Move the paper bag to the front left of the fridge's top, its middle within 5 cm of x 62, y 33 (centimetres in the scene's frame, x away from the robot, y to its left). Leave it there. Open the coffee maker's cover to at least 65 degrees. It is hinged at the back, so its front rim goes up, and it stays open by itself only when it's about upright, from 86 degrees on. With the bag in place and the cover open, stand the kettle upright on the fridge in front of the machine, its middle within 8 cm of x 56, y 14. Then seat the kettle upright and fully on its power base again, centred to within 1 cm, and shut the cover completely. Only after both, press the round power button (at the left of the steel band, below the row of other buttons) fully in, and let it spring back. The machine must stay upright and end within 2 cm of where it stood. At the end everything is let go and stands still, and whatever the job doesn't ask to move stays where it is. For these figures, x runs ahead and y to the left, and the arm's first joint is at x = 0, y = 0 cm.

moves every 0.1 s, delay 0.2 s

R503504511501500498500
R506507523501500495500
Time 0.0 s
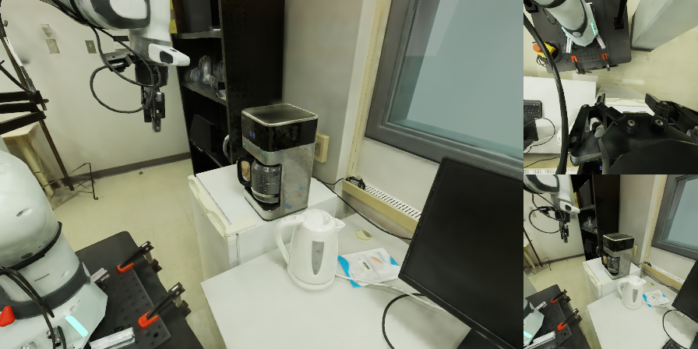C529 R425557410482598493444496583088e371479314

R509512536501501493500
R511515544501501491500
R513515546501502491500
R515514548501502491500
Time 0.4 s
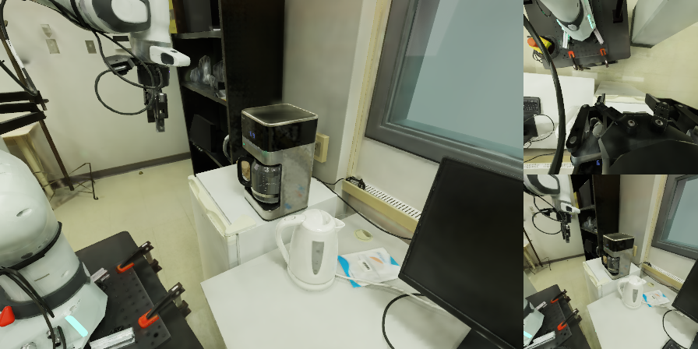C529 R425559415487599495444496582088e372478316

R516512550501502491500
R517512551501502490500
R514508540500501493500
R514508540500502493500
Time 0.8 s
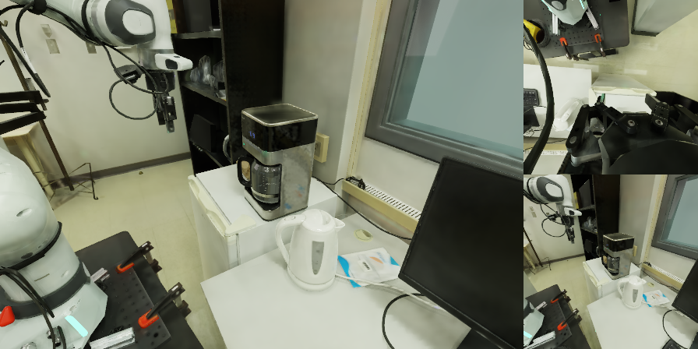C529 R428564428496600498444500583088e376476324

R516509543501502492500
R517510548501502491500
R513508539501502493500
R513509541501502493500
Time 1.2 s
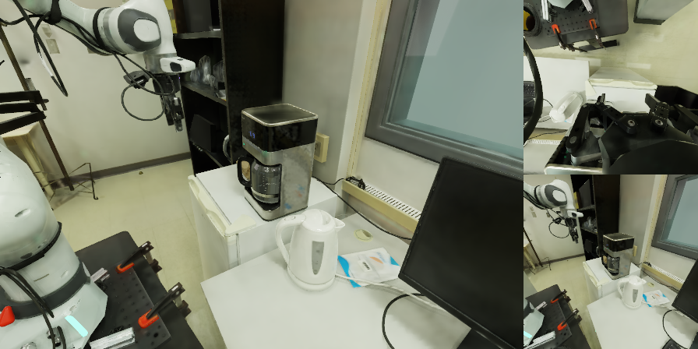C529 R431567439504600499445503583088e381475331

R516510544501502492500
R517511549502502491500
R513509541502502494500
R514511542502502494500
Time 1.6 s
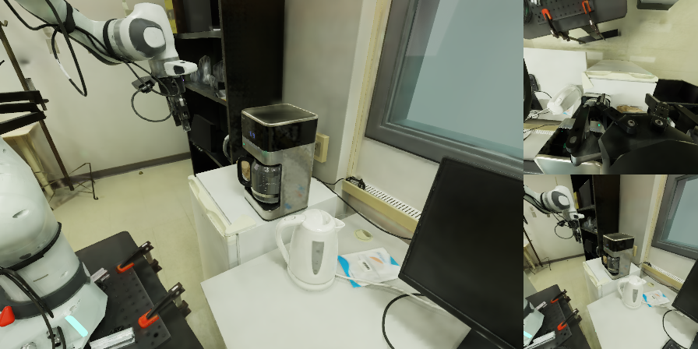C529 R434571449512599499446507584088e387475339

R517511544502502493500
R520513549502502492500
R515510540502501494500
R517513541502501495500
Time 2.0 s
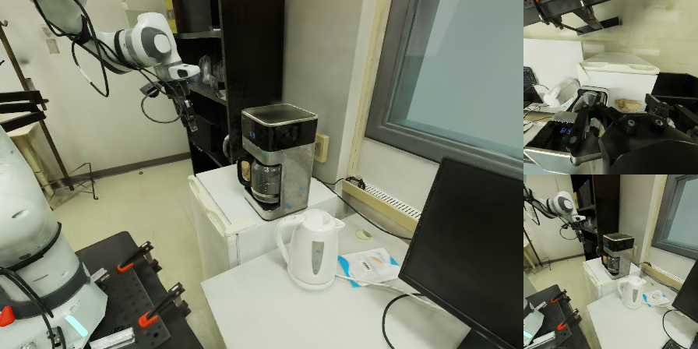C529 R438574459519598501447510584088e394476347

R520514542502502494500
R524516546503502493500
R518513539502501495500
R519516539502501495500
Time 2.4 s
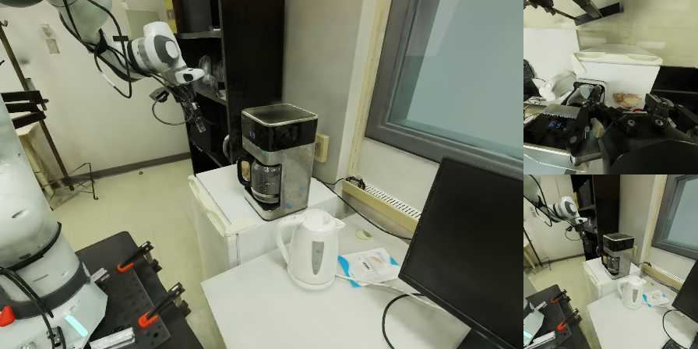C529 R443579469526597502448513585088e401478355

R522517540502501495500
R526518543503502493500
R521515535502501495500
R524517535502501495500
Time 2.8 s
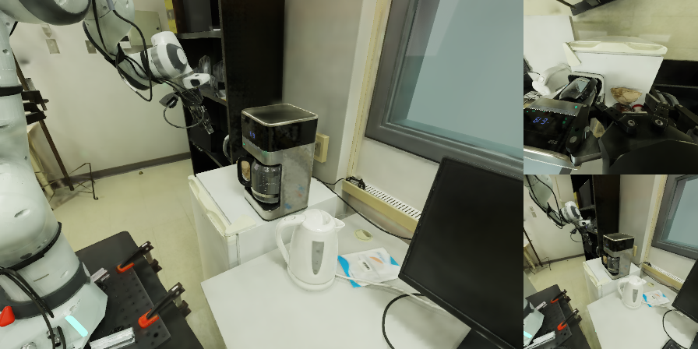C529 R449584478531595503449514585088e408482363

R528518535502501495500
R533519537503501494500
R527516531502501495500
R529518530502501496500
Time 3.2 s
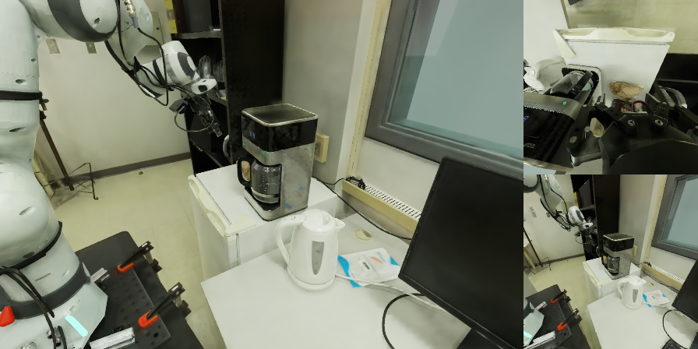C529 R455589485536593503450516585088e413487371

R531519530502501495500
R536520531503501494500
R529516526502501495500
R530517527502501496500
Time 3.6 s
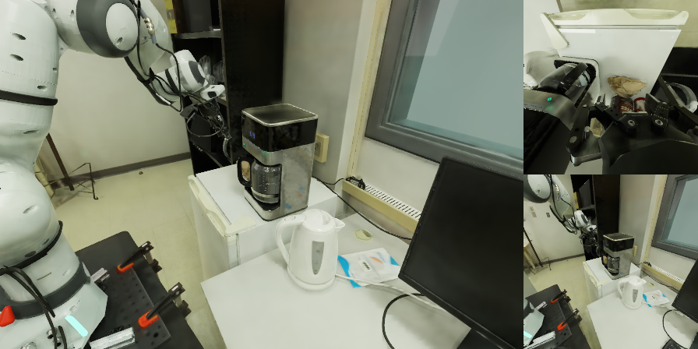C529 R464595491539592504451517586088e418493377

R533518528502501496500
R538519530503501495500
R531516526502501495500
R529516525502501495500
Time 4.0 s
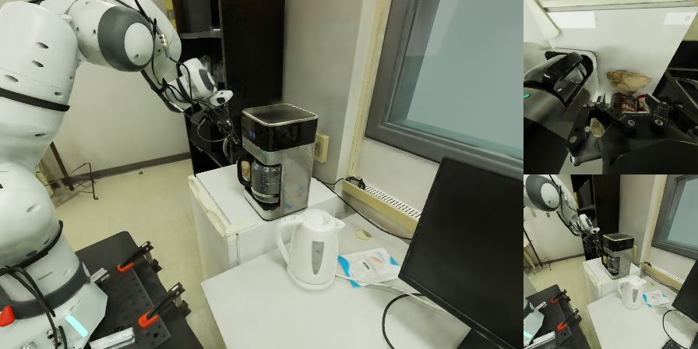C529 R472601496542591504453518586088e422500383

R526514525502500495500
R525512524502500495500
R524510522502500496500
R521508519502500496500
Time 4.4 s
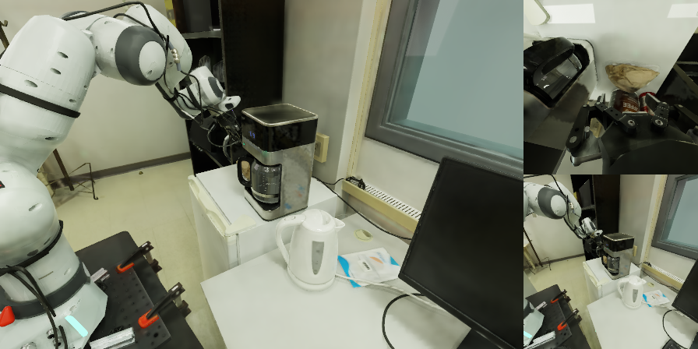C529 R480607500545589505454519587088e425506387

R518506518502500496500
R516504516501500496500
R514502515501500497500
R513502514501500497500
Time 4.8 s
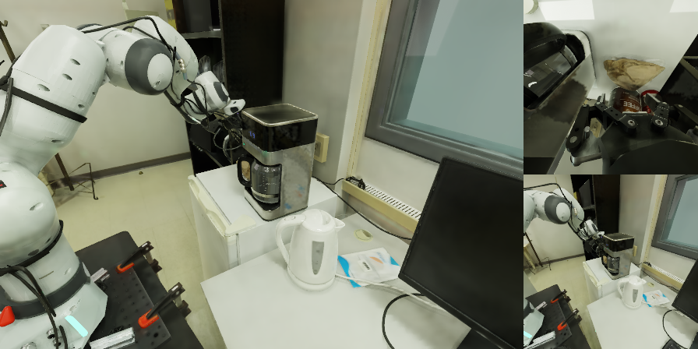C529 R485610503546589505455518587088e427511390

R513502512501499497500
R513502511500499496500
R511501510500499497500
R509499510500499497500
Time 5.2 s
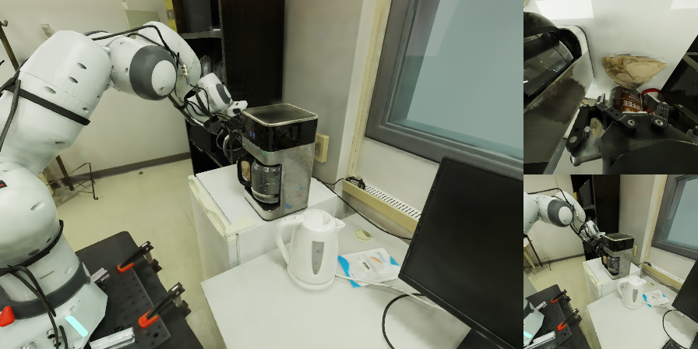C529 R487612505547588506455518588088e427514392

R507498509500499497500
R506497507500498497500
R505496506500498497500
R505496506500498497500
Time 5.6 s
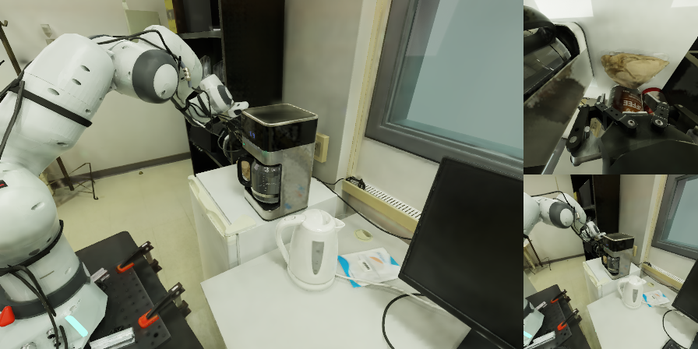C529 R488613506547588506456518588088e428516393

R504497505
R503499504
R502500502
hold
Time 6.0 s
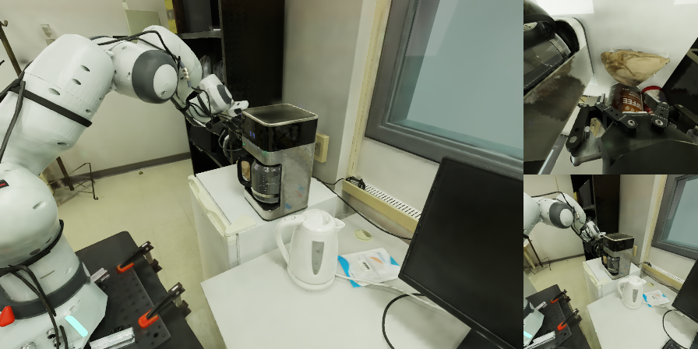C529 R489612507549587506455519587088e427516393

hold
hold
hold
hold
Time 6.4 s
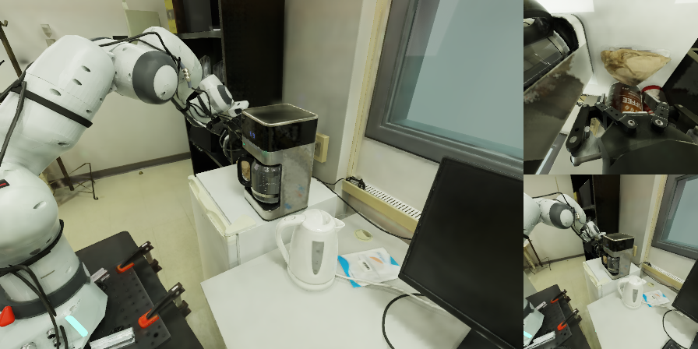C529 R490612508550587507455519587088e427517394

R507508505
R515517511
R523526517
R528533522
R528533523
R525537523
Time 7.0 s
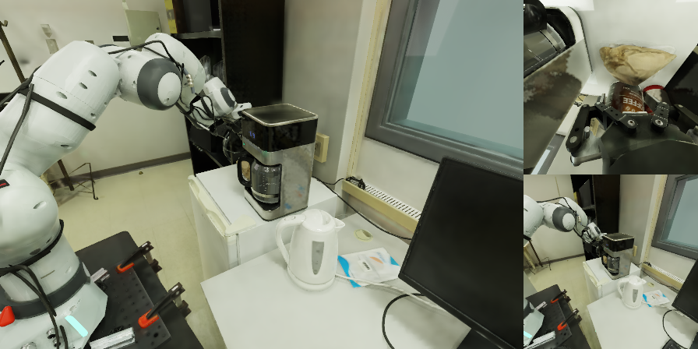C529 R494615509550586507454520587088e428522396

R522539522
R516542517
R511543513
R505537508
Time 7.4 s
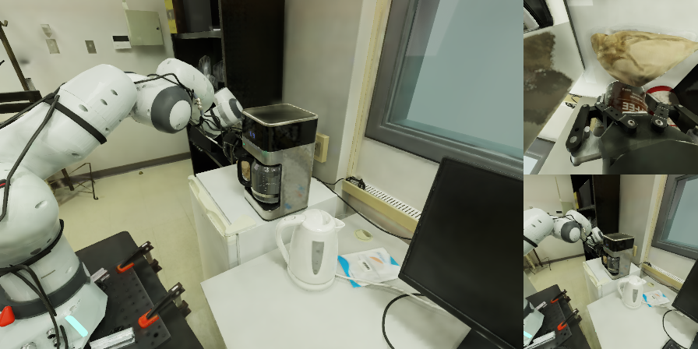C529 R501626515551586508453520586088e431536400

R501529505
R494517500500502503500
R488507497500502503500
R482500493500502503500
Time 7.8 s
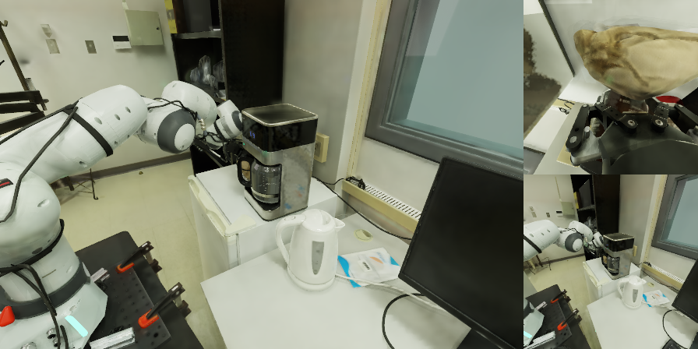C529 R503637517551586507453520586088e430549403

R477498490500502502500
R467497482500503502500
R459495476500503502500
R452495470499503502500
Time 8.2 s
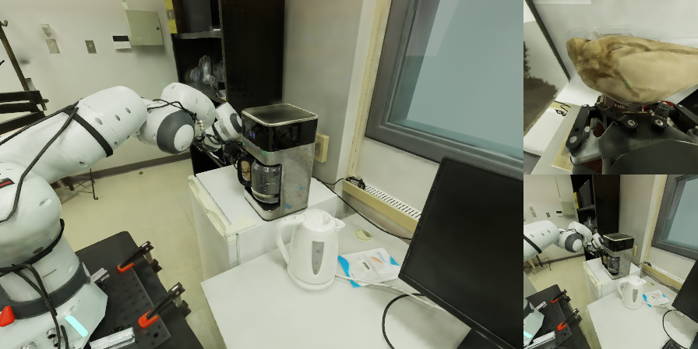C529 R499640518550586508452520585088e429548403

R449494465499503502500
R448494462499504501500
R448494460499504501500
R448494459499504501500
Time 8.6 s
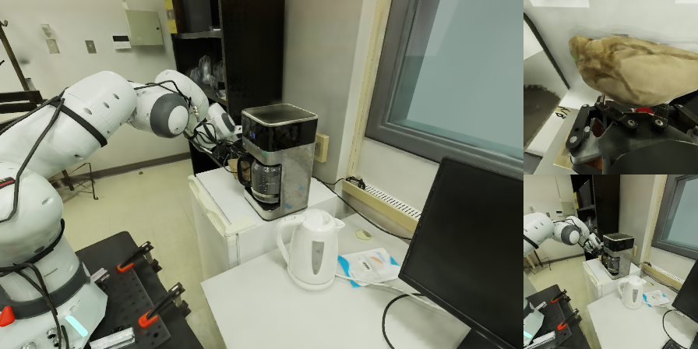C529 R487640516550586509451519585088e427538403

R448494459499503501500
R453494461499503501500
R458494463499503501500
R471494469499503501500
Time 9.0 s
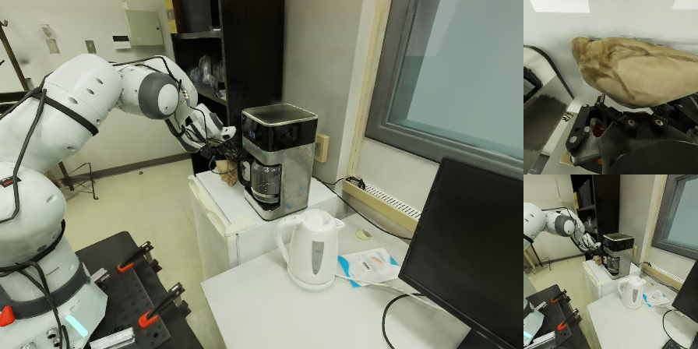C529 R473640510549587509452519585088e422528402

R483495474500503500500
R493483480500503500500
R498471484500503500500
R500455485
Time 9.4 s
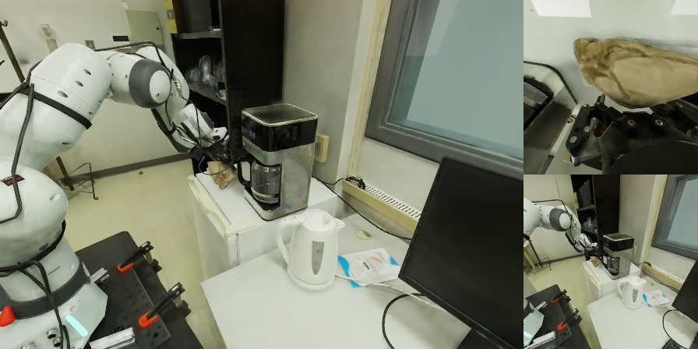C529 R465639506549587508452520585088e419521400

R500444483499502500500
R497442472496499500500
R492445461494497500500
R485451445491493499500
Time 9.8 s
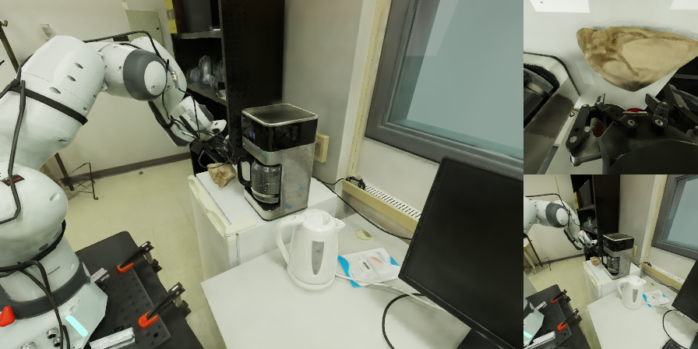C529 R467629507551585510452519585088e418516397

R479455432488491498500
R481468439490493499500
R480466432489491497500
R479463427488488496500
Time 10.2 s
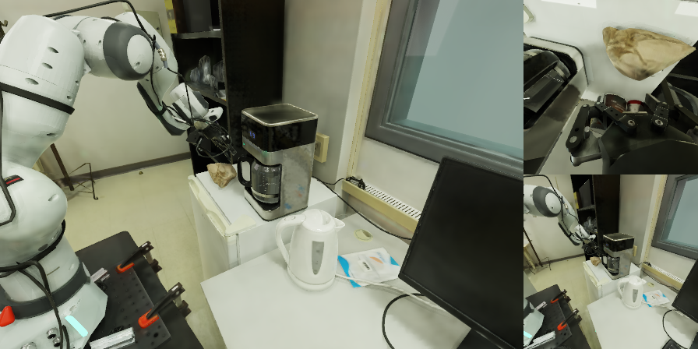C529 R465615500553584510445524580088e415504390

R483471438490491496500
R482465433490489495500
R482461429490487494500
R483455423488484493500
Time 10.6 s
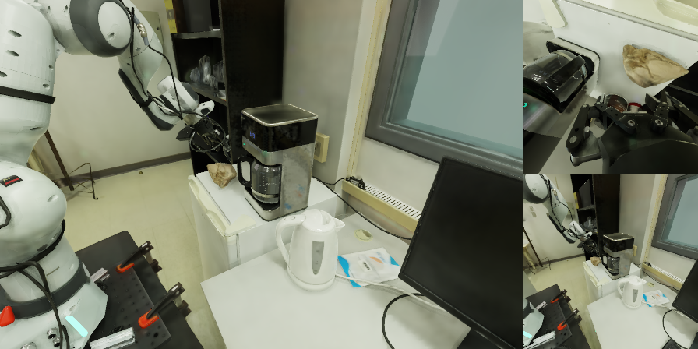C529 R460607488554583509438533571088e411493380

R487464436491488494500
R489460434490486494500
R495458436489484493500
R500454436487481492500
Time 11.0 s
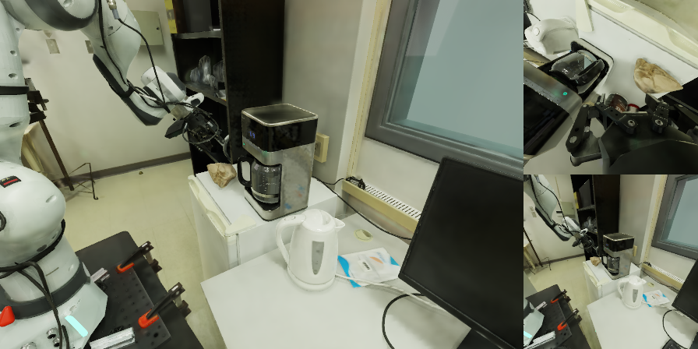C529 R457596475558581509431543558088e405483367

R507449440487480492500
R512448444487479492500
R518448450487479492500
R522450454487479493500
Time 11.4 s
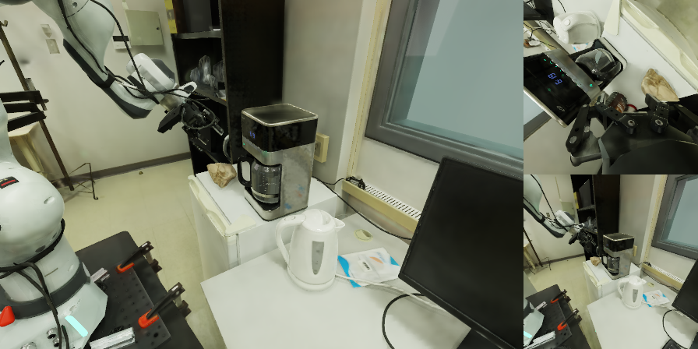C529 R458583463562577511425555538088e398477352

R525453458487480493500
R526455461487480494500
R523462467488482494500
R521469472489483495500
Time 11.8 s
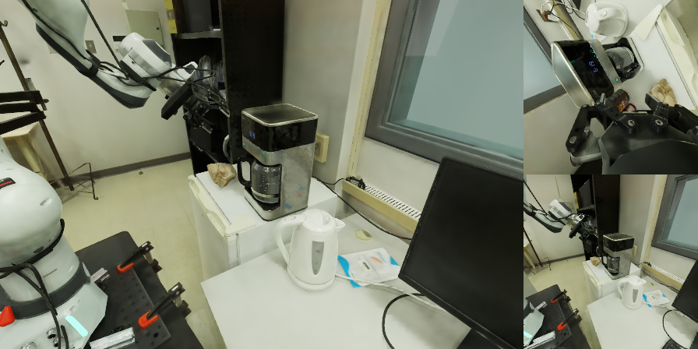C529 R467566454567573516426565514088e393474338

R519481481490486496500
R517492488492488498500
R515499493493490499500
R511502496495493499500
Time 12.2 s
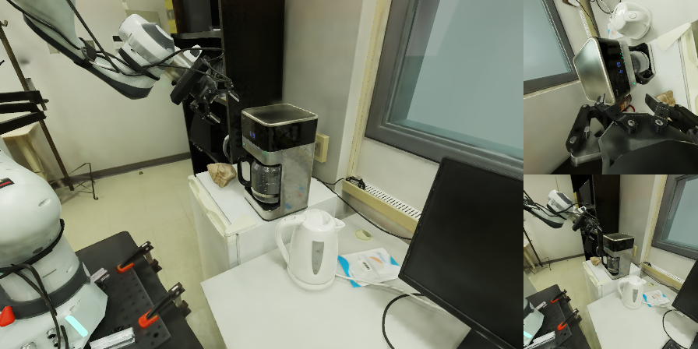C529 R475555449569570520430571493088e390474331

R510503498496495499500
R509504501497496499500
R510505502497496499500
R511505503497496499500
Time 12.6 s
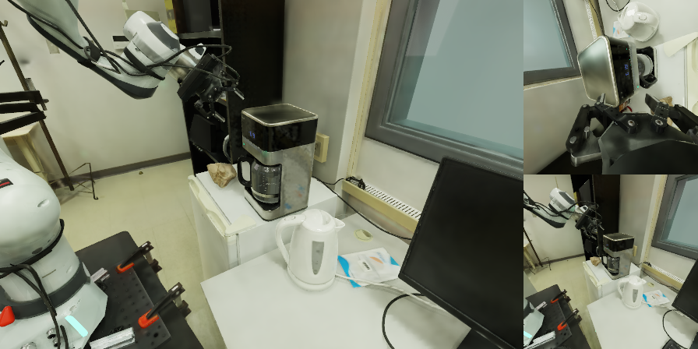C529 R479554448568570522432572484088e391474331

R512505503498497499500
R512505503498497499500
R510504503498498499500
R507504501
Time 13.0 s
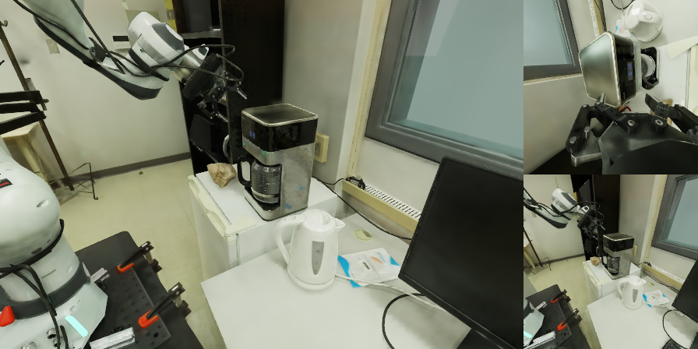C529 R481554450568570523433572480088e392474332

R504504500
R503504499
R502503498
R502503498
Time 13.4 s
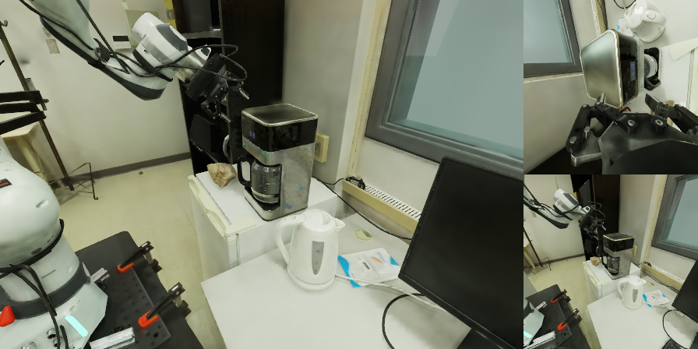C529 R483555450568569523434572478088e393474334

R502503498
R501503499
R499502499
R498501500
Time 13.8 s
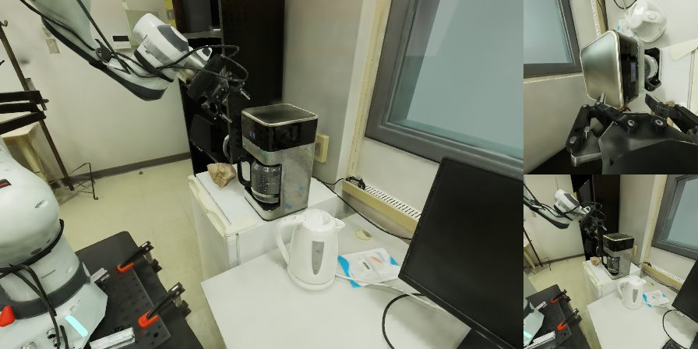C529 R483555450568569523434572478088e393474334

R498500499
hold
hold
hold
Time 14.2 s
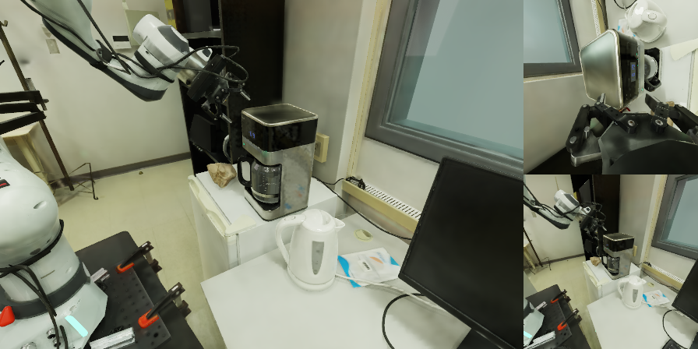C529 R483555450568569523434572478088e393474334

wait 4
R509498498502495496500
R520497497504491492500
R529496496505489489500
R532497495506488489500
R527498499505492493500
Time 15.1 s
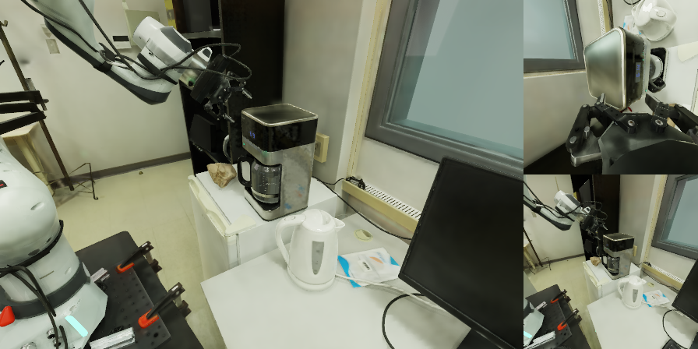C529 R486554451571565528440576475088e393474334

R522500504504495497500
R518500510502498499500
R517498515
R515494515
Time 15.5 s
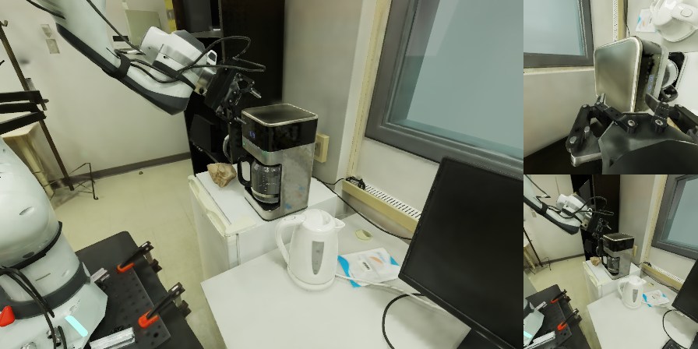C529 R494554448573558536449581472088e395474335

R512491513
R510489510
R508487508
R509484508
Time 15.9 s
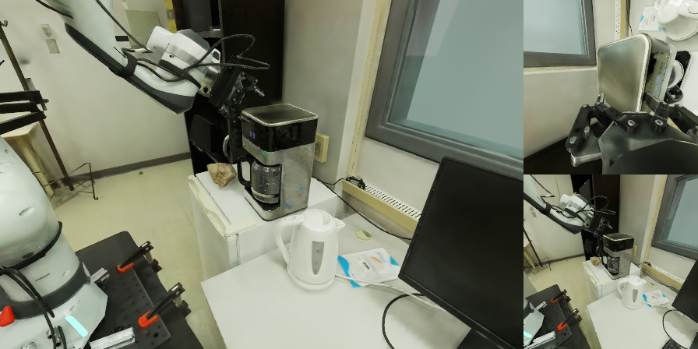C529 R496553450573557537449582473088e396474336

R510479509
R512475509
R513470510
R517461512501500500500
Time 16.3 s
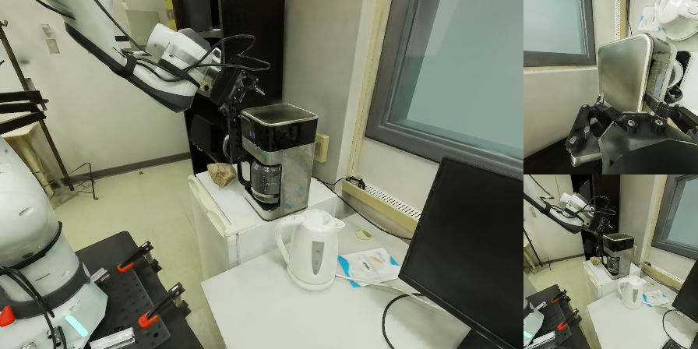C529 R497552450572559537448581472088e396474336

R520453513501500501500
R525445515500500502500
R527444516499501503500
R531446517498501503500
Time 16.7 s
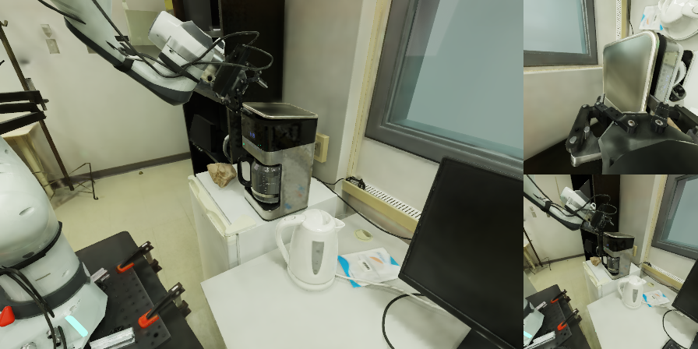C529 R500545452571560537447580472088e397474336

R533450520497501504500
R538455524496501503500
R543459528497501502500
R547463532
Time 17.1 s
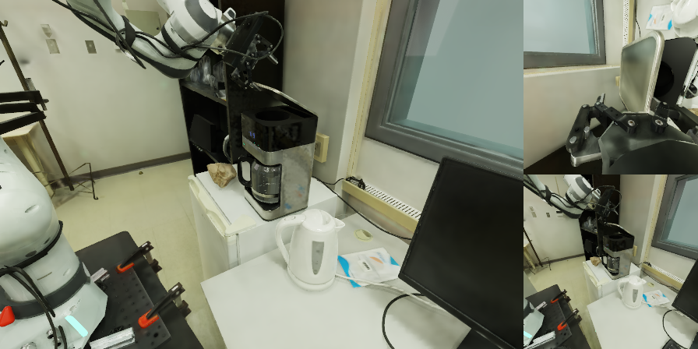C529 R507528455570561538445579473088e398474337

R550466535498500500500
R550473536499500498500
R547479535500501498500
R538487530
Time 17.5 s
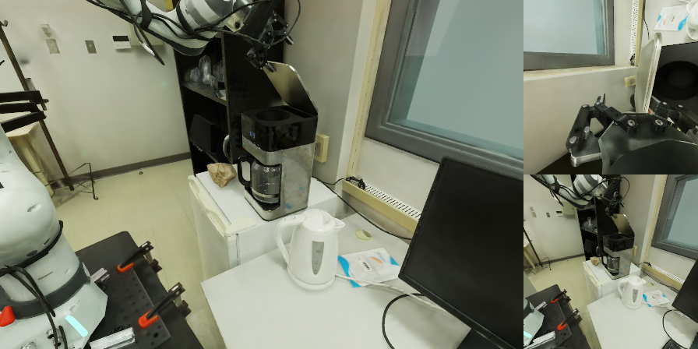C529 R519515460570561538446579472088e404476344

R533491527500501499500
R529493523
R526494520500500499500
R519496516
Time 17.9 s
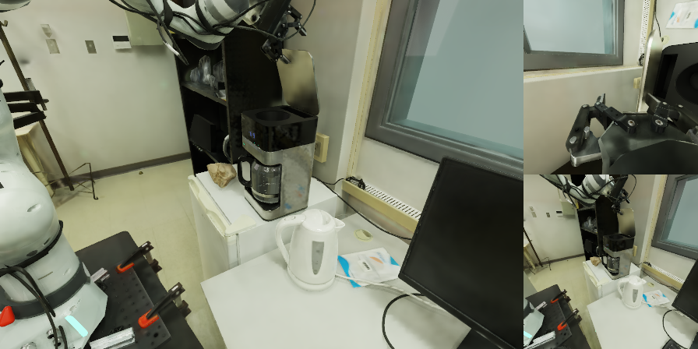C529 R530511467572558538448582474088e410479351

R517497514
R515498514
R514498513500500500500
R511499512
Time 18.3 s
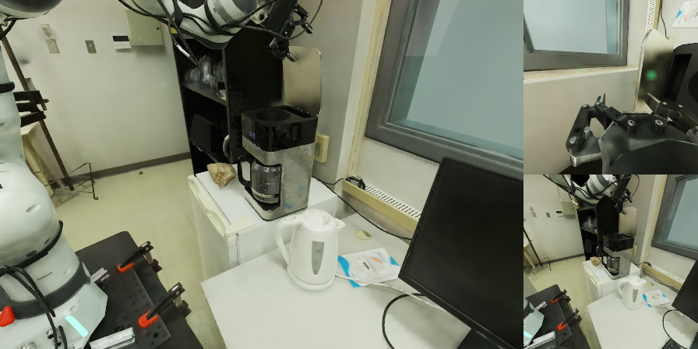C529 R535509469573557538450582474088e414481355

R511500511
R511500511
R512500512
R512500512
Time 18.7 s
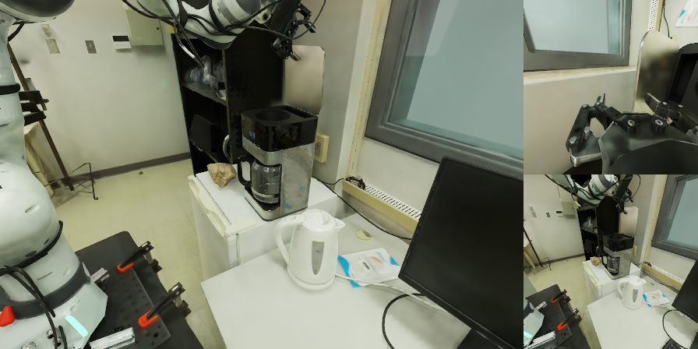C529 R537509471574556538450583474088e415482357

R509500511
R506500509
R504501508
R503501507
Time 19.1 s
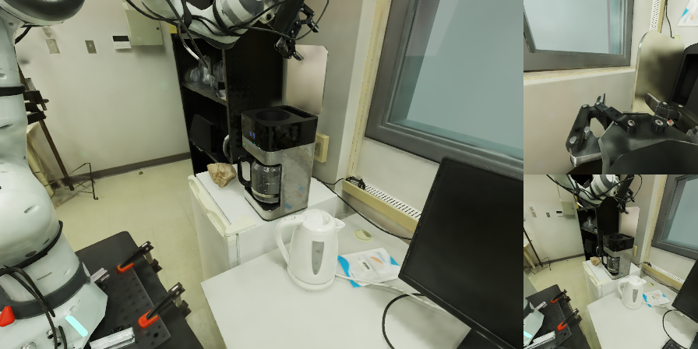C529 R540509472574555538451583474088e417483359

R502501507
R502501507
R502501506
R501502505
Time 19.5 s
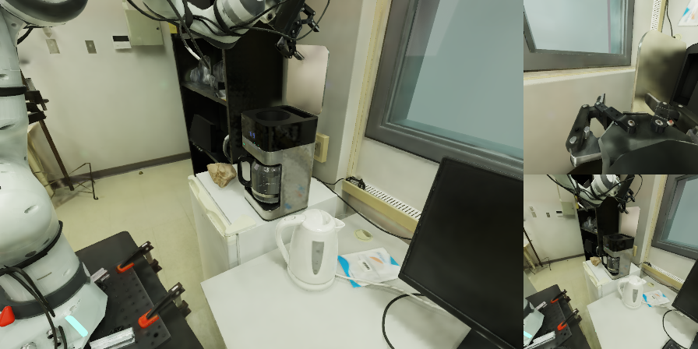C529 R540508472574556539451583474088e417483359

R499501503
R498501502
R498500500
R498500499
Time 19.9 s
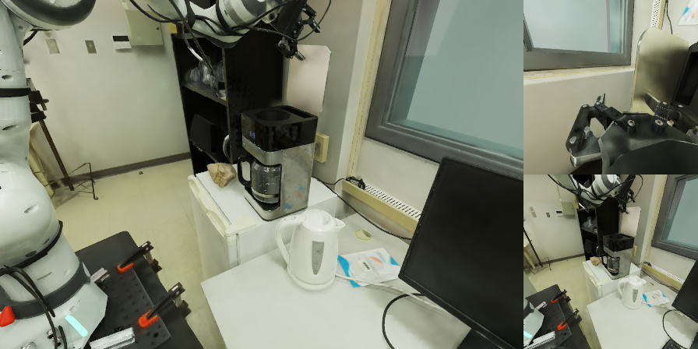C529 R541509474573556538450583474088e418484361

R499500498
R500500498
R500500498
R499500498
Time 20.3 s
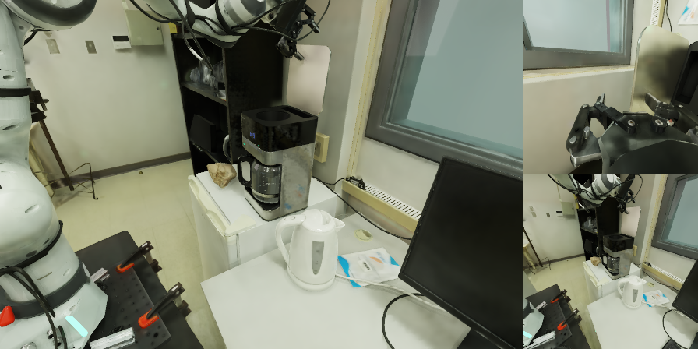C529 R541509474573557538450582474088e418484361

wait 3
R488502493499500502500
R477504487497500505500
R464507480496500508500
R454508474495500510500
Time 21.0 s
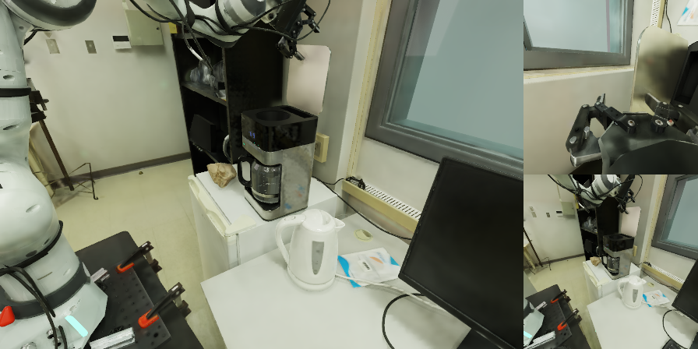C529 R540509474573557538449582474088e418484361

R451508471495499511500
R450511467495501511500
R451513464495502512500
R455515465496503511500
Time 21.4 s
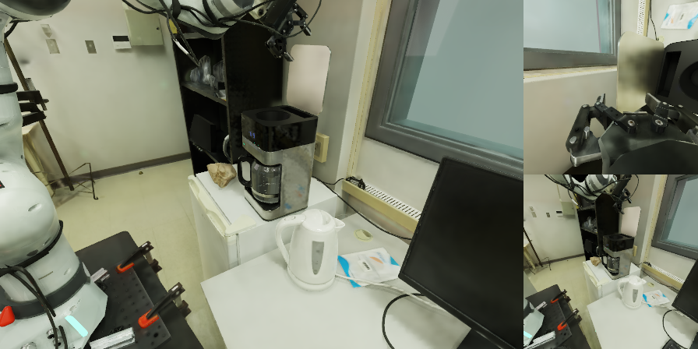C529 R531511469568565534442576471088e413481356

R462518462498506512500
R468521458500509512500
R475520461501510510500
R483522458503514509500
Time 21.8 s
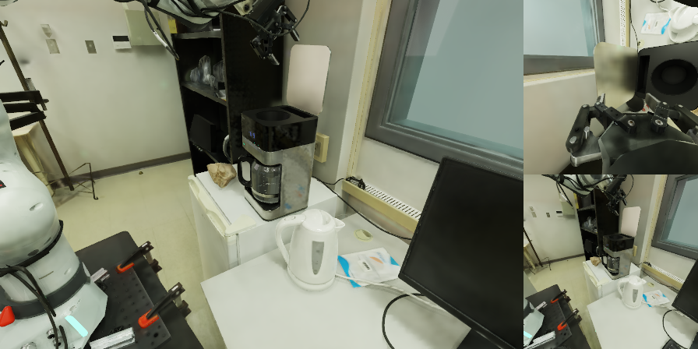C529 R520514460561574529432567470088e407477349

R490524455504518509500
R494521461505516507500
R499522459505518507500
R501523458506520507500
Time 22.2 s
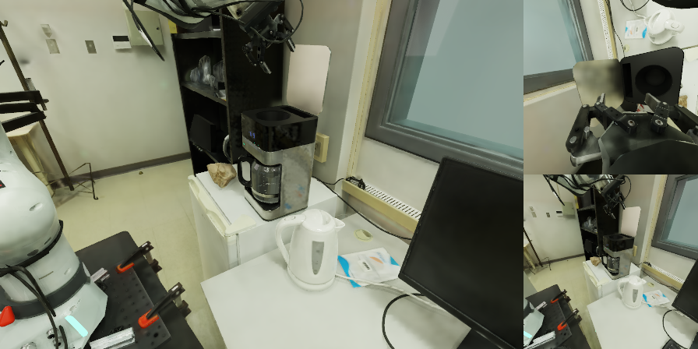C529 R516521450556580523423560480088e403476343

R501518464505517505500
R502519462506518505500
R502520460506519506500
R501517465505517505500
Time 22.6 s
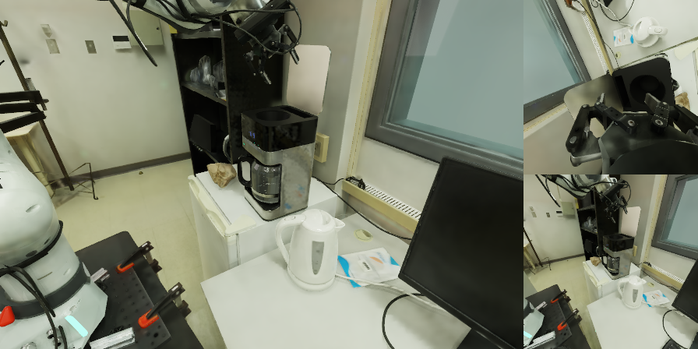C529 R517527440553583517416555496088e402475340

R502519463505518506500
R502520461506519506500
R501517466505517505500
R501518463506518505500
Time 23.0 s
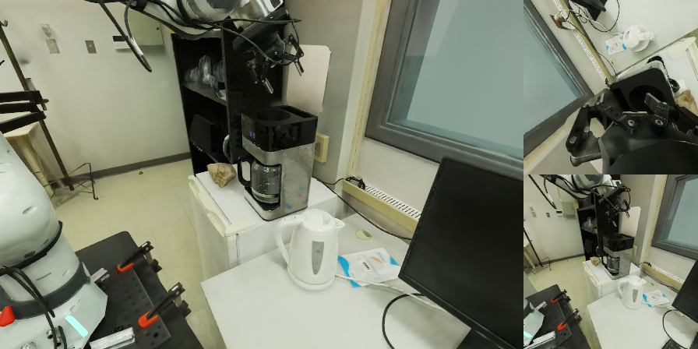C529 R518533430550586512414549512088e401475338

R501520461506520506500
R500517467505517505500
R501518464505518505500
R502520462506520506500
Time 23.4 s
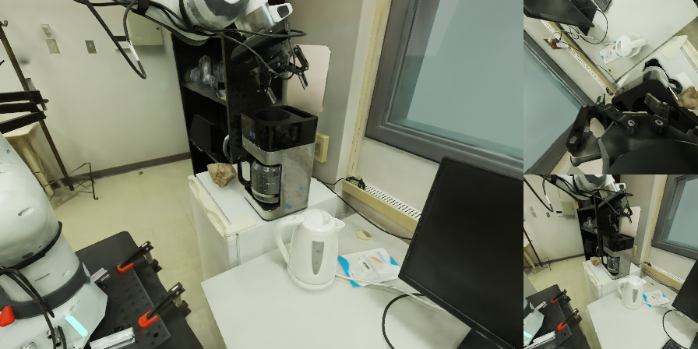C529 R520539420546588507414542529088e400474336

R501517468505517505500
R502520466505518505500
R502523465506520506500
R500518471505517504500
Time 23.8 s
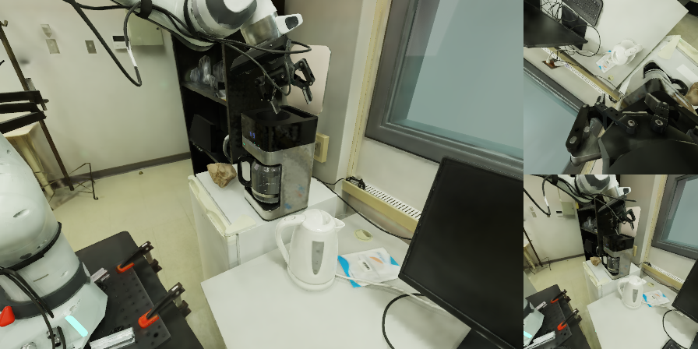C529 R521545411541591504418535545088e400474335

R502522471505519505500
R503526472506522505500
R504534473507525506500
R506540474506526506500
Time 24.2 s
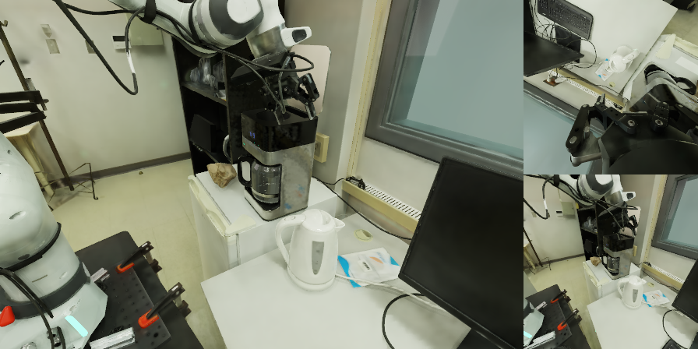C529 R522551403536593501425528560088e401474334

R508545480506527505493
R510548486506527504493
R512550493507527503492
R513551497507527502500
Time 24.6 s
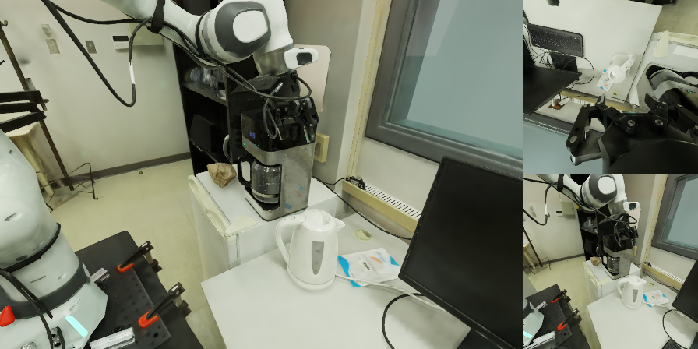C529 R522562395528596498440519578083e403475335

R513538499506520500500
R513538502505520500500
R512540504506521500500
R511533504505518500500
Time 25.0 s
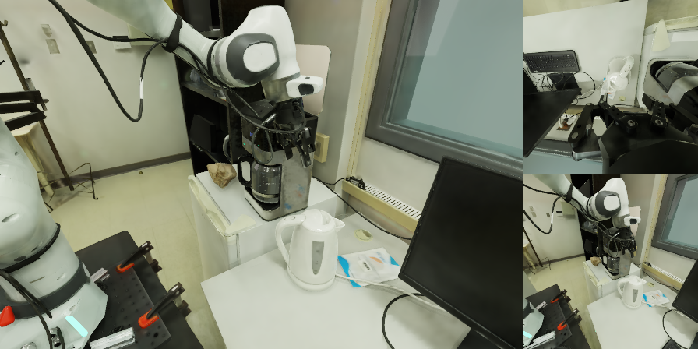C529 R523576393523597497459513590078e408476339

R511539504505519500492
R512542504505521500492
R512536503505518499494
R512535503505518499500
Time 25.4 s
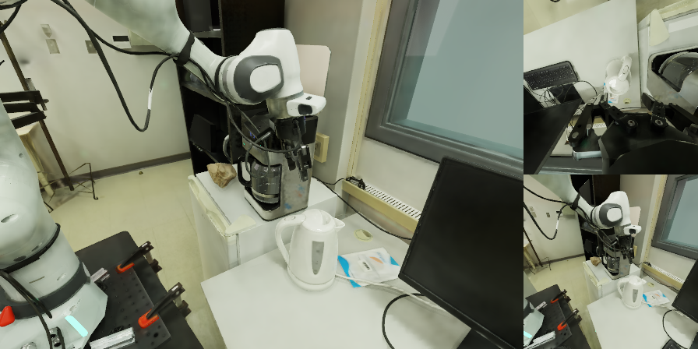C529 R524586394520598497475508597073e413478343

R512532503504517499500
R511529503504516499500
R511525503504513499500
R511518503503510499500
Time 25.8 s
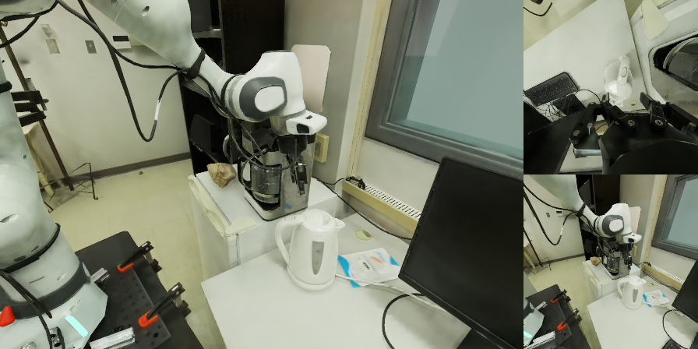C529 R525596395518598497491505600070e418480348

R512515502503509499494
R512513502503508498494
R512512502503508498495
R511513502502507498500
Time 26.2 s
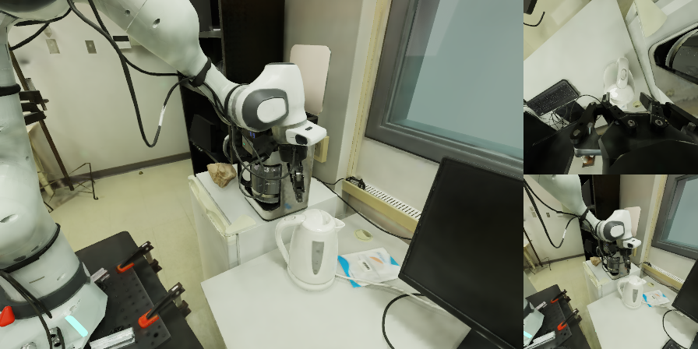C529 R525601396516599497500503600067e421482350

R511513502502507498500
R511513503502507498500
R511511502502506498500
R510508502502505498500
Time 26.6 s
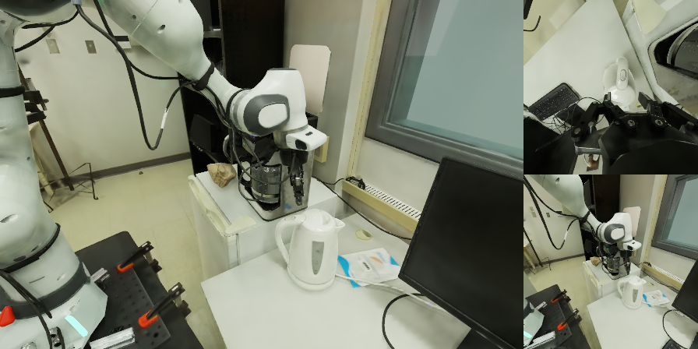C529 R526604396515599497505502600064e423483351

R510505502502504498500
R510503501502503498500
R510502501501503497500
R509502501501502497500
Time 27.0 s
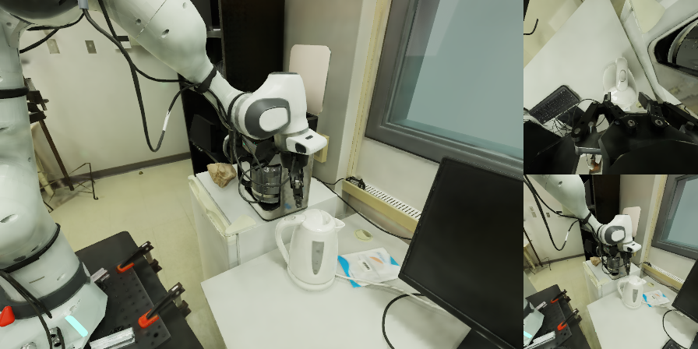C529 R526606396515599497508501600064e424483352

R507503501
R505503500
R503502500
hold
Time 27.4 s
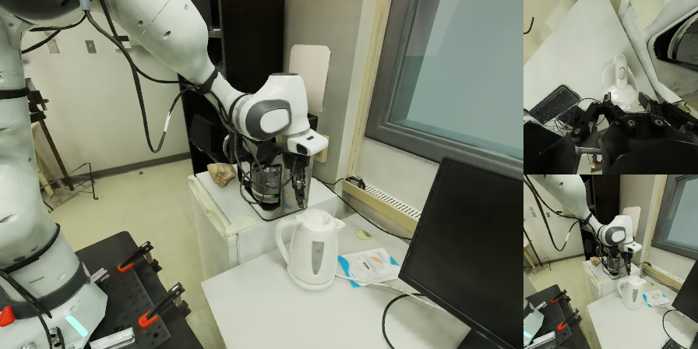C529 R528606396516599498510500599064e424484352

hold
hold
hold
hold
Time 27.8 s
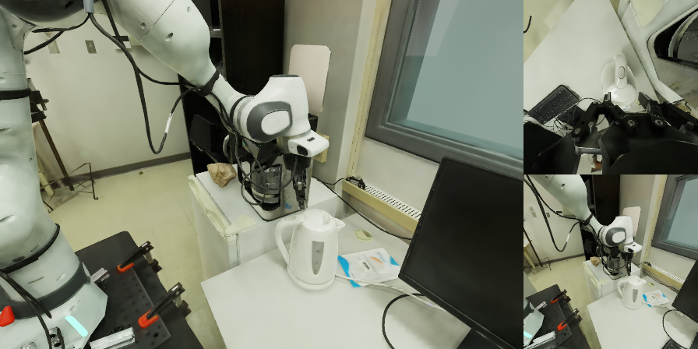C529 R529607397517599499510500599064e425484353

hold
hold
hold
hold
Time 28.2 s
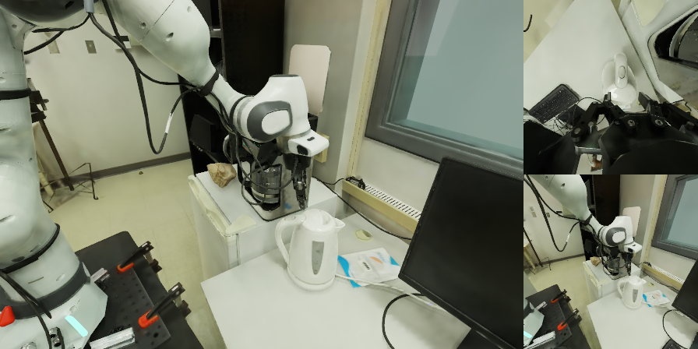C529 R529607396517598498510500600064e425484353

hold
R494508501
R490517501
R485531502500499500500
R481542502
R484535501
R488535501500499500500
R492533501
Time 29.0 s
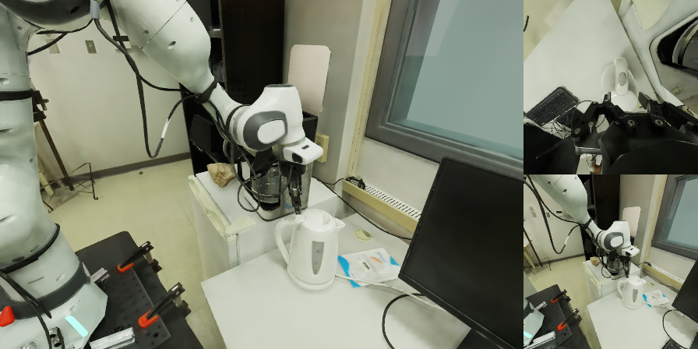C529 R525614397517598498509500600064e426485354

R495533501
R496533501
R498529501
R499524501
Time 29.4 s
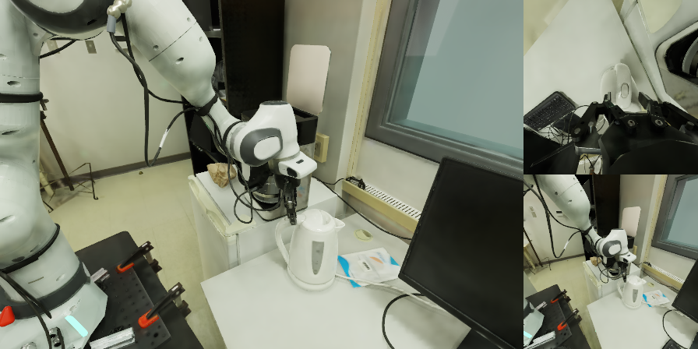C529 R523623397517598498508500600064e430488357

R500520500
R501516501
R501514501
R502513500
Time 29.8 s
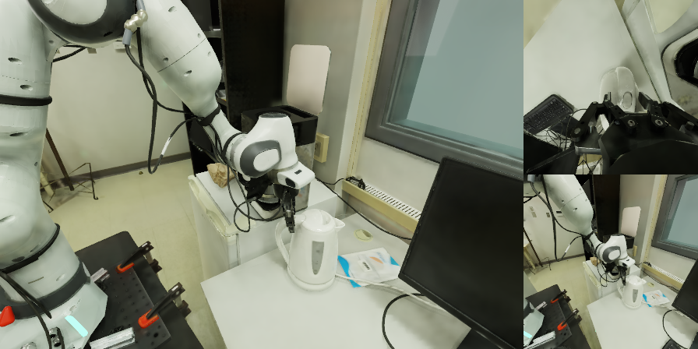C529 R523630397517598498508501600064e433491359

R503512500
R504512500
R504511500
R504508501
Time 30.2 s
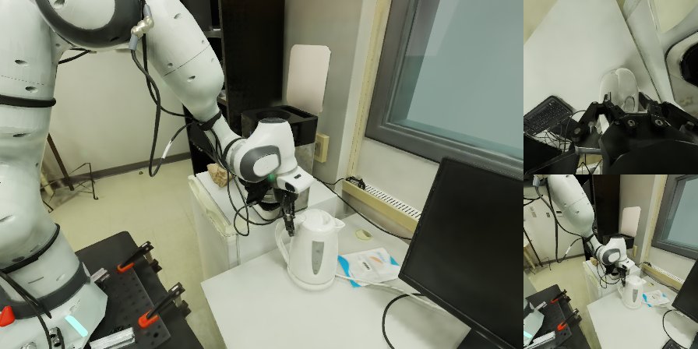C529 R523633397517598498508501600064e434492360

R503506501
R503504502
R503503502
R503502502
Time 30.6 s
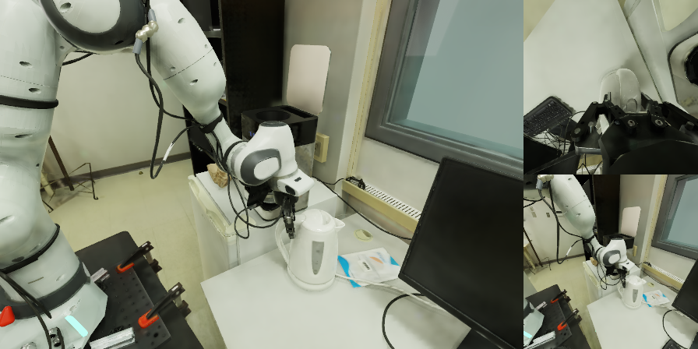C529 R523635396517598498508501600064e435493361

R502503502
R502503501
R501503501
hold
hold
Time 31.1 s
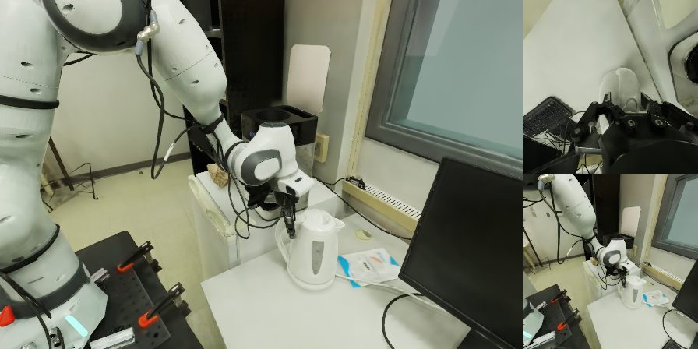C529 R523635397518598498509501600064e435493361

hold
hold
hold
hold
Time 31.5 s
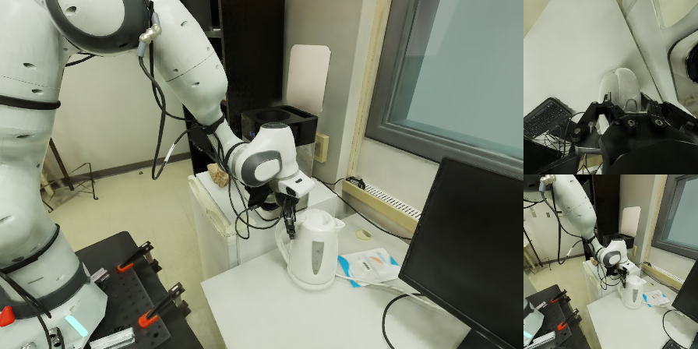C529 R524636397517598498509500600064e436494362

R499499500500499501460
R499498500500499500460
R499498499500499500460
R499499498500500500460
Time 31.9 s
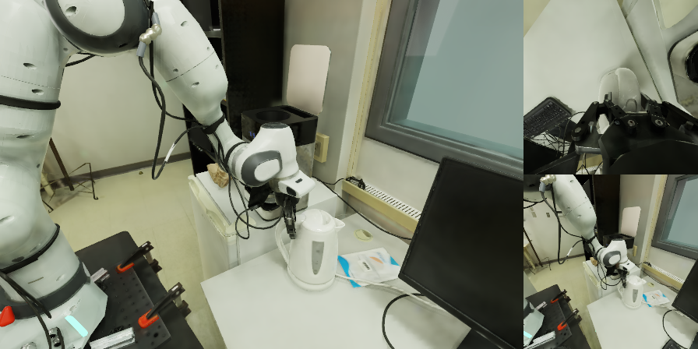C529 R524636397517598499508500600057e436494362

R500499498500500500460
R500499497500500500466
R500499497500500500466
R500499497500500500466
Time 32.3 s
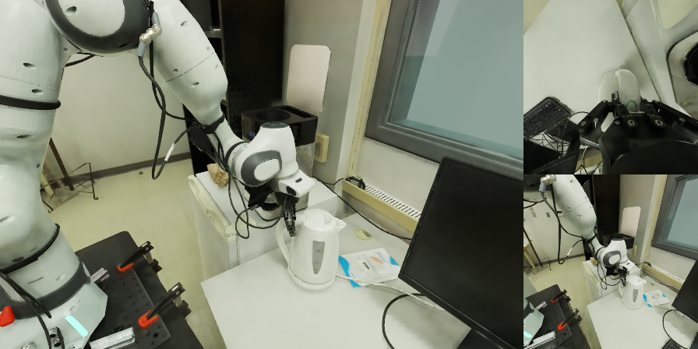C529 R524636398517599499508500600035e436494362

R500496497
R500493497
R500490497
R500487498
R499478499
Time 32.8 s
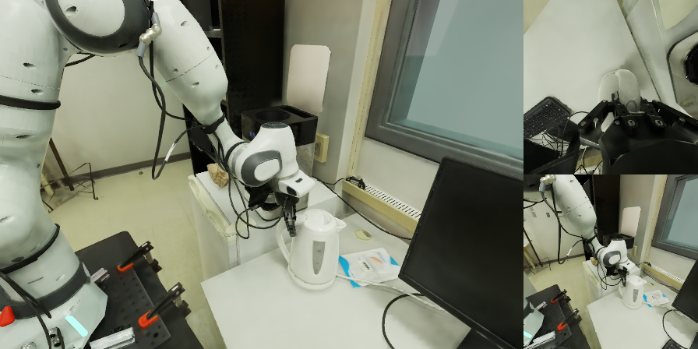C529 R524636397517599499507500600035e436494361

R499470499
R499462500
R499455501
R500457503
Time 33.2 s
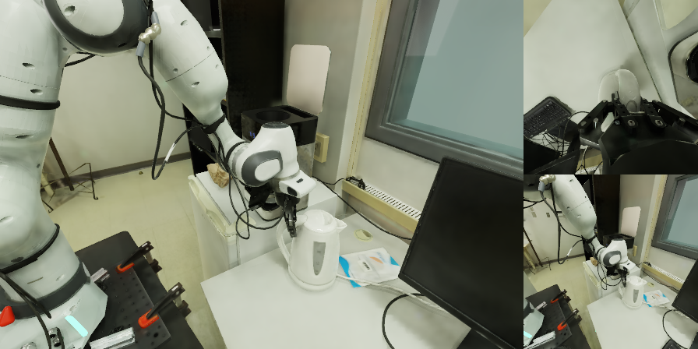C529 R524635396517599498508500600035e436493361

R500463503
R499470503
R498476502
R498478502
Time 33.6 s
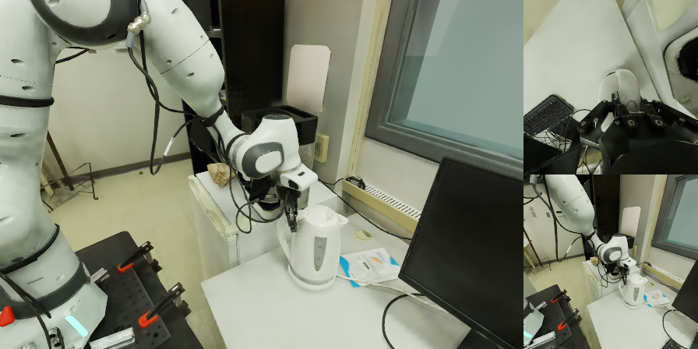C529 R524630396516599498508500600035e434491359

R498478502
R499478503
R499482502
R499489502
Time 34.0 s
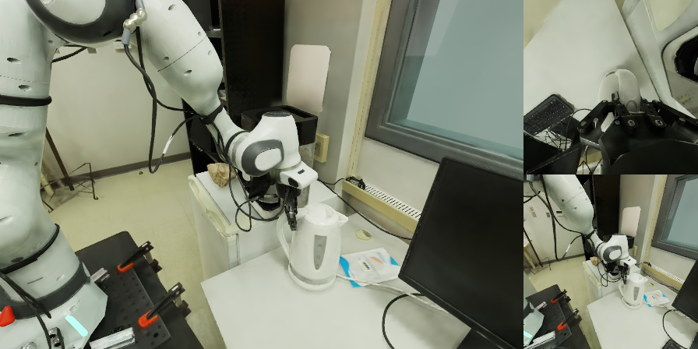C529 R524628396516599499508500600035e432490358

R499497501
R499503500
R501505499
R502505499
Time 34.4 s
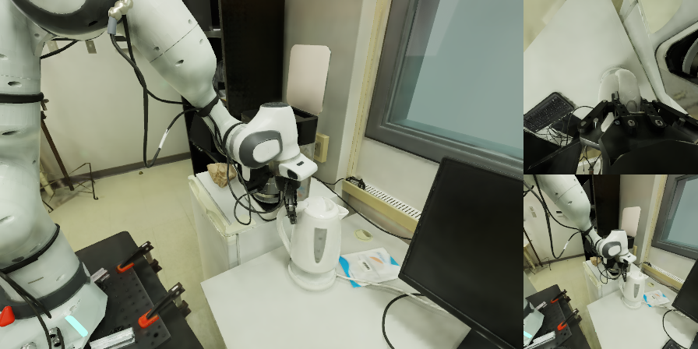C529 R523623397517599500508499600035e430488356

R504503500
R505503502
R505502502
R504502503
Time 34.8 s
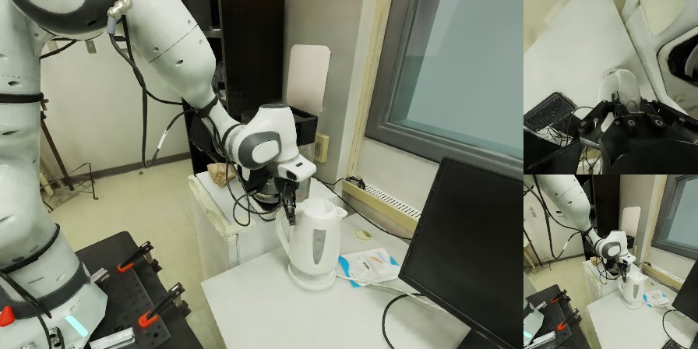C529 R522624396517599499507500600035e429488357

R504502503
R504502503
R504502503
R504501503
R503501502
hold
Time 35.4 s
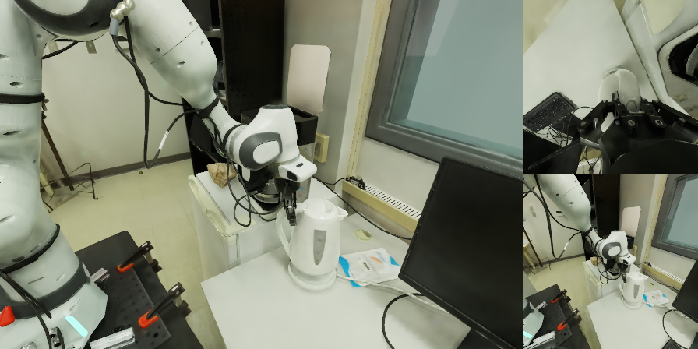C529 R523624396517599499508500600035e430488357

hold
hold
hold
hold
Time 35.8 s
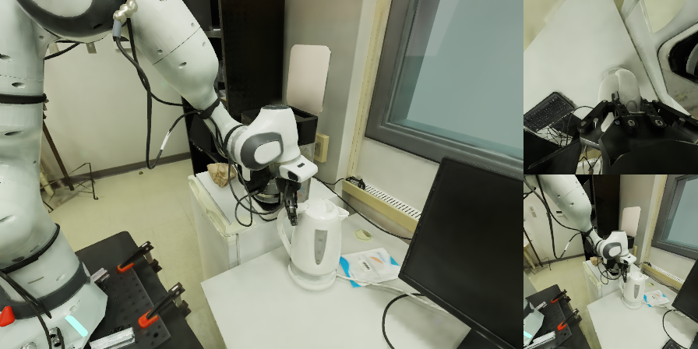C529 R524624397517599499508500600035e430488357

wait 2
R492490494
R485481489500501500490
R474464481
R463449472500502500490
R451437467500503501490
R454448472500502502490
R448446471500502503490
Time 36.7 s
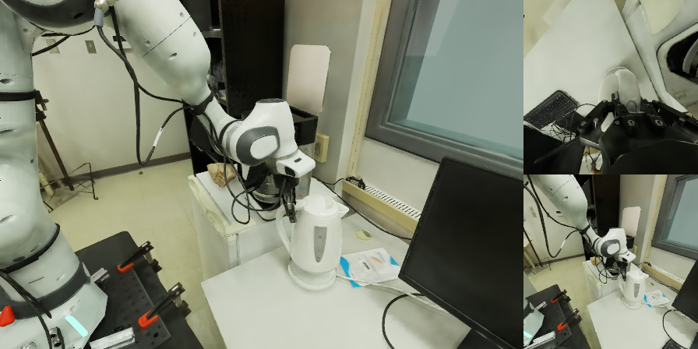C529 R522618394519598498509500600035e425485353

R442451477500503503490
R435451480499504502490
R432458489500505502490
R432465497500505501490
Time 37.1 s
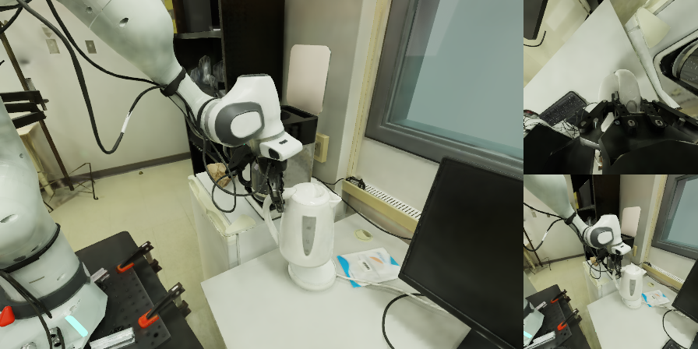C529 R511604388519598498512500599035e412477342

R436473502500505501490
R439481507500505501490
R443486509499505501490
R445489511499505501490
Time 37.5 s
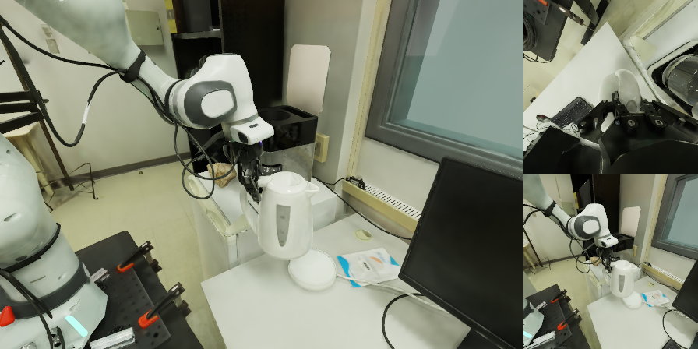C529 R495595389518598497517499599035e398474331

R457490507498504501490
R459491509498505501490
R458491511498505501490
R454491515499506501490
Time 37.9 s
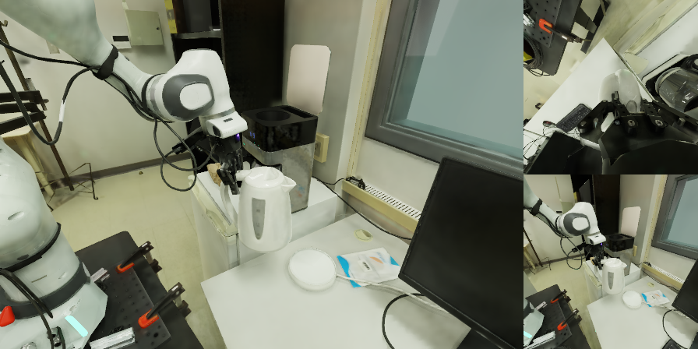C529 R482594394518598497522499598035e391474327

R460492511499505501490
R460492514499505502490
R459492516499506502490
R455493521499507503490
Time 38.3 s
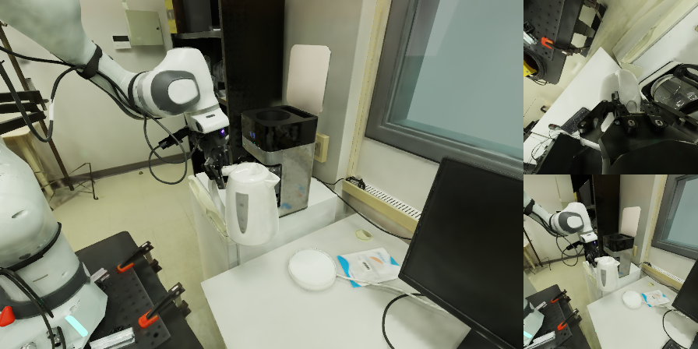C529 R472594400519598496527499596035e387474326

R462493517499506503490
R463494520499506503490
R465493523498507503490
R464493528498507503490
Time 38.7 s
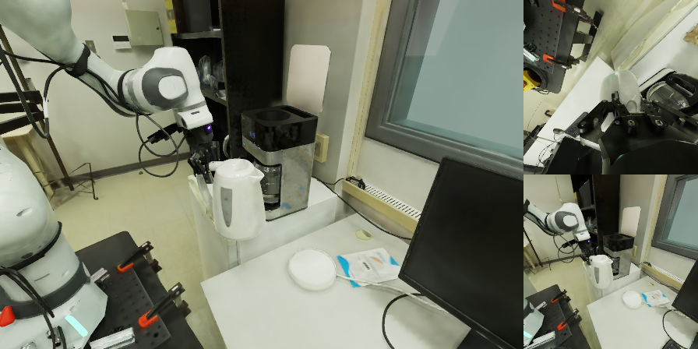C529 R462594407519598496532498595035e385474326

R470493523498506503490
R472495528498506503490
R473498531497507504490
R471499537497508504490
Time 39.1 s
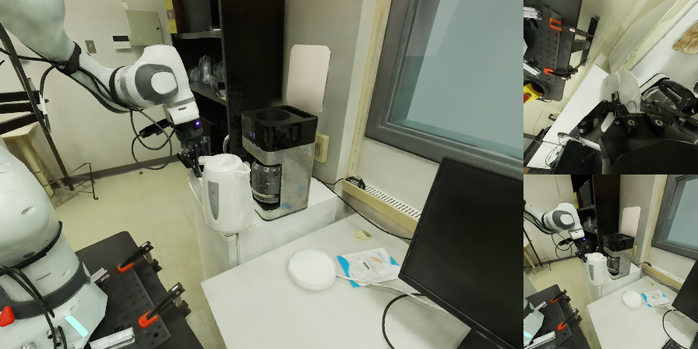C529 R454593415519598496537497593035e385474328

R475500531496506504490
R475500533496506504490
R475500534496507505490
R474500538496508505490
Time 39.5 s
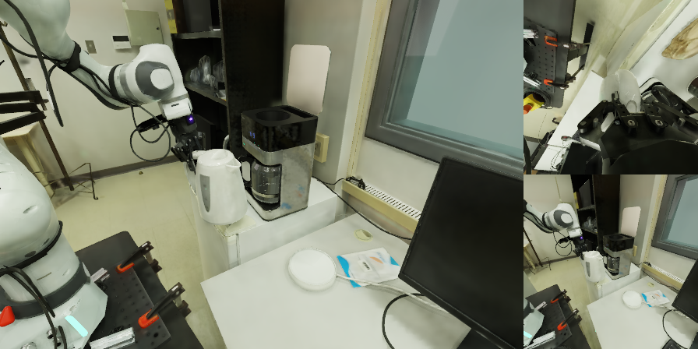C529 R448592424520598496542496591035e387474332

R473501541496508504490
R473502542496508504490
R482508539495506504490
R492513534495505504490
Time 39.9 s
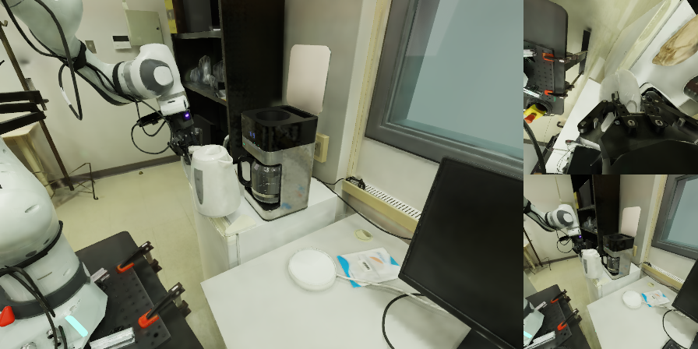C529 R442593436518598495548495587035e391474340

R506519527494503503490
R514522521494502502490
R514518514494501502490
R513517510495501501490
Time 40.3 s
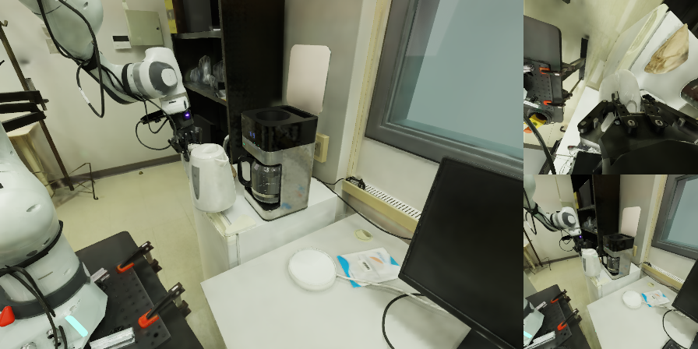C529 R439596447516599495552496585035e397476349

R512515507496501501490
R509511504497500501490
R507511503
R507510502
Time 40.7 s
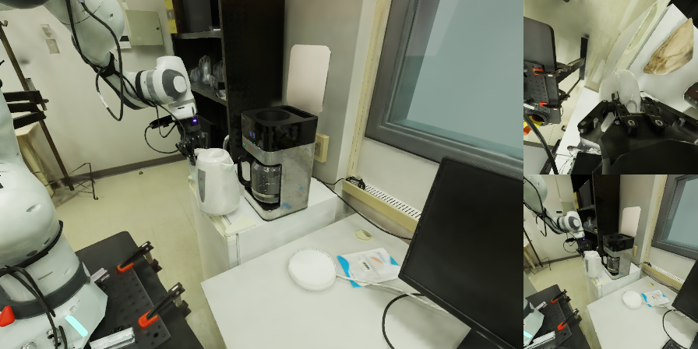C529 R443602450515599492553499585035e402478356

R506509501
R505507500
R504507499
R503507499
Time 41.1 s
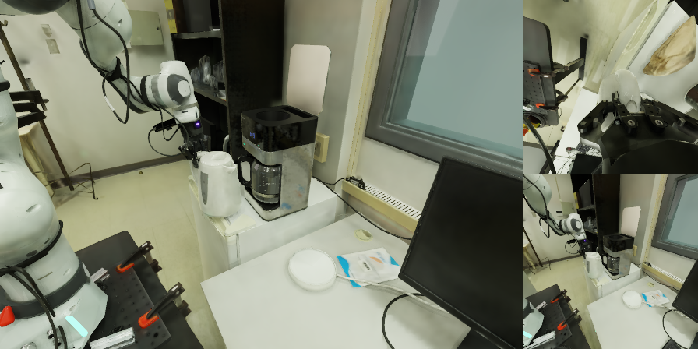C529 R444605451515599492553499585035e404480358

R503508498
R503508498
R503506497
R502503497
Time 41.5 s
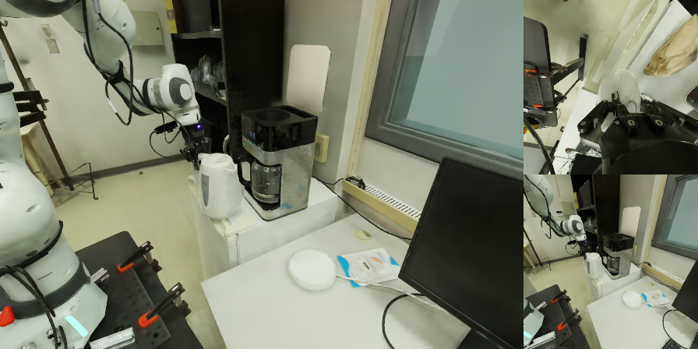C529 R444608452515599492553499585035e406480360

R502501497
R502501497
R502501497
R502501497
R502501497498500500528
R501501496497500500528
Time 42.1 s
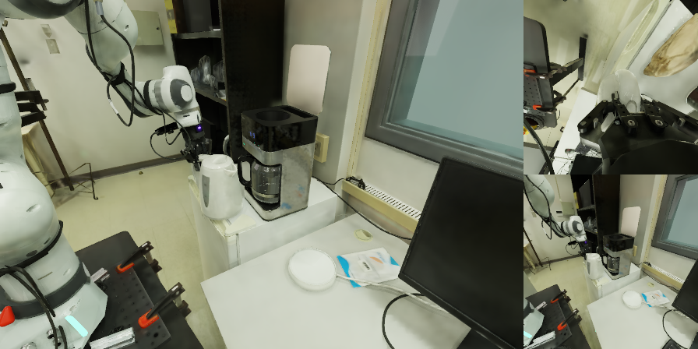C529 R445608452515599492553499585035e406481360

R500501496497500500528
R498504494497501501520
R495507493498500502512
R494508494
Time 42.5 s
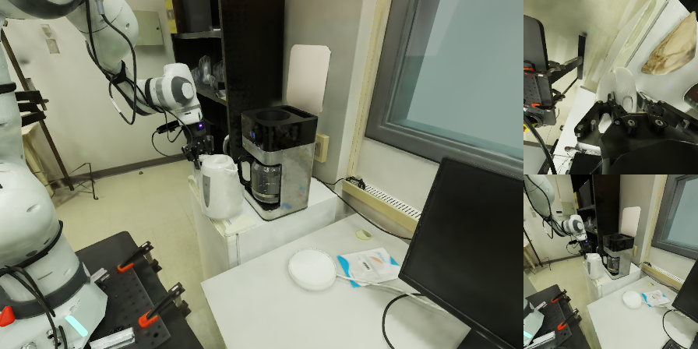C529 R446607453516598492553499585055e406481360

R494508496
R495507497
R496505498
R497502500
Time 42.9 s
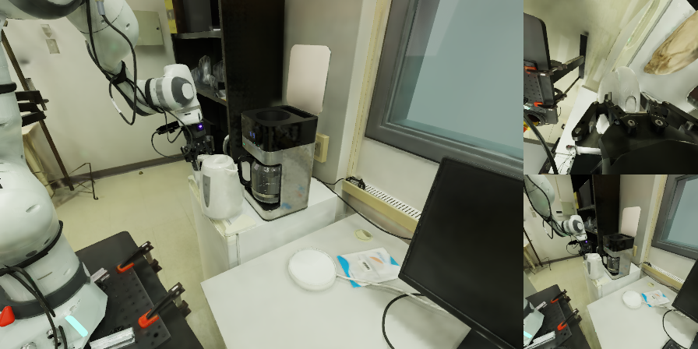C529 R446608452516598490553500585062e406481361

R498500501
hold
hold
R500500502
R501501502
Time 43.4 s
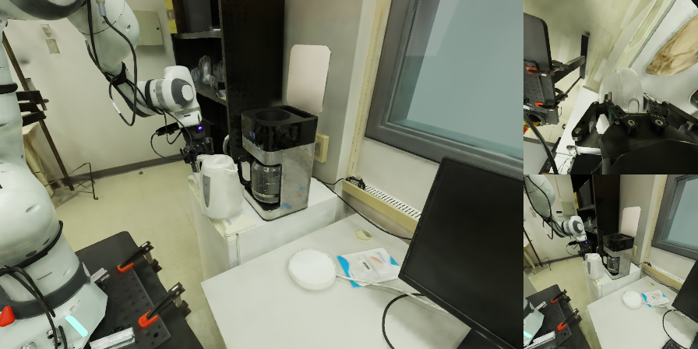C529 R445609451515598489553501585062e407481361

R501501502
R501501502
R501501502
R500501502
R500500502501500500460
R500500501500500500460
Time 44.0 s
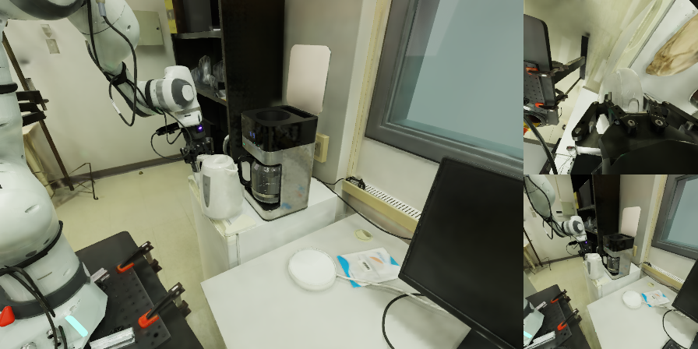C529 R445609451514598490553501585062e407481361

R500500500500500500460
R501500499500500500460
R501501498499500500460
R501501497499501500466
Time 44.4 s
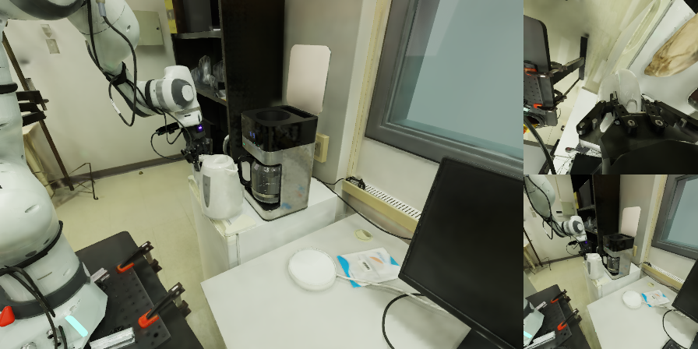C529 R445609452514599491552500585038e407481361

R501501497499501500466
R501501497499501500466
R501497497
R500494496
R499489495
R497484494
R493473490
R488463487
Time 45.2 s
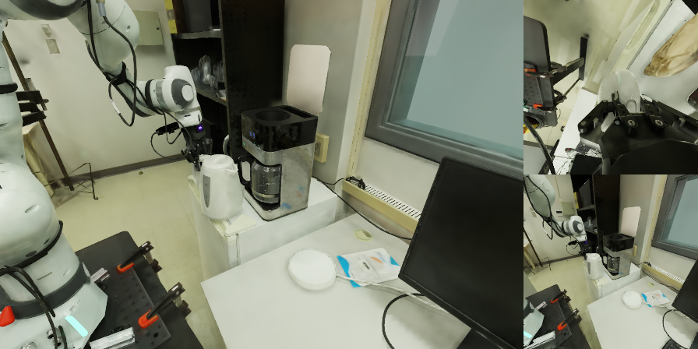C529 R445609452514599491553500585034e407481361

R482455478499499498490
R478448472500498497490
R481447466501496496490
R487448462501495495490
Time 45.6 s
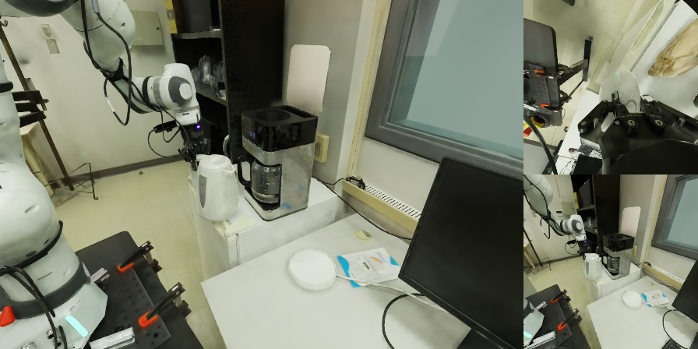C529 R442606449511599489554503584034e404480358

R500456457502494495490
R511463454502493495490
R514469464502495495490
R520472465503494495490
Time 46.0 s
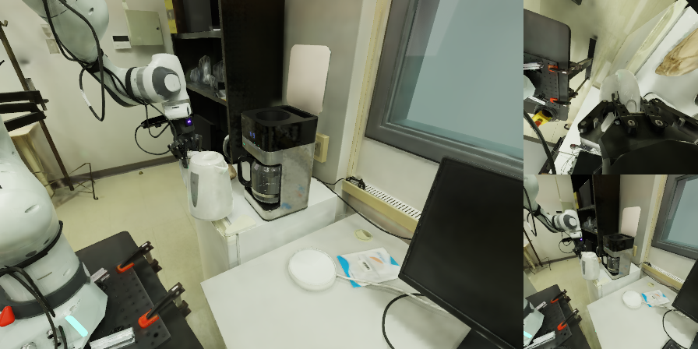C529 R438600439511599489550504587034e397476348

R523474467503493496490
R526475465504492496490
R522475474505494496490
R523475474505494495490
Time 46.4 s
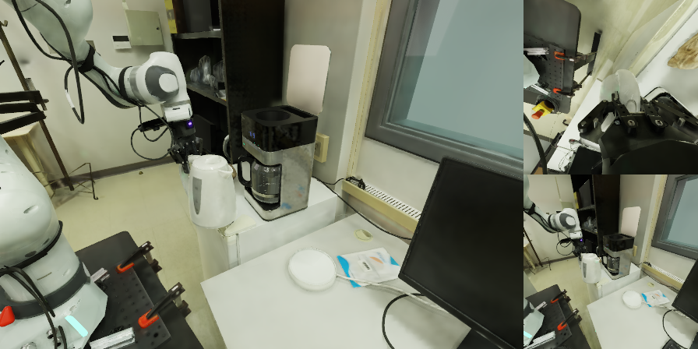C529 R443598427511599487545506589034e392474340

R524474473505493495490
R528474469505492495490
R525475476505493495490
R528475475505493494490
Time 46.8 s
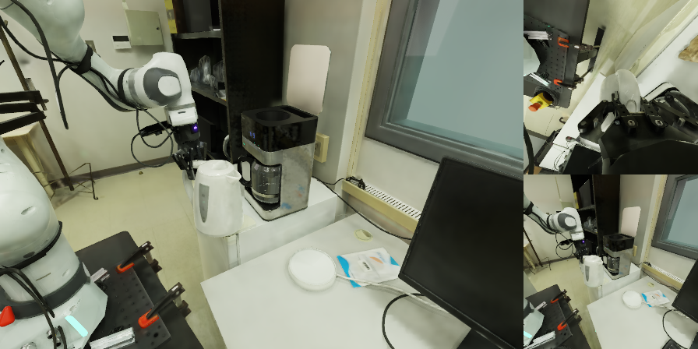C529 R449598417511599488541506591034e389474334

R531475476505492494490
R536475473505491494490
R532476479504493493490
R536476479504493493490
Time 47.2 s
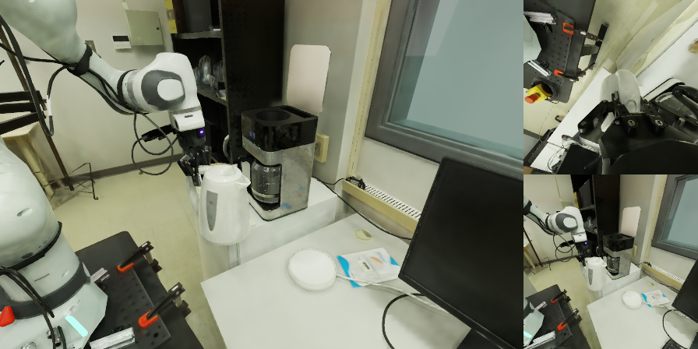C529 R455598407510599490536506593034e387474330

R539476479503492492490
R544476477503490492490
R539476482503492492490
R541476483503492492490
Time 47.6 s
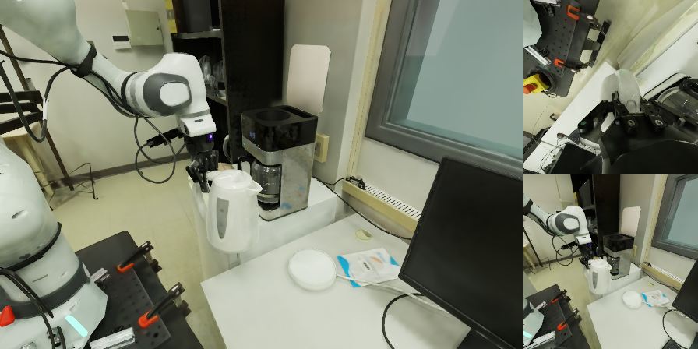C529 R462598399510599492531505595034e386474327

R544476484503492492490
R549476482503491492490
R543477487502492492490
R547479488502492493490
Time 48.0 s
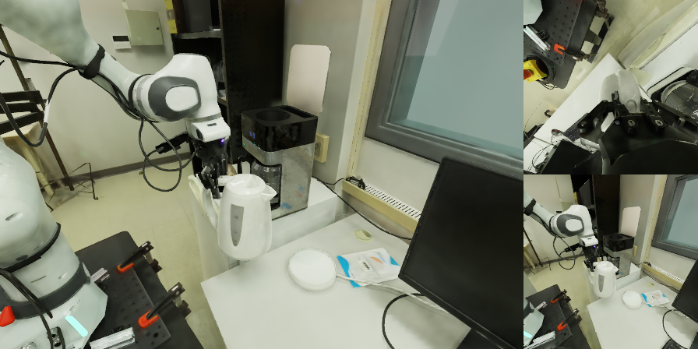C529 R471597391510599494525504597034e387474326

R551481491501492493490
R558483491501491493490
R551482496501493493490
R555487499501493493490
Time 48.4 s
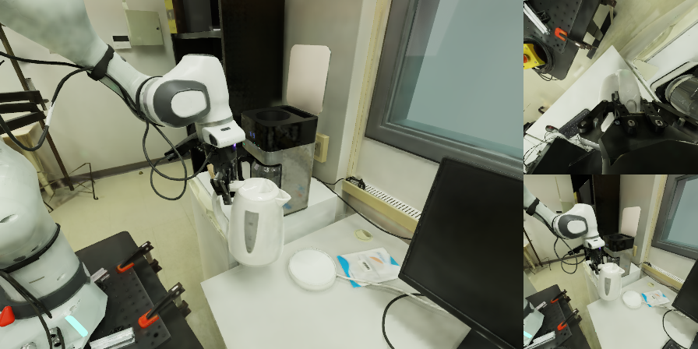C529 R479597385511599496520502598034e389474325

R557492503500493494490
R559494505501493494490
R561500511501494495490
R561505517501495496490
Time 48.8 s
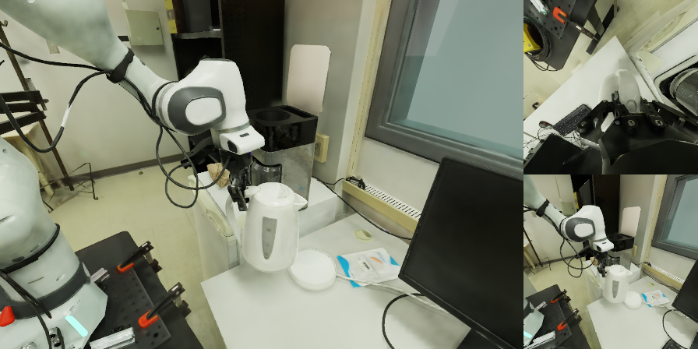C529 R489599381511599497515502599034e395474329

R560508523501495496490
R558512529502496497490
R556514533502496497490
R555515534502496497490
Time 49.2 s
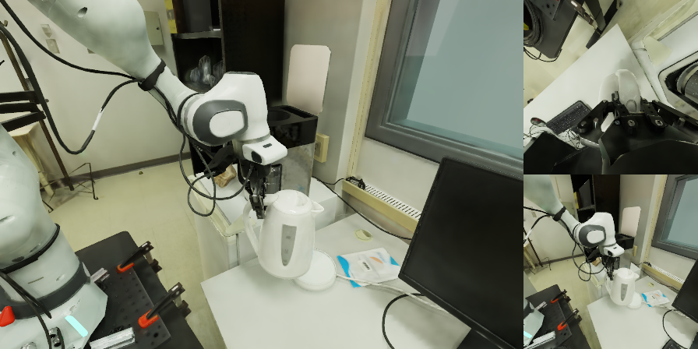C529 R501606381510599496511502599034e407476337

R547507530502497496490
R545508532502497496490
R543507532503497496490
R540504532503497496490
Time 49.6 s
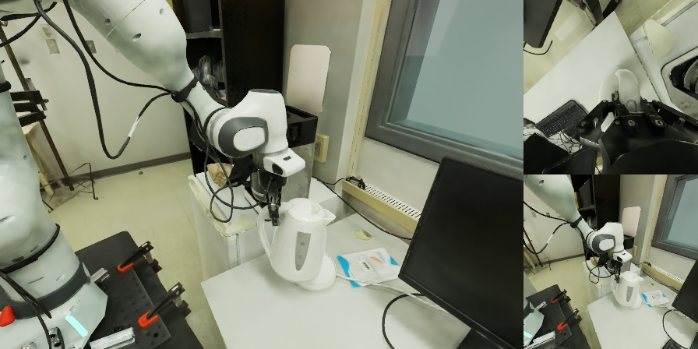C529 R510615385508600496509503600034e419480347

R537504529503498496490
R533502526503498496490
R529500523503498496490
R526495520503498495490
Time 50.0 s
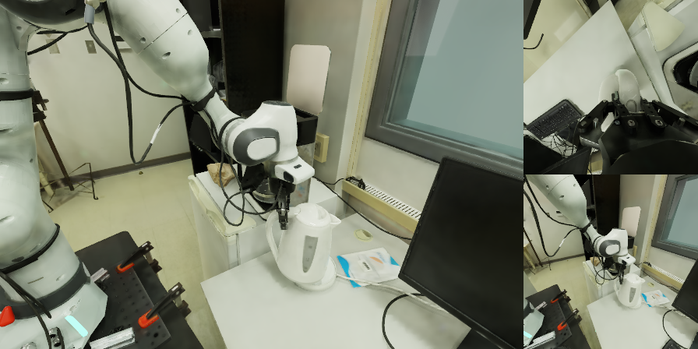C529 R516623390506600496508503600034e427485354

R524492519503498495490
R522489518503499495490
R521488518504499495490
R520488518504499495490
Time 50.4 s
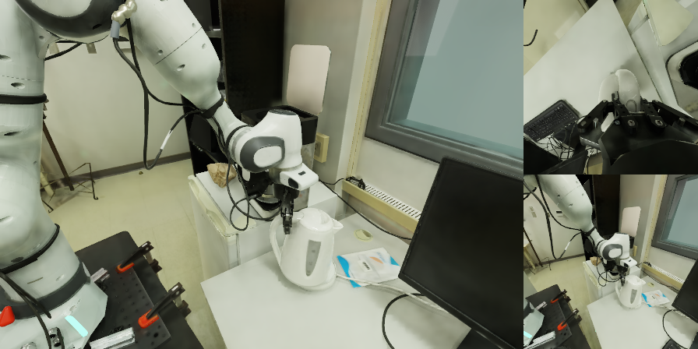C529 R518628391506600496508504600034e431489357

R520488518504498495490
R519488518503498495490
R519486518503498495490
R518484517503499495490
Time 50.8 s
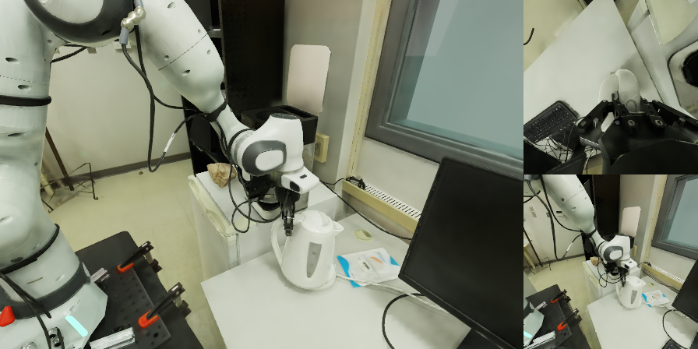C529 R519631392506600496508504600034e433490358

R518481517504499495490
R516481516504499495490
R516481516504499495490
R516481515503498495490
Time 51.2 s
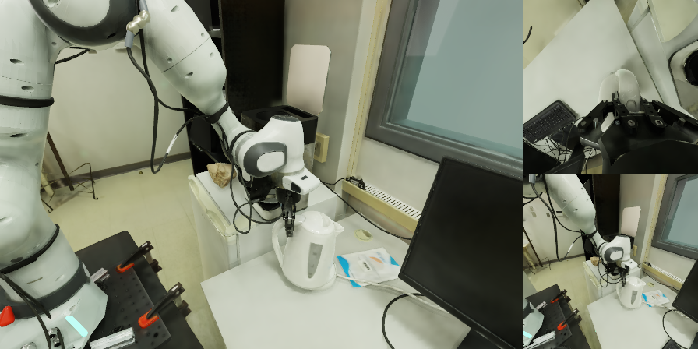C529 R520632392506600496508504600034e434491359

R513482513503499496490
R509486509502499497490
R503491504
R499495499
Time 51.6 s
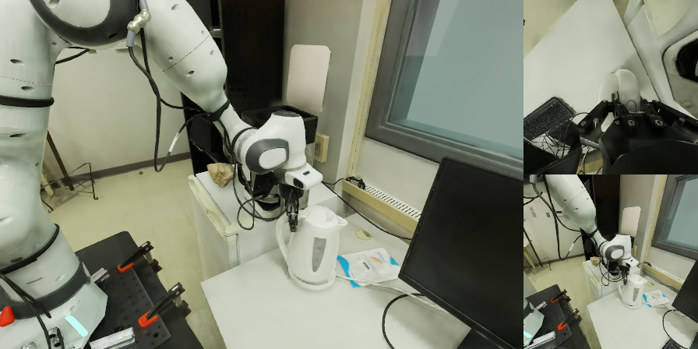C529 R524629396509600498507501600034e434491359

R496497497
R496498497
R495499497
R495499498
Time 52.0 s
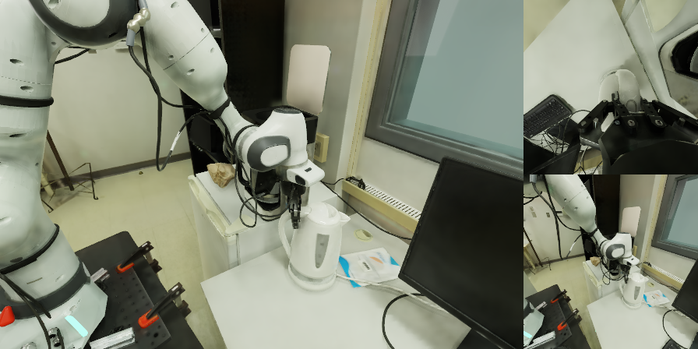C529 R525627397511599499507500600034e434491359

R496499498
R497499499
hold
hold
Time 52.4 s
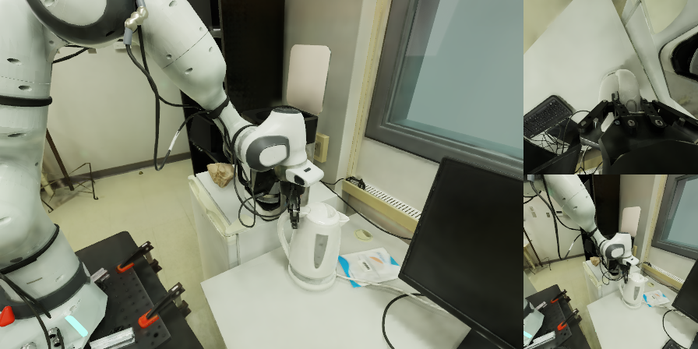C529 R524627396510599499507500600034e433491358

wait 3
R501506500
R500512500499500501490
R500515500
R501518500
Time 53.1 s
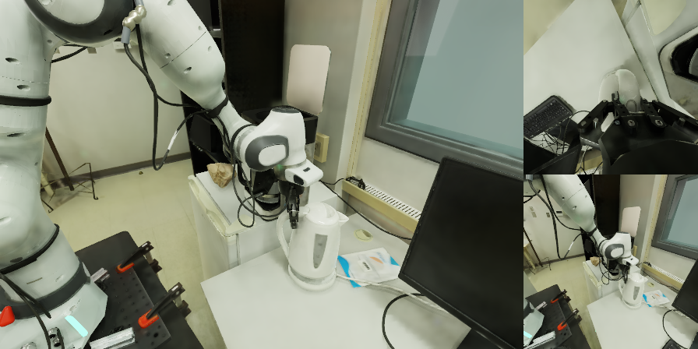C529 R524627396510599499507500600034e433490358

R504519500
R507519501
R510517501499501498490
R512516502499501497490
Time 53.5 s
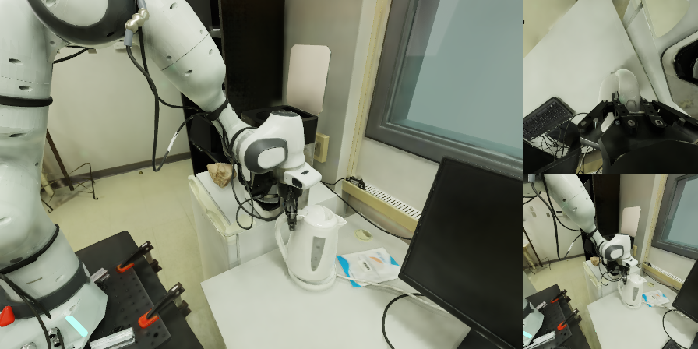C529 R522629396509600498507501600034e434491358

R511514502499501496490
R509514502499501496490
R506514502499501495490
R503514501499501495490
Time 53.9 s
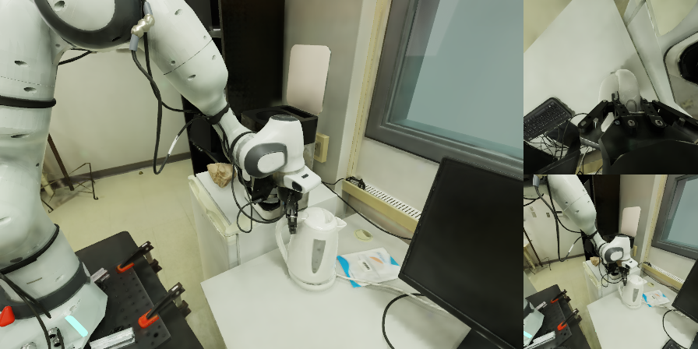C529 R523632396510599499506501600034e435492359

R502512501499502496490
R502510500498502497490
R503508500498502498490
R505506500498502498490
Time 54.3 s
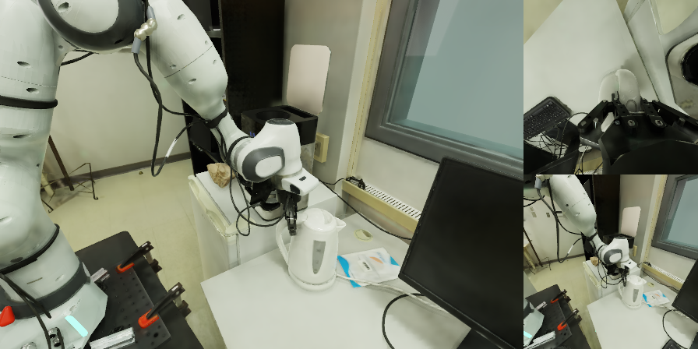C529 R523634396513599499506500600034e435493360

R505506500499502498490
R506506500499502498490
R505506500
R504506501
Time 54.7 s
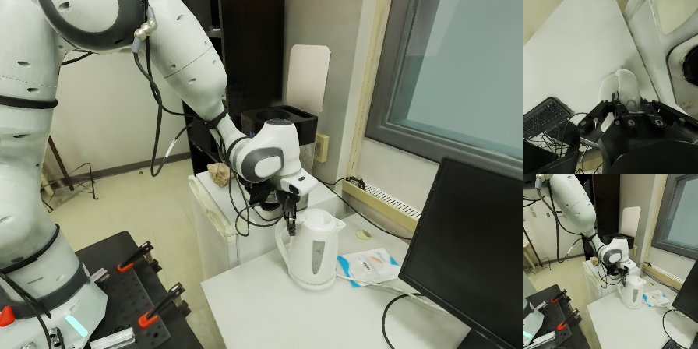C529 R523634396513599499506501600034e435493361

R503504501
R502503501
R502502500
R502502500
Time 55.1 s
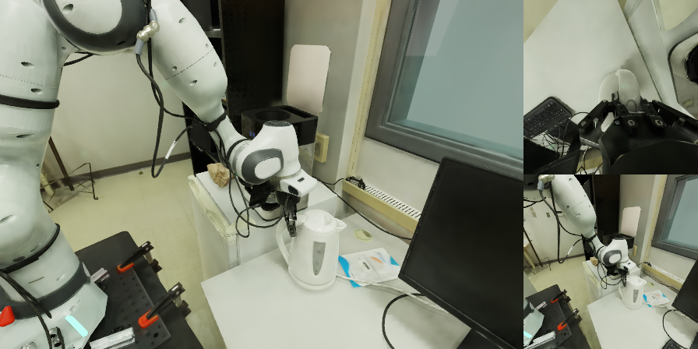C529 R523635396515599498507501600034e435493362

R501502500
R500502500
hold
R499502499
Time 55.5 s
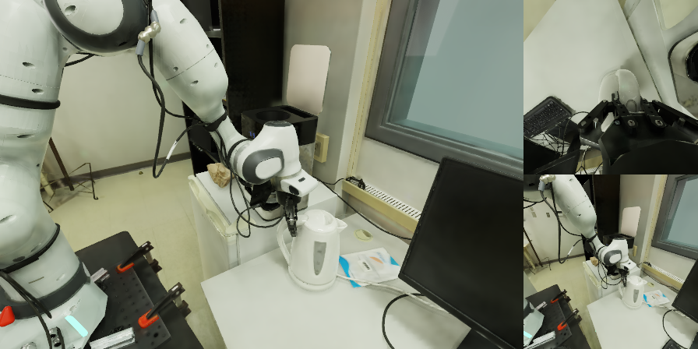C529 R524635396515599498507501600034e435494362

R499502499
R499502499
R499502499
R499502499
R499502499
R499501499500500501531
R499501499500500501531
R499501499500500501531
R498502499499500501524
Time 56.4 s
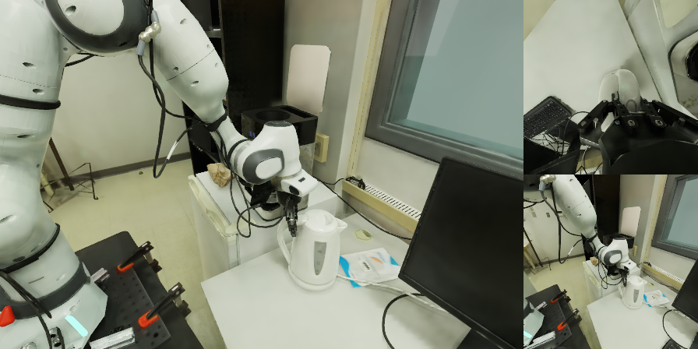C529 R524635396515599498507501600038e436494362

R494491498499500501515
R491479498500500501506
R489458498500500500500
R485438498500499499500
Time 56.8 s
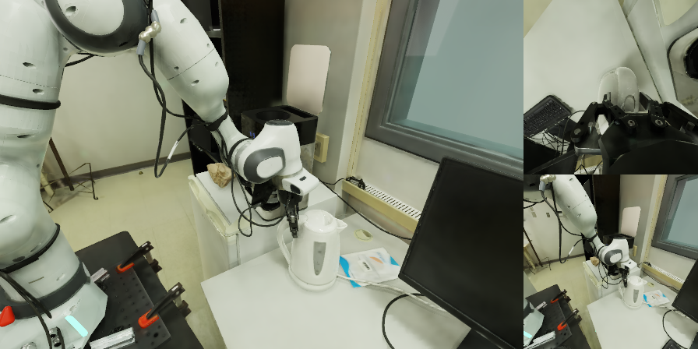C529 R525634397516599498507501600066e435493361

R484422496499494498500
R482415494497489498500
R481415490496483498507
R482418488495478498507
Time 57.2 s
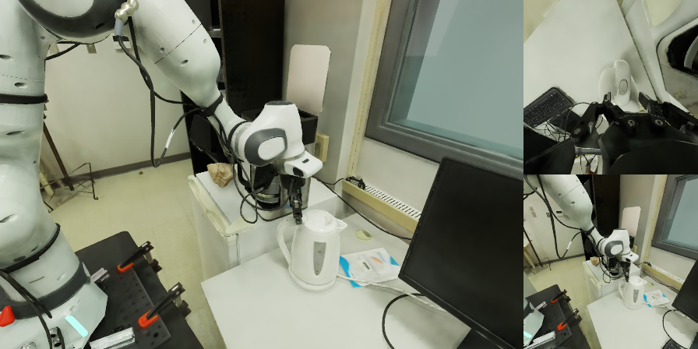C529 R527619398519598498504501600065e429488357

R483422486494475498509
R485425486494474498500
R487426487494473498507
R489426488493472497500
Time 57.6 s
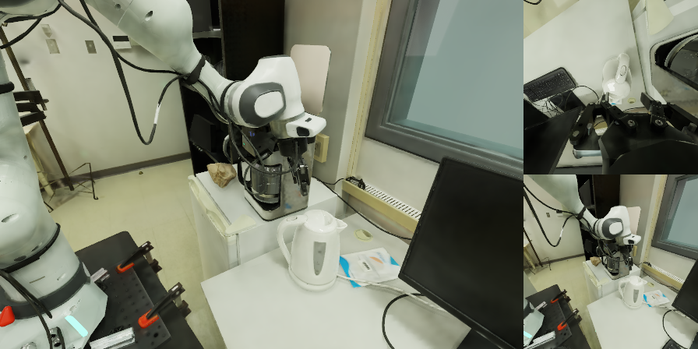C529 R527594396523597498484506598074e417480347

R492427491493472497507
R493428493493473496500
R493434500493473496505
R492439506492473495500
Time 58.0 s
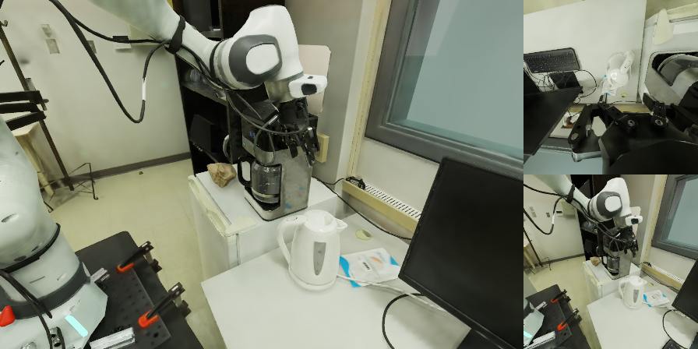C529 R527571393527596499459513590081e408476339

R490447516492473494500
R489453524492473493500
R488460531492473493500
R488464535491474492500
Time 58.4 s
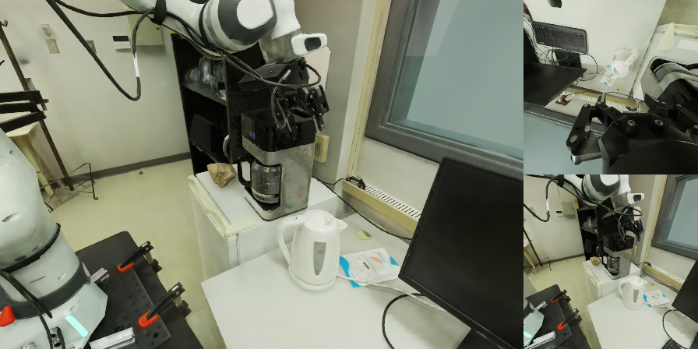C529 R527552395534594501438522575085e402475334

R488469539491475492500
R488473541492476491500
R489481532494482493500
R490483533494482493500
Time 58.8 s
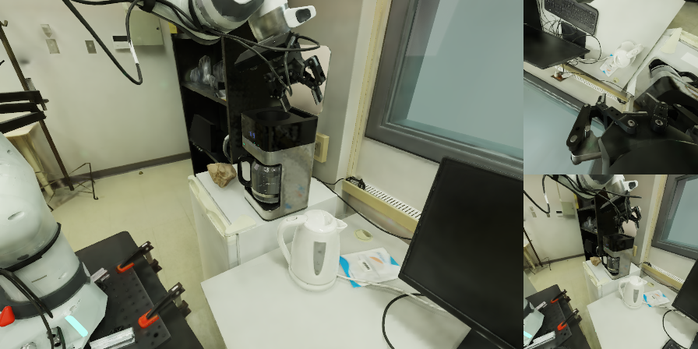C529 R526540405542591503424534556085e400474334

R492483536494481492500
R493486533496483492500
R494485538496482491500
R494484542496480490500
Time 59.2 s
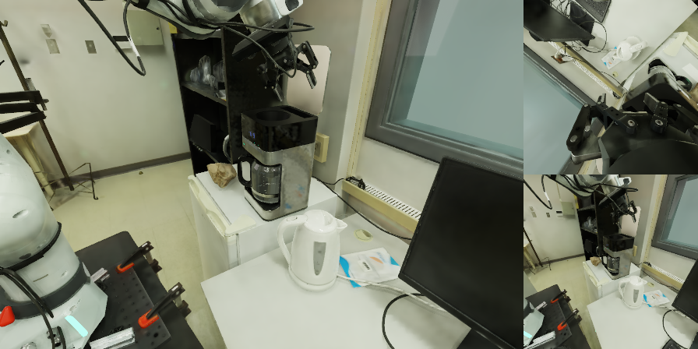C529 R523535414548588505418542539085e400474335

R496487537496483492500
R495486541496482492500
R496485544495481491500
R498488539496483492500
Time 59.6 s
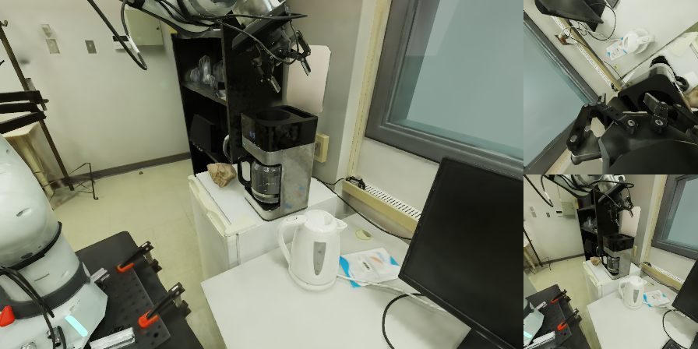C529 R522530424553584510417550524085e399474336

R497487542496482491500
R497485545495480490500
R497487540496483492500
R496486543496482491500
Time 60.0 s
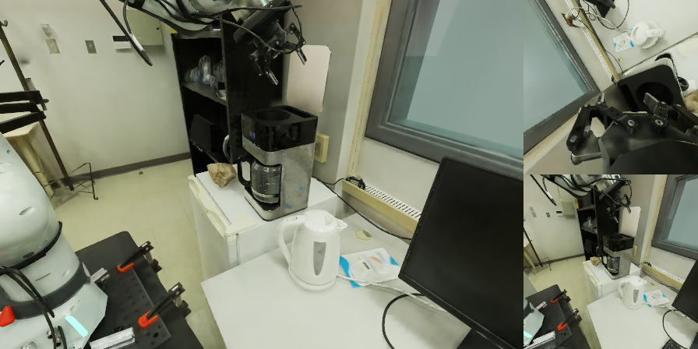C529 R521525434558580515418557508085e400475338

R496485546496481490500
R497487540496483492500
R496488539496484492500
R497488537497485493500
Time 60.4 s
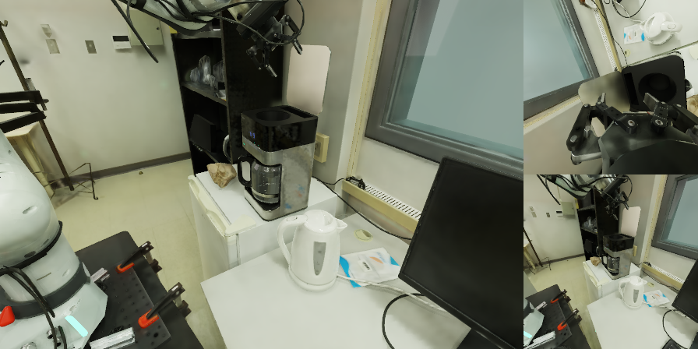C529 R520520444561576521423564492085e401475340

R497489535497486493500
R496491532498487494500
R497494526499490495500
R497495523499491496500
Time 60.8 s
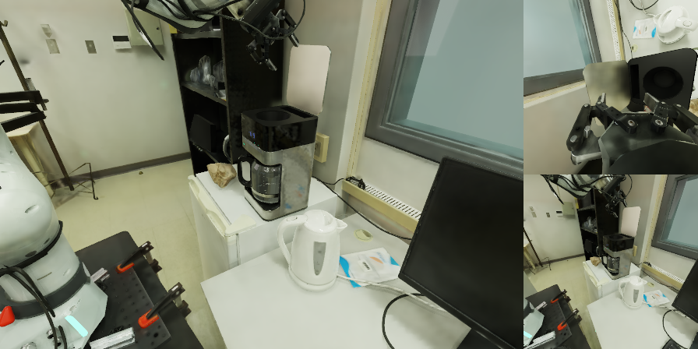C529 R519516452563573526429568479085e403475343

R497496521499492496500
R496496521499493497500
R496496521500493497500
R496497521500493497500
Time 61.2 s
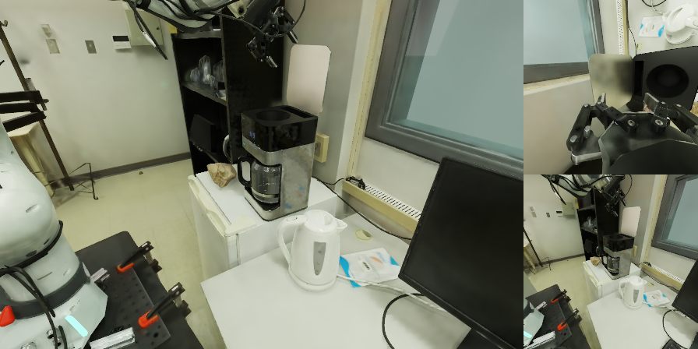C529 R519514456564572529434570473085e404476344

R496497520500493497500
R496498518500494498500
R496499516500495498500
R496500514501496499500
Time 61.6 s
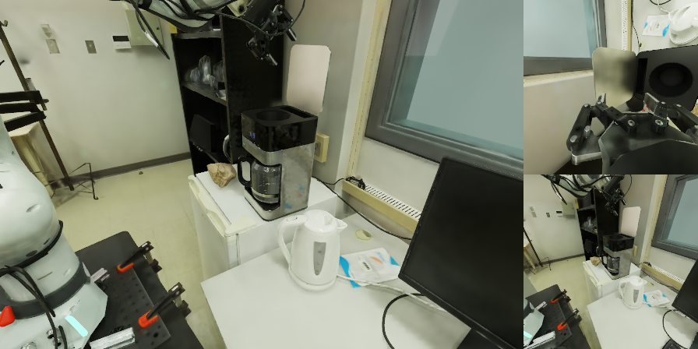C529 R519513458564571531436571469085e404476345

R497500512501497499500
R497500511501497499500
R497501511501497500500
R496501511501497500500
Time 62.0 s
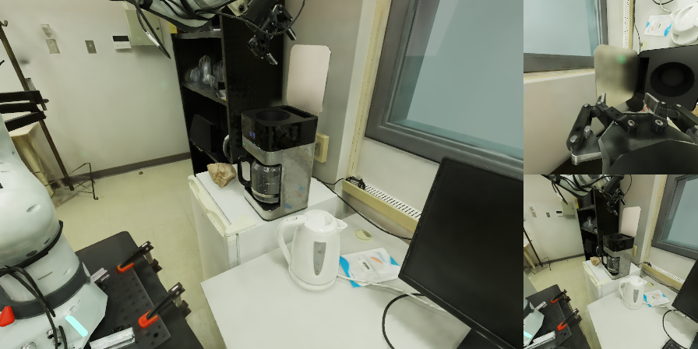C529 R519513459564570531437571468085e405476346

R497501509
R497501507
R499501503
hold
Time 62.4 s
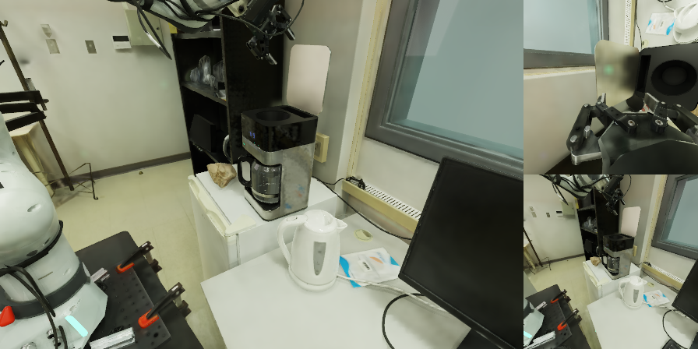C529 R518513462564570532439572467085e405476346

hold
hold
hold
hold
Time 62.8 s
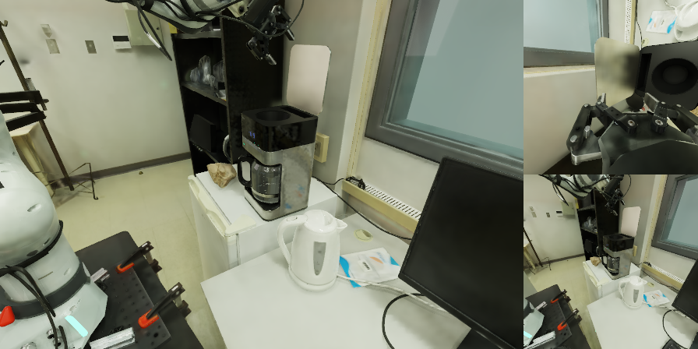C529 R518513462563570533439572467085e405477347

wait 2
R510498506502500496500
R521496512504500493500
R534497518505500490500
R543498521505501488500
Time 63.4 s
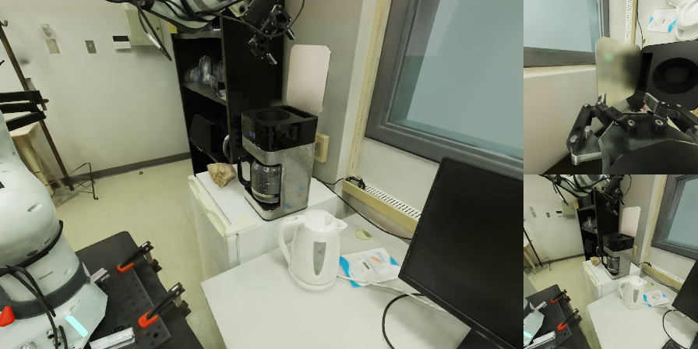C529 R519512463564569535439573468085e406477347

R540499520505502490500
R540502520504503492500
R541502520503503495500
R536505517502502496500
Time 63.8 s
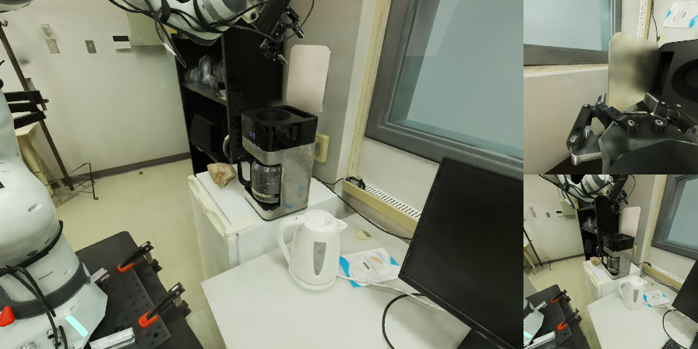C529 R528512468569561539447579470085e410479352

R532507514501502497500
R522515509
R514520505
R505518500
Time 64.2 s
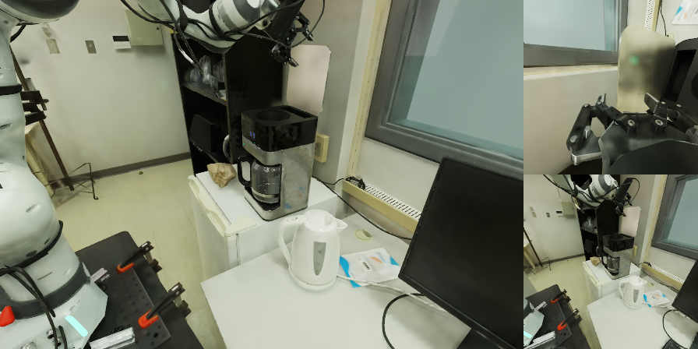C529 R536515473571559539449581472085e416482358

R499514495
R490508489501502499492
R482504484501502499492
R474501480501502500486
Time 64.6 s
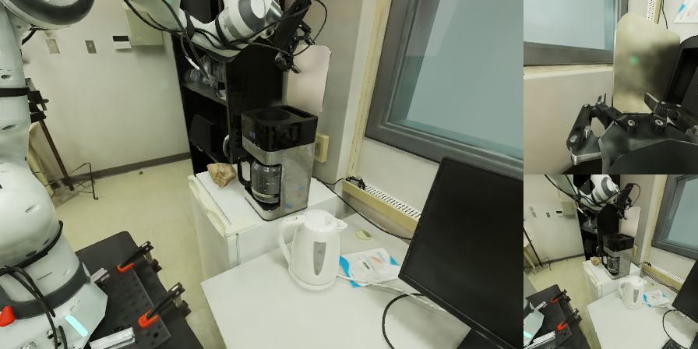C529 R538520475571558539449581472084e418484360

R469499476500502500493
R465498473500502501490
R462501472
R461501470499502502500
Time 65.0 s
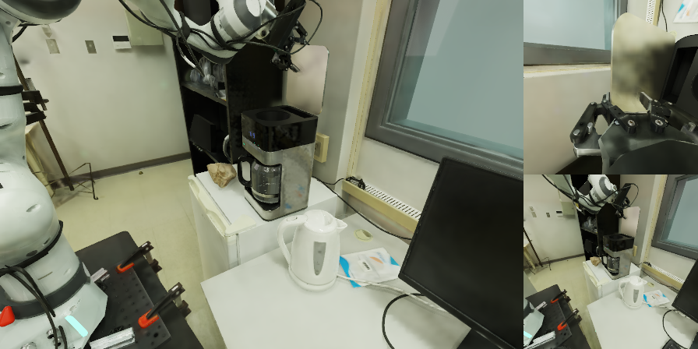C529 R534519473572557539450582473069e415482358

R460500469498502503500
R458504467497502504500
R456507465496502505500
R453516464496503506500
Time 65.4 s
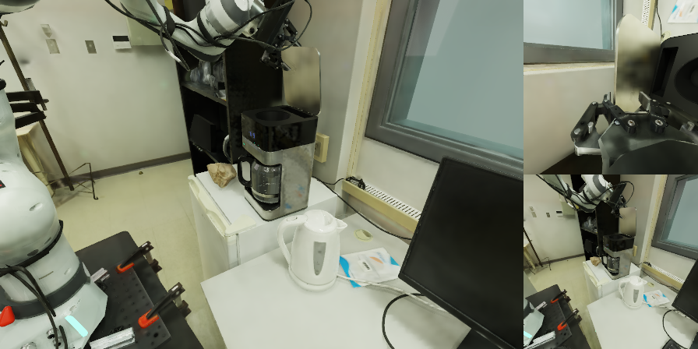C529 R526518469571558540449582472065e410479351

R450523464496503506500
R458522468496503505500
R461527470496503504500
R464531470496503504500
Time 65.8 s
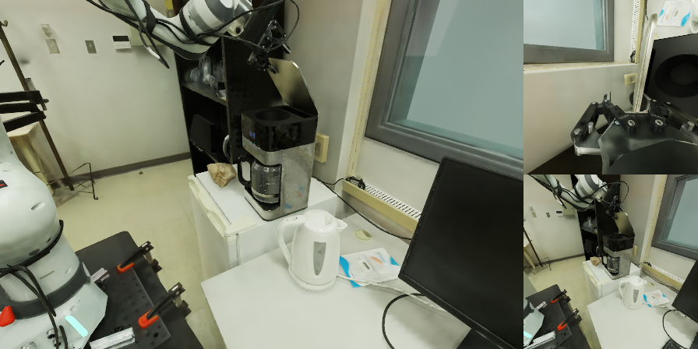C529 R515521463568562539446579471065e404476344

R471527474497503503500
R472532475497503502500
R473534476497502501500
R478527479
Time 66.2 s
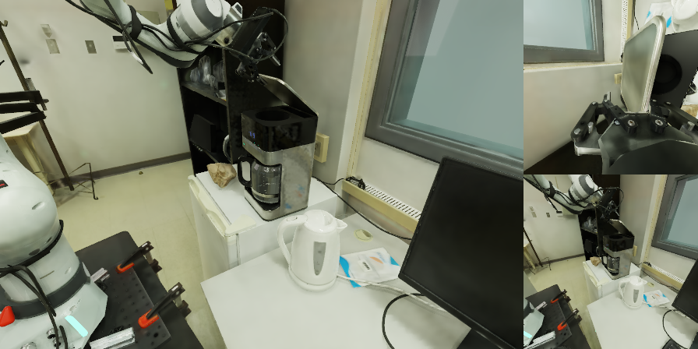C529 R507529459565566537442575469065e400475340

R480530481
R482531483500502500500
R483534484
R484534484
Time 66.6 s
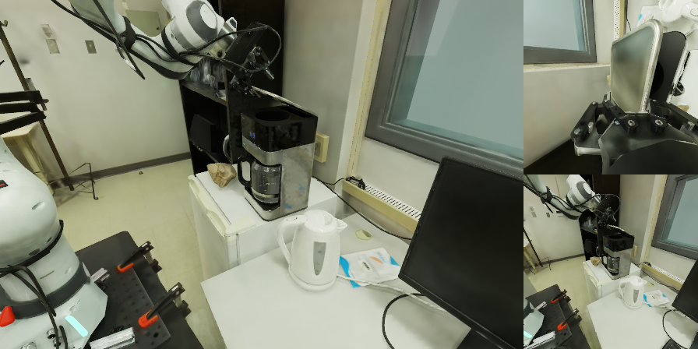C529 R503538456564568535440573467065e399475338

R484526484
R484517485
R483509485
R482503484
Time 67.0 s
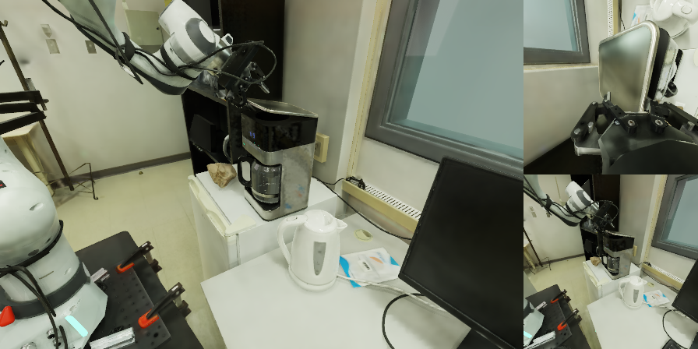C529 R499548454564569534439572467065e399474338

R479500481
R478499480
R480499480
R482499481
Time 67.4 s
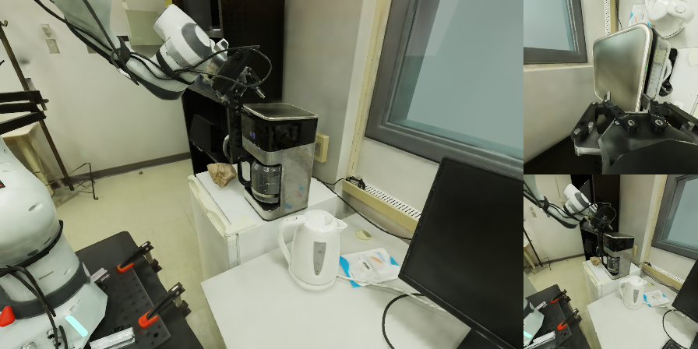C529 R495551452563569534439572467065e397474336

R484499482
R485500482
R486501482
R487502482
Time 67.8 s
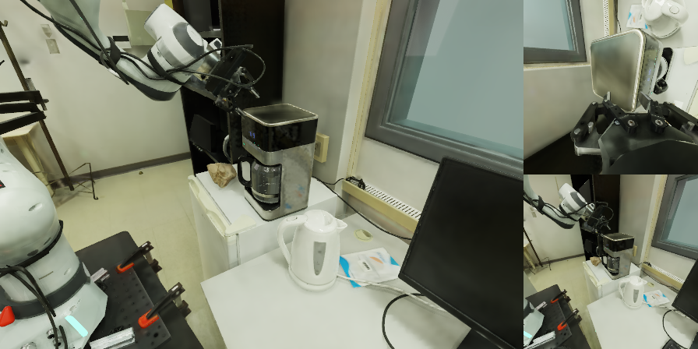C529 R491550450563569535439572468065e394474333

R487502483
R489501484
R491501485
R494501486
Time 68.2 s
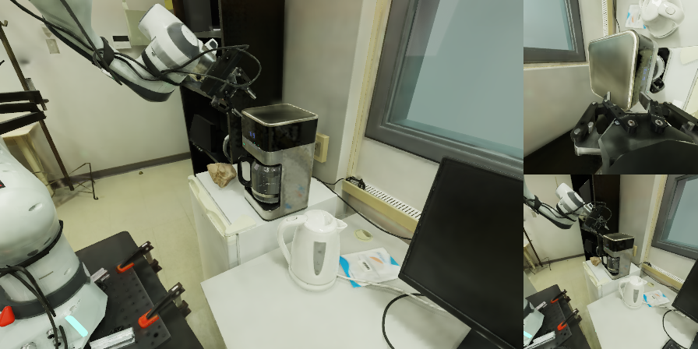C529 R488551449563569535439572468065e393474331

R496501487
R496501488
R497501488
R497501489
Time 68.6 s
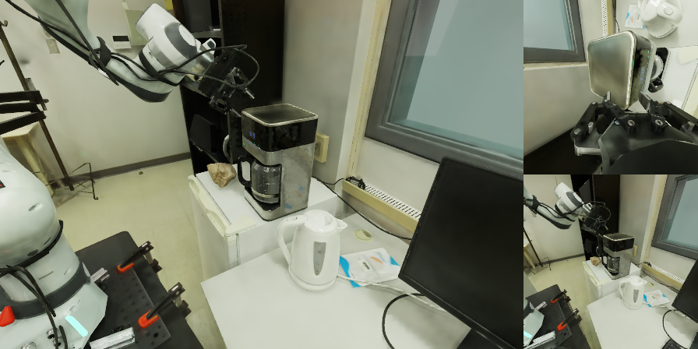C529 R487551448563569536439572468065e392474330

R497500492
R498499495
R500499498
hold
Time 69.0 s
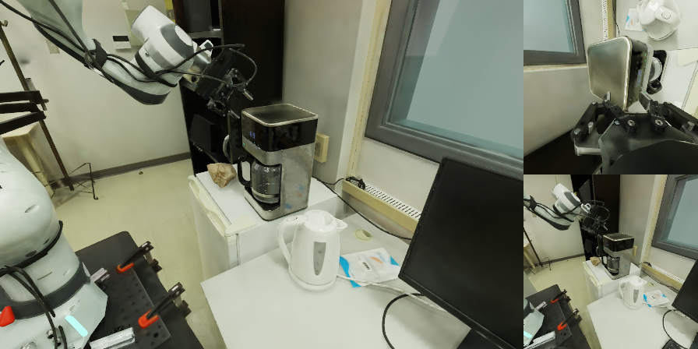C529 R486551446565568535440573468065e390474329

hold
R501501501
R501501502
R501501502
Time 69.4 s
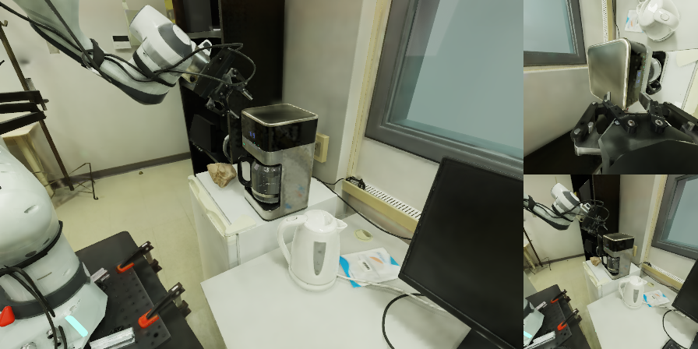C529 R486551445565568534440574469065e389474328

R501500502
R501500502
R501500502
R501500502
R495504503503506504494
R488507504507512508494
R482509505510517510489
R478511506512519512494
R477511506512521513489
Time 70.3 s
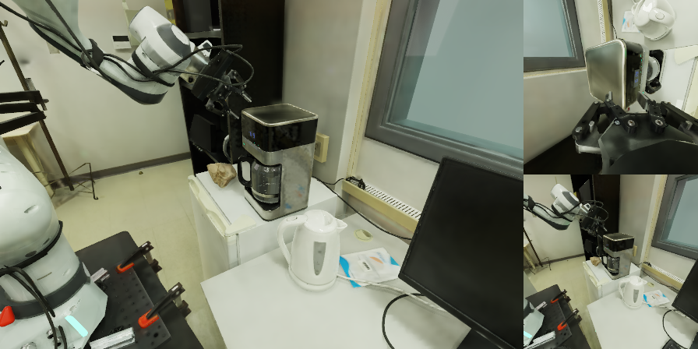C529 R485552445565569532436573475059e389474328

R478512505513521514494
R478512504513522514489
R477511504513521514494
R478513504513522514489
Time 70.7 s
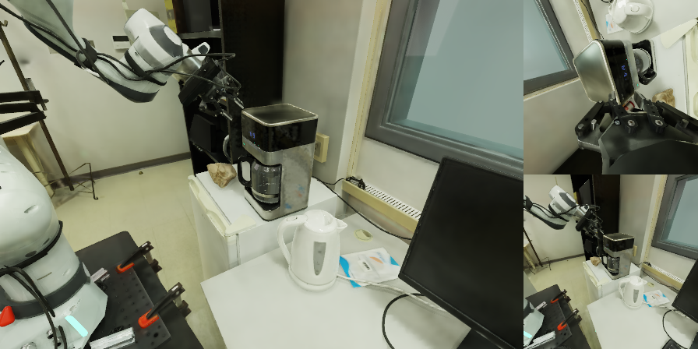C529 R479555446564572528426567498046e388474329

R478513504513521514494
R481516504513522514489
R483518504512521514494
R488522504512521515490
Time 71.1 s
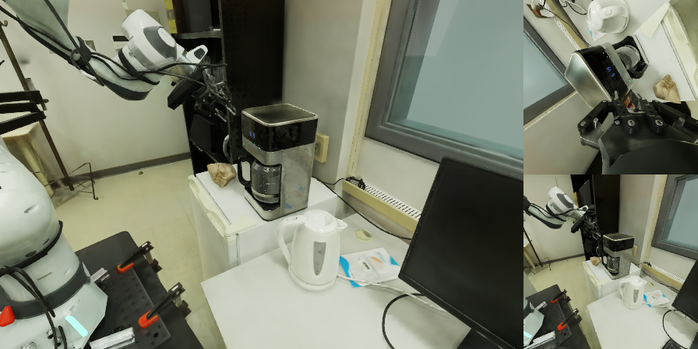C529 R473558447561576524421556524034e387474330

R491525504512521515495
R495527504512522515490
R498529504512522514494
R500530505512522514489
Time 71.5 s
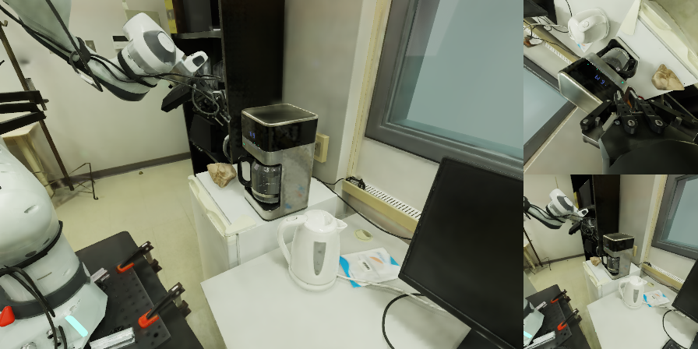C529 R470563448556580522422542547022e388474332

R502530506513522514494
R503529507514521514489
R503528509515521514494
R505529511515520514490
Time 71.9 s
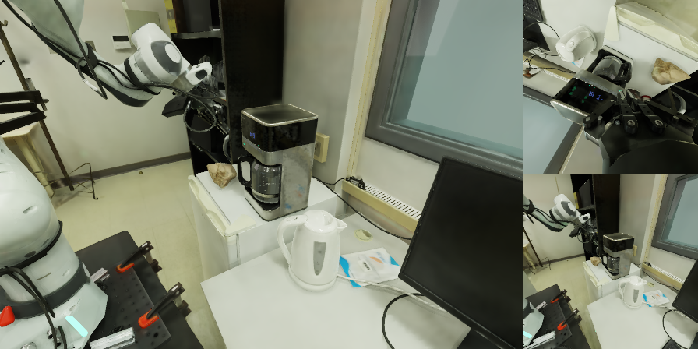C529 R470571447551584518432527568010e391474335

R506531511514520514500
R505524511511514511500
R507521512509510508500
R509516514507507506500
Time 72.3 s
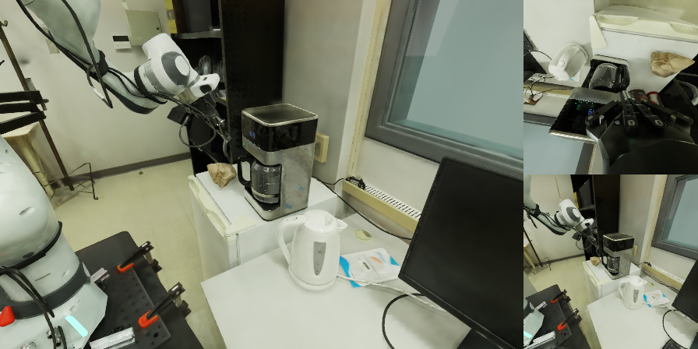C529 R471579447546587519445511583000e394474340

R510514514506505505500
R509512513505503504500
R510509513504502503500
R510506512504501502500
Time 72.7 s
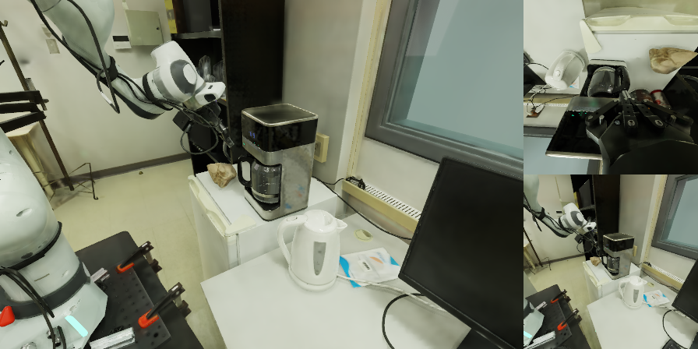C529 R473584449543588519452505588000e398475343

R511503512504500502500
R512502512503500501500
R512502512503499501500
R511502511
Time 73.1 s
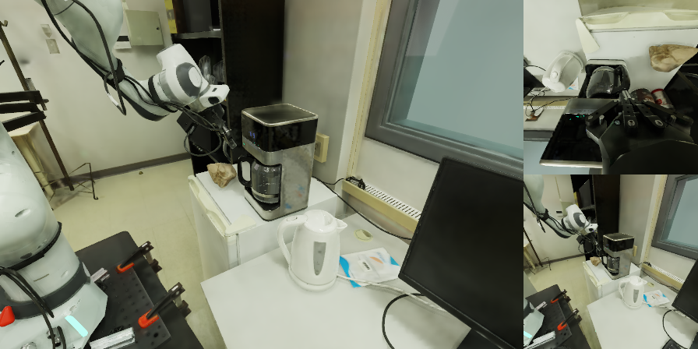C529 R475585450542589519454503589000e400476345

R509502509
R507502507
R505501506
R504501506
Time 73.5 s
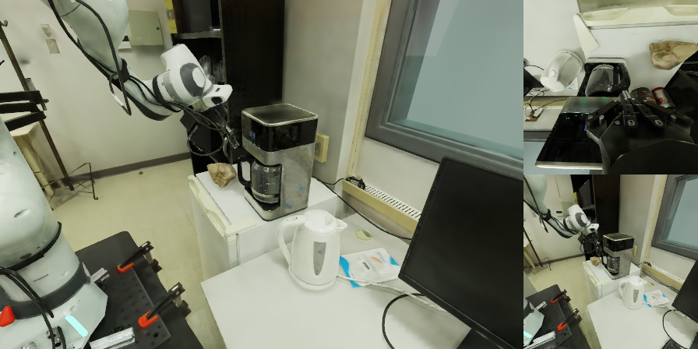C529 R477586452542589520454502589000e401476347

R504501506
R504501506
R504501504
R503501503
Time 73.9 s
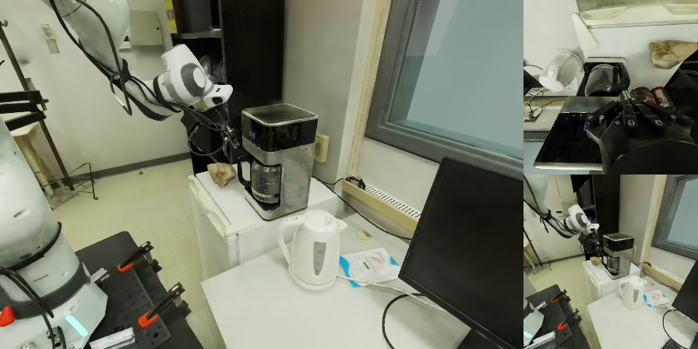C529 R477585452542588521454501589000e402476347

R502501501
hold
hold
hold
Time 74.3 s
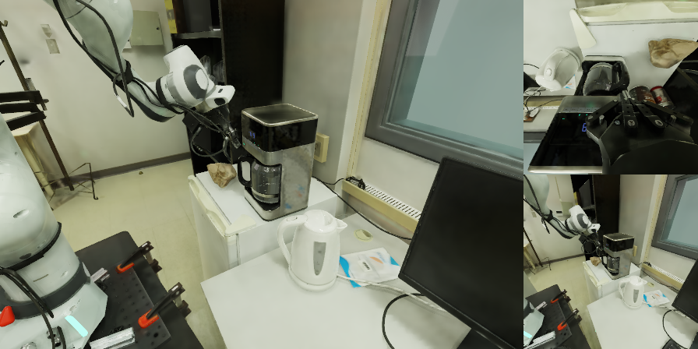C529 R478586453542588522453500588000e403476348

hold
hold
hold
hold
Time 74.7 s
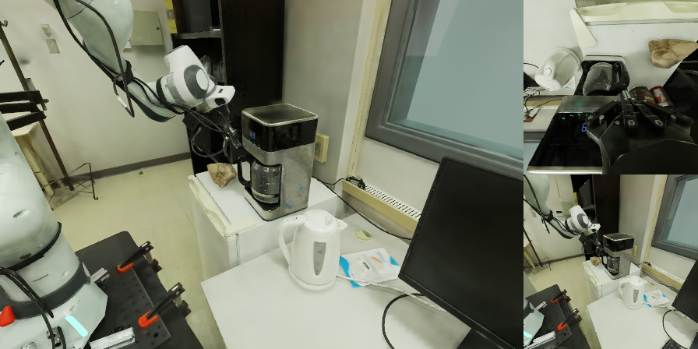C529 R478586453542588522453500588000e403476348

R501499501
R504498503
R504498503
R506499504
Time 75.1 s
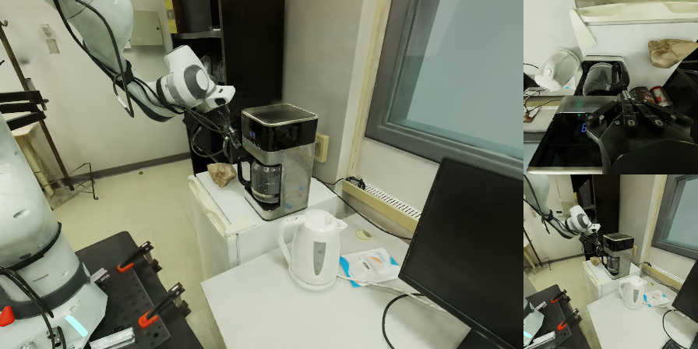C529 R478586454541588522453500588000e403476348

R508501504
R510501504
R511501505
R508501504
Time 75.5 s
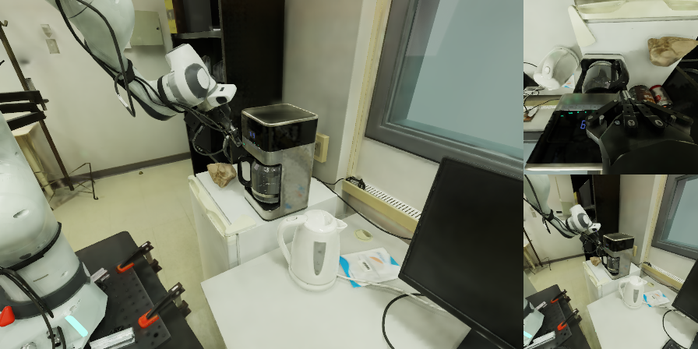C529 R480585455541588523452500588000e403477348

R505502503
R504502502
R504502502
R504502502
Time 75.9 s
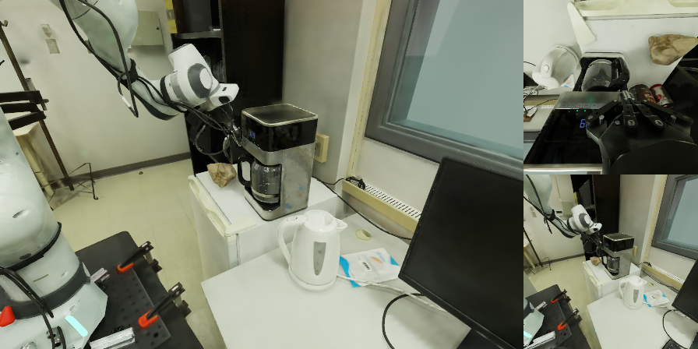C529 R481585455541588523452499588000e404477349

R504502502
R504502502
R504502502
R504502502
R504502502
R504502502
R504502502
R504502502
R504502502
R495502497
R486503492
R476502486499501501514
R467500480498501501506
R462490476498501503529
R460479473497502504521
R460468471495501506540
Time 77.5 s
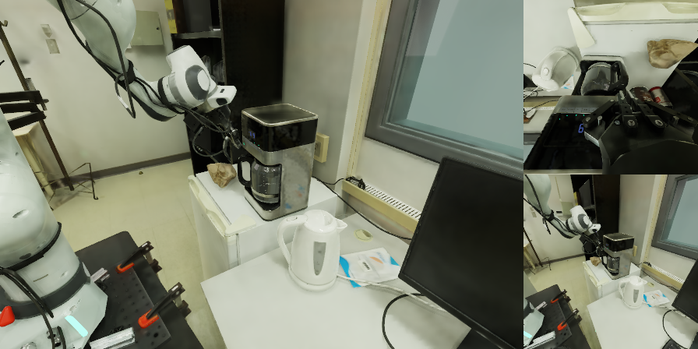C529 R478586455540589523452499588010e403476348

R461461469494501507540
R464463471494501507540
R469468472495500506540
R478480477496500503540
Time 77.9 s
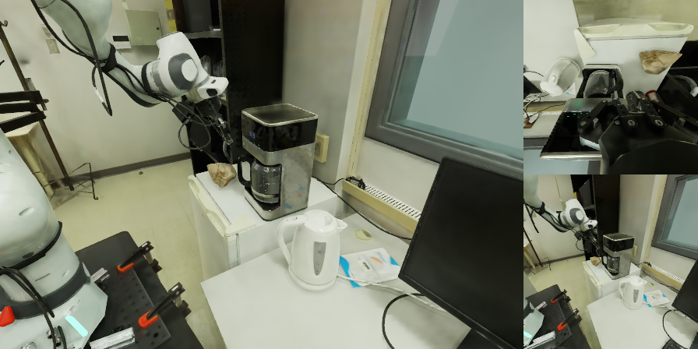C529 R469579451534592520453498588039e396475342

R485490482497500502536
R490497485497501501527
R491501486498501501518
R492501487498501501509
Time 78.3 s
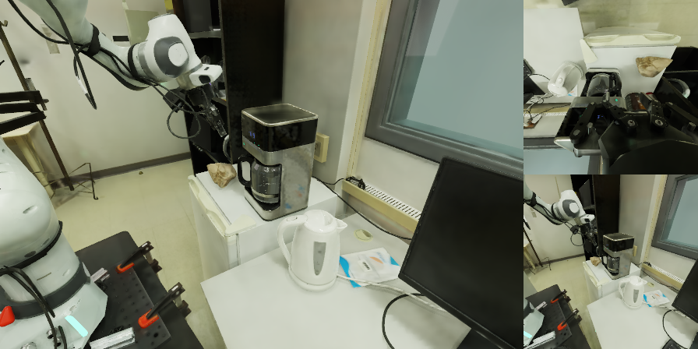C529 R464572448531594518452499588074e391474336

R492500488
R493499489
R494498492
R496498494
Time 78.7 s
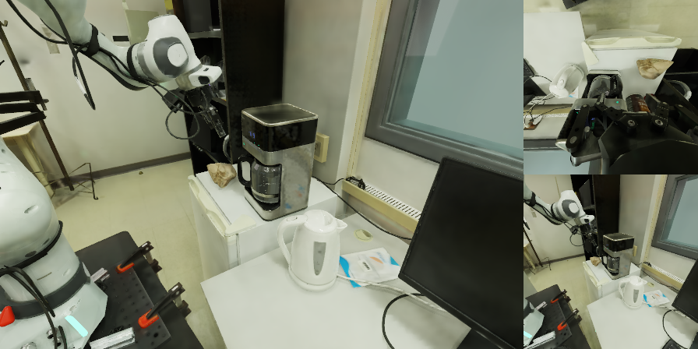C529 R463573446530594516453500588088e391474336

R498499497
hold
hold
R501501502
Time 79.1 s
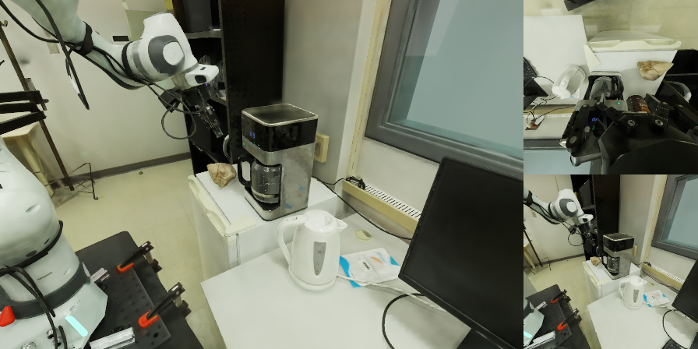C529 R462572444530594516453500588088e390474334

R501501502
R501501502
R501501502
R501501502
R501501502
R501501502
R501501502
R501501502
R501501502
R501500502
R501500502
R502499503
R502499503
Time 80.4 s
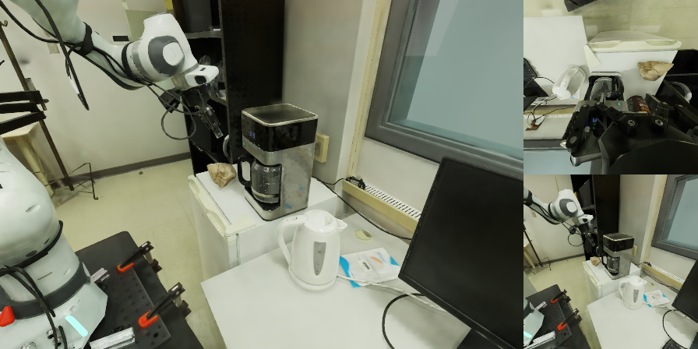C529 R462573444530594516453500588088e390474334

R501499502
hold
hold
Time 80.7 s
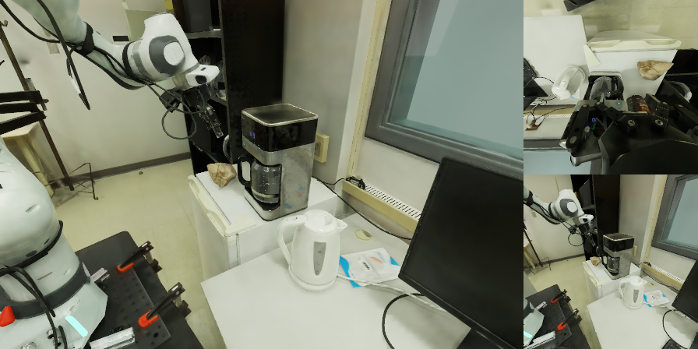C529 R462572445530594516453500588088e390474334

done
